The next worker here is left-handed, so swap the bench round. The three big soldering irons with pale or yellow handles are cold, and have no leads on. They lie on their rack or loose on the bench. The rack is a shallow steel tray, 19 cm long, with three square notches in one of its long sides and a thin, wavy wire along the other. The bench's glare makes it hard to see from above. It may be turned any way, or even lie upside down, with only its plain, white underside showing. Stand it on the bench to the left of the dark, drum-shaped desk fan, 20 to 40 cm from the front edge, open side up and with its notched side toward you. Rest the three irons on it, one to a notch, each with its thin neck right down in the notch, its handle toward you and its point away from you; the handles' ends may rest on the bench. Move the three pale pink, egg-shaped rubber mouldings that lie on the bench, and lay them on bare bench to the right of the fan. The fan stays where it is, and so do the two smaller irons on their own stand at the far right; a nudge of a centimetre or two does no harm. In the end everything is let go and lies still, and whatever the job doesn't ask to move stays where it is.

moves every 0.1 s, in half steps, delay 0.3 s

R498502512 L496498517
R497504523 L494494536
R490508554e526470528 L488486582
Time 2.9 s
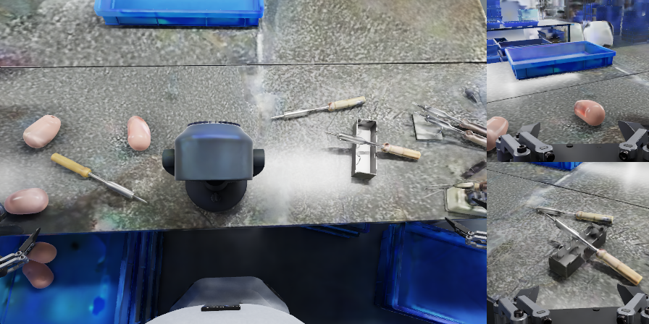C569 R635694300458561567584498554090e620662174 L384691291533526591594500466090e407681149

R487512577e535462543 L481482616
R481522587498498499460 L490478643503502497500
R482522593498498499460 L495480653502502494500
R481520587496494479460 L524486640503508467500e414498610
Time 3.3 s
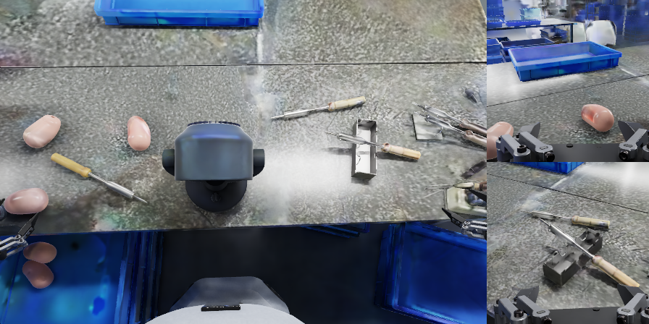C569 R634695309459560568585498553090e623660178 L381689302532527591594500466090e399682156

R484520577496492461470 L545490623506512441500e440508603
R479516565493484451481 L573520584494504441500
R478518556489480447491 L603532557482498449500
R478516556484478449500 L623532522466488478500e502506504
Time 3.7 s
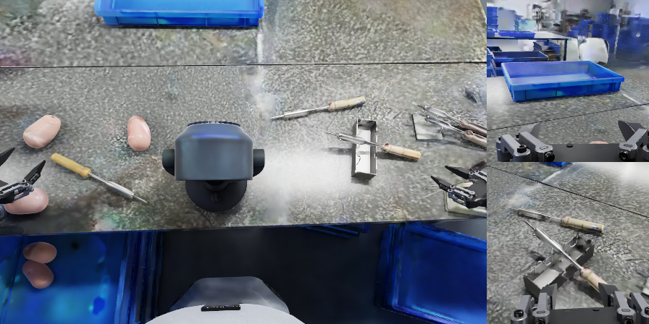C569 R632699327464566566583490555044e630654191 L384684331540517590592486462090e381684176

R476518555481474454500 L615532500455478505500e484480500
R475520554476470463500 L611524484450474527500
R480522553471468469500 L599528479448466536500
R483524553466466478500 L589528479448458548500e384360653
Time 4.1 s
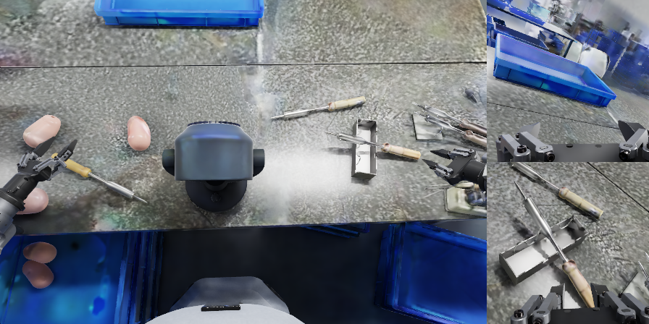C569 R628702339483581556566468568030e634645206 L400691341535524590587456477090e379687185

R483526550466466485500 L592540471442452559500e394366751
R488528547465466492500 L599578459440450562500e472474793
R487530541461466497500 L582612443442446566500e468316849
R500520526478482498500 L575588445453462555500e479306801
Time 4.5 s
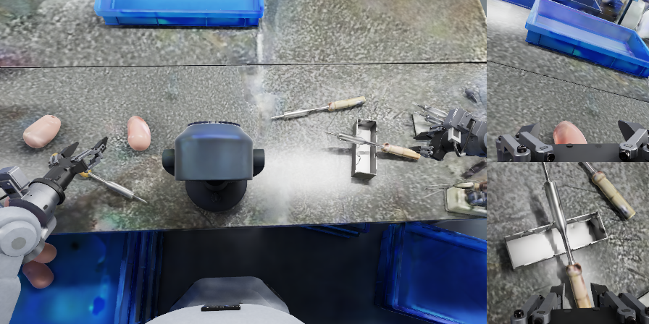C569 R622707349488594533540474588030e634635233 L414694343513549586594467505090e371681197

R497526526484488500500 L532620464460466553500e491324757
R486540524479484504500 L487656484465466554500e506360713
R477540525486488502500 L451652497471470549500e511384662
R493532512e478488531 L437632511480476541500e513412618
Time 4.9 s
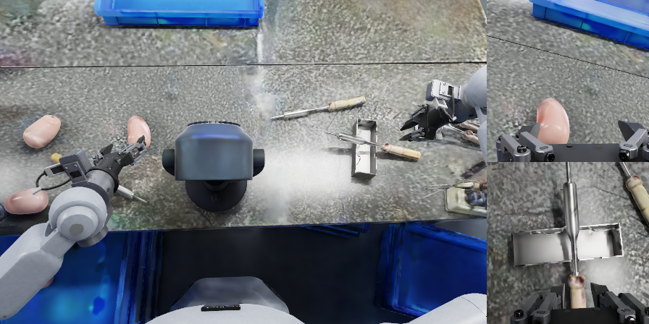C569 R619712356486598511520492598030e626629258 L434702345500562579596477518090e367675227

R503518500e492486509 L443602503483484530500e510438574
R503504500 L461542507493492518500e505466535
L488506506
hold
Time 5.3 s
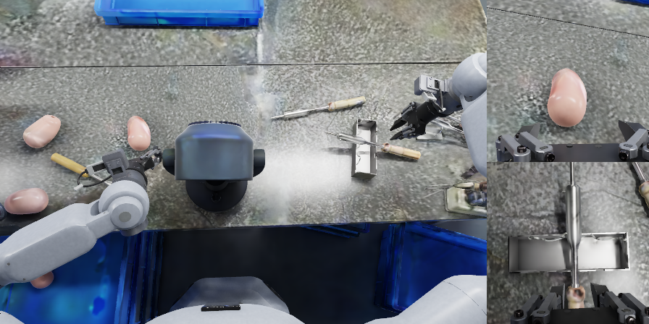C569 R615719359484599503514500599030e621629268 L432721345480569569595497531090e367664248

hold
hold
R489520501
R479542504499498502500
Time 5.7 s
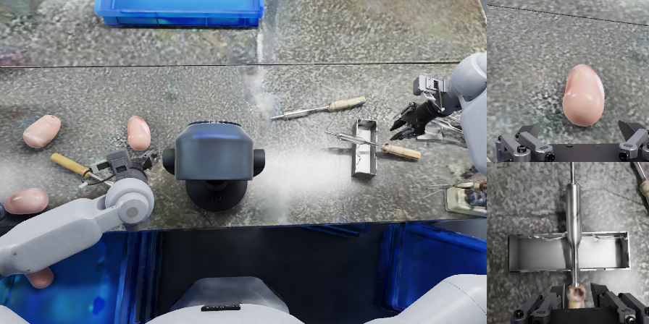C569 R615719359484599502514500599030e620628269 L429724346475569568594502533090e368660251

R464568500
R459580500500498503500
R463574498
R468562498e485506522
R479536501e485496519
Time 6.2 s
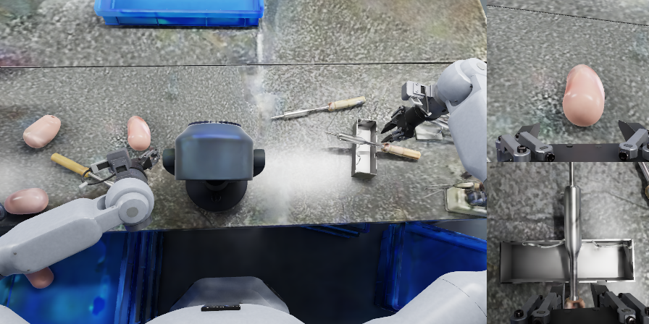C569 R611728361483599503513499599030e619631271 L429724346475569568594502533090e368660251

R493518497
R497504500500500500469
R497502500499500502469
R497502500499500502481
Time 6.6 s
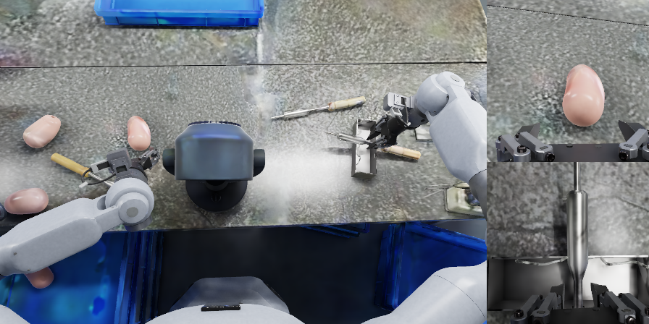C569 R606739361483598502513500599030e617632274 L429724346475569568594502533090e368660251

R498502499500500500491
R498502499500500500491
R497500497500500500491
R498484499
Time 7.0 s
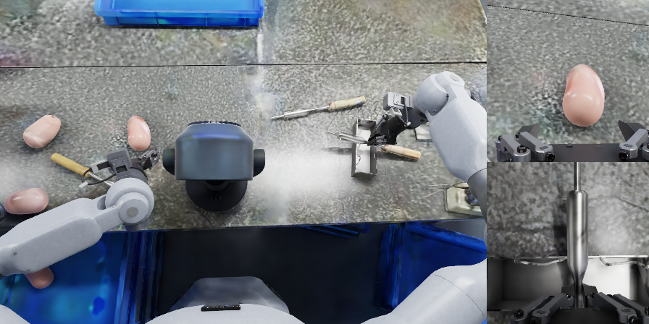C569 R606739361483598502513500599009e617632274 L429724346475569568594502533090e368660251

R498468499
R493430492501498498491
R486404479501496496491
R459422446503488487491
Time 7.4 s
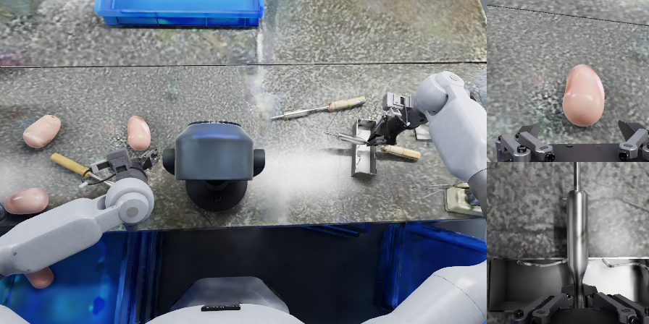C569 R605737360483598502512501599009e617631273 L429724346475569568594502533090e368660251

R435454415501482480491e529444436
R418492391498476480491e523456446
R421510391499476479491
R424536387498484486491
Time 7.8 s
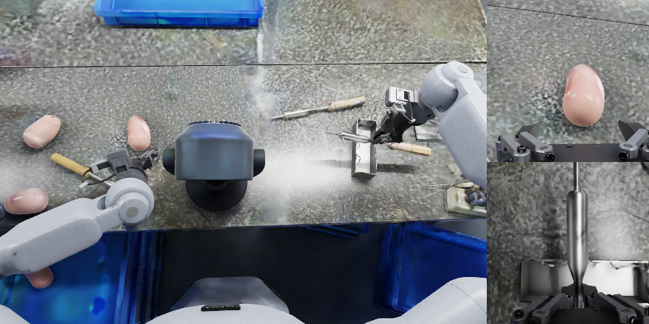C569 R601723353490599501508500600009e621624265 L429724346475569568594502533090e368660251

R420548392498490496491
R434570406
R446586421
R470580448e497512510
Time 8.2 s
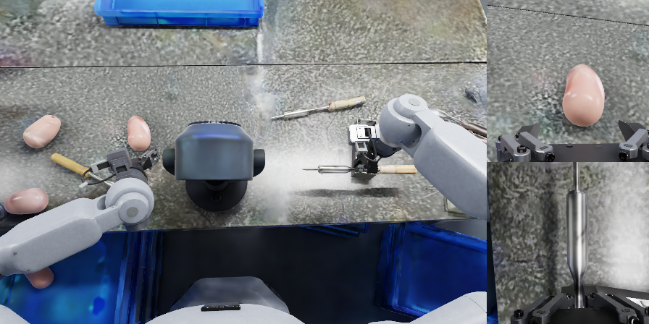C569 R586727331501600500497500600009e625620257 L429724346475569568594502533090e368660251

R486564473e492506519
R498538496
R501524496
R502508501
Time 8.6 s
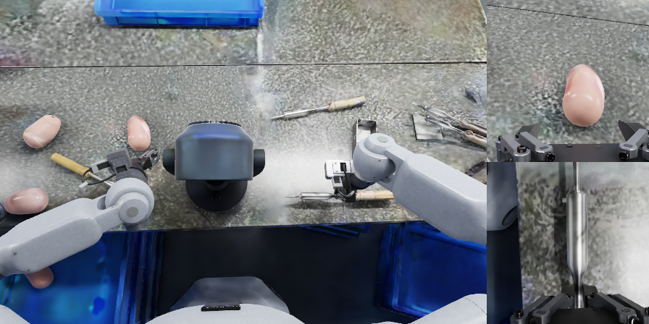C569 R577742319501600499495501600009e626624256 L429724346475569568594502533090e368660251

hold
hold
hold
hold
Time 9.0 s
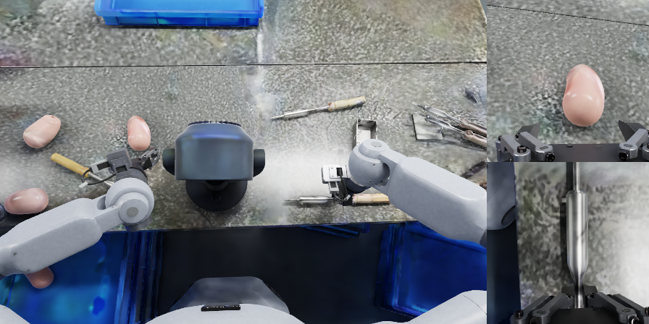C569 R576747318501600499495501600009e626624258 L429724346475569568594502533090e368660252

hold
R500498503501500498522 L500510510
R499498502501500498522 L499520520
R499488502500500500518 L495546542500502500500
R500480500500500500505 L491570559
R500456503 L478578562
R500436500 L476574558
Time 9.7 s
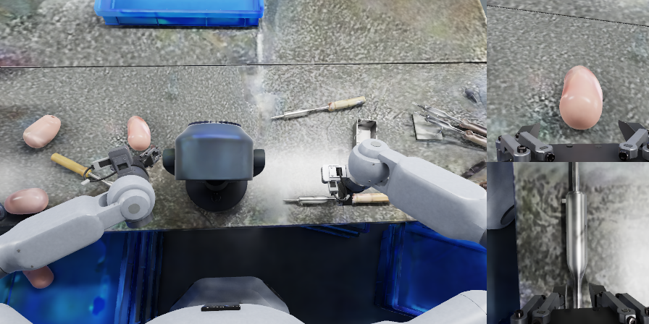C569 R576746318502600499495501600027e626624258 L429726349476569569595501532090e369661253

R495420503503500500540 L478556544
R489414504503500500540e502462476 L483544530
R477414507506500502540e498458480 L489526517
R470418509507498503529 L492518509
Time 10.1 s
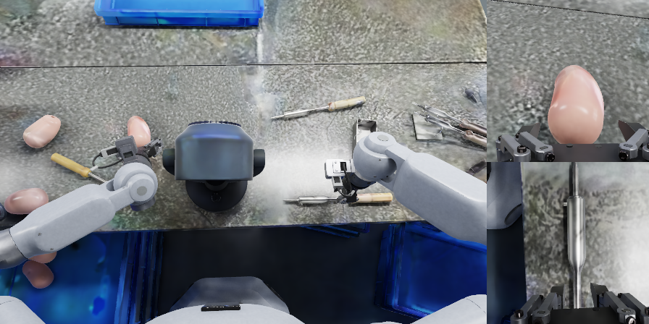C569 R576736318502600499495501600035e626621255 L427740361477569569595501531090e373665257

R462424506509496505518 L495508503500502500460
R455426508511494506508 L498504499500502500460
R453428508512494507500e497468482 L495502496499500502460
R453430508515494507500e494466482 L500502497499500502460
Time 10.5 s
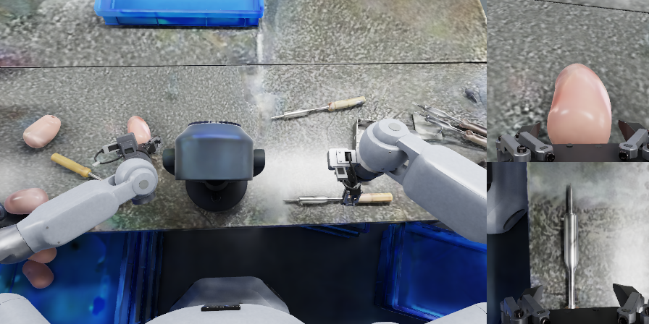C569 R571720319500600503494497600084e626615251 L426744365477569568595501531085e374667259

R454432509515492504500 L500502497500500500460
R451434507513492506500 L500502497500500500460
R450432508515494507500 L500484497
R448432507515494507500e490466487 L500466497
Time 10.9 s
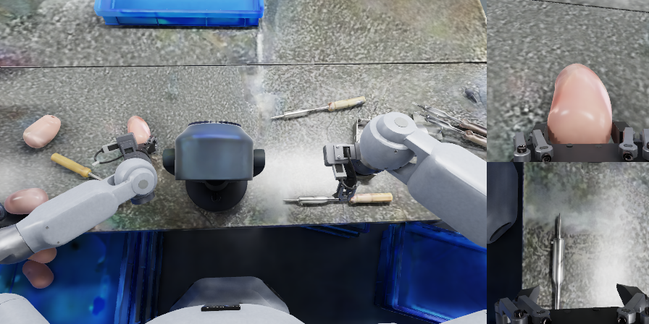C569 R562705321495599512490488599088e626609247 L425744365477569568595502531066e374667258

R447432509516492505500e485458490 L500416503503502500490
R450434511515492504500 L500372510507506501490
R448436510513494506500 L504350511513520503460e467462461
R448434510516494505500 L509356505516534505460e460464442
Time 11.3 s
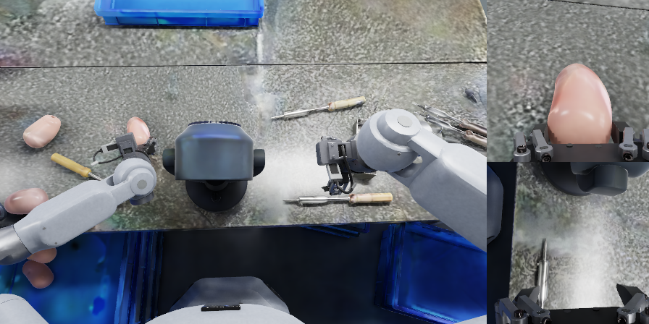C569 R551691323489597522486477596088e625605245 L425741363477570567595502531065e373665257

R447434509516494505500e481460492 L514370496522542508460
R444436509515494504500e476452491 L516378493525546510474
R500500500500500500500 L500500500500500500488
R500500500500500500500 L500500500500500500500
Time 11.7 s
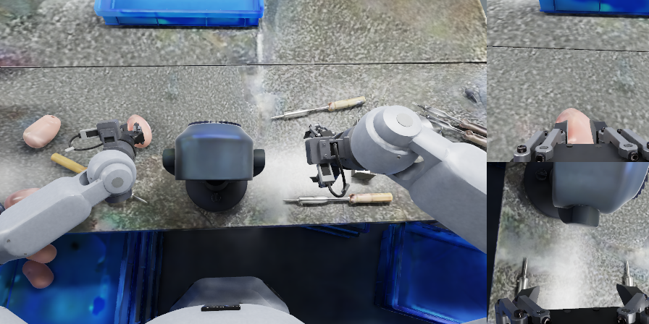C569 R540677326484594531483466593088e623600244 L427715365488563576599503513019e367658250

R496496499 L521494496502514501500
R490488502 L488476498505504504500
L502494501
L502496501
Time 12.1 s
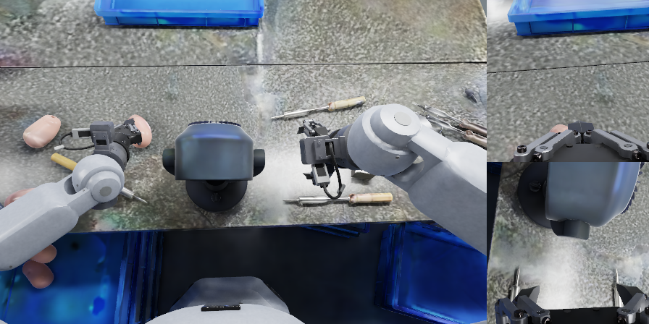C569 R536673326482592534482463591088e621596243 L429708364496559580600505501000e364655245

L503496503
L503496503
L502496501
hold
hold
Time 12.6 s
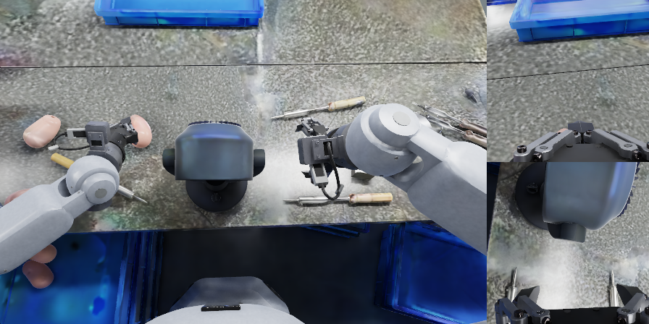C569 R536672327482592534481462591088e620595244 L429706364496559581600506500000e363653243

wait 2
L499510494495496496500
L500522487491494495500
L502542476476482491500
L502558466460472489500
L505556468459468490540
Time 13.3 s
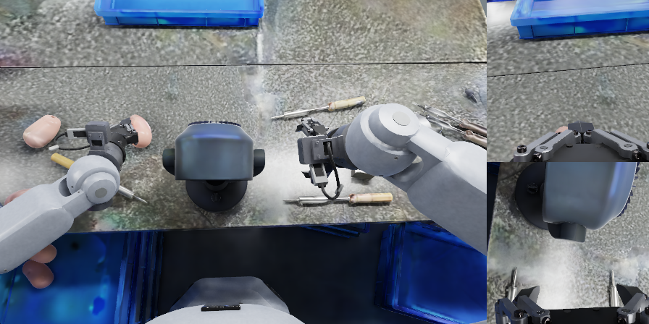C569 R536672326482592534482463591088e620595244 L429707363496560580600505502000e364654244

L500554472462464493540
L502546478474474494540
L502530488487486497540
L496516492494494498540e501488508
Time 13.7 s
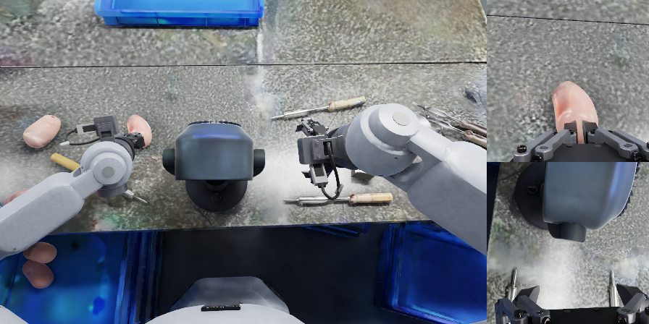C569 R536672326482592534482463591088e620595244 L429719355486580559598501521018e368657253

L499510494498498499538e497486503
L494502501500498500522
L497502500500498500510
hold
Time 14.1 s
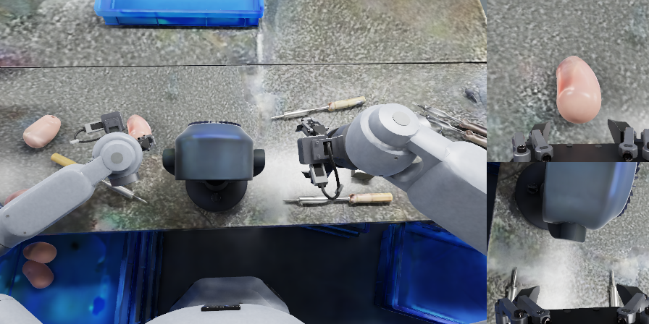C569 R536672326482592534482463591088e620595244 L430725352483585550596502529074e371658258

hold
hold
R494494501 L501516508500496500500
R490488502 L505530517500494500500
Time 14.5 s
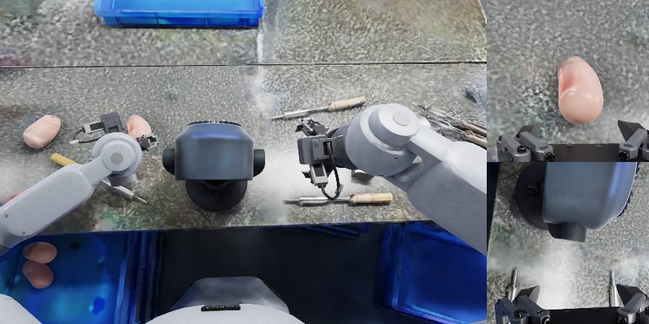C569 R536672326482592534482463591088e620595244 L429725352483585550595502530089e371658259

R479474507506494499500 L498568537497492500500
R471464507508490499500e473456489 L489596558497490500500e534526538
R464456507510486498500e468448485 L481590549497492500500e527520530
R470452512512486497500 L478566537
R466452511512486497500 L485538522
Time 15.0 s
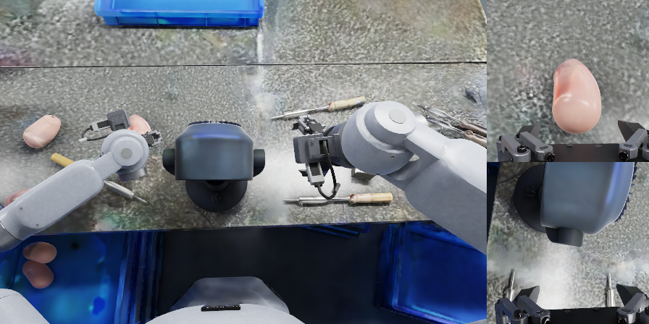C569 R532669327481592535479461590088e618592244 L430733358481585550594501534089e374660262

R463452508514486498500e473464489 L492526509
R461452510514484498500e471462485 L497512503498500499460
R467452509514484496500 L500506500498500499460
R464452510514486496500 L501504498500500500460
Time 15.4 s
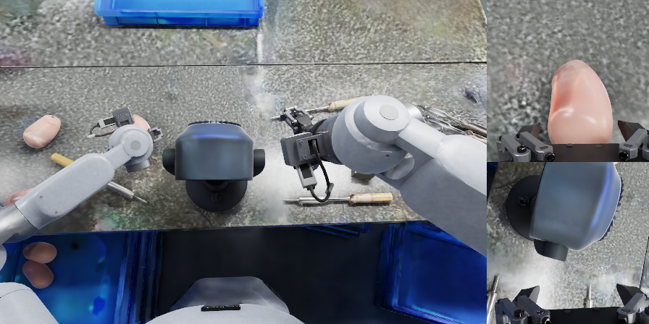C569 R525661328479589540470455584088e613585243 L427744365479585549593502537089e378663266

R461450510514486496500 L501504498500500500460
R464452510512486497500 L501502498500500500460e501488506
R467454509510488498500 L501502498500500500460e499484507
R477466507507494498500e476476491 L501484498
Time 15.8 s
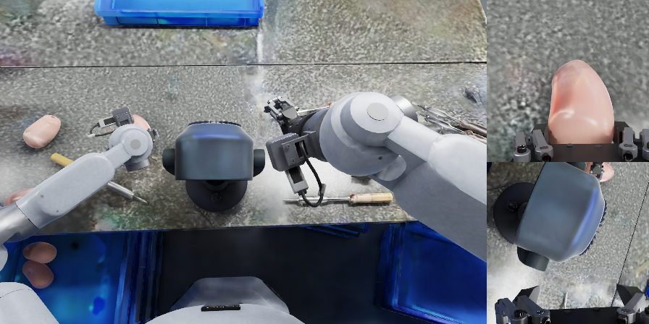C569 R517652330477586545460449576088e608579241 L426745366479585549593502537066e378663266

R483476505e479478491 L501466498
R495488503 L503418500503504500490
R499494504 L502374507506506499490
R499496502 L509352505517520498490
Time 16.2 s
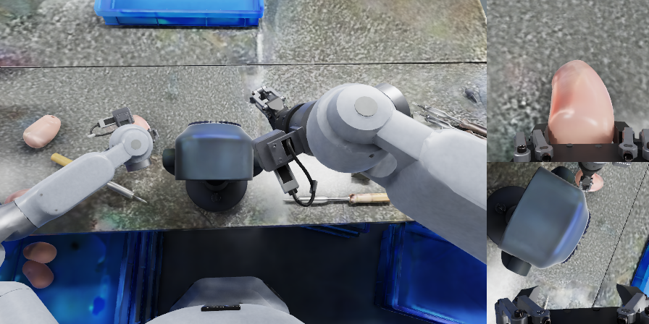C569 R511645331475584548454446570088e604575241 L426744365479585548593502537065e377661266

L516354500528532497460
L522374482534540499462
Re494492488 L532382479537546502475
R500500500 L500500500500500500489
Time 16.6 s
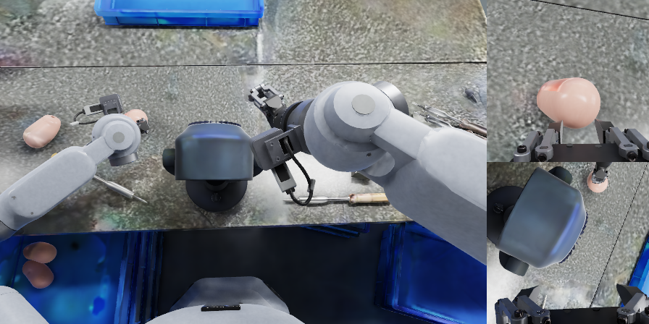C569 R511644331475584549454445570088e603574240 L428721365485582555596499527032e373654262

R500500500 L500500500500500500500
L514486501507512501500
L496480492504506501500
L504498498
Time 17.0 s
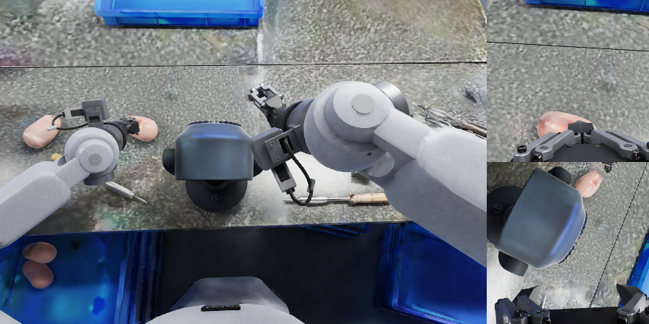C569 R510644331475583549454445570088e602573239 L431708364496574568599496510000e366649252

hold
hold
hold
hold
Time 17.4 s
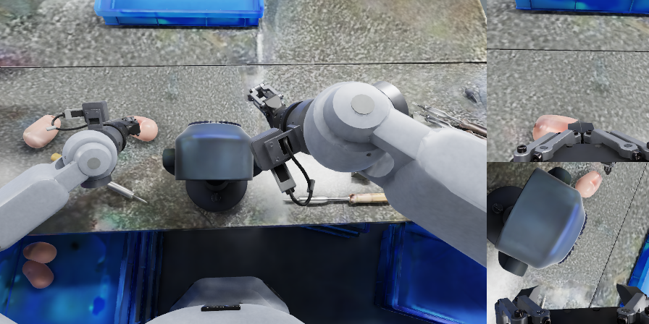C569 R510644331475583549454445570088e602573239 L431706363498572569600497506000e365649250

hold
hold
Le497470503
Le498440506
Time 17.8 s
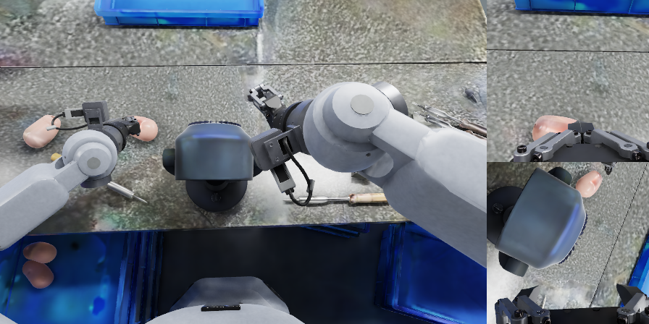C569 R510644331475584549454445570088e602573239 L431706364498572569600497506000e365648251

L494498501e499426507
L496498502e504424508
L499496502e508418509
L499492504e511410509
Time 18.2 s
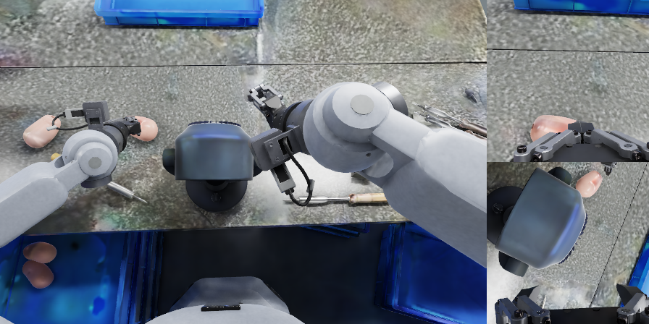C569 R510644331475583549454445570088e602573239 L432706363498572569600496506000e365642251

L493490505e515404507
L490492502e521396509
L488494503e528388510
L486494502e535380510
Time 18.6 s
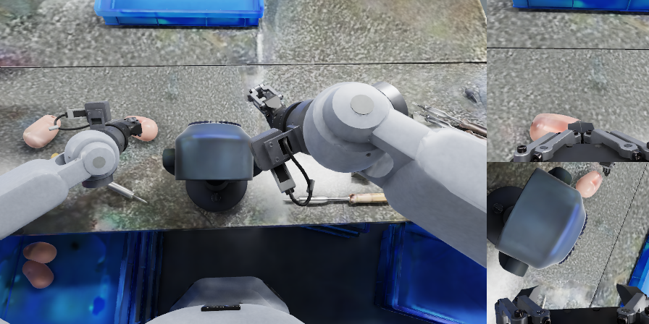C569 R510644331475583549454445570088e602573239 L433707363499573569600497506000e366631253

L483494502e541378513
L476492501503496503500e547382509
L469492503503494503500e549386506
L473492502503496503500e555390508
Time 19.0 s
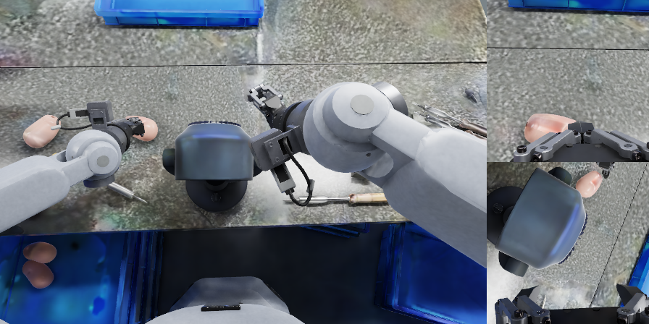C569 R510644331475583549454445570088e602573239 L435707363500573569600495505000e370619256

L475490503e546414504
L469488503503494503500
L468488505503494503500
L469486506503494503500
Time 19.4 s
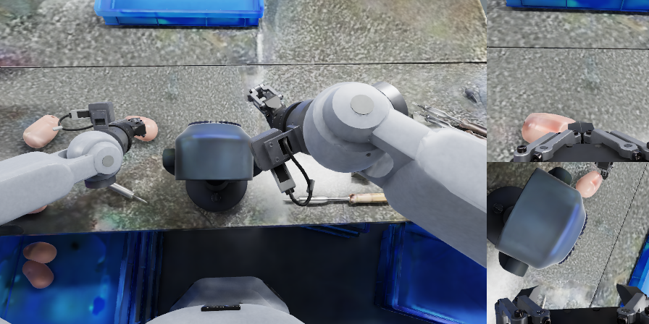C569 R510644331475583549454445570088e602573239 L435708363500573569600496504000e376605258

L478494502
L482500501
L488502498
L494500501
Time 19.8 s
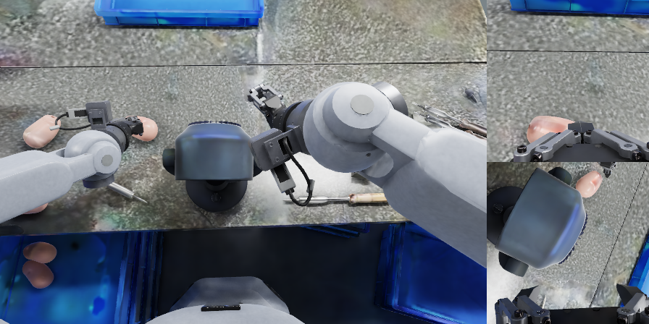C569 R510644331475583549454445570088e602573239 L433706364499572569600496506000e379600258

hold
hold
hold
hold
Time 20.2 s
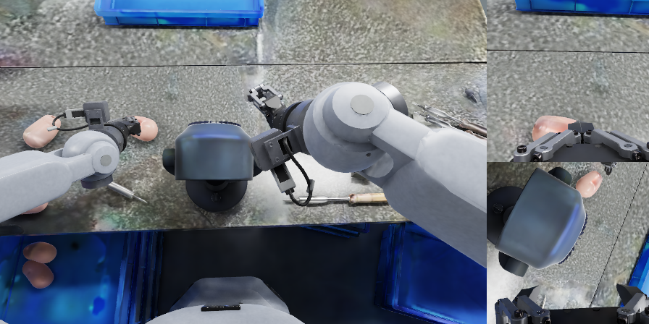C569 R510644331475583549454445570088e602573239 L432706364498572569600497507000e379599258

hold
L495506503497508503500
L488514508494514508500
L476520511485534522500
L474524513479552532500
L465522518478562537500
L467524519478570537500
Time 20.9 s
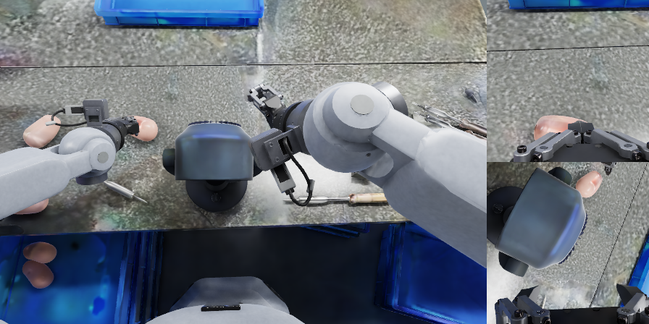C569 R510644331475583549454445570088e602573239 L431708364501575567600502497000e380598259

L462524521479574532540
L462528518480576528540e561480549
L458530517483576525540e561492554
L458528517484578523540
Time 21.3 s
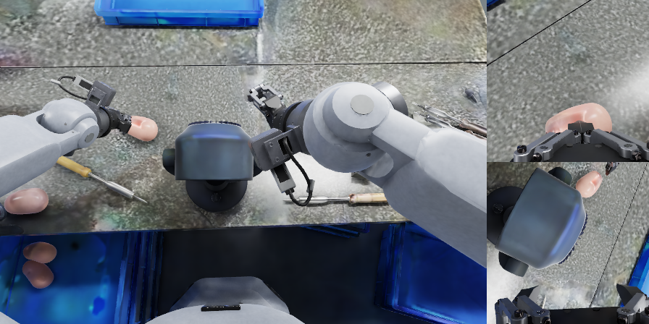C569 R510644331475583549454445570088e602573239 L428713366512585551582521447004e387594263

L459530519487580516540
L464530522488582511538
L462530521492576507522
L466528524494570501509
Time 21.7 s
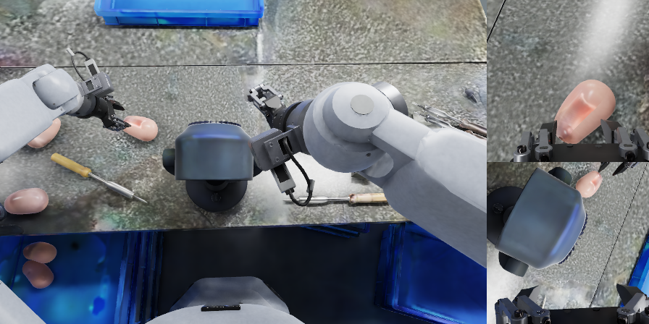C569 R510644331475583549454445570088e602573239 L423719368522593530534521408060e397594274

L470524522497546500500
L475524521500524500500
L490512510500510500500
L495508503
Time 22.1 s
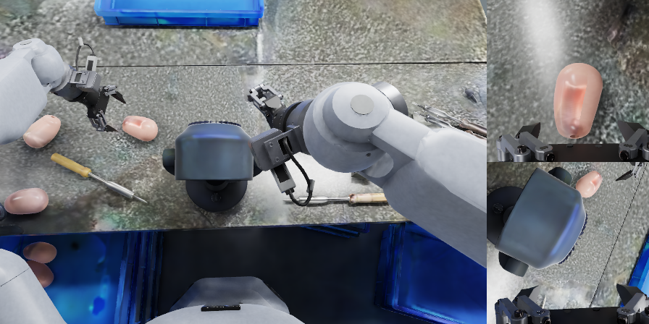C569 R510644331475583549454445570088e602573239 L417724370531595509481516403089e401606284

hold
hold
hold
hold
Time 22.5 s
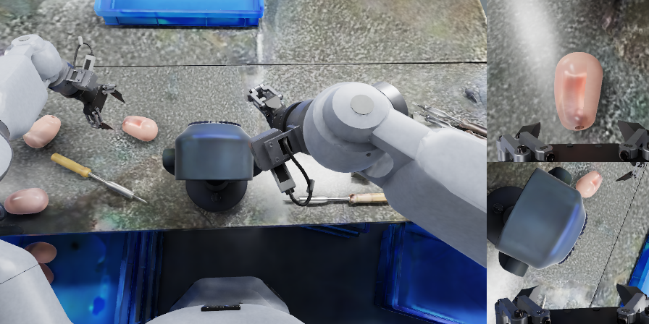C569 R510644331475583549454445570088e602573239 L415726372531595507474516405089e403612287

L507516501500502500500
L516530500500504500500
L528552497498508499500
L535564498498508499500
L535568495500506500500
L532562495
L526550493
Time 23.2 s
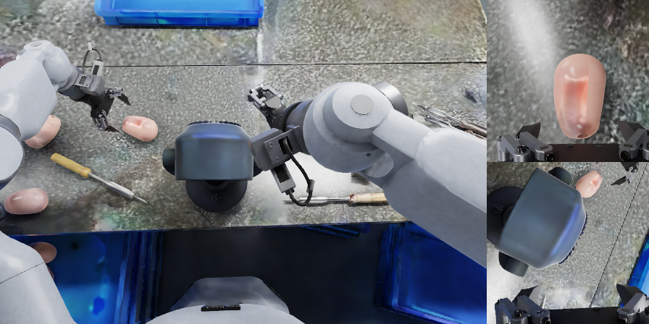C569 R510644331475583549454445570088e602573239 L418733372531595506471516406089e404615289

L519540492
L511522496e496520502
L505512497e493514499
L504502498498500499460
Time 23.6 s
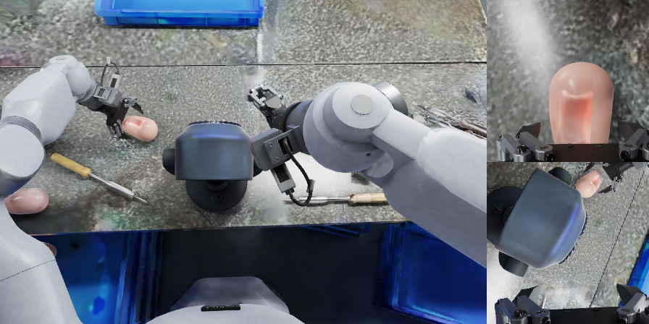C569 R510644331475583549454445570088e602573239 L424744372532595506469516406089e407620292

L500502497498502499460
L500500500500500500460
L502500501500500500460
L503500500500500500460
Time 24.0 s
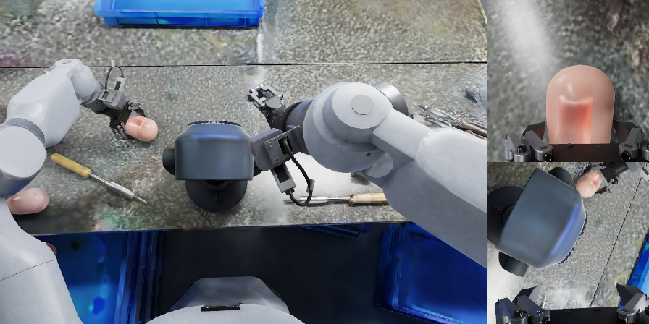C569 R510644331475583549454445570088e602573239 L425746372531595505468516406071e407622293

L502500501500500500460
hold
hold
hold
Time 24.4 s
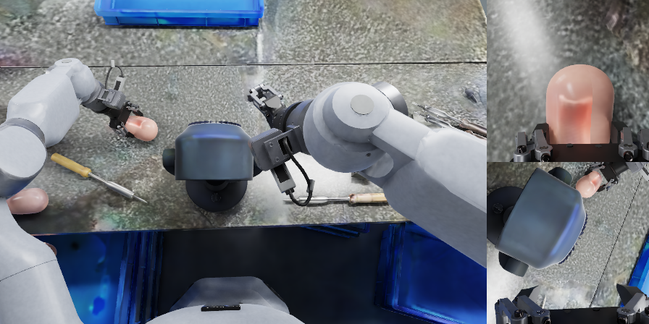C569 R510644331475583549454445570088e602573239 L425746372531595505468515406063e407622293

hold
L500498500
L500494500
L500488500
L500482500
L497476500
L496474502
L494482501
L494490501
L494496498
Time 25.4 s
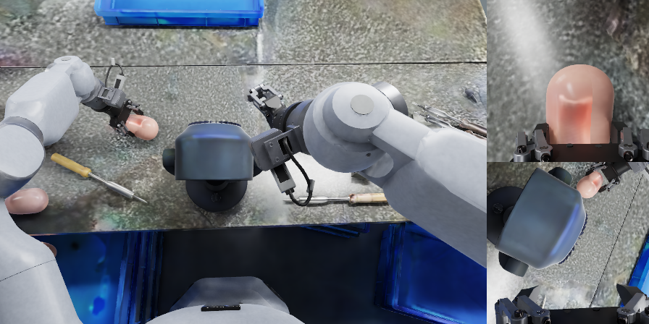C569 R510644331475583549454445570088e602573239 L426743372531595505468515406062e407621292

L494496501
L494496501
L494496501
L496496502
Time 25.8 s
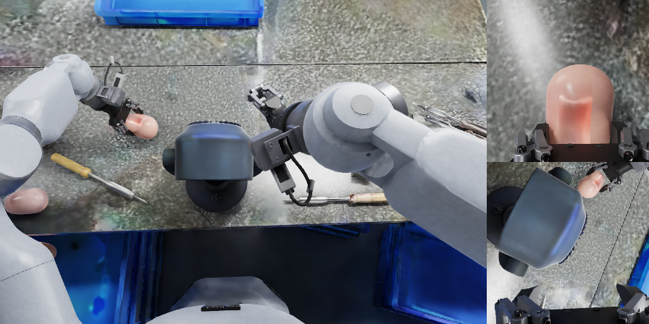C569 R510644331475583549454445570088e602573239 L426742371531595505468515406062e407620292

hold
hold
hold
hold
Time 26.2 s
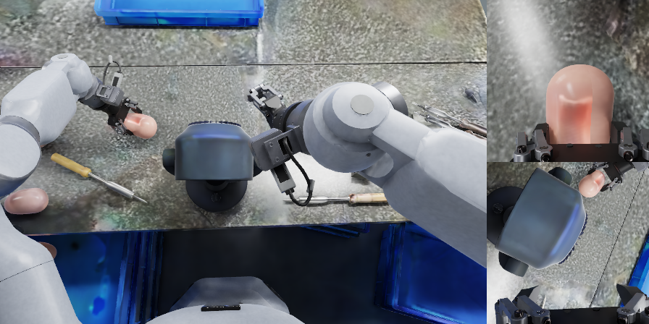C569 R510644331475583549454445570088e602573239 L426742372531595505469516406062e406619291

R500500503493502502500 L500482500
R500498503489506504500 L500466500
R501494511479512507500 L502420501
R502494517471518507500 L503386497501498498490
R501490524468522511500 L510356490508492493490
R502490522467522509500 L515352478510488490490
R504492521478516505500 L527358457513484487490
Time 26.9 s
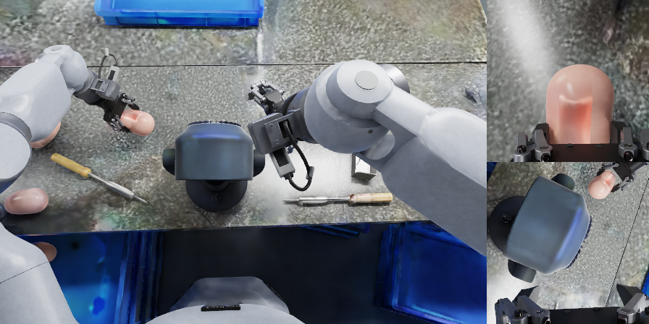C569 R510644331475588540460453578088e599572242 L425731371531595505469515406062e405612288

R503494518488512503500e468484511 L535366446514482486490
R502498507493506502500e475484496 L551376430513482484490
R503498505 L561382424513482484490
R503498503 L579394420512482482490
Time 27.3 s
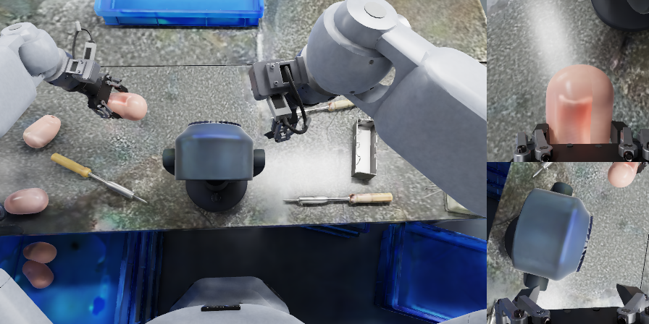C569 R510643334474593526472467590088e593570249 L428702367536592516480524405062e397593273

L591404419512482482490
L605420420512484482490e486462399
Re486488492 L616428426512486482490e495468414
Re485488490 L625448437511486480490
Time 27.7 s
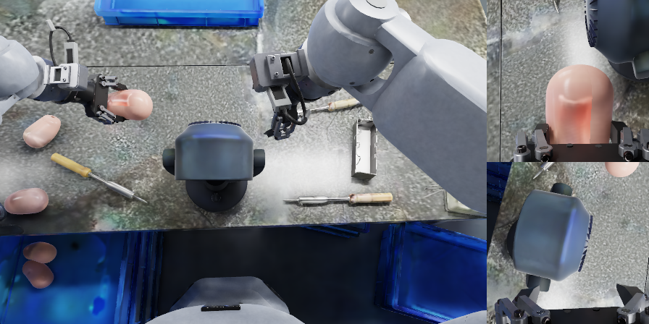C569 R511643335474594524474469591088e591568248 L440679354542585531499534406062e389580249

L638458447511486480490
L646474458509486482490
L652482471511488483490
L644496480507494488490
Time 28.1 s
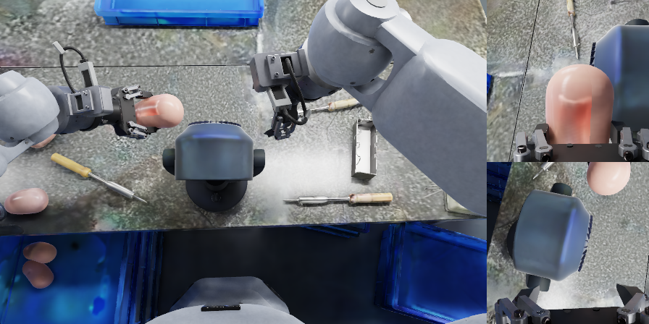C569 R511643335474594525474469591088e589567247 L463665343549575544517542411062e388575235

L638504485502498491490
Re488490493 L597504494
Re486490492 L562504496
L526502503
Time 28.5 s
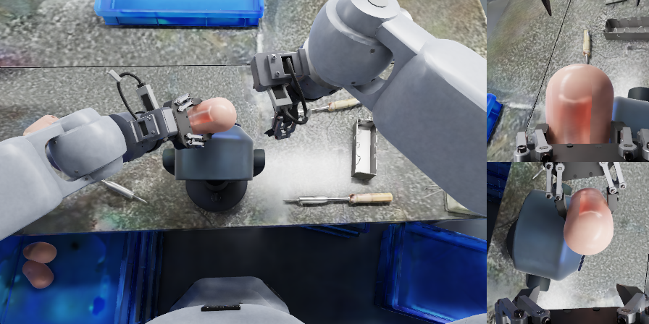C569 R511643335474594525474469591088e589567247 L492661339552566554530544416062e394571239

L512500502
hold
hold
R493518505
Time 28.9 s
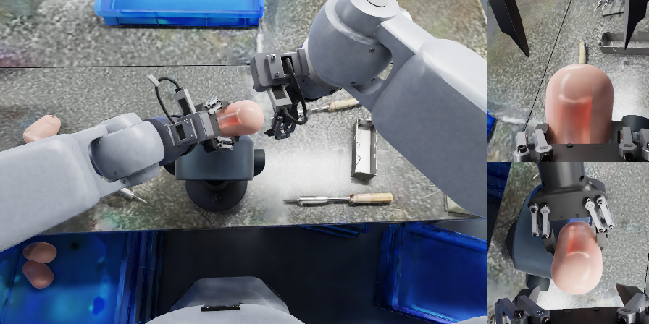C569 R511643335474593525474469591088e588566246 L503662338553566553530544415062e401568245

R488536508
R484562510
R482574513
R484568510
R487556507
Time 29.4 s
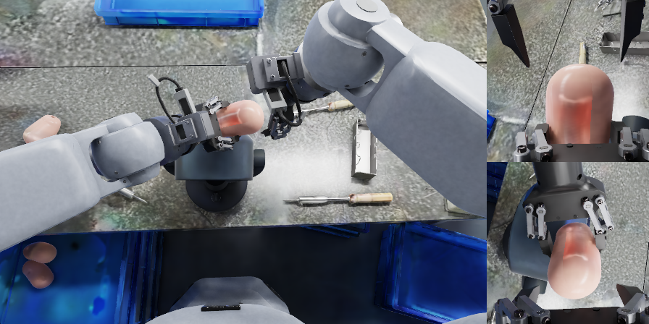C569 R509647337474593526474468591088e587566248 L503662338553566553530544415062e401568246

R492536504
R496522499
R498508499498500499460
R500506497498500499460
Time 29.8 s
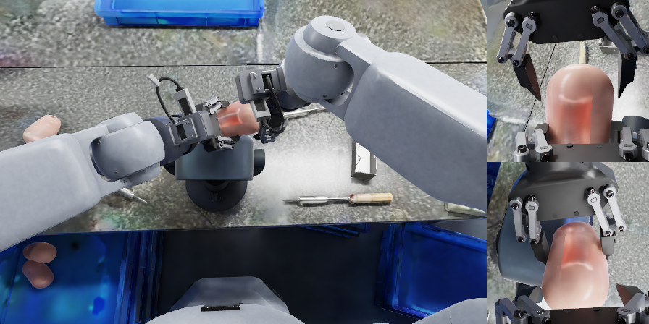C569 R506658340474593525474468591088e586568254 L503662338553566553530544415062e402568246

R501502498498500499460
R500502500500500500460
R500502500500500500460
R500502500500500500460
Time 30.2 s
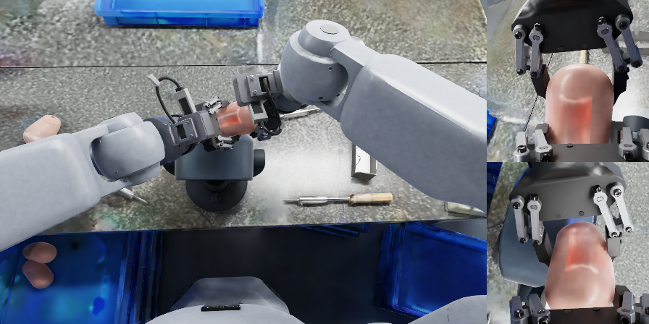C569 R506660339474594524474469591068e585568255 L503662338553566554530544416062e402568246

hold
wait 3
L501500498500500500529
L501500498500500500529
R512500502 L490486490500500500525
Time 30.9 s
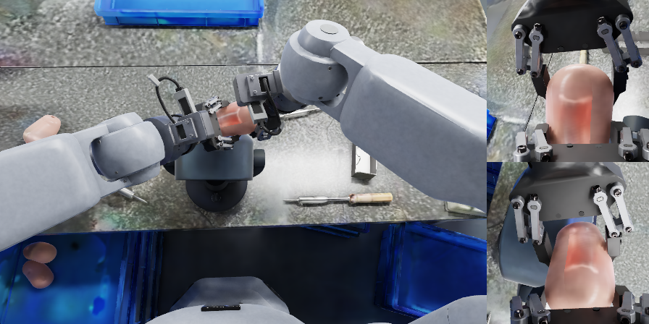C569 R506660339475594524473469591068e585568255 L503662338553566554530544416062e401568246

R523494503 L477480481500498500508
R555498505 L446456462
R576504505500502503490 L421444442
R587526506494504508490 L385476449497498507500
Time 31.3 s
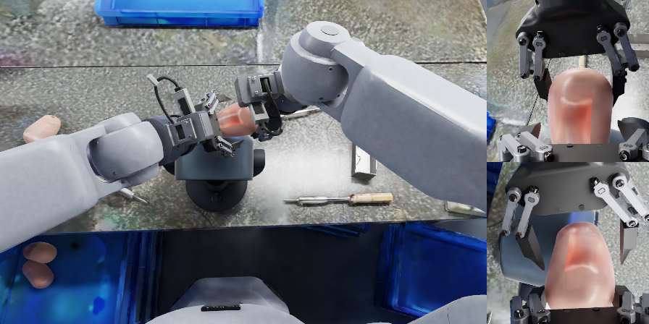C569 R507661339475594524473469591067e586569255 L503659337554565553530544416089e399569242

R585544506491504511490 L363522457493498512500
R578562509487506513490 L356554469483494517500
R568570508486506514490 L362562474478492521500e493504448
R562576509486508514490e557564518 L363564482477490525500e520478465
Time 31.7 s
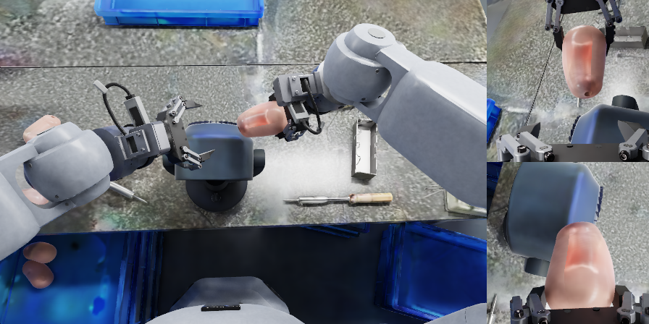C569 R522664341472593522475470592067e596573252 L485653327552568552528544415089e388573226

R559578509487508516490e555568518 L362566487477490528500
R551582507487506516490 L364570488476492530500
R548586510486506514490 L366572488476492530500
R544588509486506514490 L369576487476490530500e542468531
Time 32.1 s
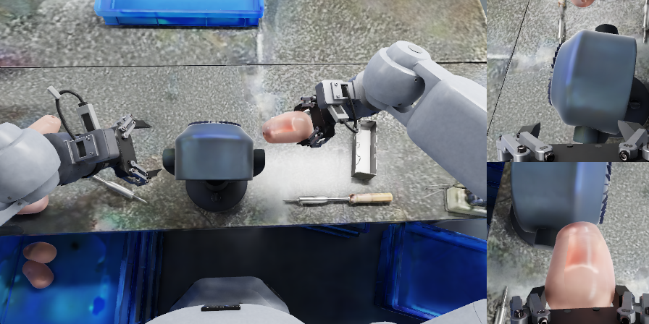C569 R536679342464592515482477596067e606584255 L457666321538582543525536410089e385574216

R541590510486508514490 L370578486476490530500e542470544
R535592508486508514490 L366580485475492531500
R533594506484506513490e514566537 L368580486476492530500
R526596506484506513490e509568540 L370580486476490530500
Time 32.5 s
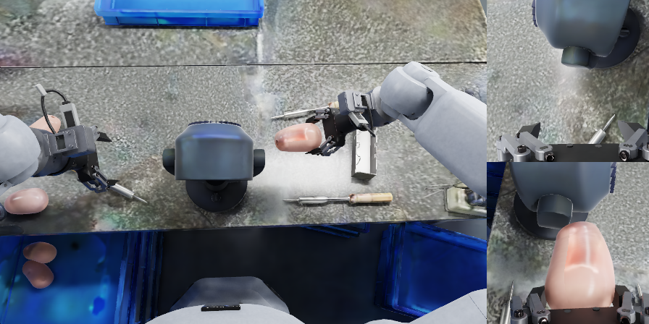C569 R545697343455589508488485598067e612596260 L431680318517594530522526406089e390570220

R522594508486506514490 L370582483476490530500
R515596507488506511490 L369582484477492532500
R515600507491504508490 L369582484477492532500
R506588505495502503490 L369582484478492531500e499542591
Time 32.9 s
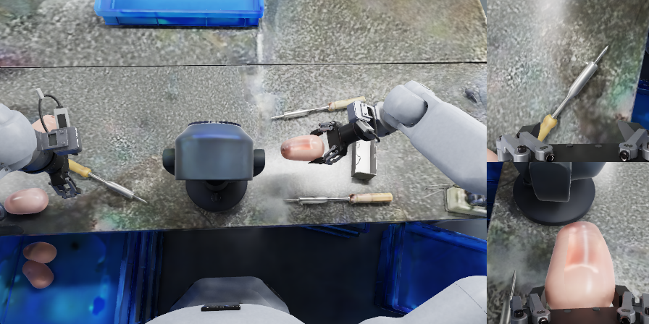C569 R550717344446584500493495600067e614608268 L405695316496599515522515404089e396568233

R505576504 L366584485480492528500e488556588
R497554503 L377582484485492519500
R499542502e498532512 L380576486490494515500
R499524504e501524506 L413556490495496509500
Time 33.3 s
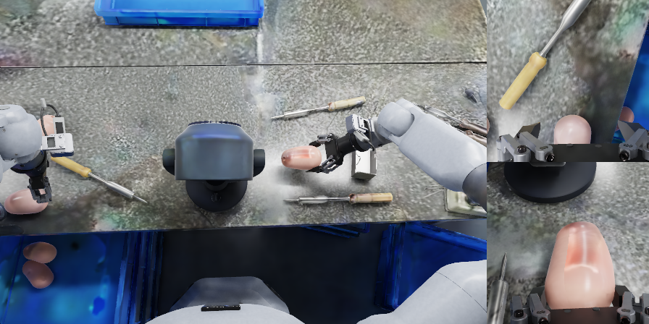C569 R553737344443582497496500600067e612618276 L379711313474597499524505403089e398573251

R498510506 L443538491e458540502
R499502504 L473516496e466526491
R497498503 L491508495
R497496503
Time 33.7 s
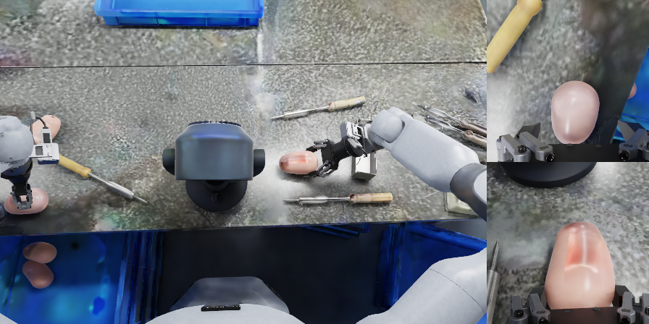C569 R553745344443582497496501600067e611624278 L360724311466594493526502403089e394583260

R497494503 L494500498
R497494503 L494500498
R496494502 L495502496
R497496503 L498502496
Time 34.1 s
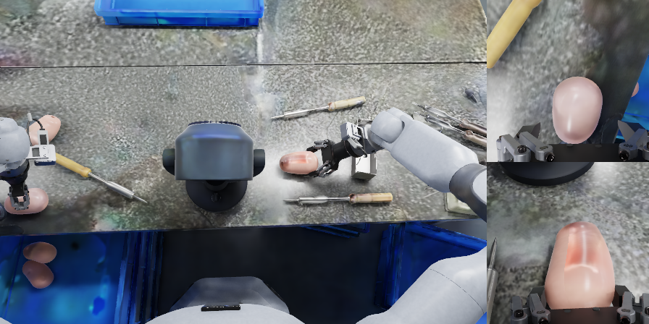C569 R553746344443582497496501600067e611624278 L358725311466594493526502404089e391585259

R497496503
hold
hold
hold
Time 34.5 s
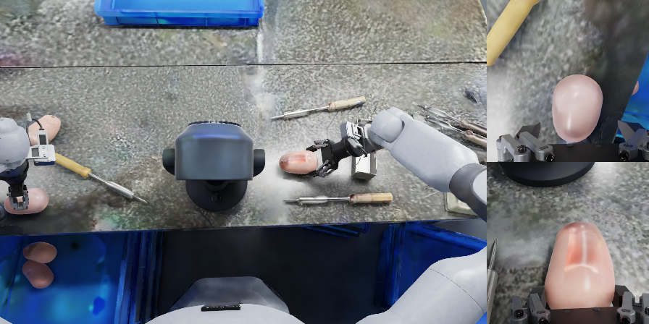C569 R553745344443582497496500600067e611624279 L357725311466594493527502404089e390586259

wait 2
L496516499500504500500
L494530498500506500500
L494554495498508499500
L491566495498510499500e467548512
L491570495498508499500e464554510
L493564499500506500500
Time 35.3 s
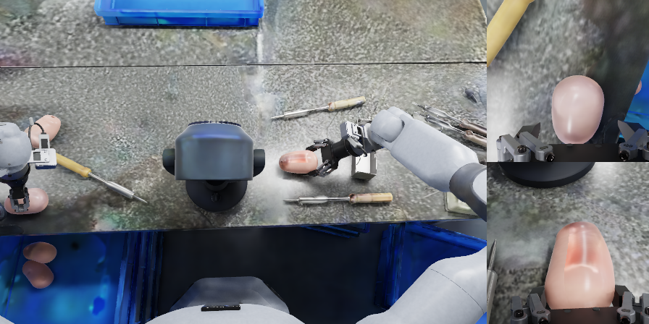C569 R553745345443582497496500600067e611624279 L356730311465594494524502403089e389588260

L493548502
L493536499
L496520502e484522497
L497510503e483516492
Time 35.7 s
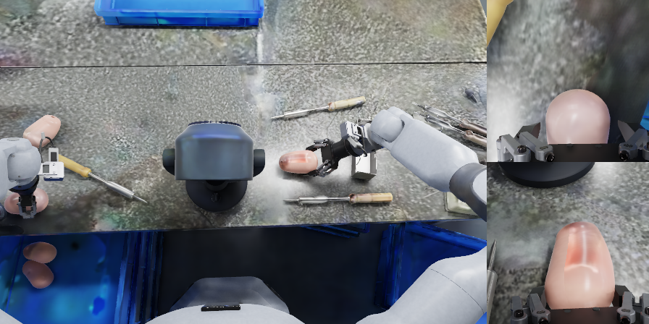C569 R553745345443582497496500600067e611624279 L354743310465594495518501402089e384597263

L502504504501498498460
L501500506500500500460
L500498503500500500460
L501500498498500499460
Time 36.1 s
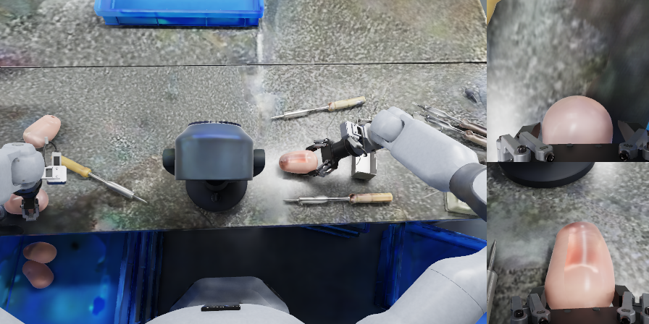C569 R553745345443582497496500600067e611624279 L353747309465593495518501402084e382601264

L501500498498500499460
L501500498500500500460
hold
hold
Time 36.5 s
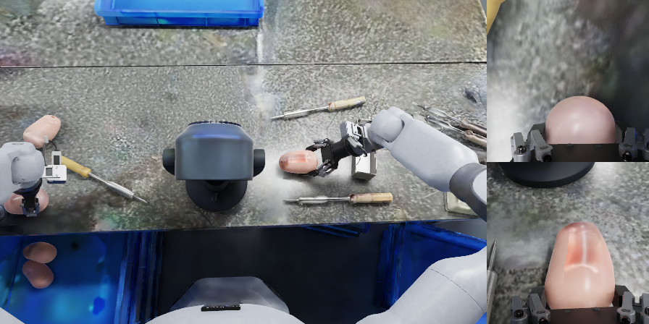C569 R553745345443582497496500600067e611624279 L353747310465594495518502402070e382601264

hold
hold
R500500500500500500523 L500482500
R500500500500500500523 L500464500
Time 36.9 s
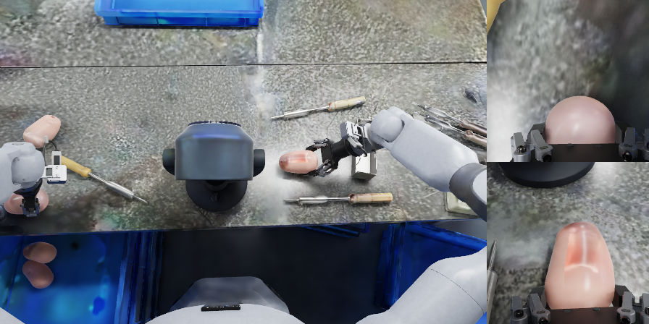C569 R553745345443582497496500600067e611624279 L353747310465593495518502402069e382601263

R504490498500500500520 L513422513503504500490
R510482498500498500506 L527390521503508500490
R520458498 L555382531507524495490
R527438498 L572390535508540493490e507434424
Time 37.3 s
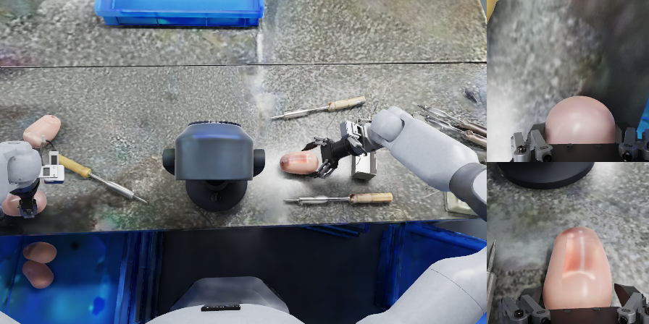C569 R552744345442582498496500600086e611623278 L354742308466594494518500402069e382597261

R521418499 L581406530511552493490e498448413
R512412494501502498500 L585418532513560493490
R495410491505502497500 L580428525512564497490
R482414488509502495500 L575432525513566500490e492476417
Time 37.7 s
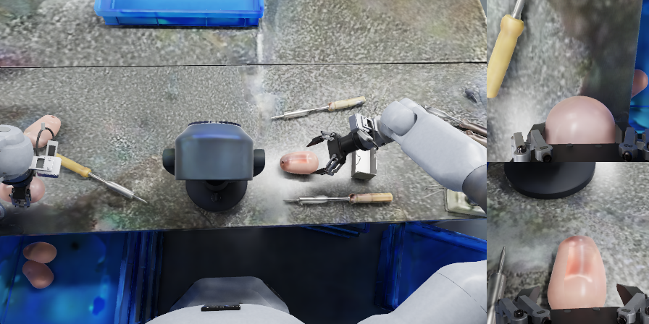C569 R556734345442582497495500600088e614619274 L365721313468595503498502400069e385584249

R468416485512502492500e528472440 L578434524513568503490e487488418
R465420482513504490500e528478440 L582436525515566504490
R455418482516504493500 L584438526515566507490
R454420481518502491500 L581438524514566511490
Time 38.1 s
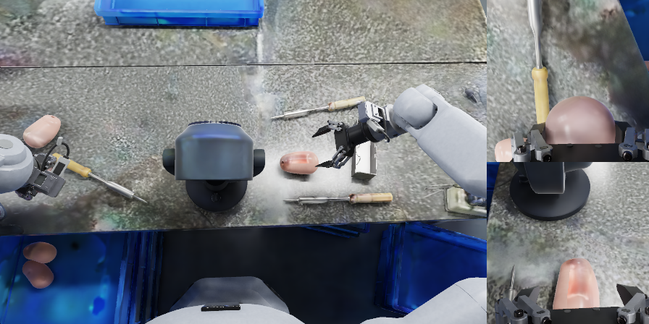C569 R554715344445584502497496600088e618611264 L381707318476594523452509413069e385577233

R454424481516502490500 L582438525513566516490e495500452
R454424481516502490500 L584440526512566517490e487508459
R454426481516502490500 L591440527512564517490
R453426482516502490500 L591440527513564518490
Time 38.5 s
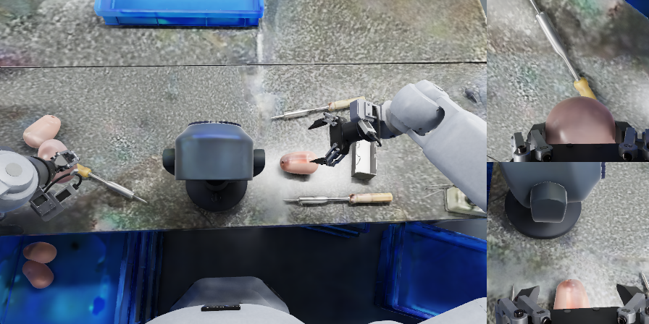C569 R547699342452586514500485599088e622606254 L397696322486590540416511446069e385574222

R449426480516504490500 L592442525511564522490
R448426481516504490500 L591442524510564523490
R448428481516502490500 L592444525510564523490e506494505
R450428483517502488500 L591446524510562523490e512488510
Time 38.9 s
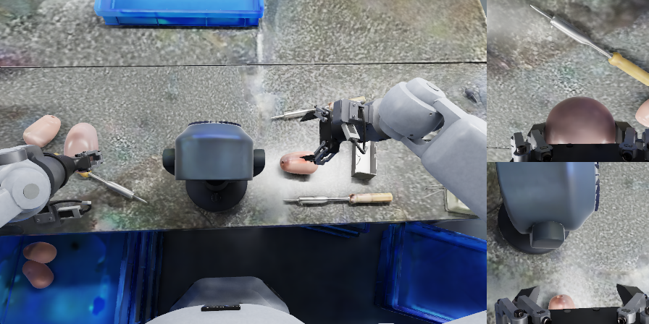C569 R538683339459588525502474596088e621600248 L415686327495586551400500490069e385575217

R450428483517502488500 L594450524508562525490
R448428481517502488500e455428476 L594450524507560523490
R450428483516504490500e446422472 L596452524507560523490
R454430484516504490500 L595454525508562522490e560458525
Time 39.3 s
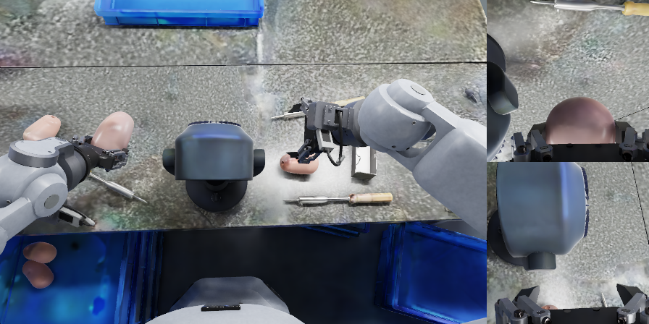C569 R528667336466587536503463593088e617591245 L433676331505583555408482536069e387572218

R454434486511502493500 L598458522507562521490e571452524
R454438486507502495500e443440472 L592460523508560522490
R469454493e445444466 L598464522509562518490
R484468500 L603466519509562518490
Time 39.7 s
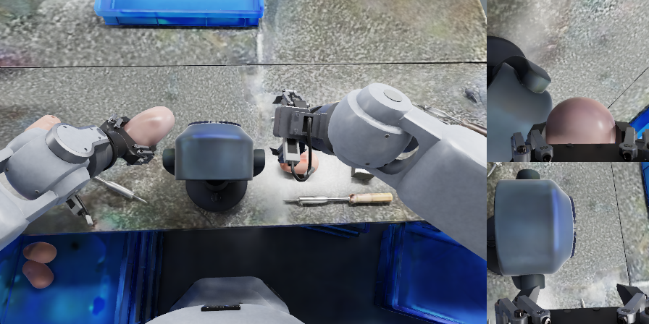C569 R517652333473585546503453588088e608579240 L453668334516583553437467570069e394568223

R497488503 L611470518509556515490e559476545
Re474476474 L621472518511552512490e569476548
Re468472467 L623480516508538509490
R507502503 L624486512506528505490
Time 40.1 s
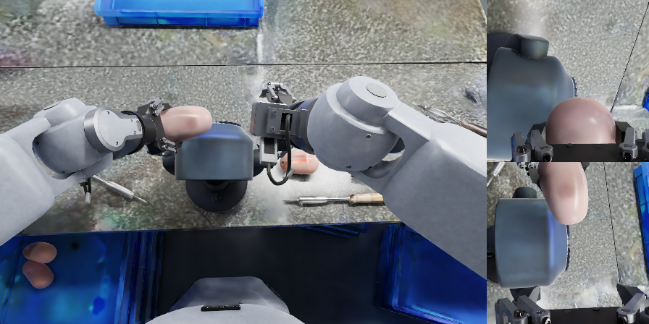C569 R511644331474584548503451587088e599570236 L473663336527584548478457588069e403563231

R506502502 L598490509506516502490
R502502501e472478475 L563492507503506500490
R502504501e469476472 L529492505
R507500503 L513492506
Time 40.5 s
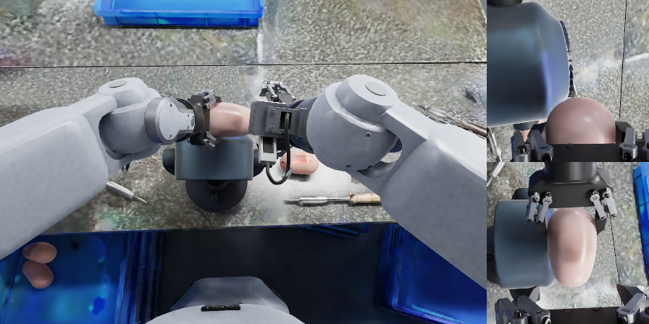C569 R511643331474584548503451587088e595566232 L496661338533583544503452588069e416559240

L505492504
L505494504
L505494504
L505492504
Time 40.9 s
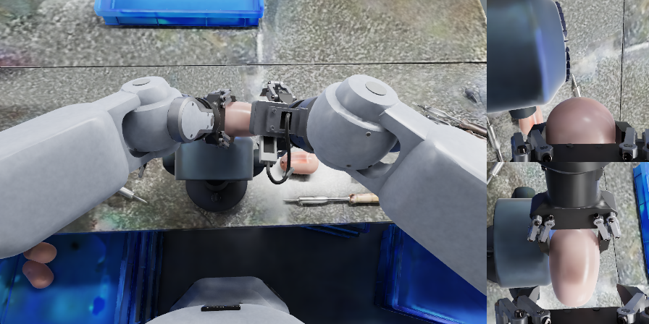C569 R511644331475584548503451587088e593564230 L501661339534583544504452588069e420559242

L504494501
hold
hold
hold
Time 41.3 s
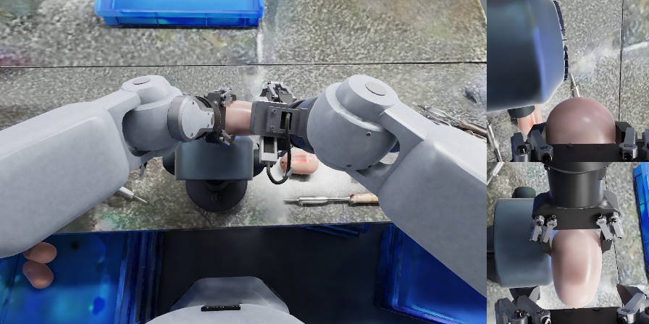C569 R511644331474584548503451587088e592564229 L502660339534583544504452588069e420559242

hold
R494516511
R489532520
R484554526e457482527
R479564532e445478533
R489562530
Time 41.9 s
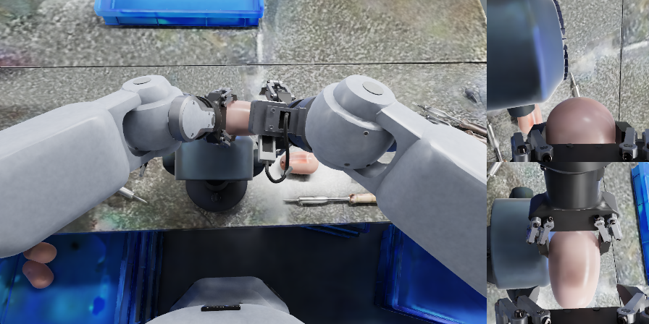C569 R511645333474584549503450587088e590563231 L502660339534583544504452588069e420559242

R490552522
R492530514
R495516506e470488502
R496504505502498501460e473488492
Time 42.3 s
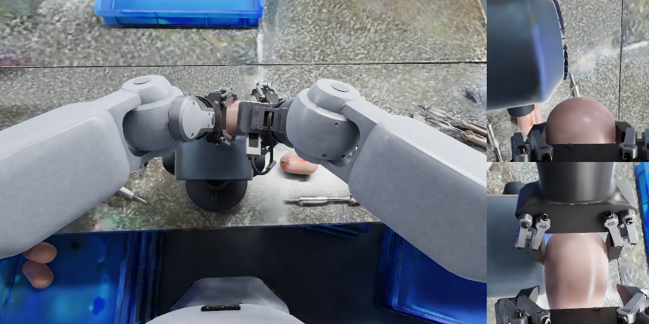C569 R507656339474584548503451587088e583561237 L502660339534583544504452588069e420559242

R505500504501500498460
R503500500501500498460
R500500500500500500460
R500502500500500500460
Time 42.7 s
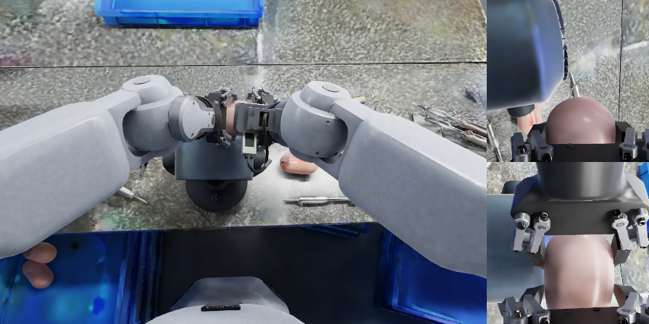C569 R506659340474584548502451587073e579560239 L502660339534583544504452588069e420559242

R500502500500500500460
hold
hold
hold
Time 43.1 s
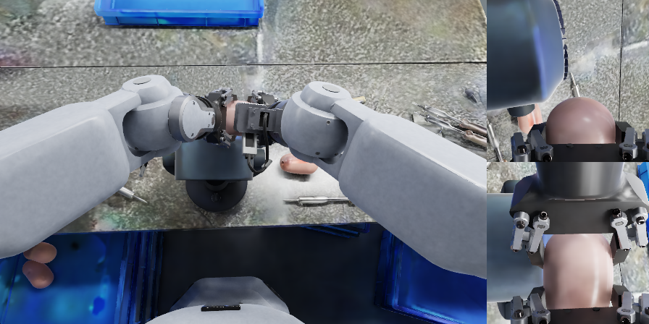C569 R506659340474584548502450587066e579559239 L502660339534583544504452588069e420559242

hold
L500500500500500500521
L500500500500500500521
R518500499 L493486492500500500519
R536492503e509500479 L487474482500500500506e471504482
R574500503499504502490e537510470 L459448467e449502449
R606512503 L441428452
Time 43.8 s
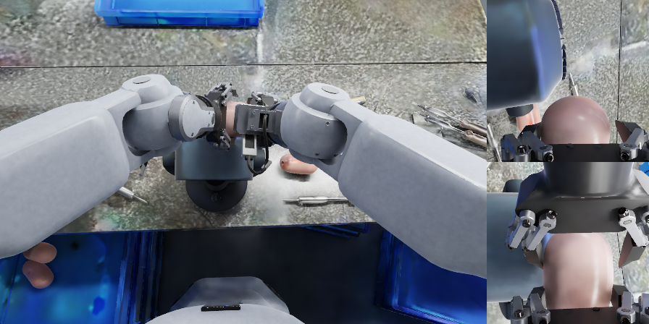C569 R507660340474584548502451587066e580560238 L502659339534583544504451587086e419559241

R627532499493512505490 L396464473497496500500
R629544496490518510490 L364514496494492501500
R627550495487524510490e581548483 L353556508488486498500
R626552493484528510490e574550485 L363564513487482497500
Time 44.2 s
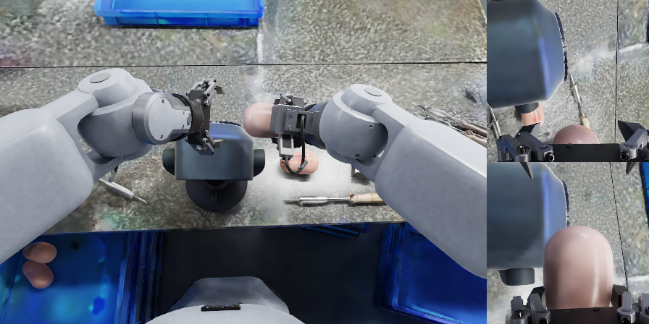C569 R524663340475585547504452588066e588563234 L493648333534583545504451587089e410560232

R622554495484528510490 L367572516483478496500e473516499
R625556498485530509490 L370572519483476496500e484512507
R623558496485530509490 L366574523484472497500
R623558496485530509490 L369576523484474497500
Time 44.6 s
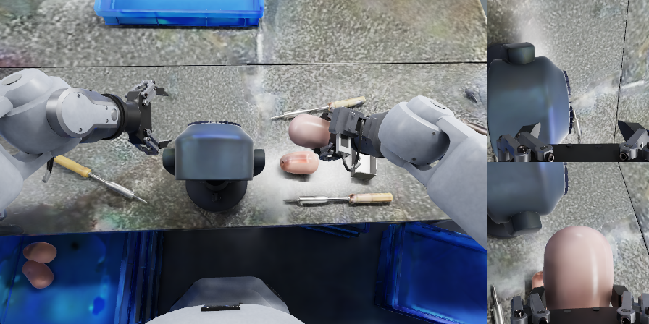C569 R550674338477588542522463590066e602571230 L465656336531585543495457590089e398565227

R622560498485532509490e540540501 L372578523484474497500
R622564498485532509490e539542506 L372578525484474497500e486520540
R622568495484532507490 L373580524484474497500e486522546
R623568496485532506490 L370580524484472500500
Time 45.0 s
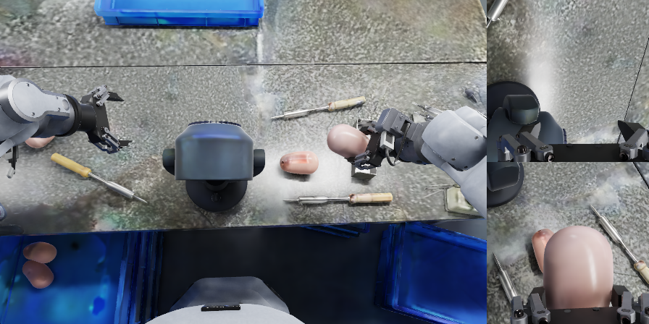C569 R575687336480591536542475587066e610578230 L439670341525589539478466591089e393569230

R622570495486532504490 L372580525486472499500
R622570495486532504490 L372580525486472499500
R619572496486532504490 L372582525487472500500
R619574496486532504490 L373582527487472500500e469560552
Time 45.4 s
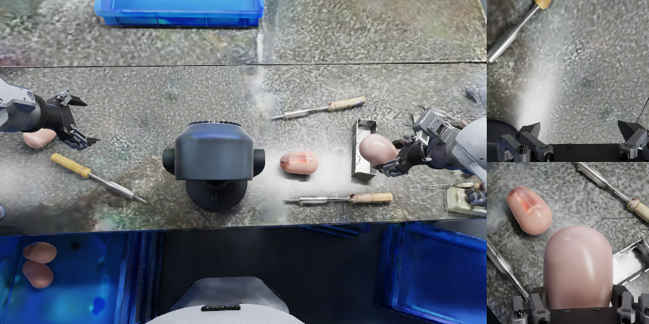C569 R599702334482594529562487578066e616586233 L413685346520592535461475589089e390574238

R616582496489530504490 L375582525487472500500e469566555
R618584497490526502490 L373582527489472501500
R607590498494518501490 L375582528492476501500
R600594500497512500490 L372584528492476501500
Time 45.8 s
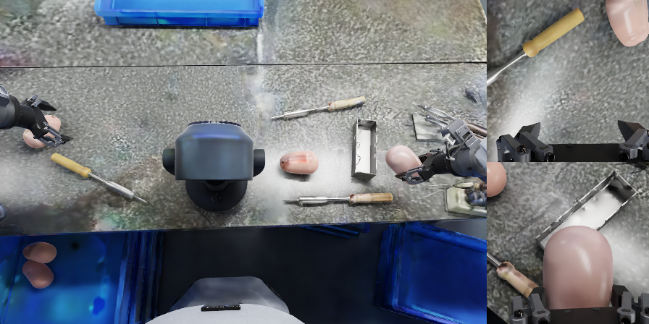C569 R622718331485596523577497563066e621595239 L388700352514594530444482581089e385584249

R566582501 L378580525492482501500
R539566503 L386574527494490501500
R511536509 L415554519499494502500
R505520504 L441538509
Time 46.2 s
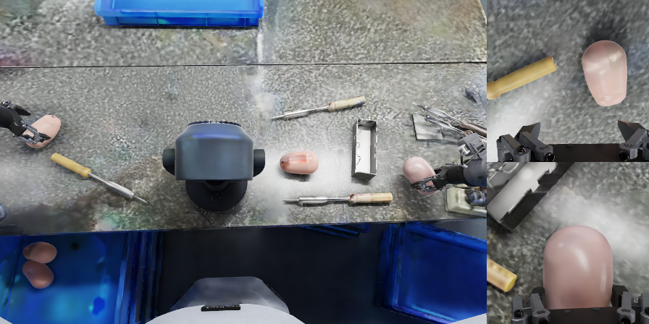C569 R642737329486597520584501554066e626608246 L364715358509596526432487572089e382598261

R501504508 L478518502
R501498508 L493510497
R501496508 L501506496
R499496507 L501506496
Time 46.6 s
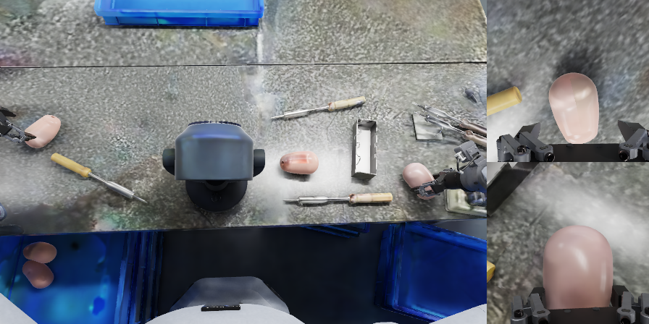C569 R645745329487597519584501554066e626614250 L349724362507596526429487569089e381610269

R499494507 L501506496
R501496506 L501504496
R499496504
hold
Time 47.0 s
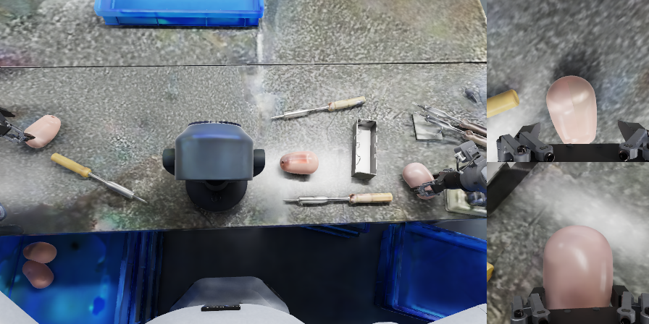C569 R645746329487597520584501554066e626614250 L348725362507596526429487569089e381611269

hold
hold
hold
L502516501500496500500
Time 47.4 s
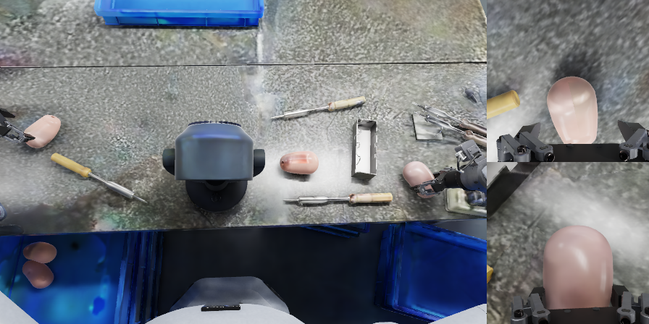C569 R645745330486597520584500554066e626614250 L348725362507596526429487569089e381612269

L503532503500492500500
L505556504498486499500
L505568507498482499500
L502568507499486502500
L502562510499492502500
L500548510
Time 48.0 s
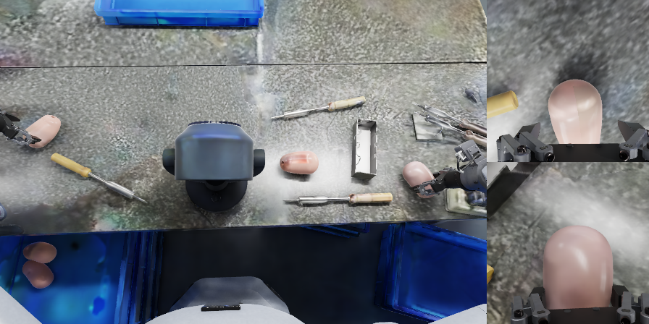C569 R645745330486597520584501554066e626614250 L349733363506596526424488564089e381615271

L497538507
L497520507
L498508506
L499500507502500501460
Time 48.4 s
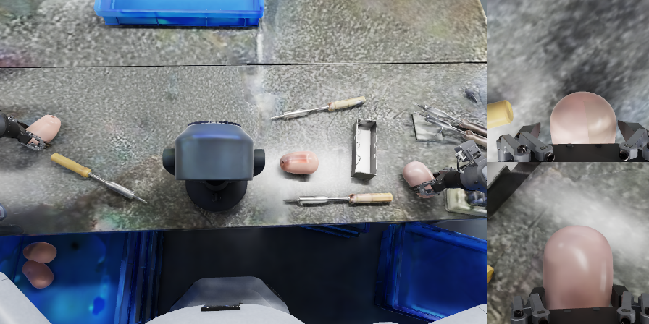C569 R645745330486597520584500554066e626614250 L349744364505597525421488560089e382622274

L501498506502500501460e509498508
L502498504500500500460e509496508
L503500503500502500460
L503500503500502500460
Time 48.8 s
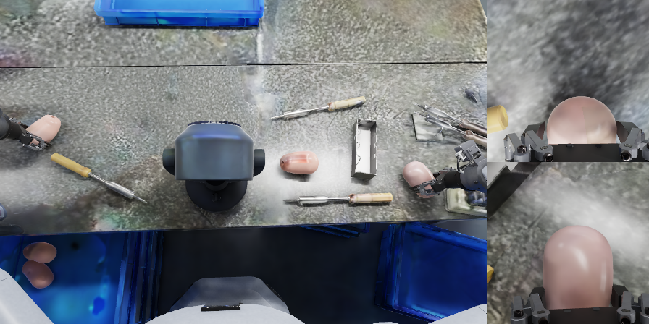C569 R645745330486597520584500554066e626614250 L348746364504596526420488559074e383624275

L502500504500500500460
L502498504
L502498501
L502500501
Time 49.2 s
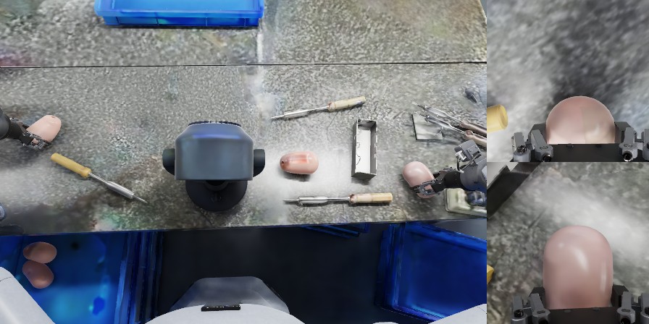C569 R645745330486597520584500554066e626614250 L349746364504597526421488560068e383624276

hold
R500500500500500500524 L502482501
R500500500500500500524 L502462501
R501482498500500500522 L515418497
R504466495500500500507 L529388493502502501490
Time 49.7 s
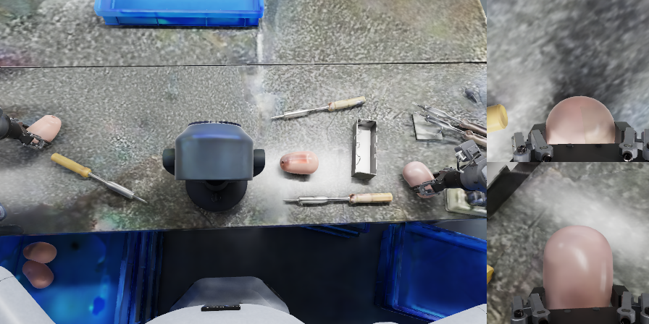C569 R645745330486597520584500554066e626613250 L349746364504597525421488560068e384623276

R498422490 L564376484504508498490
R491388485 L591382473504512498490
R448374497503492500500 L610394465504520498490
R410384497503486497500 L616400467504524498490
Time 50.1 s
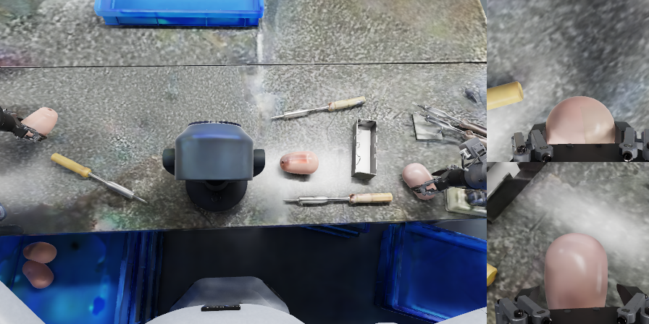C569 R645739330486597520584501554089e626610247 L354730363504597526422487561068e384610271

R380398496504478498500e469428455 L619408467504526498490
R374408497504472498500e468436464 L619410467506528499490
R374418497504468498500 L622416467507528498490
R372418500505466497500 L624418466508528499490
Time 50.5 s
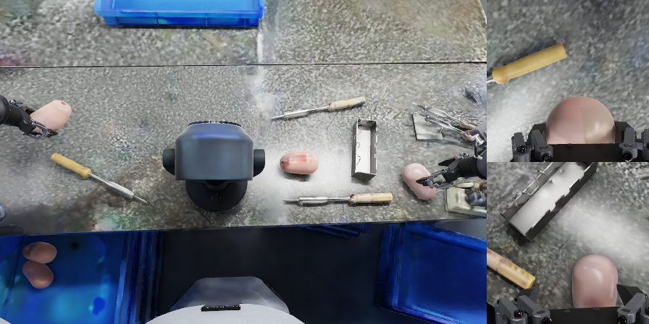C569 R633715329486597521581498559089e622596238 L375709357509596527431486571068e385591258

R371420501507466498500 L627420469508530499490
R368422502507464498500 L631422472508530499490e517460450
R369424503508464496500e455452492 L631426472508528499490e521464455
R369424503508466496500e454454496 L632428470510528500490
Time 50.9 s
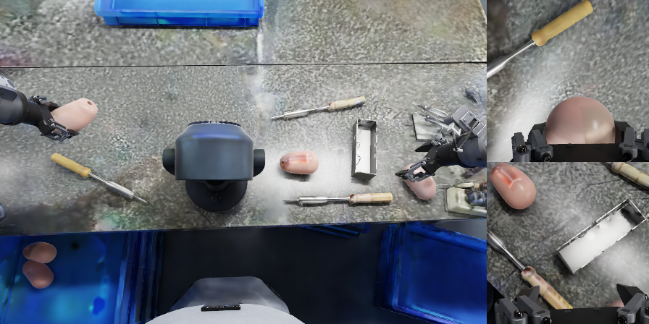C569 R608697330484596522566494575089e615584232 L400693351515594529446483582068e389579247

R368426502507466495500 L635432472510528500490
R367426503508466496500 L635436475511528499490
R367426503508466496500 L637442479511528499490
R368428504508466496500 L640444479513528500490e557460487
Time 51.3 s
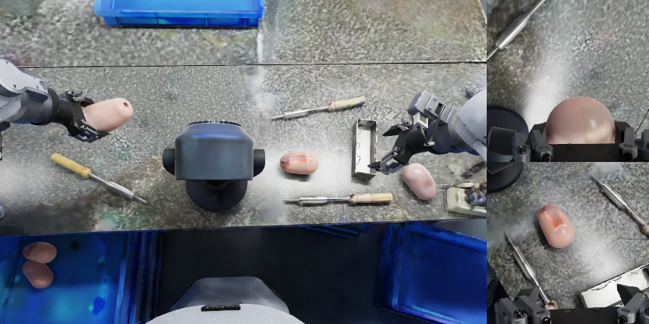C569 R582681331481595523547488588089e606574230 L427679345522593531463478591068e394571239

R367428506508466496500 L643450482513528500490e566460494
R368430504508466496500 L641456485513526503490
R368428507509468495500 L644466490512524502490
R366430508508470496500 L650470492510522500490
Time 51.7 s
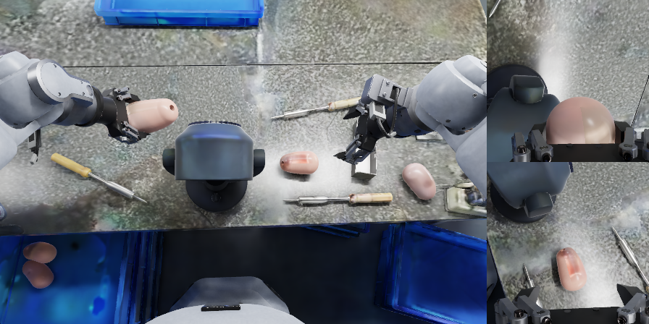C569 R554666332478595524525482595089e597567231 L455668341529590533481471594068e402565236

R373434508507478498500e449480528 L639484496507514501490
R380436509506486499500e446482529 L630488504507508501490
R414454505503492500500 L593492505504506501490
R445472505 L560494505
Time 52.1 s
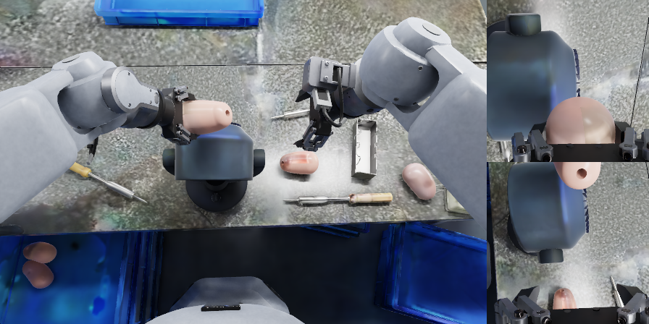C569 R527651334476594524504476597089e585562235 L485662338533588535496465593068e414560239

R479490504 L524494509
R493498502 L508496506e491506511
L497496507e487506507
L499494504
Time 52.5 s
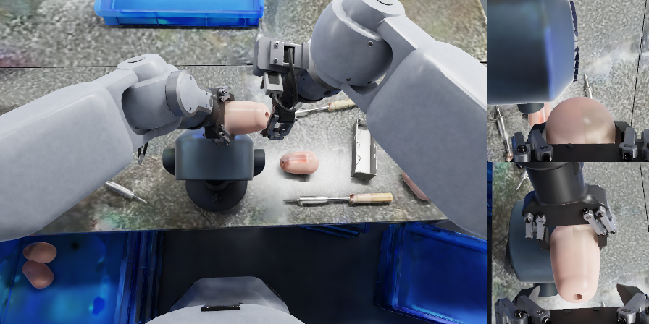C569 R512643335475594525499474597089e577559238 L502661338534587535500463593068e424558244

L499494504
L499494504
L499494504
L499494504
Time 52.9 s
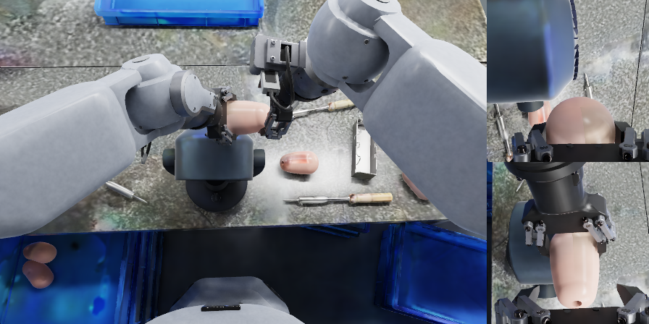C569 R511643335475594525499474597089e577559239 L502661339534587535500463593068e423559245

L499496502
hold
hold
hold
hold
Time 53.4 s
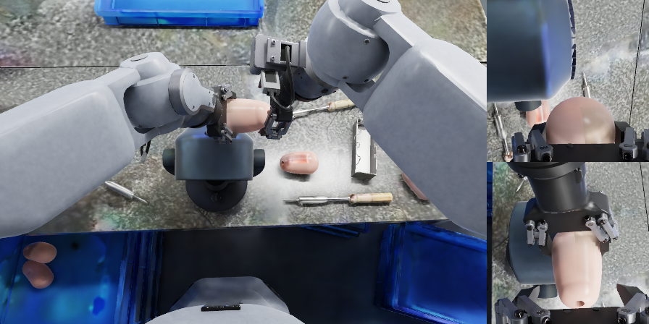C569 R511643335475594524499474597089e577559239 L502660339534587536499462593068e423559245

R495518503
R490536510
R483560512
R479572514
R478566508
R481554505
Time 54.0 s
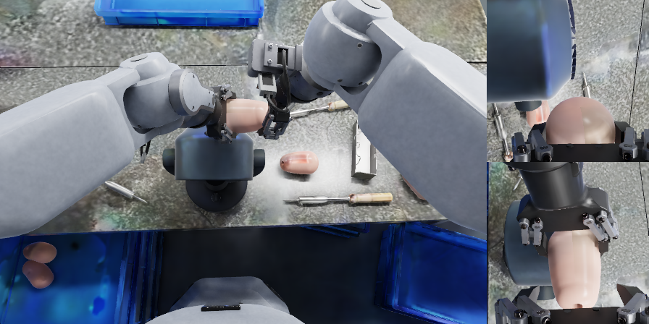C569 R510647337475593525499474596089e577559242 L502660339534587536499462593068e423559245

R488532503
R493518499
R494506501500500500460
R496504499500500500460
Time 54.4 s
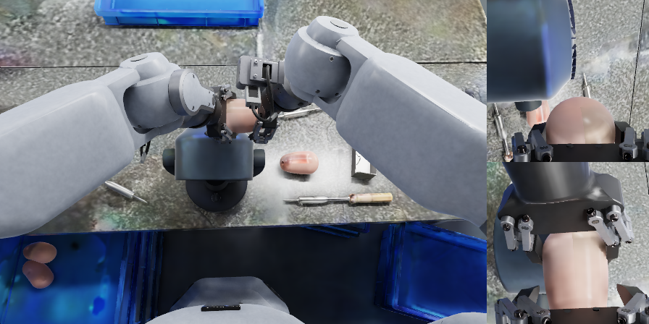C569 R507659339475594525499474597089e575561248 L502660339534587536499462593068e423559245

R497500497500498500460
R497500497500498500460
R497500497500498500460
R497500497500500500460
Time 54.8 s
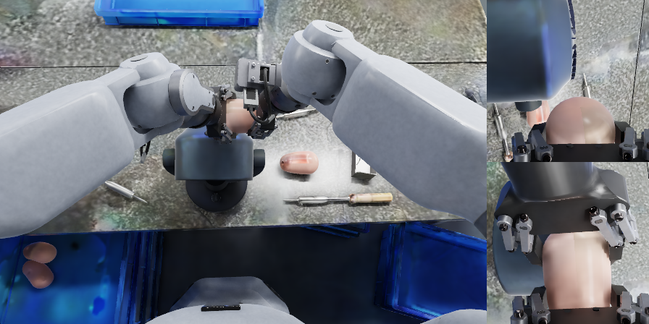C569 R507660340475594525499474597064e574561249 L502660339534587536499462593068e423559245

hold
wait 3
L502500501500500500522
L500498500500500500522
R516498500 L497492497500500500520
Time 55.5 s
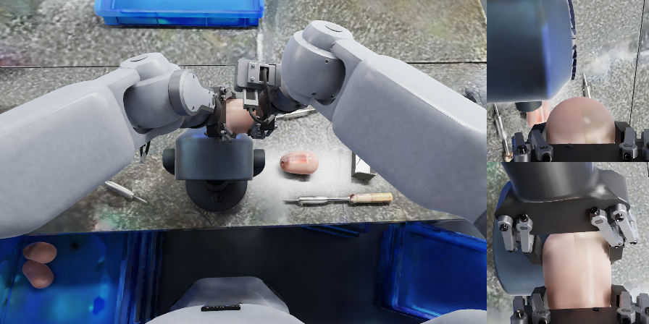C569 R507660340475594525499474597063e574561249 L502660339534587536499462593068e423559245

R538494507 L493488492498500499506e470510502
R577514519500504503490 L484470485e460508486
R604534527497506503490 L479456475
R615568536493516505490 L474442472499500502500
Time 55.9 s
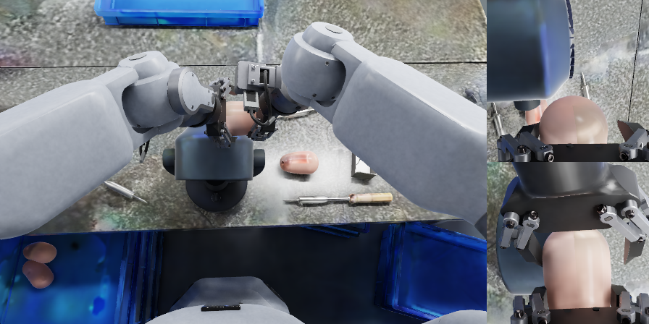C569 R508660339475594524498475597063e576562249 L502659339534587536499462592089e422559244

R607590542491522508490 L471438472497498503500
R601606543490524510490e564560551 L468438477491494508500
R595610545488524508490e560568556 L467440481486490512500
R587614545487524510490 L467446497487488513500
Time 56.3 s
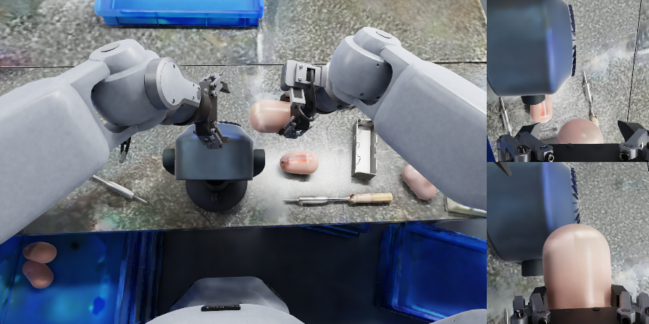C569 R527669344474594523505477597063e586567251 L498649334535587534499463593089e417559238

R585616548488524508490 L465452505487488513500
R583620546488526508490 L473472514491492508500
R578622547488526508490 L484488520495494503500
R575626544488526508490e529590559 L490506510495496503500
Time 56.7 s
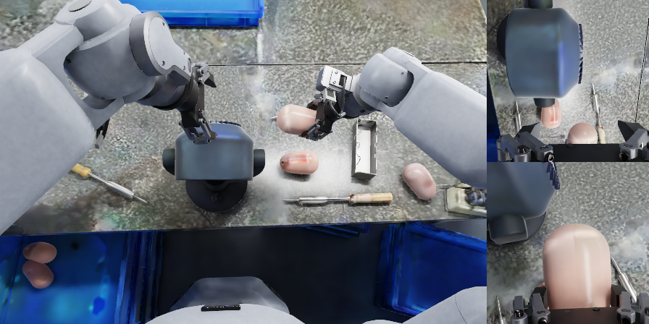C569 R545692352471594520522486597063e596579262 L491638330526593527496473596089e420556233

R573630543489524507490e526598557 L495508503
R564632539493518505490 L497506500e491504508
R554632535495512503490 L496506499e488506508
R535606523496508502490 L500506497
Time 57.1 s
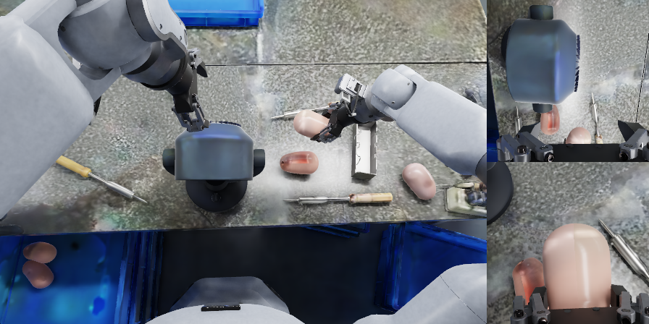C569 R559717360468593517539496592063e600595274 L488635333523594526493475597089e423556235

R520580513 L500504497
R505544509 L498504499
R505528504e506524505 L498504499
R505510504e508514499
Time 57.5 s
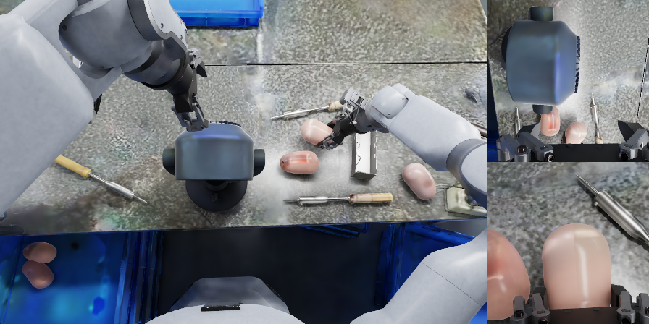C569 R568740365468593516546501589063e601611283 L488635333522594525493476597089e422556236

R507504503
R507500503
R506500502
R504502501
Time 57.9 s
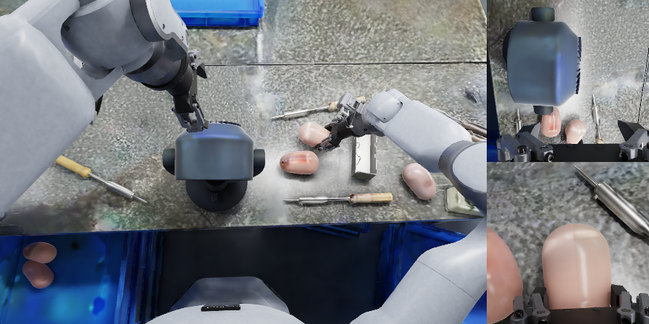C569 R567745366467593516546501589063e601615285 L488636333522594525493476597089e422556236

R504502501
R504500501
R504500501
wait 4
R500500500500500500517
R500500500500500500517
R504482498500500500515
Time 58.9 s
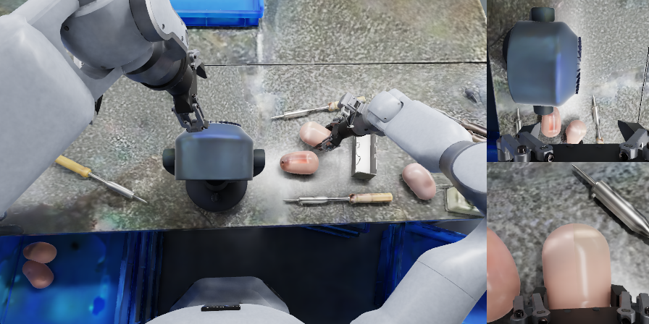C569 R568745366468593516546500589063e601615285 L488636333522594525493476597089e422556236

R507466495
R515426491501496498511
R523398485503492497511
R531408487521466483508
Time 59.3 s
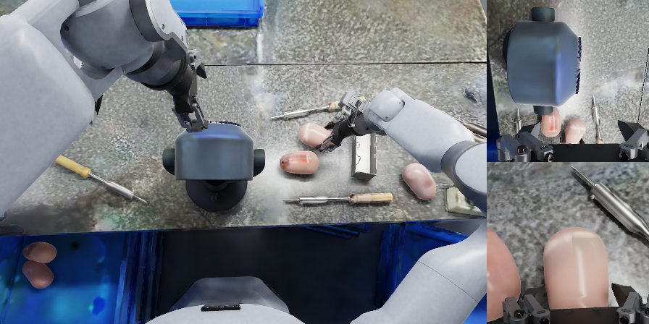C569 R569743366468593517546500589078e602613284 L488636333522594525493476597089e422556236

R536438480534438471500
R535468469533426465500e523458446
R538478472533424462500e521466448
R538490469528426461500
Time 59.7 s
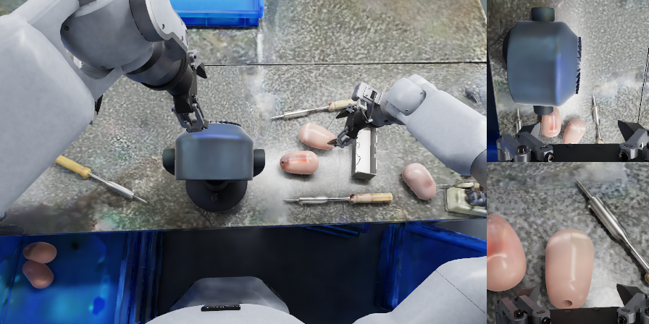C569 R575725365473594521529487595089e605602275 L488636333522594525493476597089e422556236

R539496467527426457500
R542504467524426455500
R540508463519426454500e506478467
R542510464517426450500e504482473
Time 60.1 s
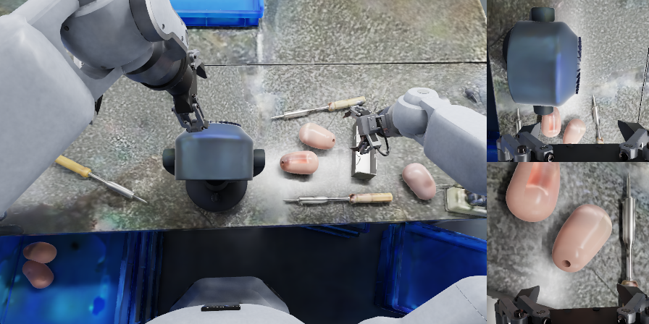C569 R583720362486593533468464588089e608594265 L488636333522594525493476597089e422556236

R540514466514428450500
R540516466510434452500
R543518468508442452500
R537516470505464468500
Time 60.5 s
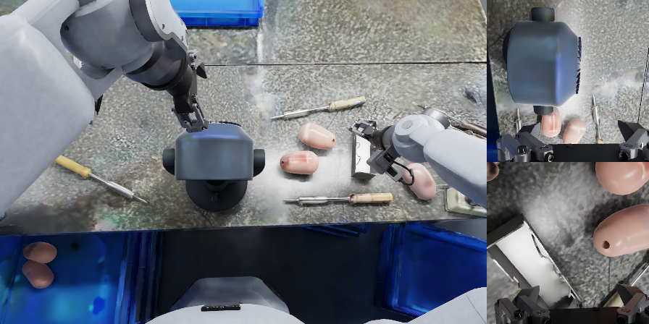C569 R592721357499590544416475549089e608589260 L488636333522594525493476597089e422556236

R528516474501480483500e506500492
R517510485499492494500e512506492
R505504494
hold
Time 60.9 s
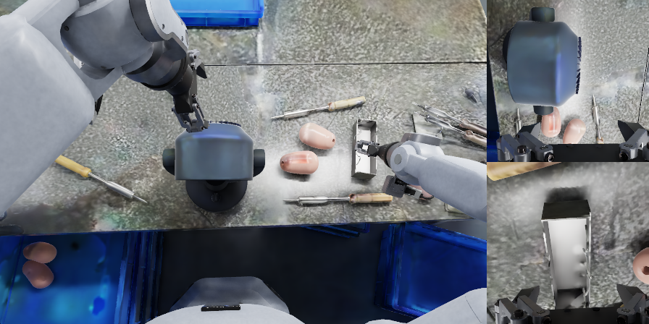C569 R600723352507586551401499515089e605586259 L488636333522594525493476597089e422556236

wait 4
R499522504
R501544511
R503570518
R504584524
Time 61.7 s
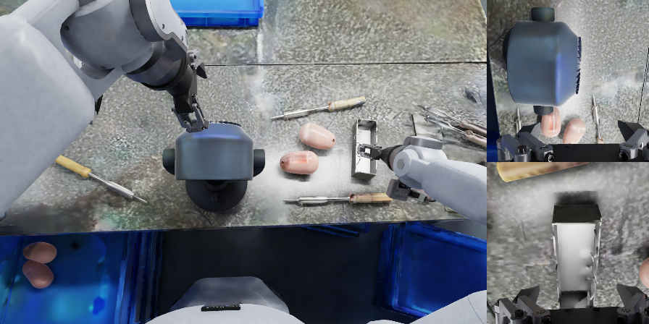C569 R601725351507586551401500513089e607587259 L488636333522594525493476597089e422556236

R502576520
R502562517
R502536514
R502520507
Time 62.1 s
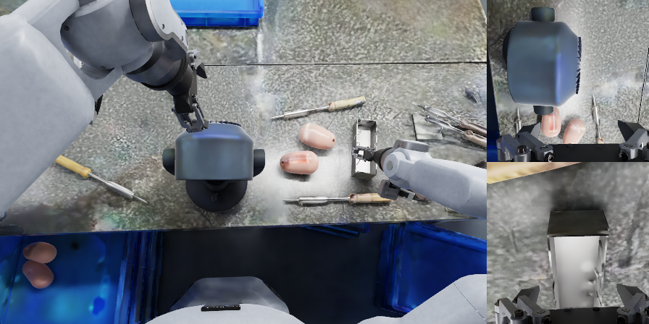C569 R601738355507586551401500514089e607595268 L488636333522594525493476597089e422556236

R499506504501500498460
R499502502500500497460
R497502500498500499460
R498502499500500500460e507506498
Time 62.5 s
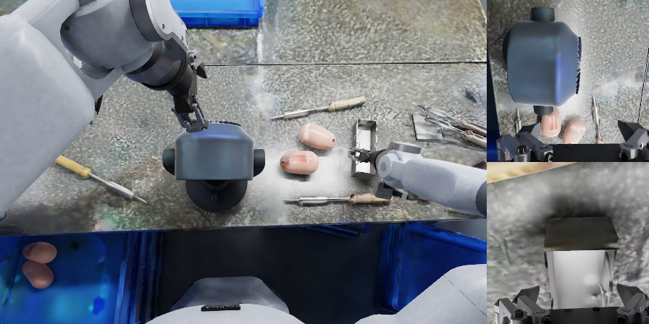C569 R602745356507586551401500514084e607601272 L488636333522594525493476597089e422556236

R498502499500500500460e508506496
R498502499500500500460
hold
hold
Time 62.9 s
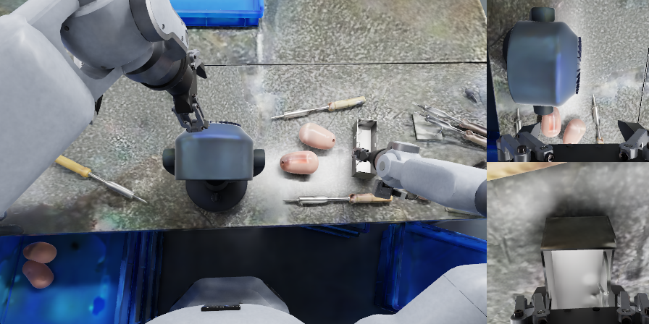C569 R602744357508586551401501514060e607601273 L488636333522594525493476597089e422556236

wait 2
R498484499
R498466499
R497416503500498500490
R495374509501496498490
R478352511502484494490
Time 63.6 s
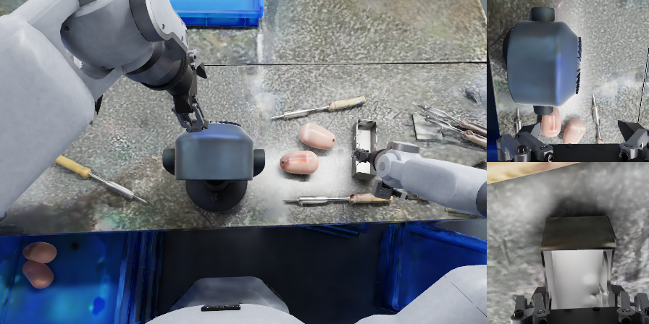C569 R602744356508586550401501514060e607599271 L488636333522594525493476597089e422556236

R462352503498472490490e483420422
R444364496494460488490e477430430
R434372499496452486490
R424384495497448485490
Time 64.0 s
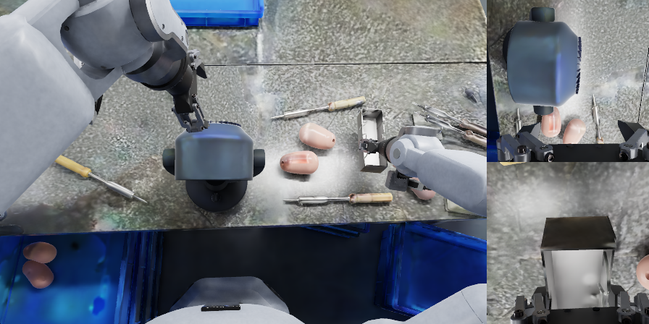C569 R598722354506588547400504505060e605586260 L488636333522594525493476597089e422556236

R420390495497448488490
R411398493497448488490
R409400491500448487490
R401406490500448490490
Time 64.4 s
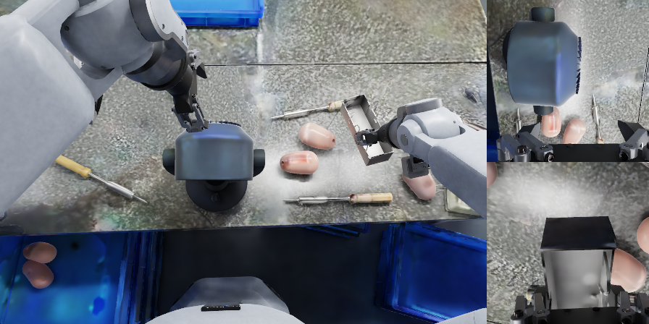C569 R584699350498591542405512470060e598574249 L488636333522594525493476597089e422556236

R401408490500448490490e432454473
R398414490500448490490e425454478
R400414494503448490490
R394420492505446494490
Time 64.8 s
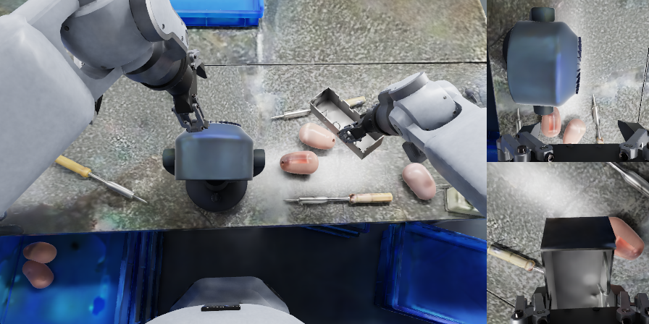C569 R565682345490593536425517436060e591566242 L488636333522594525493476597089e422556236

R388422492505446494490
R387428491507446495490e469486493
R384430491508446496490
R379436490508448496490
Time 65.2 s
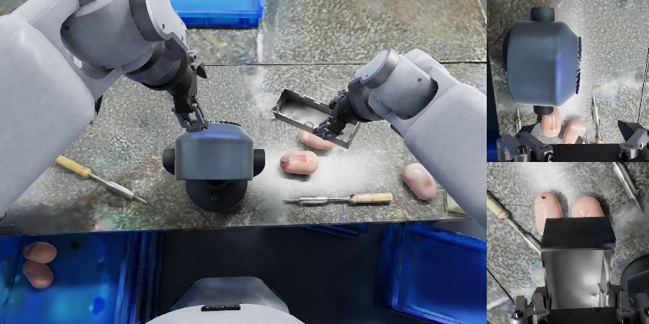C569 R544668341482594530456520412060e580560239 L488636333522594525493476597089e422556236

R373440493508450496490
R371456494507462498490e479502529
R372466497507474501490e480504535
R403480496503486503490
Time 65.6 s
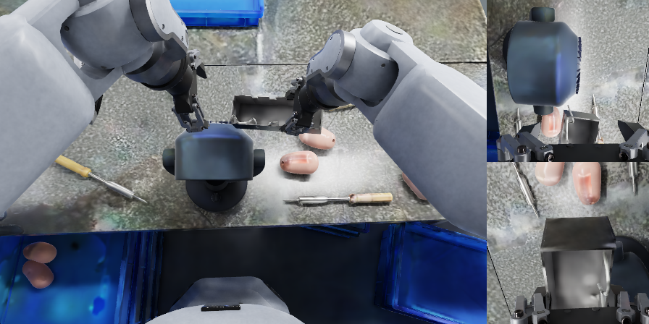C569 R520657336475594524492523403060e573558240 L488636333522594525493476597089e422556236

R436486500
R474490507
R488490506e512506507
R498490506e518506507
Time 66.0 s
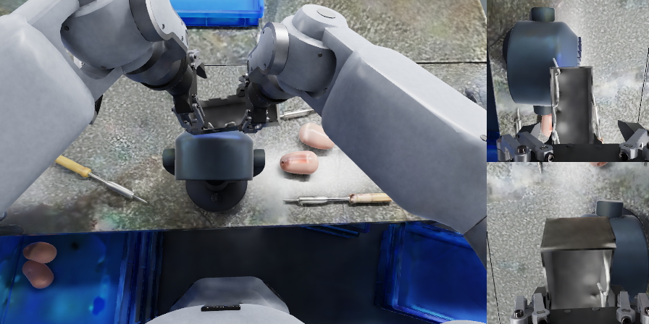C569 R499653334472594522508525403060e568558245 L488636333522594525493476597089e422556236

R496490505
R498492506
R498492506
R499492504
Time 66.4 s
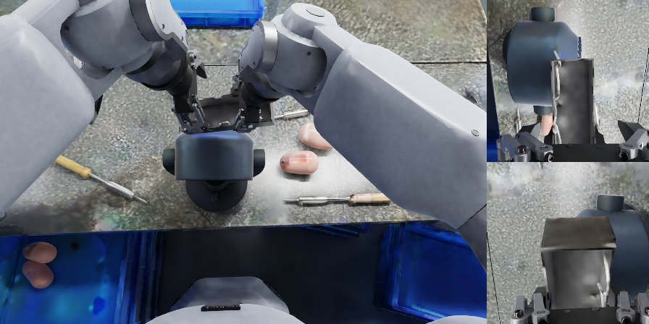C569 R497653334472594522508525403060e568558247 L488636333522594525493476597089e422556236

R500494503
R499496502
hold
hold
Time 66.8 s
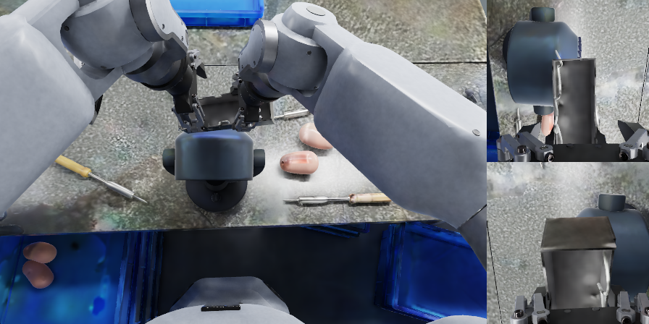C569 R497652335472593522508525404060e568558247 L488636333522594525493476597089e422556236

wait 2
L505518504
L510536510
L516560513
L520572516
L518568512
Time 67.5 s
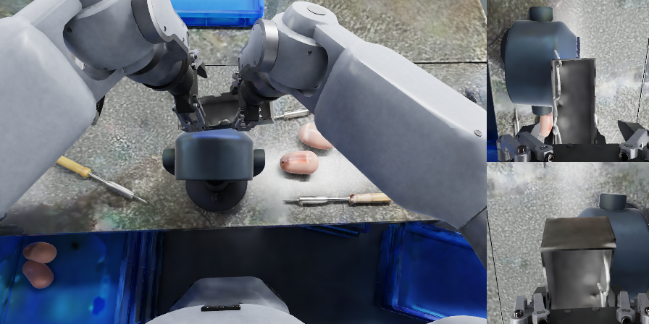C569 R497652335472593522508526404060e568558246 L488637334522594525493476597089e422557237

L515556510
L511532506
L507518501
L506506502501502498460
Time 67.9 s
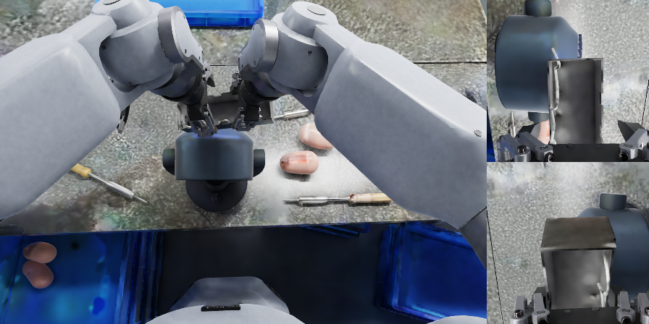C569 R497652335472593523508526404060e568558246 L491650337522594525493476597089e423558243

L504504501500502500460
L501502498500500500460
L500500503502500501460
L500500503500500500460
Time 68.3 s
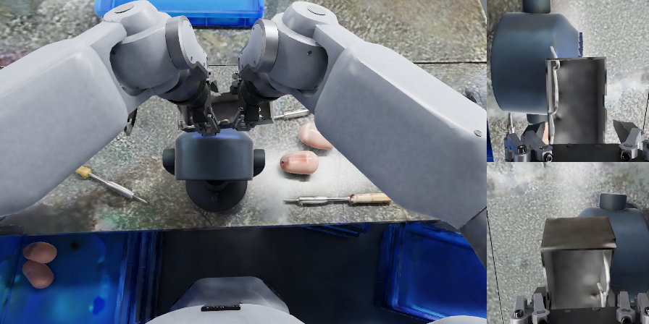C569 R497652335472593523508526404060e568558246 L492653338522594525493476597070e424559245

L500500503500500500460
hold
hold
hold
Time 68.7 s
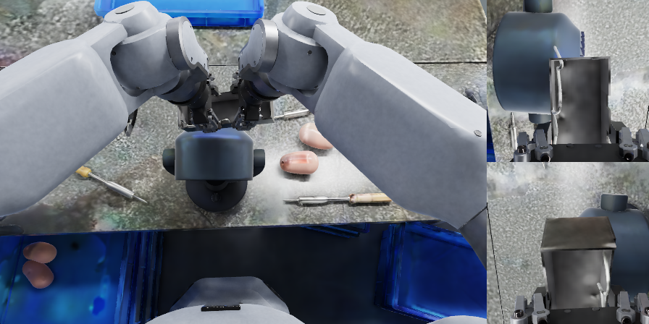C569 R497652335472593523508526404060e568558246 L493653337522594524494476597060e424559246

hold
R500498500500500500530
R500498500500500500530
R504488498500500500527
R509484495500500500509e527508501 L502494501
R518452491e534506489 L484494500
R520432485 L466492498
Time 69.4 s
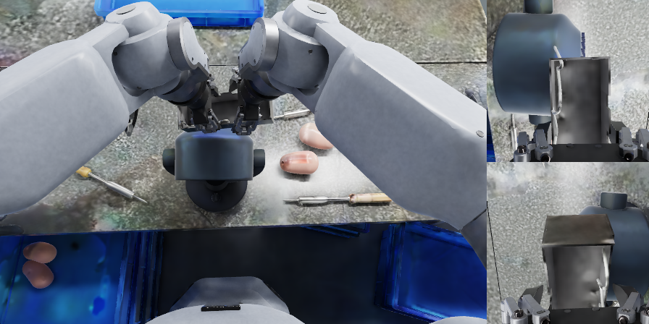C569 R497651335471593522508526404084e569558246 L492654337522595524494477597060e424559246

R531414484501500498461 L422494499501488496490
R541410481501502498461 L392498498502476494490
R563440479501502498471 L385514503503454487490
R583474474501502496490 L399530501502438481490
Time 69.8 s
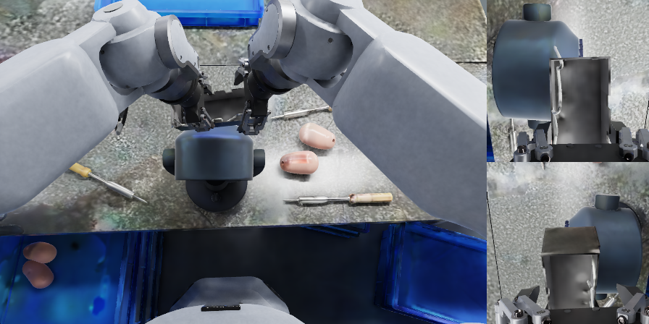C569 R500640331471593521508525403084e574559242 L487653338522594525492476597060e420559244

R588526473495504493500 L413546500499430476490e484494446
R580558477493502492500 L425550501500428472490e513484452
R574580478492502491500 L425556507500428474490
R569582481493502492500 L430564508495428471490
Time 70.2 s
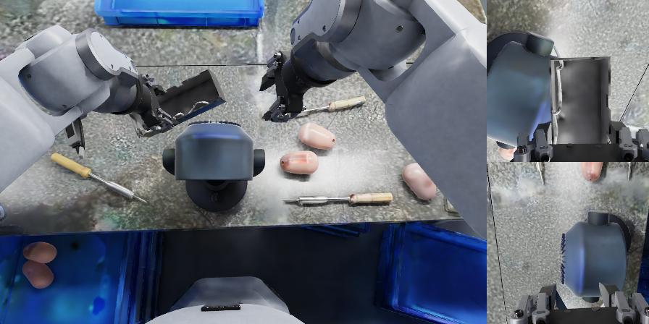C569 R512630326473594522508525403050e580559234 L466656340522591535455477587060e408561235

R565586483493502492500 L443570508494430467490e508498509
R565590483492502491500 L446574510492430465490e515498523
R561592482492502491500 L446580510485430467490
R559594484491502492500 L448582510482430468490
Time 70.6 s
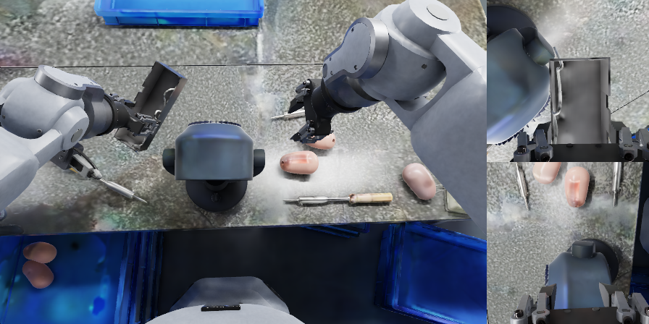C569 R527644323477596518508520402050e587562231 L452667343520587546414493550060e408560231

R557596484491502492500 L455580515481430469490
R558596485491502492500 L458578517478430470490
R557596484492502491500 L461578520475430470490
R555596485492502491500 L461578523473430473490
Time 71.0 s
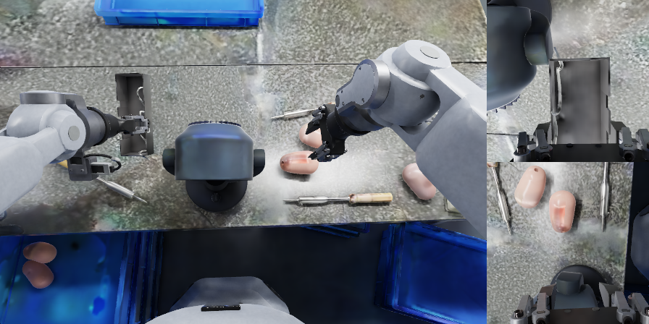C569 R538661320483597514508516402050e592564232 L442682345517587547402519500060e410562238

R552596483491502492500 L464578522471428479490
R554596484491502492500 L468576523468428482490
R554596484492502491500 L474576523467428487490
R551598484492502491500 L472578526468428489490
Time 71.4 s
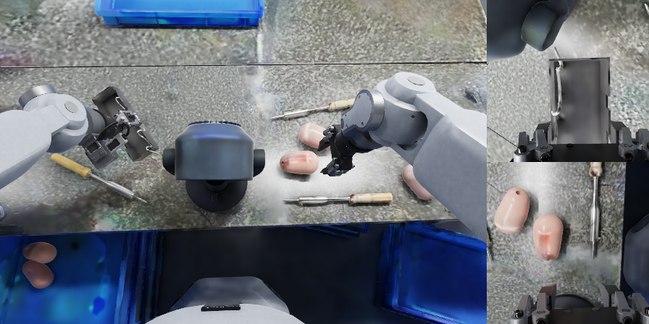C569 R549679318488599510507511401050e595567237 L433699348513592537422532446060e410567253

R551598484491502492500 L474582526467430494490
R551598484491502492500 L473588527468430498490
R551598484491502492500 L475604528475444503490
R551596487492502494500 L476622527480458502490
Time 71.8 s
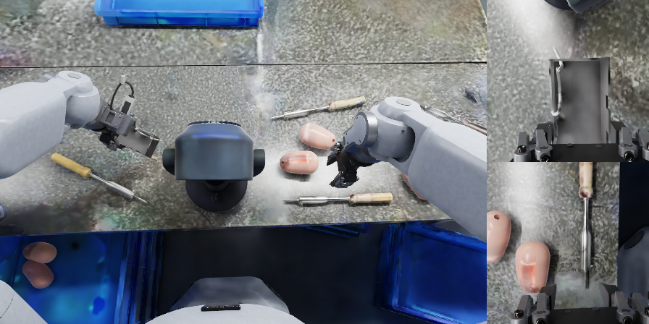C569 R559697316493600506506506400050e597571245 L427715350507598518466519408060e414578270

R548590488495502496500 L483608517489478501490
R546586488495500496500 L490584510497494500490
R533562488e501522534 L499548507
R522540492 L502528501
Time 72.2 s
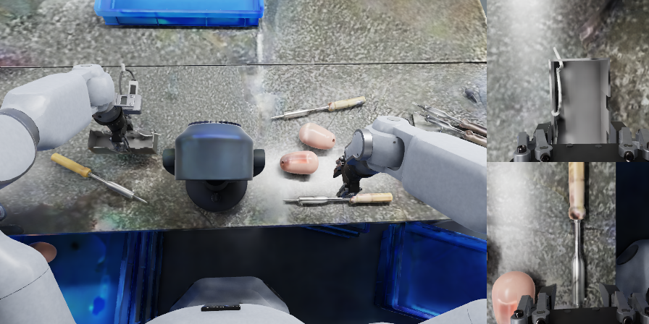C569 R569716315497600502505502400050e599577255 L422736354503600502502502400060e417596287

R512518497 L502510504
R508510496 L502502504e490506500
R504504498 Le490504497
R504504498
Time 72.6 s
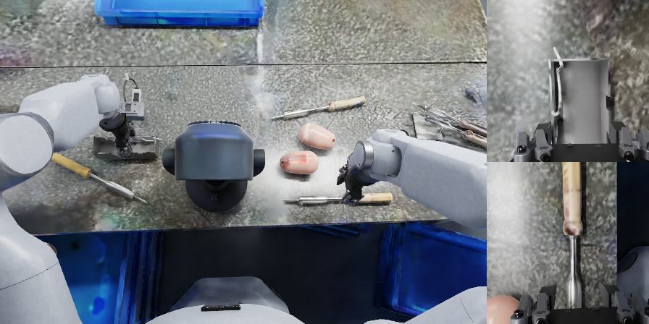C569 R574726313498600500505500400050e600581260 L421745355503600501504501400060e417604291

R504504498
R504504498
R504502498
hold
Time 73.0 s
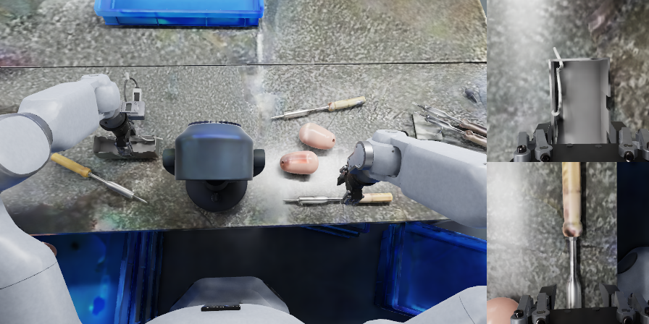C569 R574727313498600500505500400050e600582261 L422745355503600502503502400060e416605291

hold
hold
hold
L500502497500500500531
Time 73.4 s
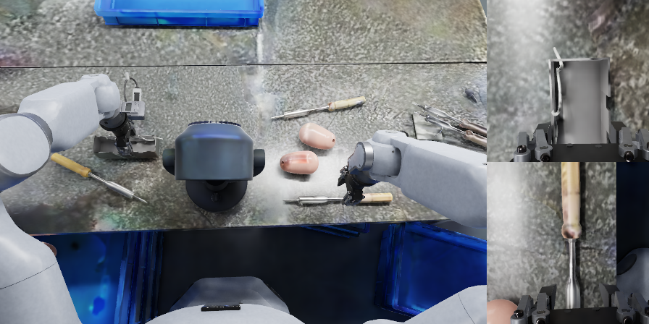C569 R574727313499600500505500400050e600582261 L422745355503600502503502400060e416605291

L500500497500500500531
L500484497499500502527
L500468500499500502509
L497428503502500501462
L497398500502500501461e487438462
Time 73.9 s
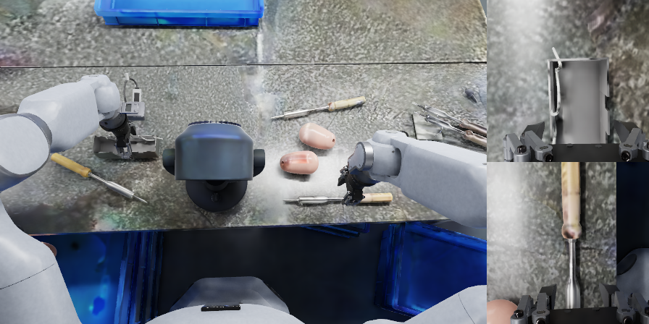C569 R574727313499600500505500400050e600582261 L422745355503600501503501400085e416604290

L459398493501512498471e465442451
L427418480499524494490
L392460465496530492500
L386486463498534490500
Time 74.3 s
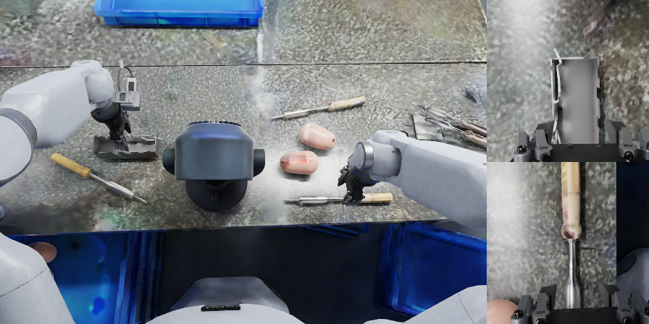C569 R574727313499600500505500400050e600582261 L420730354502600501501501400056e413596285

L380508460498534490500
L382512464499534492500
L389520469501530493500
L397524469501526493500
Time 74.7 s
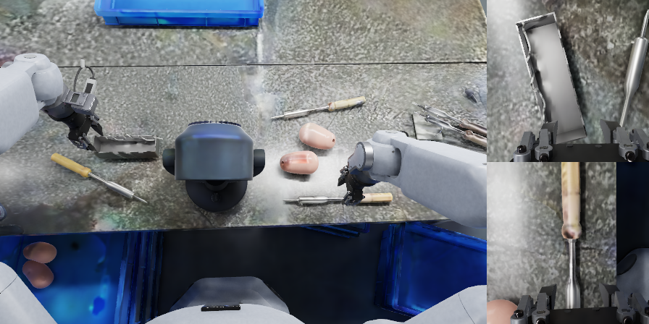C569 R574727313499600500505500400050e600582261 L401723347509600498477500403051e402594277

L425518478499514494500
L449512487498504499500e459530480
L478506495e471520485
L497502500
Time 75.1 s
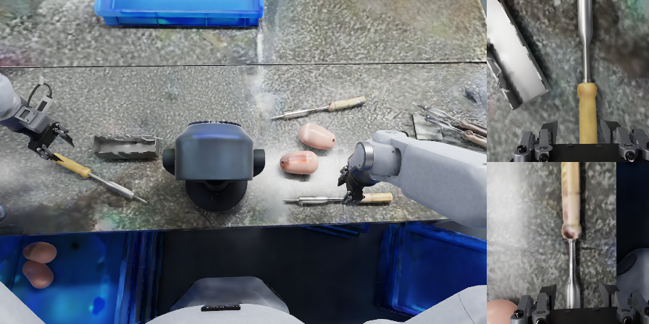C569 R574727313499600500505500400050e600582261 L380727341514599496457502410051e391599272

L503500503
hold
hold
L507522498
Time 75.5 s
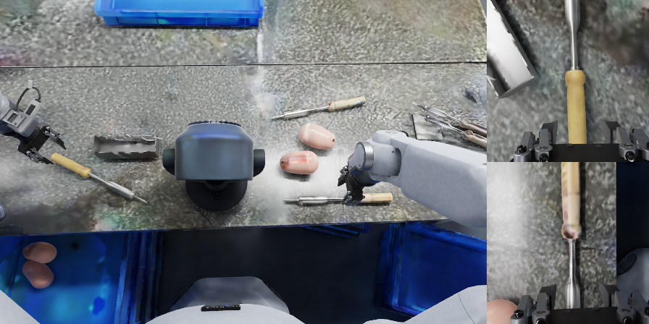C569 R574727313499600500505500400050e600582261 L375728340514599495456501410051e386603270

L515542494
L527566486
L533580485500498500500e491534511
L531574484e490536510
L527562486
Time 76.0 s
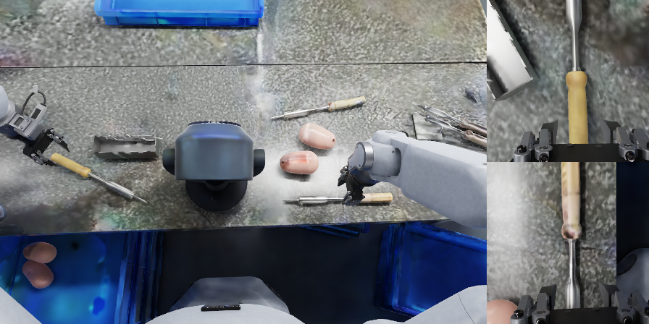C569 R574727313499600500505500400050e600582261 L377733340513599496456502410051e386605271

L516536493
L508520493
L504506501500502500460
L503502500500502500460
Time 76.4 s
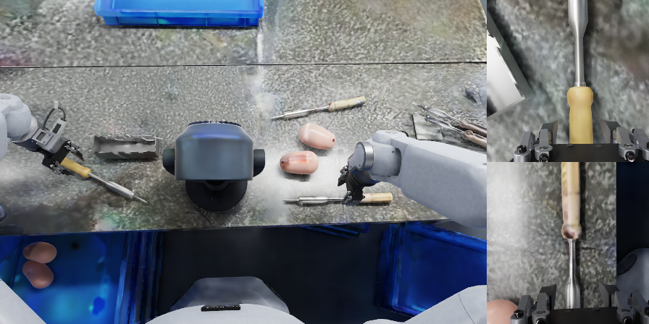C569 R574727313499600500505500400050e600582261 L382746337513599496457502410051e385610273

L502500501500500500461
L503500500500500500475
L503500500500500500475
L503500500500500500475
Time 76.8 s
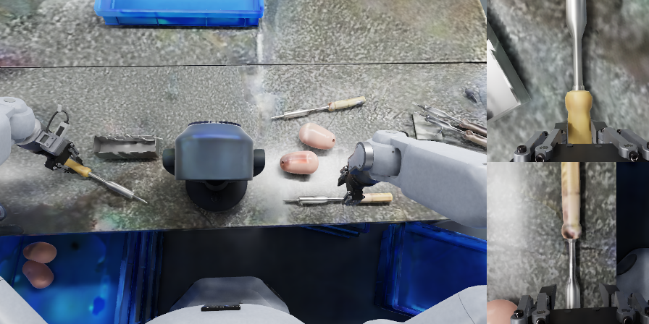C569 R574727313499600500505500400050e600582261 L382748337513599496457502410026e386611274

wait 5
L500496500
L500492500
L499480502
L497472503
L496466505
L496466502e483492479
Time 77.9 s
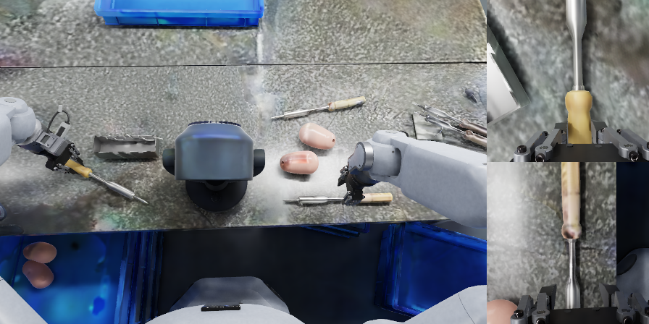C569 R574727313499600500505500400050e600582261 L383747336513599495457501410026e385611273

L497478503e485498483
L501490506
L500496503
L497496503
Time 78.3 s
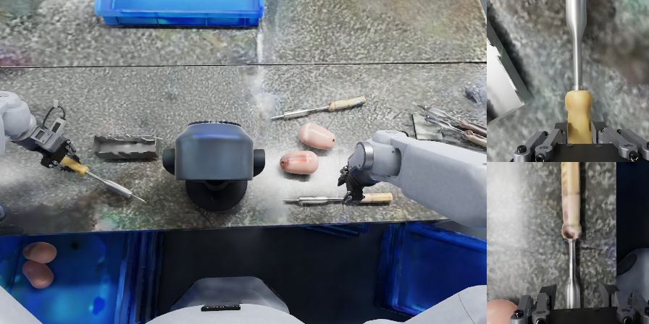C569 R574727313499600500505500400050e600582261 L382742336513599495457501410026e384608271

L497496503
L496496505
L497498503
hold
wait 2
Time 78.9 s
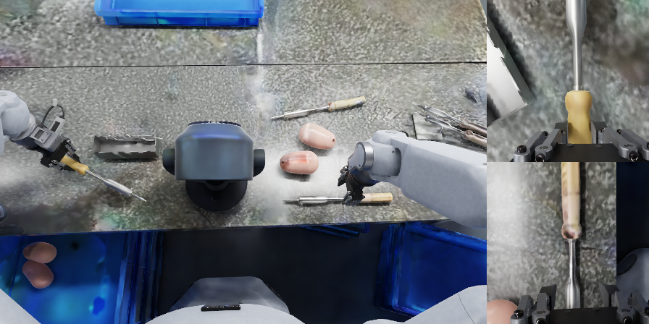C569 R574727313499600500505500400050e600582261 L383741337513599495457502410026e384608270

hold
R502516501 L499482502
R506530502 L499464502
R510552503 L507430501503484500490
R512566507 L515410497502468501490
R515568504 L527420496506442502490
R514564501 L537440496509420505490
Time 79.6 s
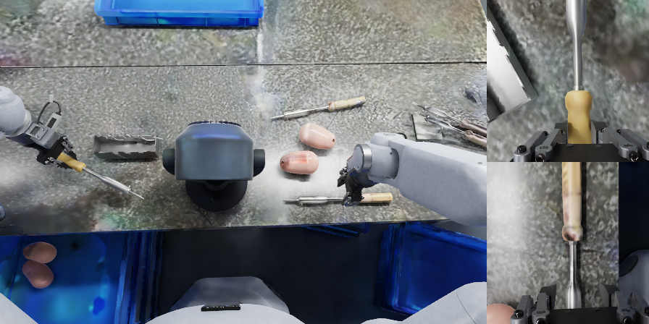C569 R575731314499600500506500400050e600584263 L382736337513599496459502409026e383605268

R512550502 L545460485508414499490
R508538499 L553466486510416498490
R504522501 L557476484509414495490
R503512500 L564482484512416492490
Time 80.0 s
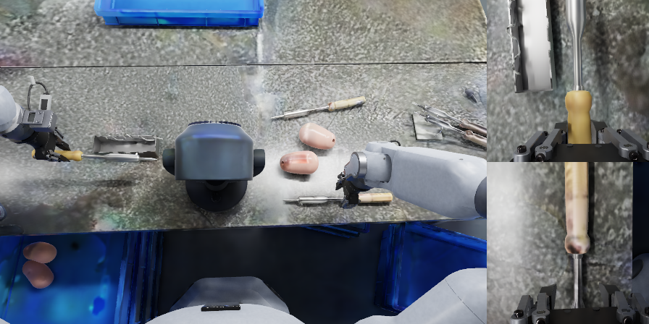C569 R578743314499600500505500400050e601591270 L387721338510599507507506400026e381596258

R499504502 L565494486512416489490e486496466
L568502485511418486490e518468491
R500502500502500501460 L554516484513414487490
R500502500500500500460 L549528480513406484490
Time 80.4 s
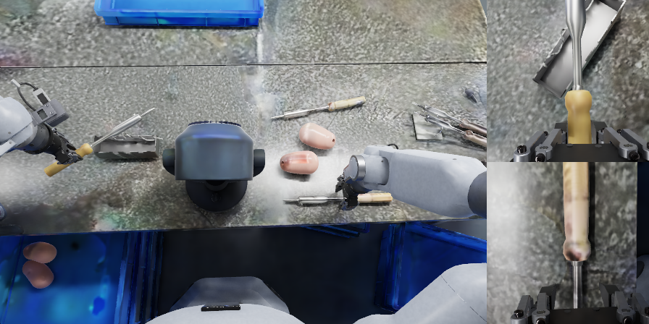C569 R579747314499600500505500400050e601594273 L397716337505598521566512426026e377593248

R500502497500500500461e495498503 L546554475512412479490e514496521
R500500500500500500480 L540574479511420480490e518502538
R501500498500500500491 L514576473502456491490
R500500500500500500491 L508562481497492497490
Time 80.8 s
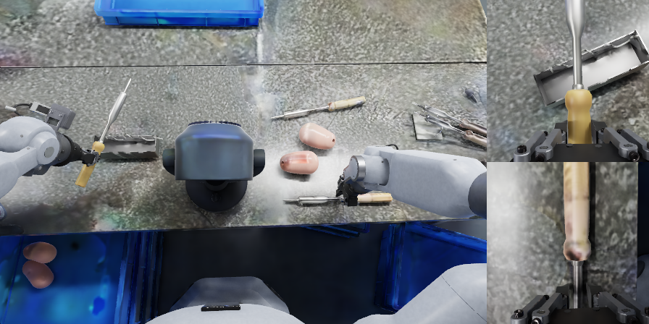C569 R579748315499600500506500400015e602594273 L407719337501594533597508475026e377593247

R500500500500500500491 L503530497
L500512500
hold
hold
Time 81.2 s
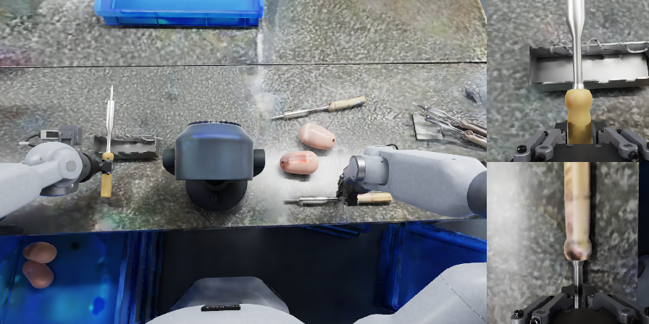C569 R579748315499600500506500400009e601594273 L411731334498593536600501502026e379595252

hold
R500482500 L501514498
R500464500 L503526497
R498418506503504503491 L502542494
R498382506505510507491 L502550494500502503490
R493368512512530517491 L501548493
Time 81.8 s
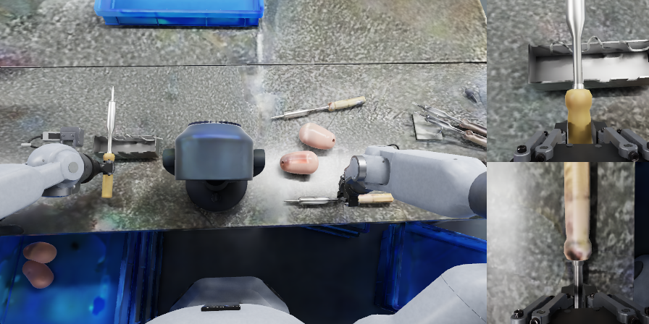C569 R579746314499600499506500400009e601592270 L411733334498593536600501502026e379596254

R490372512516548528491 L502540491
R489384514515558535491 L499524494
R486390517514560540491e542496375 L500512497
R481396521509560543491e530504393 L500504500
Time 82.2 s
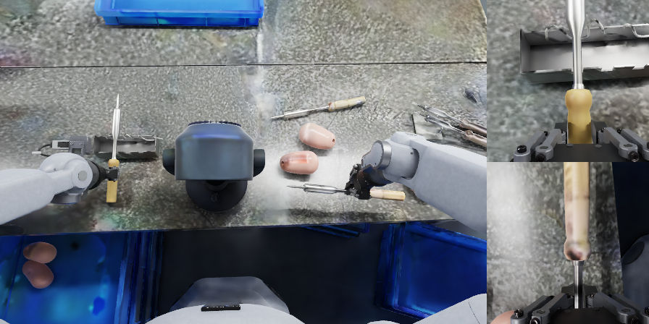C569 R578723315490599505490504401009e605582253 L411742333497593536600502501026e379600259

R478396524505560545491
R471398530501558550491 L502500501500500500514
R465400534498554550491 L500500500500500500509
R459408539494552552491 L500482497500500500507
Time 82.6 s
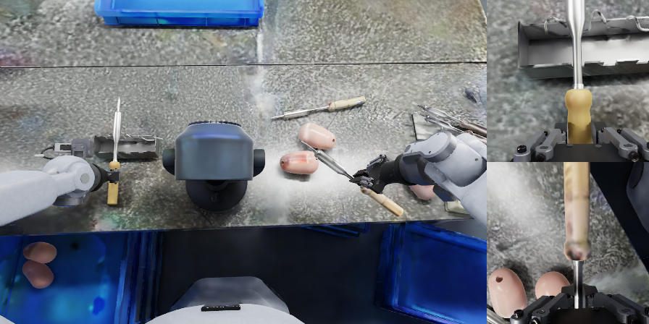C569 R572701318467592520447500415009e614582230 L411744333497593536600503501026e379601260

R450412540492550555491 L499466492
R442422540488546557491e495494496 L505420484501500498516
R435428543485542557491e488484511 L507386475500500497516
R432444543481538556491 L533362481507508498512
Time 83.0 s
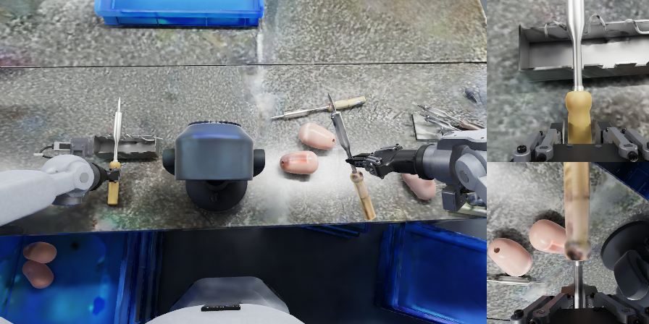C569 R563681326445576535423471443009e618586218 L411741333497593536600503500034e379599258

R420448539477534561491 L553358486514514498500
R406452540478526559491 L573364482520520498500
R397456543479520555491 L578372483524524499500
R375460544487512536491e491498572 L583376482526526500500e516456413
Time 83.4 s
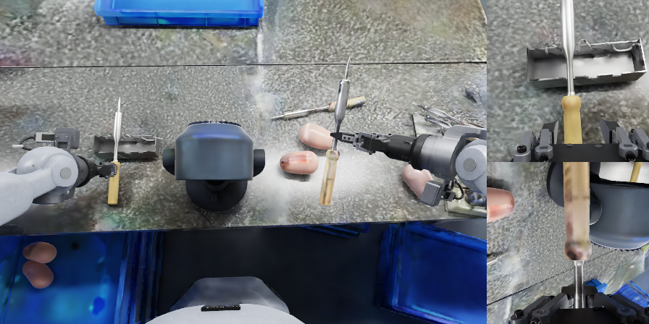C569 R550666336430554547431433474009e618586220 L415719330499592539600502497049e377590243

R358464543493504518491 L585378484526526500500e527454419
R340470533498498506491 L584378485526524503500
R338480529 L585380486526524503500
R335486517e441480596 L590380487527524504500
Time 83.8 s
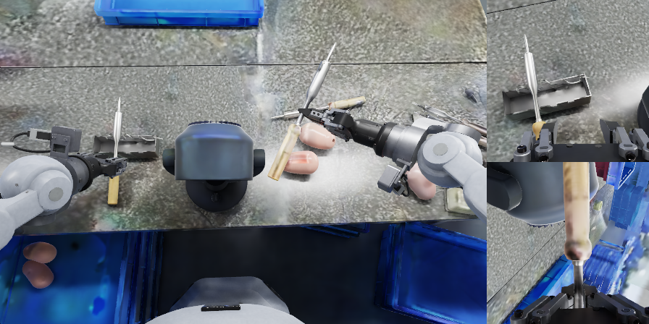C569 R529657346423536553454412492009e617587232 L431692328508584554598503481050e378582225

R334490508e440490593 L591380489529522505500e538466443
R342492499 L588388489523518506500e553454450
R351494493 L583394490518514507500
R397496494 L559424494510508503500
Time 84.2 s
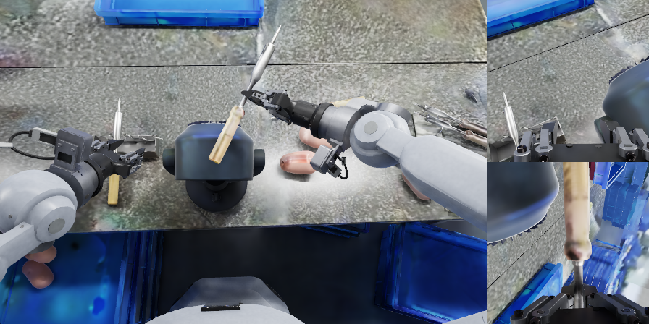C569 R498653353423535553454411493009e605580251 L448667326516572567594510467050e383577212

R433494495e472504534 L538448497506504502500
R472494500e496510517 L515478497e524484489
R487492500 L503492500e516490493
R497492503
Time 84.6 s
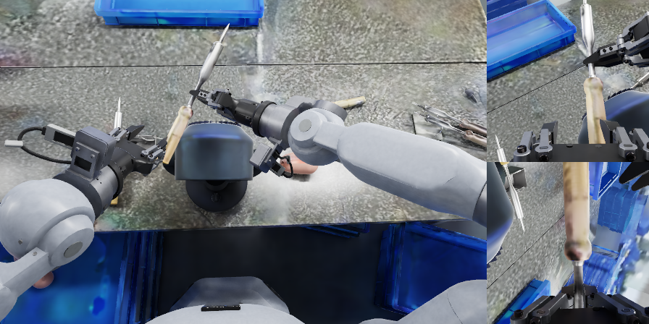C569 R473653352422536552454411493009e592577263 L463649325520566573591516461050e391570205

R497492503
R497492503
R497494500
R499496502
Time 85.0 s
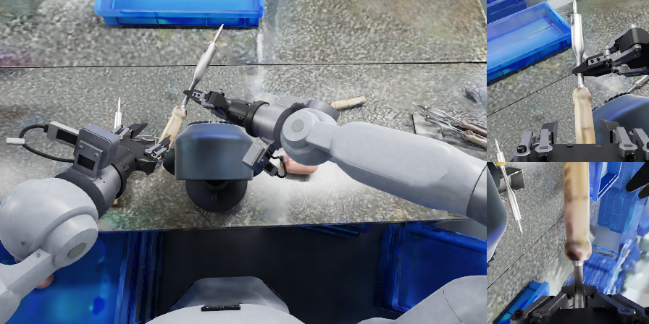C569 R471653352422536552454411493009e591578265 L464647325520565573590517460050e394568203

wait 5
L507514513
L513528526
L517546539
L521554548
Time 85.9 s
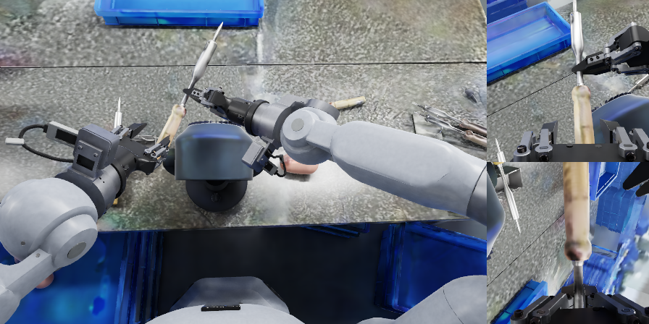C569 R471652352422535552455411492009e591578265 L464648325520565573590517461050e394567205

L517550542
L512542536
L507524523
L503514512
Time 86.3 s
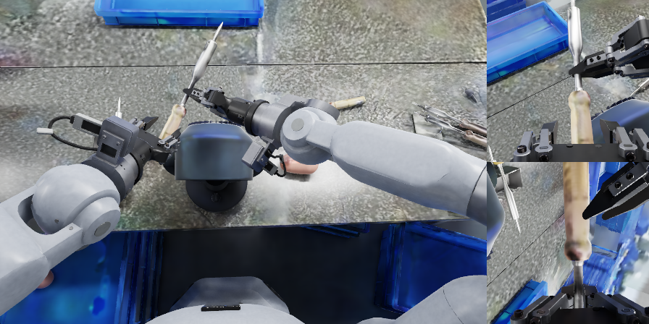C569 R471652352422535552455411492009e591578265 L468656333520565573590517461050e399564216

L502504507500498500460e490508515
L500502503500498500460e488508511
L503500500498500499461
L499502502498500499475
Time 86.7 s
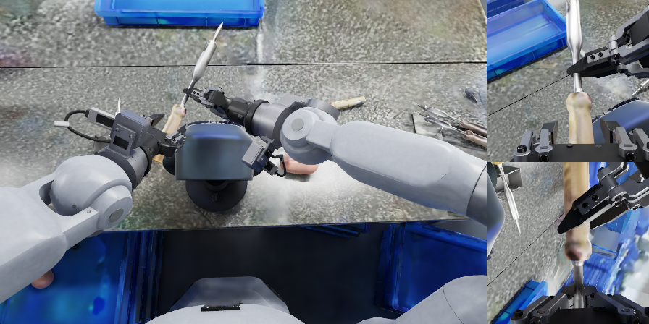C569 R471652352422535552455411492009e591578265 L469660337519565573590517461045e401563224

L499502502498500499475
L499502502500500500475
hold
hold
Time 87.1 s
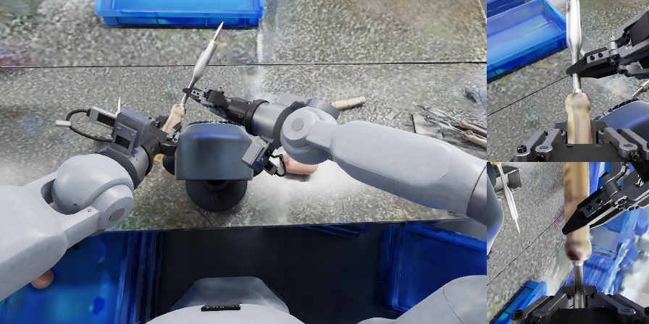C569 R471652352422535552455411492009e591578265 L469660337520565573591517461026e400564225

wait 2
R500500497500500500536
R500500497500500500536
R513494490500500500530 L491496498
R529488483500500500510 L481494498
R569482465 L456498498e454528478
R598478451 L436504497500498497490e440540470
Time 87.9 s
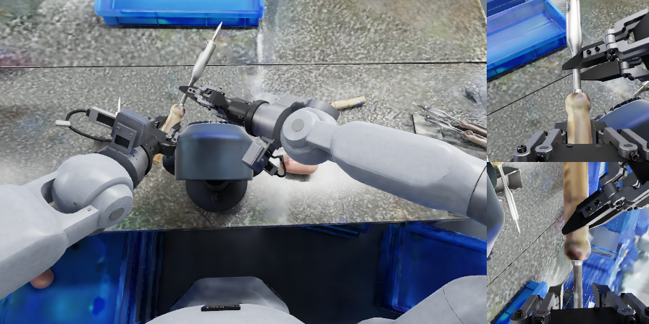C569 R471652352422535552455411492038e593578264 L468661337519566573591517461026e399564225

R619512480489506494500 L427524495497492495490
R624552512478510490500e565542455 L427540495495490496490
R617572540465518482500e531526487 L434554493495488496490
R604572550461524479500 L441558494495484493490
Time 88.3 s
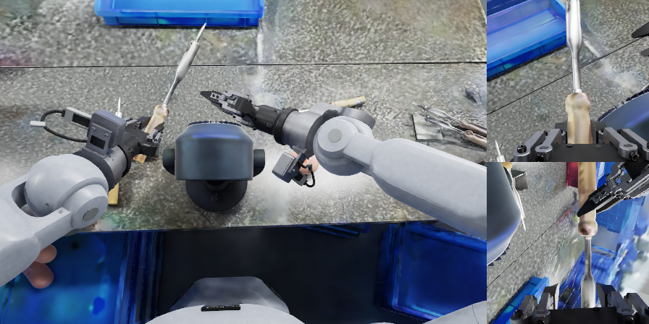C569 R486649345422536552454411493044e604580253 L458662337519566573591516462026e391570221

R591574550460526476500 L448566494495484493490
R591578553460530476500 L450572496494484495490
R588580553462532474500 L454576494494484495490
R587580555464532474500e448492561 L457574496494484495490
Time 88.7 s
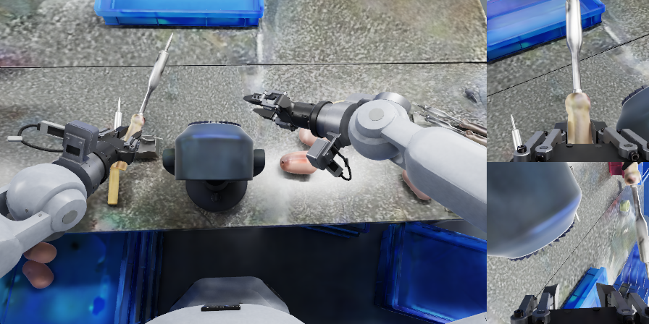C569 R508663352435558549444420522044e608583249 L444672337514567573595512471026e384575220

R587580557469536472500e448502568 L461578494494484495490
R583580559469538472500 L461578497495484493490
R579580558473538470500 L463580496495484493490e473542540
R582582561475538470500 L464580497497482495490e473546543
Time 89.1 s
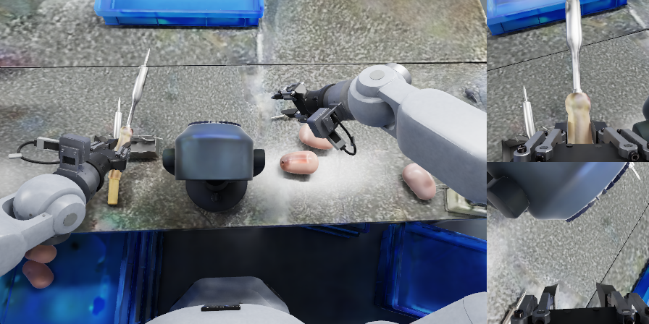C569 R527681362459581542441441555044e597579259 L434687336507570571598509482026e381580226

R583584556478540470500 L470580496497482495490
R583584559482542468500 L474580497497484495490
R582584558485542467500e434572588 L476582498498486496490
R580586559486540466500e440594588 L477586500497488497490
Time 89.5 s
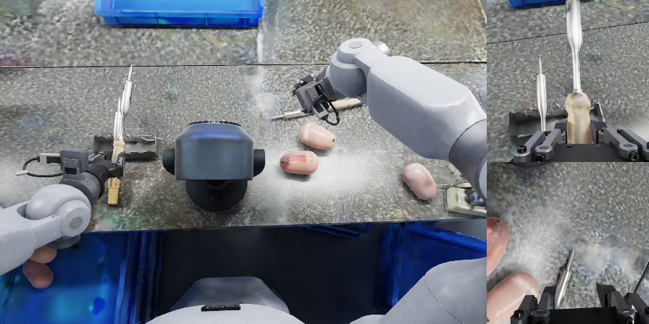C569 R544698373488594532450466580044e583582275 L426703336501572570600505494026e377587235

R576586561490530474500 L486584499497492497490
R570584564497522482500 L492578501
R561560546499514489500 L497558500
R539540528499506494500 L502538501
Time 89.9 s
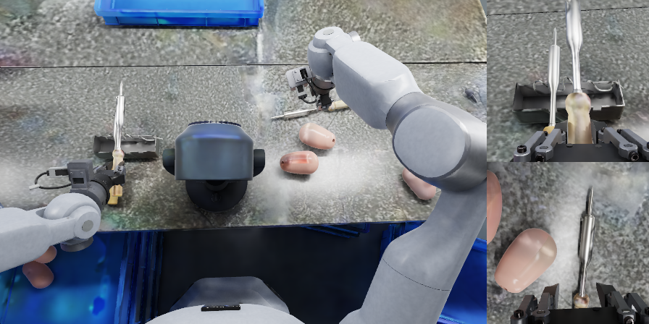C569 R561715384517596521469485594044e570596292 L421720335496573568600502504026e375595246

R516516515e511530509 L506512505
R507506503e513514503 L505500504
L503496505
L503496505
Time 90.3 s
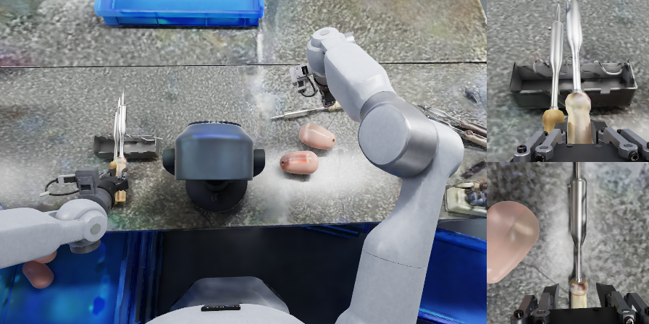C569 R571725392526595518476488596044e566609300 L420731335495573568600502505026e375602254

L503496505
L505496504
L505496504
L503496503
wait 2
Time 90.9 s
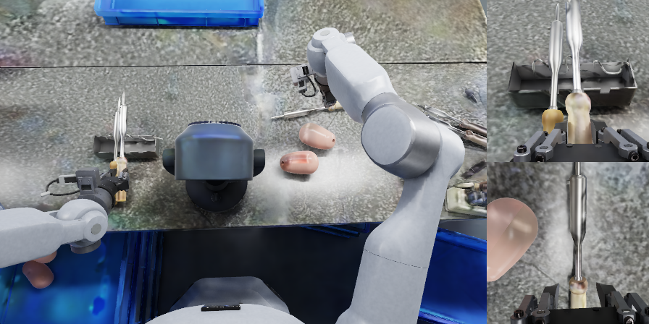C569 R572726393526595518476488596044e567611300 L420731335495573568600502505026e375602254

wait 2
R500516503 L500514500
R501532506 L503526500
R500554510 L503544500
R500566516 L503552500
R502568514e503566515 L498548499
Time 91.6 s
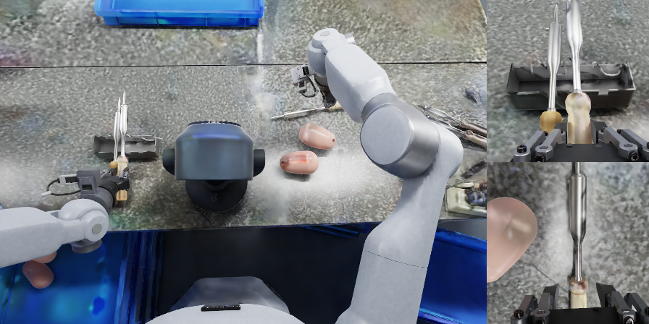C569 R572728393526595518476488596044e567613301 L421732335496573568600502504026e376603256

R503564512e507564511 L498540499
R501550508 L499524502
R502536507 L498514499
R499518507 L498506499
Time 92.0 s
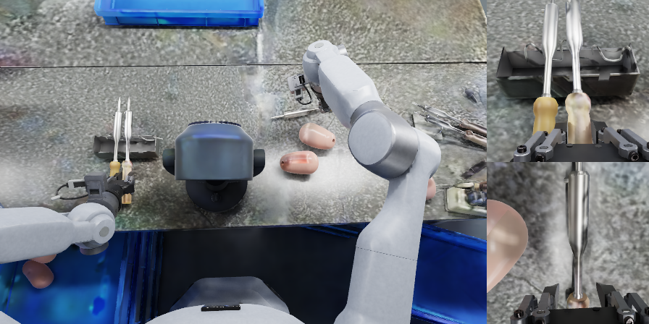C569 R573740395526595518476489596044e566623304 L421740335496573568600502504026e377608262

R496510505 L498506499
R497506500499498502460 L498504499
R496506499499498502460 L498504496
R498504499500498500467 L498504496
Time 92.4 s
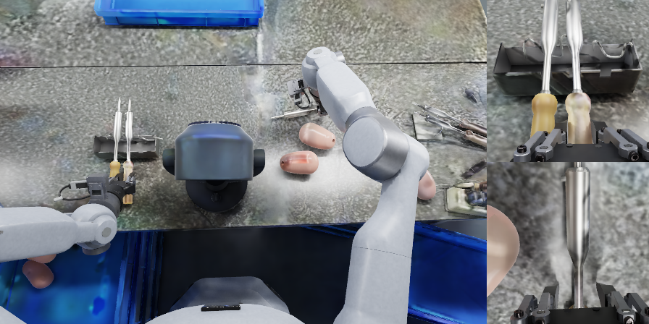C569 R573746397526595518477488597044e566630305 L421742336496573569600502504026e378610264

R497500500500500500487 L498504496
R498500499500500500491 L498504496
R500500500500500500491 L498504496
R499500502500500500491 L498504496
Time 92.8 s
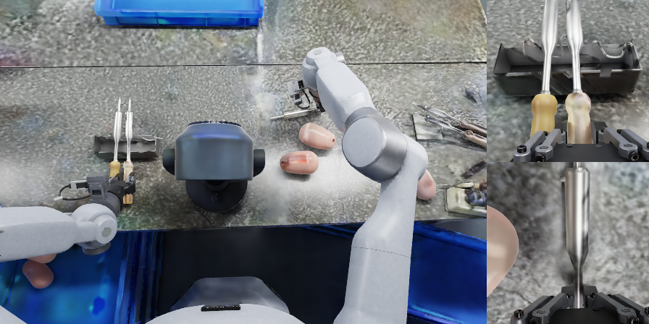C569 R573747397525595518476488596009e566630305 L421742336496573569600502504026e378610264

L500504497
L500504497
L498504496
L498504496
L498504496
L498504496
L498504496
L498504496
R500482500 L498504496498498499514
R500464500 L498502496498498499509
R491420495503494500491 L498492493500498500507
R483388489503488500491 L501480493
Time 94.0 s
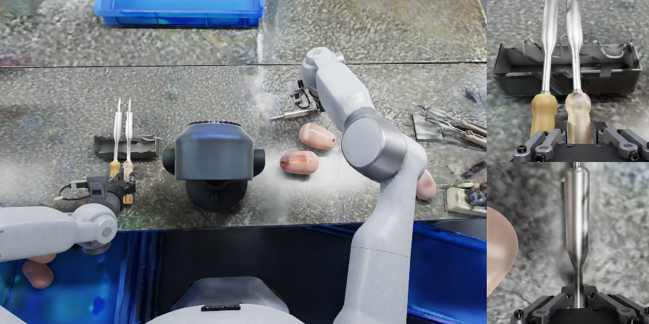C569 R573747396525595517476489596010e566629304 L421742336496573569600502505026e378610264

R466382478506466499491e549388458 L503452484
R454396468507446501491e559392445 L502432478
R441420458508434499491 L509414476501502498516
R443428462511426493491 L513408474500502500516
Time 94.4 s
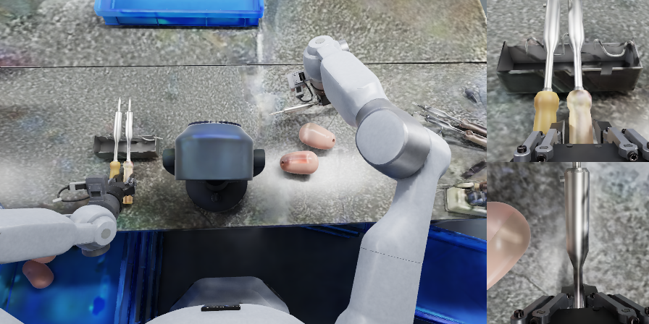C569 R570731395524595521468488594010e569616301 L421740334495573568600502505034e377608261

R450438457510424490491 L521406483498508499512
R454440461513426487491 L527408488498514499500
R453442462514428483491 L528410497500518500500e493462413
R449442461515428481491e532454444 L531414497500520500500e495470417
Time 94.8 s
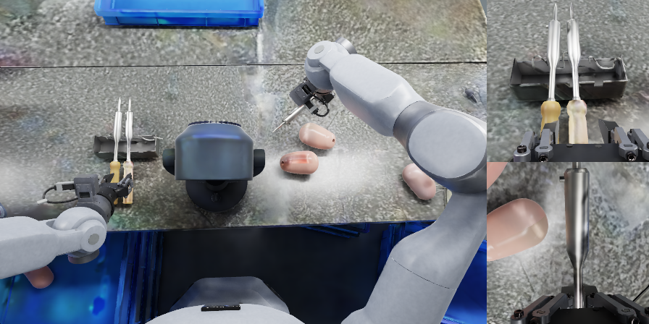C569 R558714389513592537427484567010e579597290 L422725329496574567600502503048e374598248

R449442461515428478491e534460445 L534416502500522497500
R446442462516428477491 L534418502498522499500
R443442462516430474491 L529416505502522501500
R448444463514432473491 L529416508503522500500e498492439
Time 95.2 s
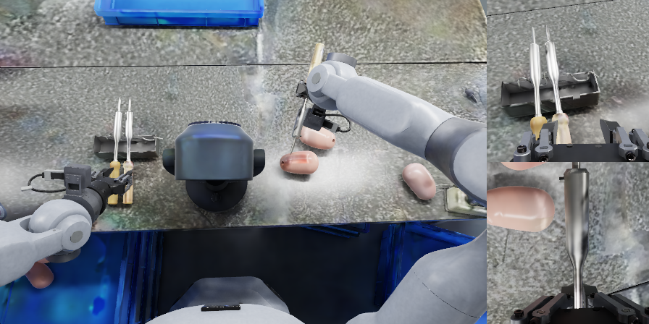C569 R548703382501587550402491518010e584586279 L429709326506576565599502489050e374589232

R446444465515432471491 L531418507503522500500e494502444
R445442466517432470491 L535414510504524498500
R442444464513432467491e506474461 L535414510504524498500
R441444465512432469491e502476463 L532416511506522499500
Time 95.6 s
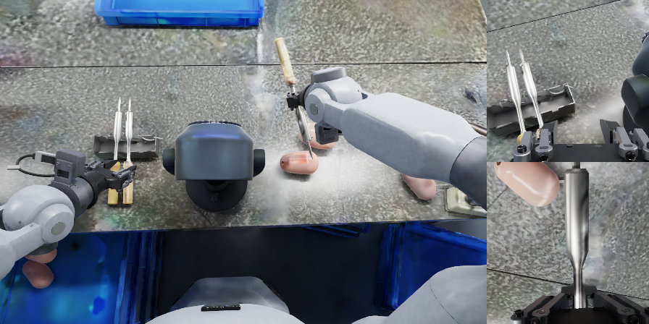C569 R536692374490582557406512467010e586578269 L435694325516578561596502472050e376585220

R438442468511432470491 L535416510506522499500
R443442469512432469491 L537418509506524499500e533462478
R440444470512432469491 L535418510507524498500e542452480
R437446470511432470491 L531420512507522498500
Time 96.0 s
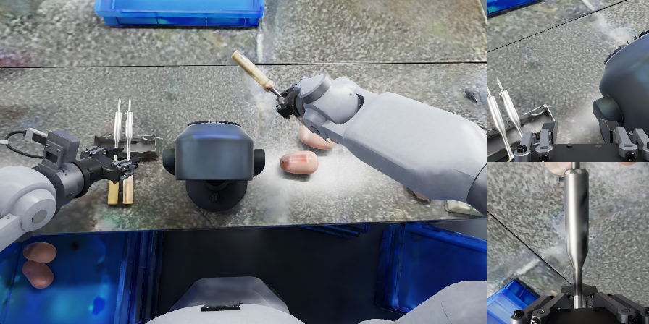C569 R524682366480580556440535428010e585572262 L443679325528577558590500456050e377583213

R434446473510430472491 L534418512507520498500
R438444476511430473491 L538416510507520498500e541462487
R436446477512430476491 L538418510507516498500e561446485
R432450476510430478491 L530424511507510501500
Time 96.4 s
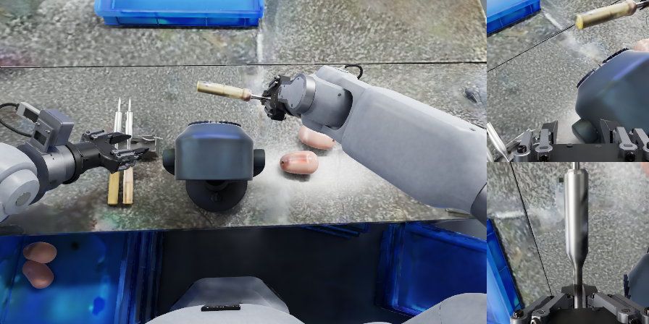C569 R513673358471583548491548413010e580567256 L451664326539575554581500441050e383577210

R424452477509432482491 L524444509506504499500
R415452478510434485491e484506523 L518462507e551464487
R405462480509446489491e479510532 L509482502e558460488
R393468483508458493491 L499490502
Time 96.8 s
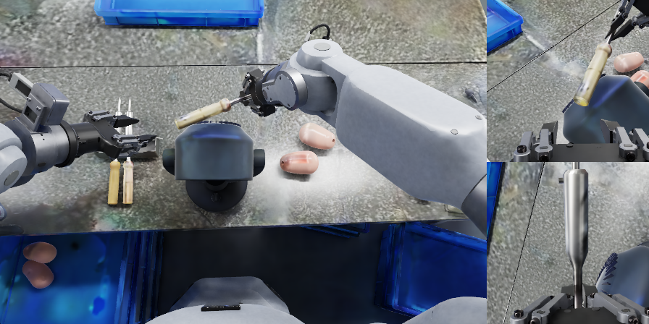C569 R500665351464586536543550425010e575564255 L458650327545573552575501434050e391570208

R416480489504476495491 L499496502
R443488498501490498491 L502494501e529484495
R473494502e501510518 L502496501e528484497
R489496501e513510513 L499496502
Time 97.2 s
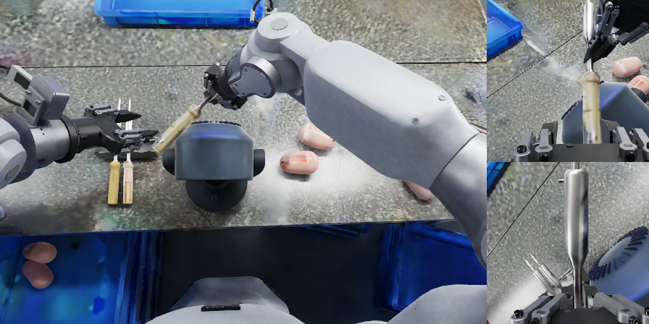C569 R482659347460587527570549448010e569565260 L460647327545573552575502434050e398565207

R499496502
R499496502
R500496503
R502496501
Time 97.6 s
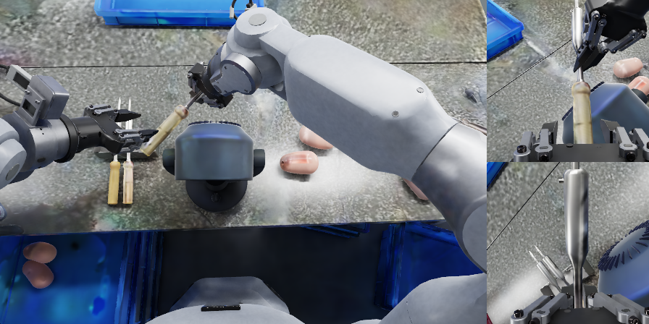C569 R477658347459588526572548449010e567566263 L460647328545572553575502434050e401563206

R500496500
hold
hold
hold
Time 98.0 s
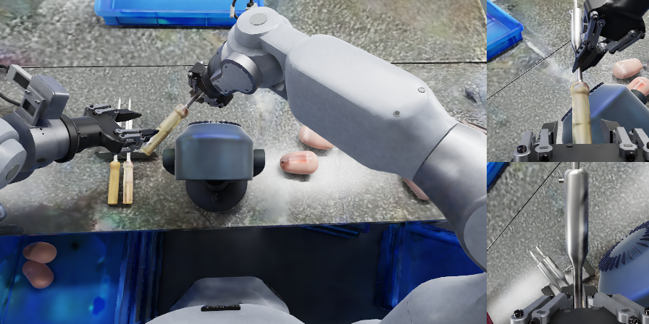C569 R477658347459588526571548449010e567566263 L460647328545572553575502433050e401563206

hold
L510514510
L521530519
L533550526
L540562530e525484574
L537558527e525488568
L528548523
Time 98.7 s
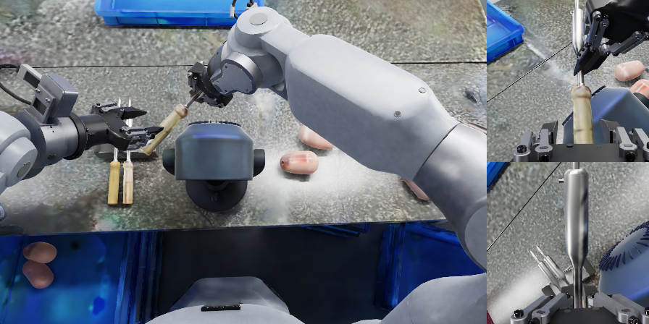C569 R477658347459587526571548450010e567566263 L463650331545571554575502434050e402562210

L516528515
L508516509
L503506505499502502460
L502504501499502502460
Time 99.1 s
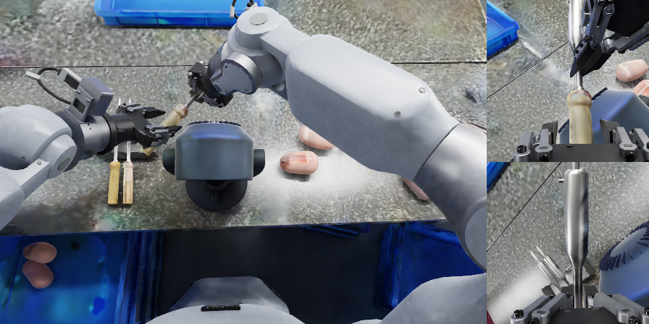C569 R477658347459587526571549450010e567566263 L469659336545572553575502433050e406560222

L499502502500500500461
L497502500500498500476
L497502500500500500475
L497502500500500500475
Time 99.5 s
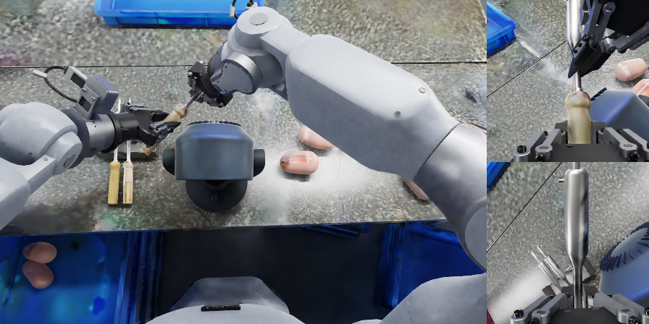C569 R477658347459587526571549450010e567566263 L470660337546572552574502433025e407560224

hold
hold
hold
hold
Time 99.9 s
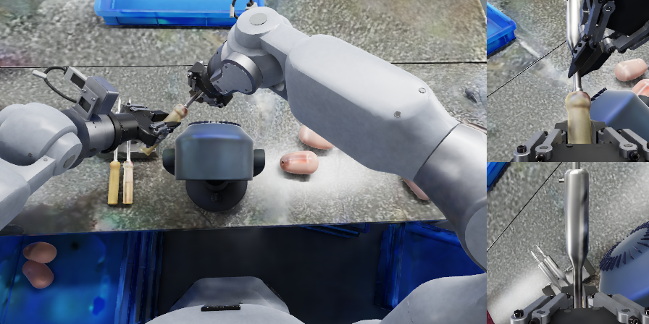C569 R477658347459587526571549450010e567566263 L470660337546572552574502433026e406560224

R500500500500500500536
R500500500500500500536
R504492498500500500529
R507486495500500500510e526510503 L506496499
R516464490e536506493 L487496500
R521450483 L467494499
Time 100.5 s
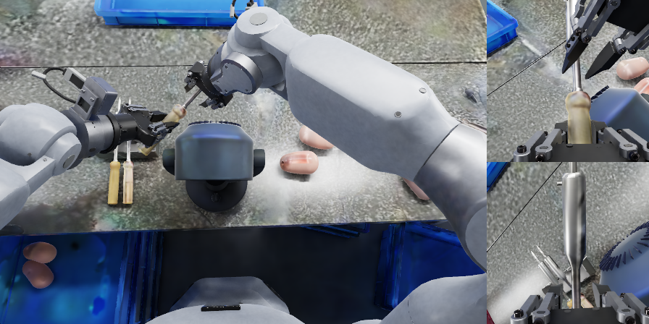C569 R477657347459587526572549450038e568566263 L469661337545572552574502433026e406560224

R531438481502500501540 L425514501499490502490
R536434480502500501540 L399534501497482503490
R551446482500500500534 L401574495493470502490
R559458484500500500515 L417594495493460502490e467520515
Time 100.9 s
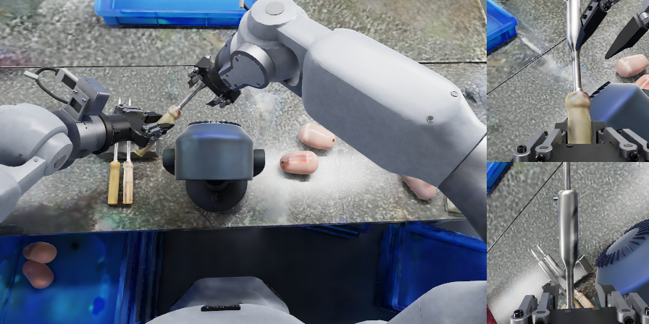C569 R481650344459588526571548450049e574566260 L464661336545573552574501433026e404561223

R571476488500500500506 L435616489492456504490e467524538
R578490489 L449622487494456501490
R580506490 L460626486497456500490
R579512491 L462630487497456500490
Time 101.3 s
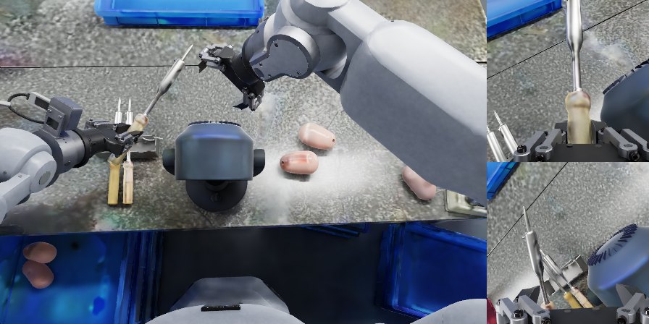C569 R492639340459587526571549450088e582566253 L445676337529575559588502453026e399564224

R573520495 L470632486498458499490e476562616
R567520497 L474634487501458498490e474584631
R547518496 L486634486503468497490
R530512498 L494632488501478498490
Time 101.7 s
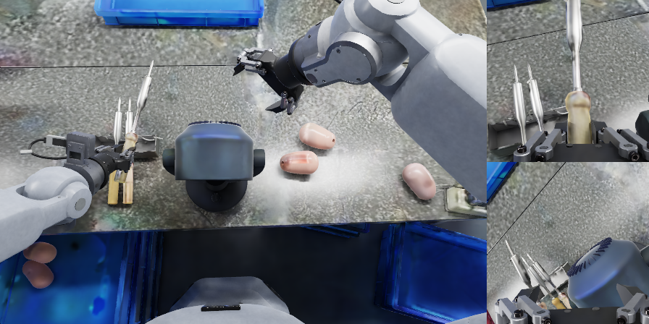C569 R508639339459587526571549450089e593569247 L434700337508575566599503485026e396571241

R514508498 L495600493500490500490
R506506499 L503566497
R501504498 L502528501
L503508503e492512504
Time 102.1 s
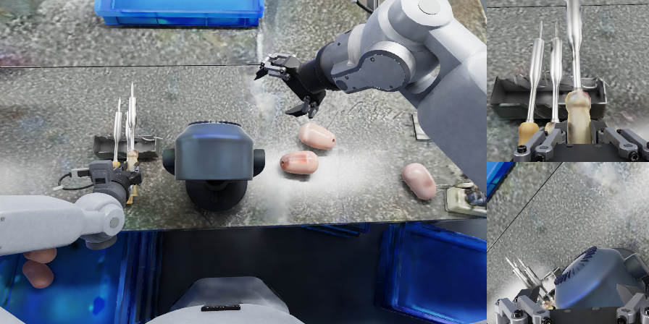C569 R516642339459587526571549450089e599572244 L430725336494573568600502507026e393587264

L502496504e491506495
L500498503
hold
hold
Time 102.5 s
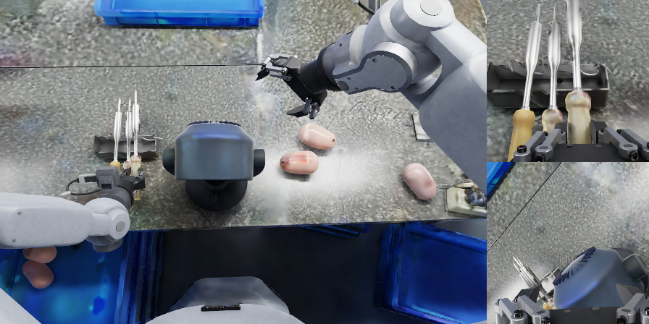C569 R517642338459587526571549450089e599572244 L430731335494573568600502507026e394593270

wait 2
L502512501
L502524501
L500542500
L500550500e489552527
L500548497e482552519
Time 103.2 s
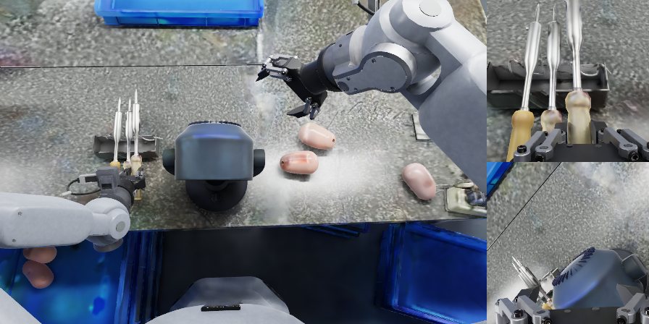C569 R517642338459587526572549450089e599572244 L430732336494573568600502507026e393595271

L498540496
L498524499
L500512500
L502504501e485514493
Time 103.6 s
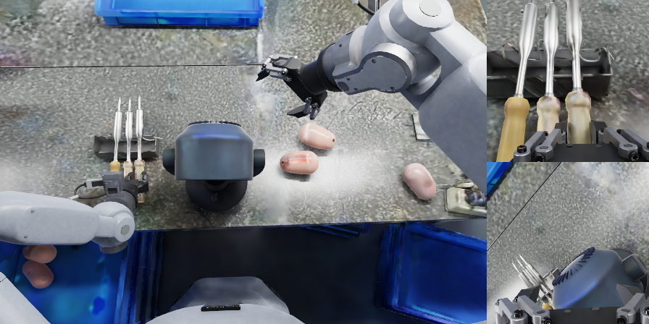C569 R517642338459587526572549450089e599572244 L430741336494573568600502506026e392603275

Le483512492
hold
hold
hold
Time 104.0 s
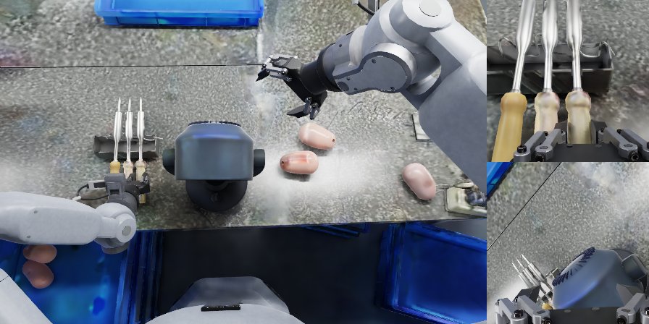C569 R517642338459587526572549450089e599572244 L430743336494573568600502506026e391606276

hold
L498502499500500500514
L498500499500500500509
L499486492500500500507
L500470487e472488467
L503432471500502500540e462460436
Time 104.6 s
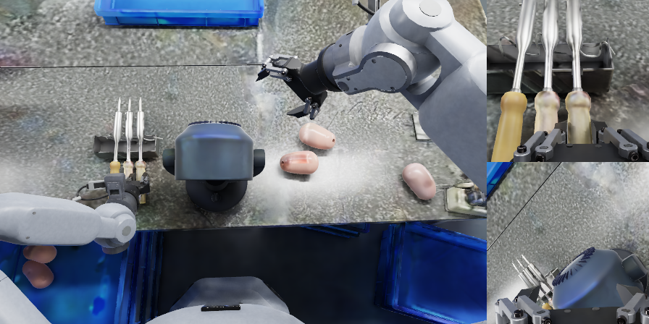C569 R517642338459587526572549450089e599572244 L430743336494573568600502507030e389606275

L506400461501500498540
L509384456501502498540
L508384455500502500526
L505414468500500500515
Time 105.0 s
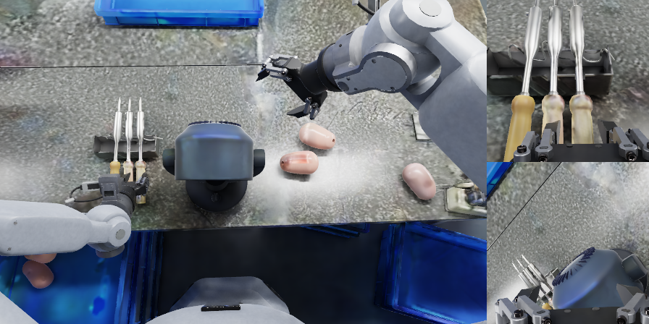C569 R517642338459587526572549450089e599572244 L430734332494573568600502507054e385601267

L505442481501500498506
L500474490
L501490496
L501500496
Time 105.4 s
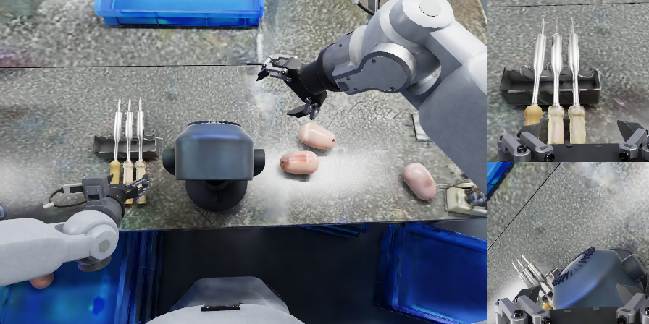C569 R517642338459587526572549450089e599572244 L431715325494573568600502506089e381589249

L503500497
hold
hold
hold
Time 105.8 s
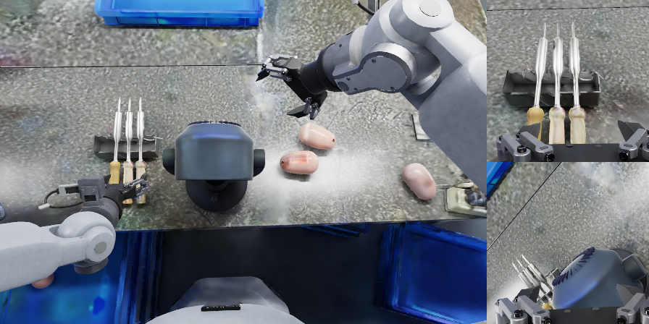C569 R517642338459587526572549450089e599572244 L431713324494573568600502507089e381587246

hold
hold
hold
hold
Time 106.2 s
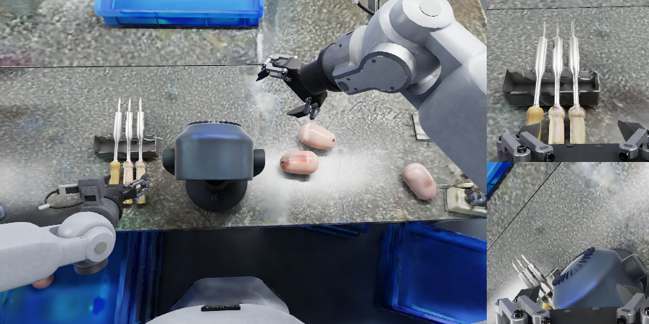C569 R517642338459587526572549450089e599572244 L431713324494573568600502506089e381587246

hold
hold
hold
hold
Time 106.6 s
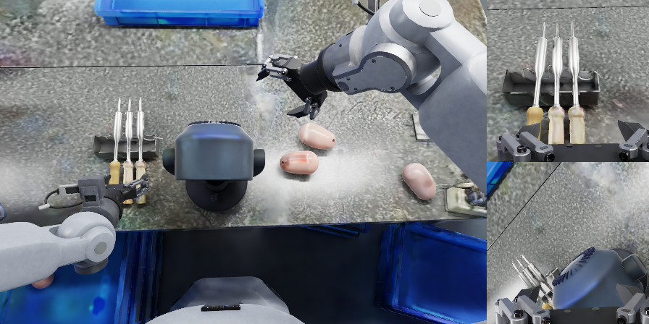C569 R517642338459587526572549450089e599572244 L431713324495573568600501506089e381587246

hold
hold
hold
hold
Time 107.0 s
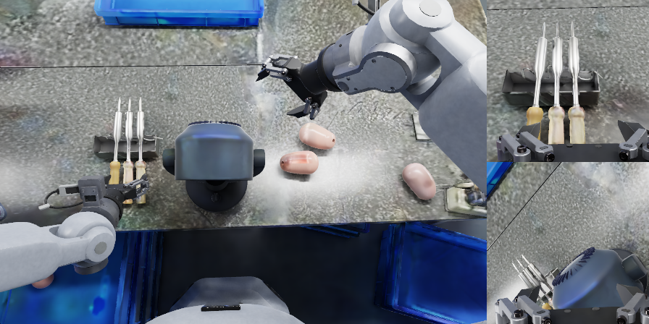C569 R517642338459587526572549450089e599572244 L431713324495573568600501506089e381587246

done
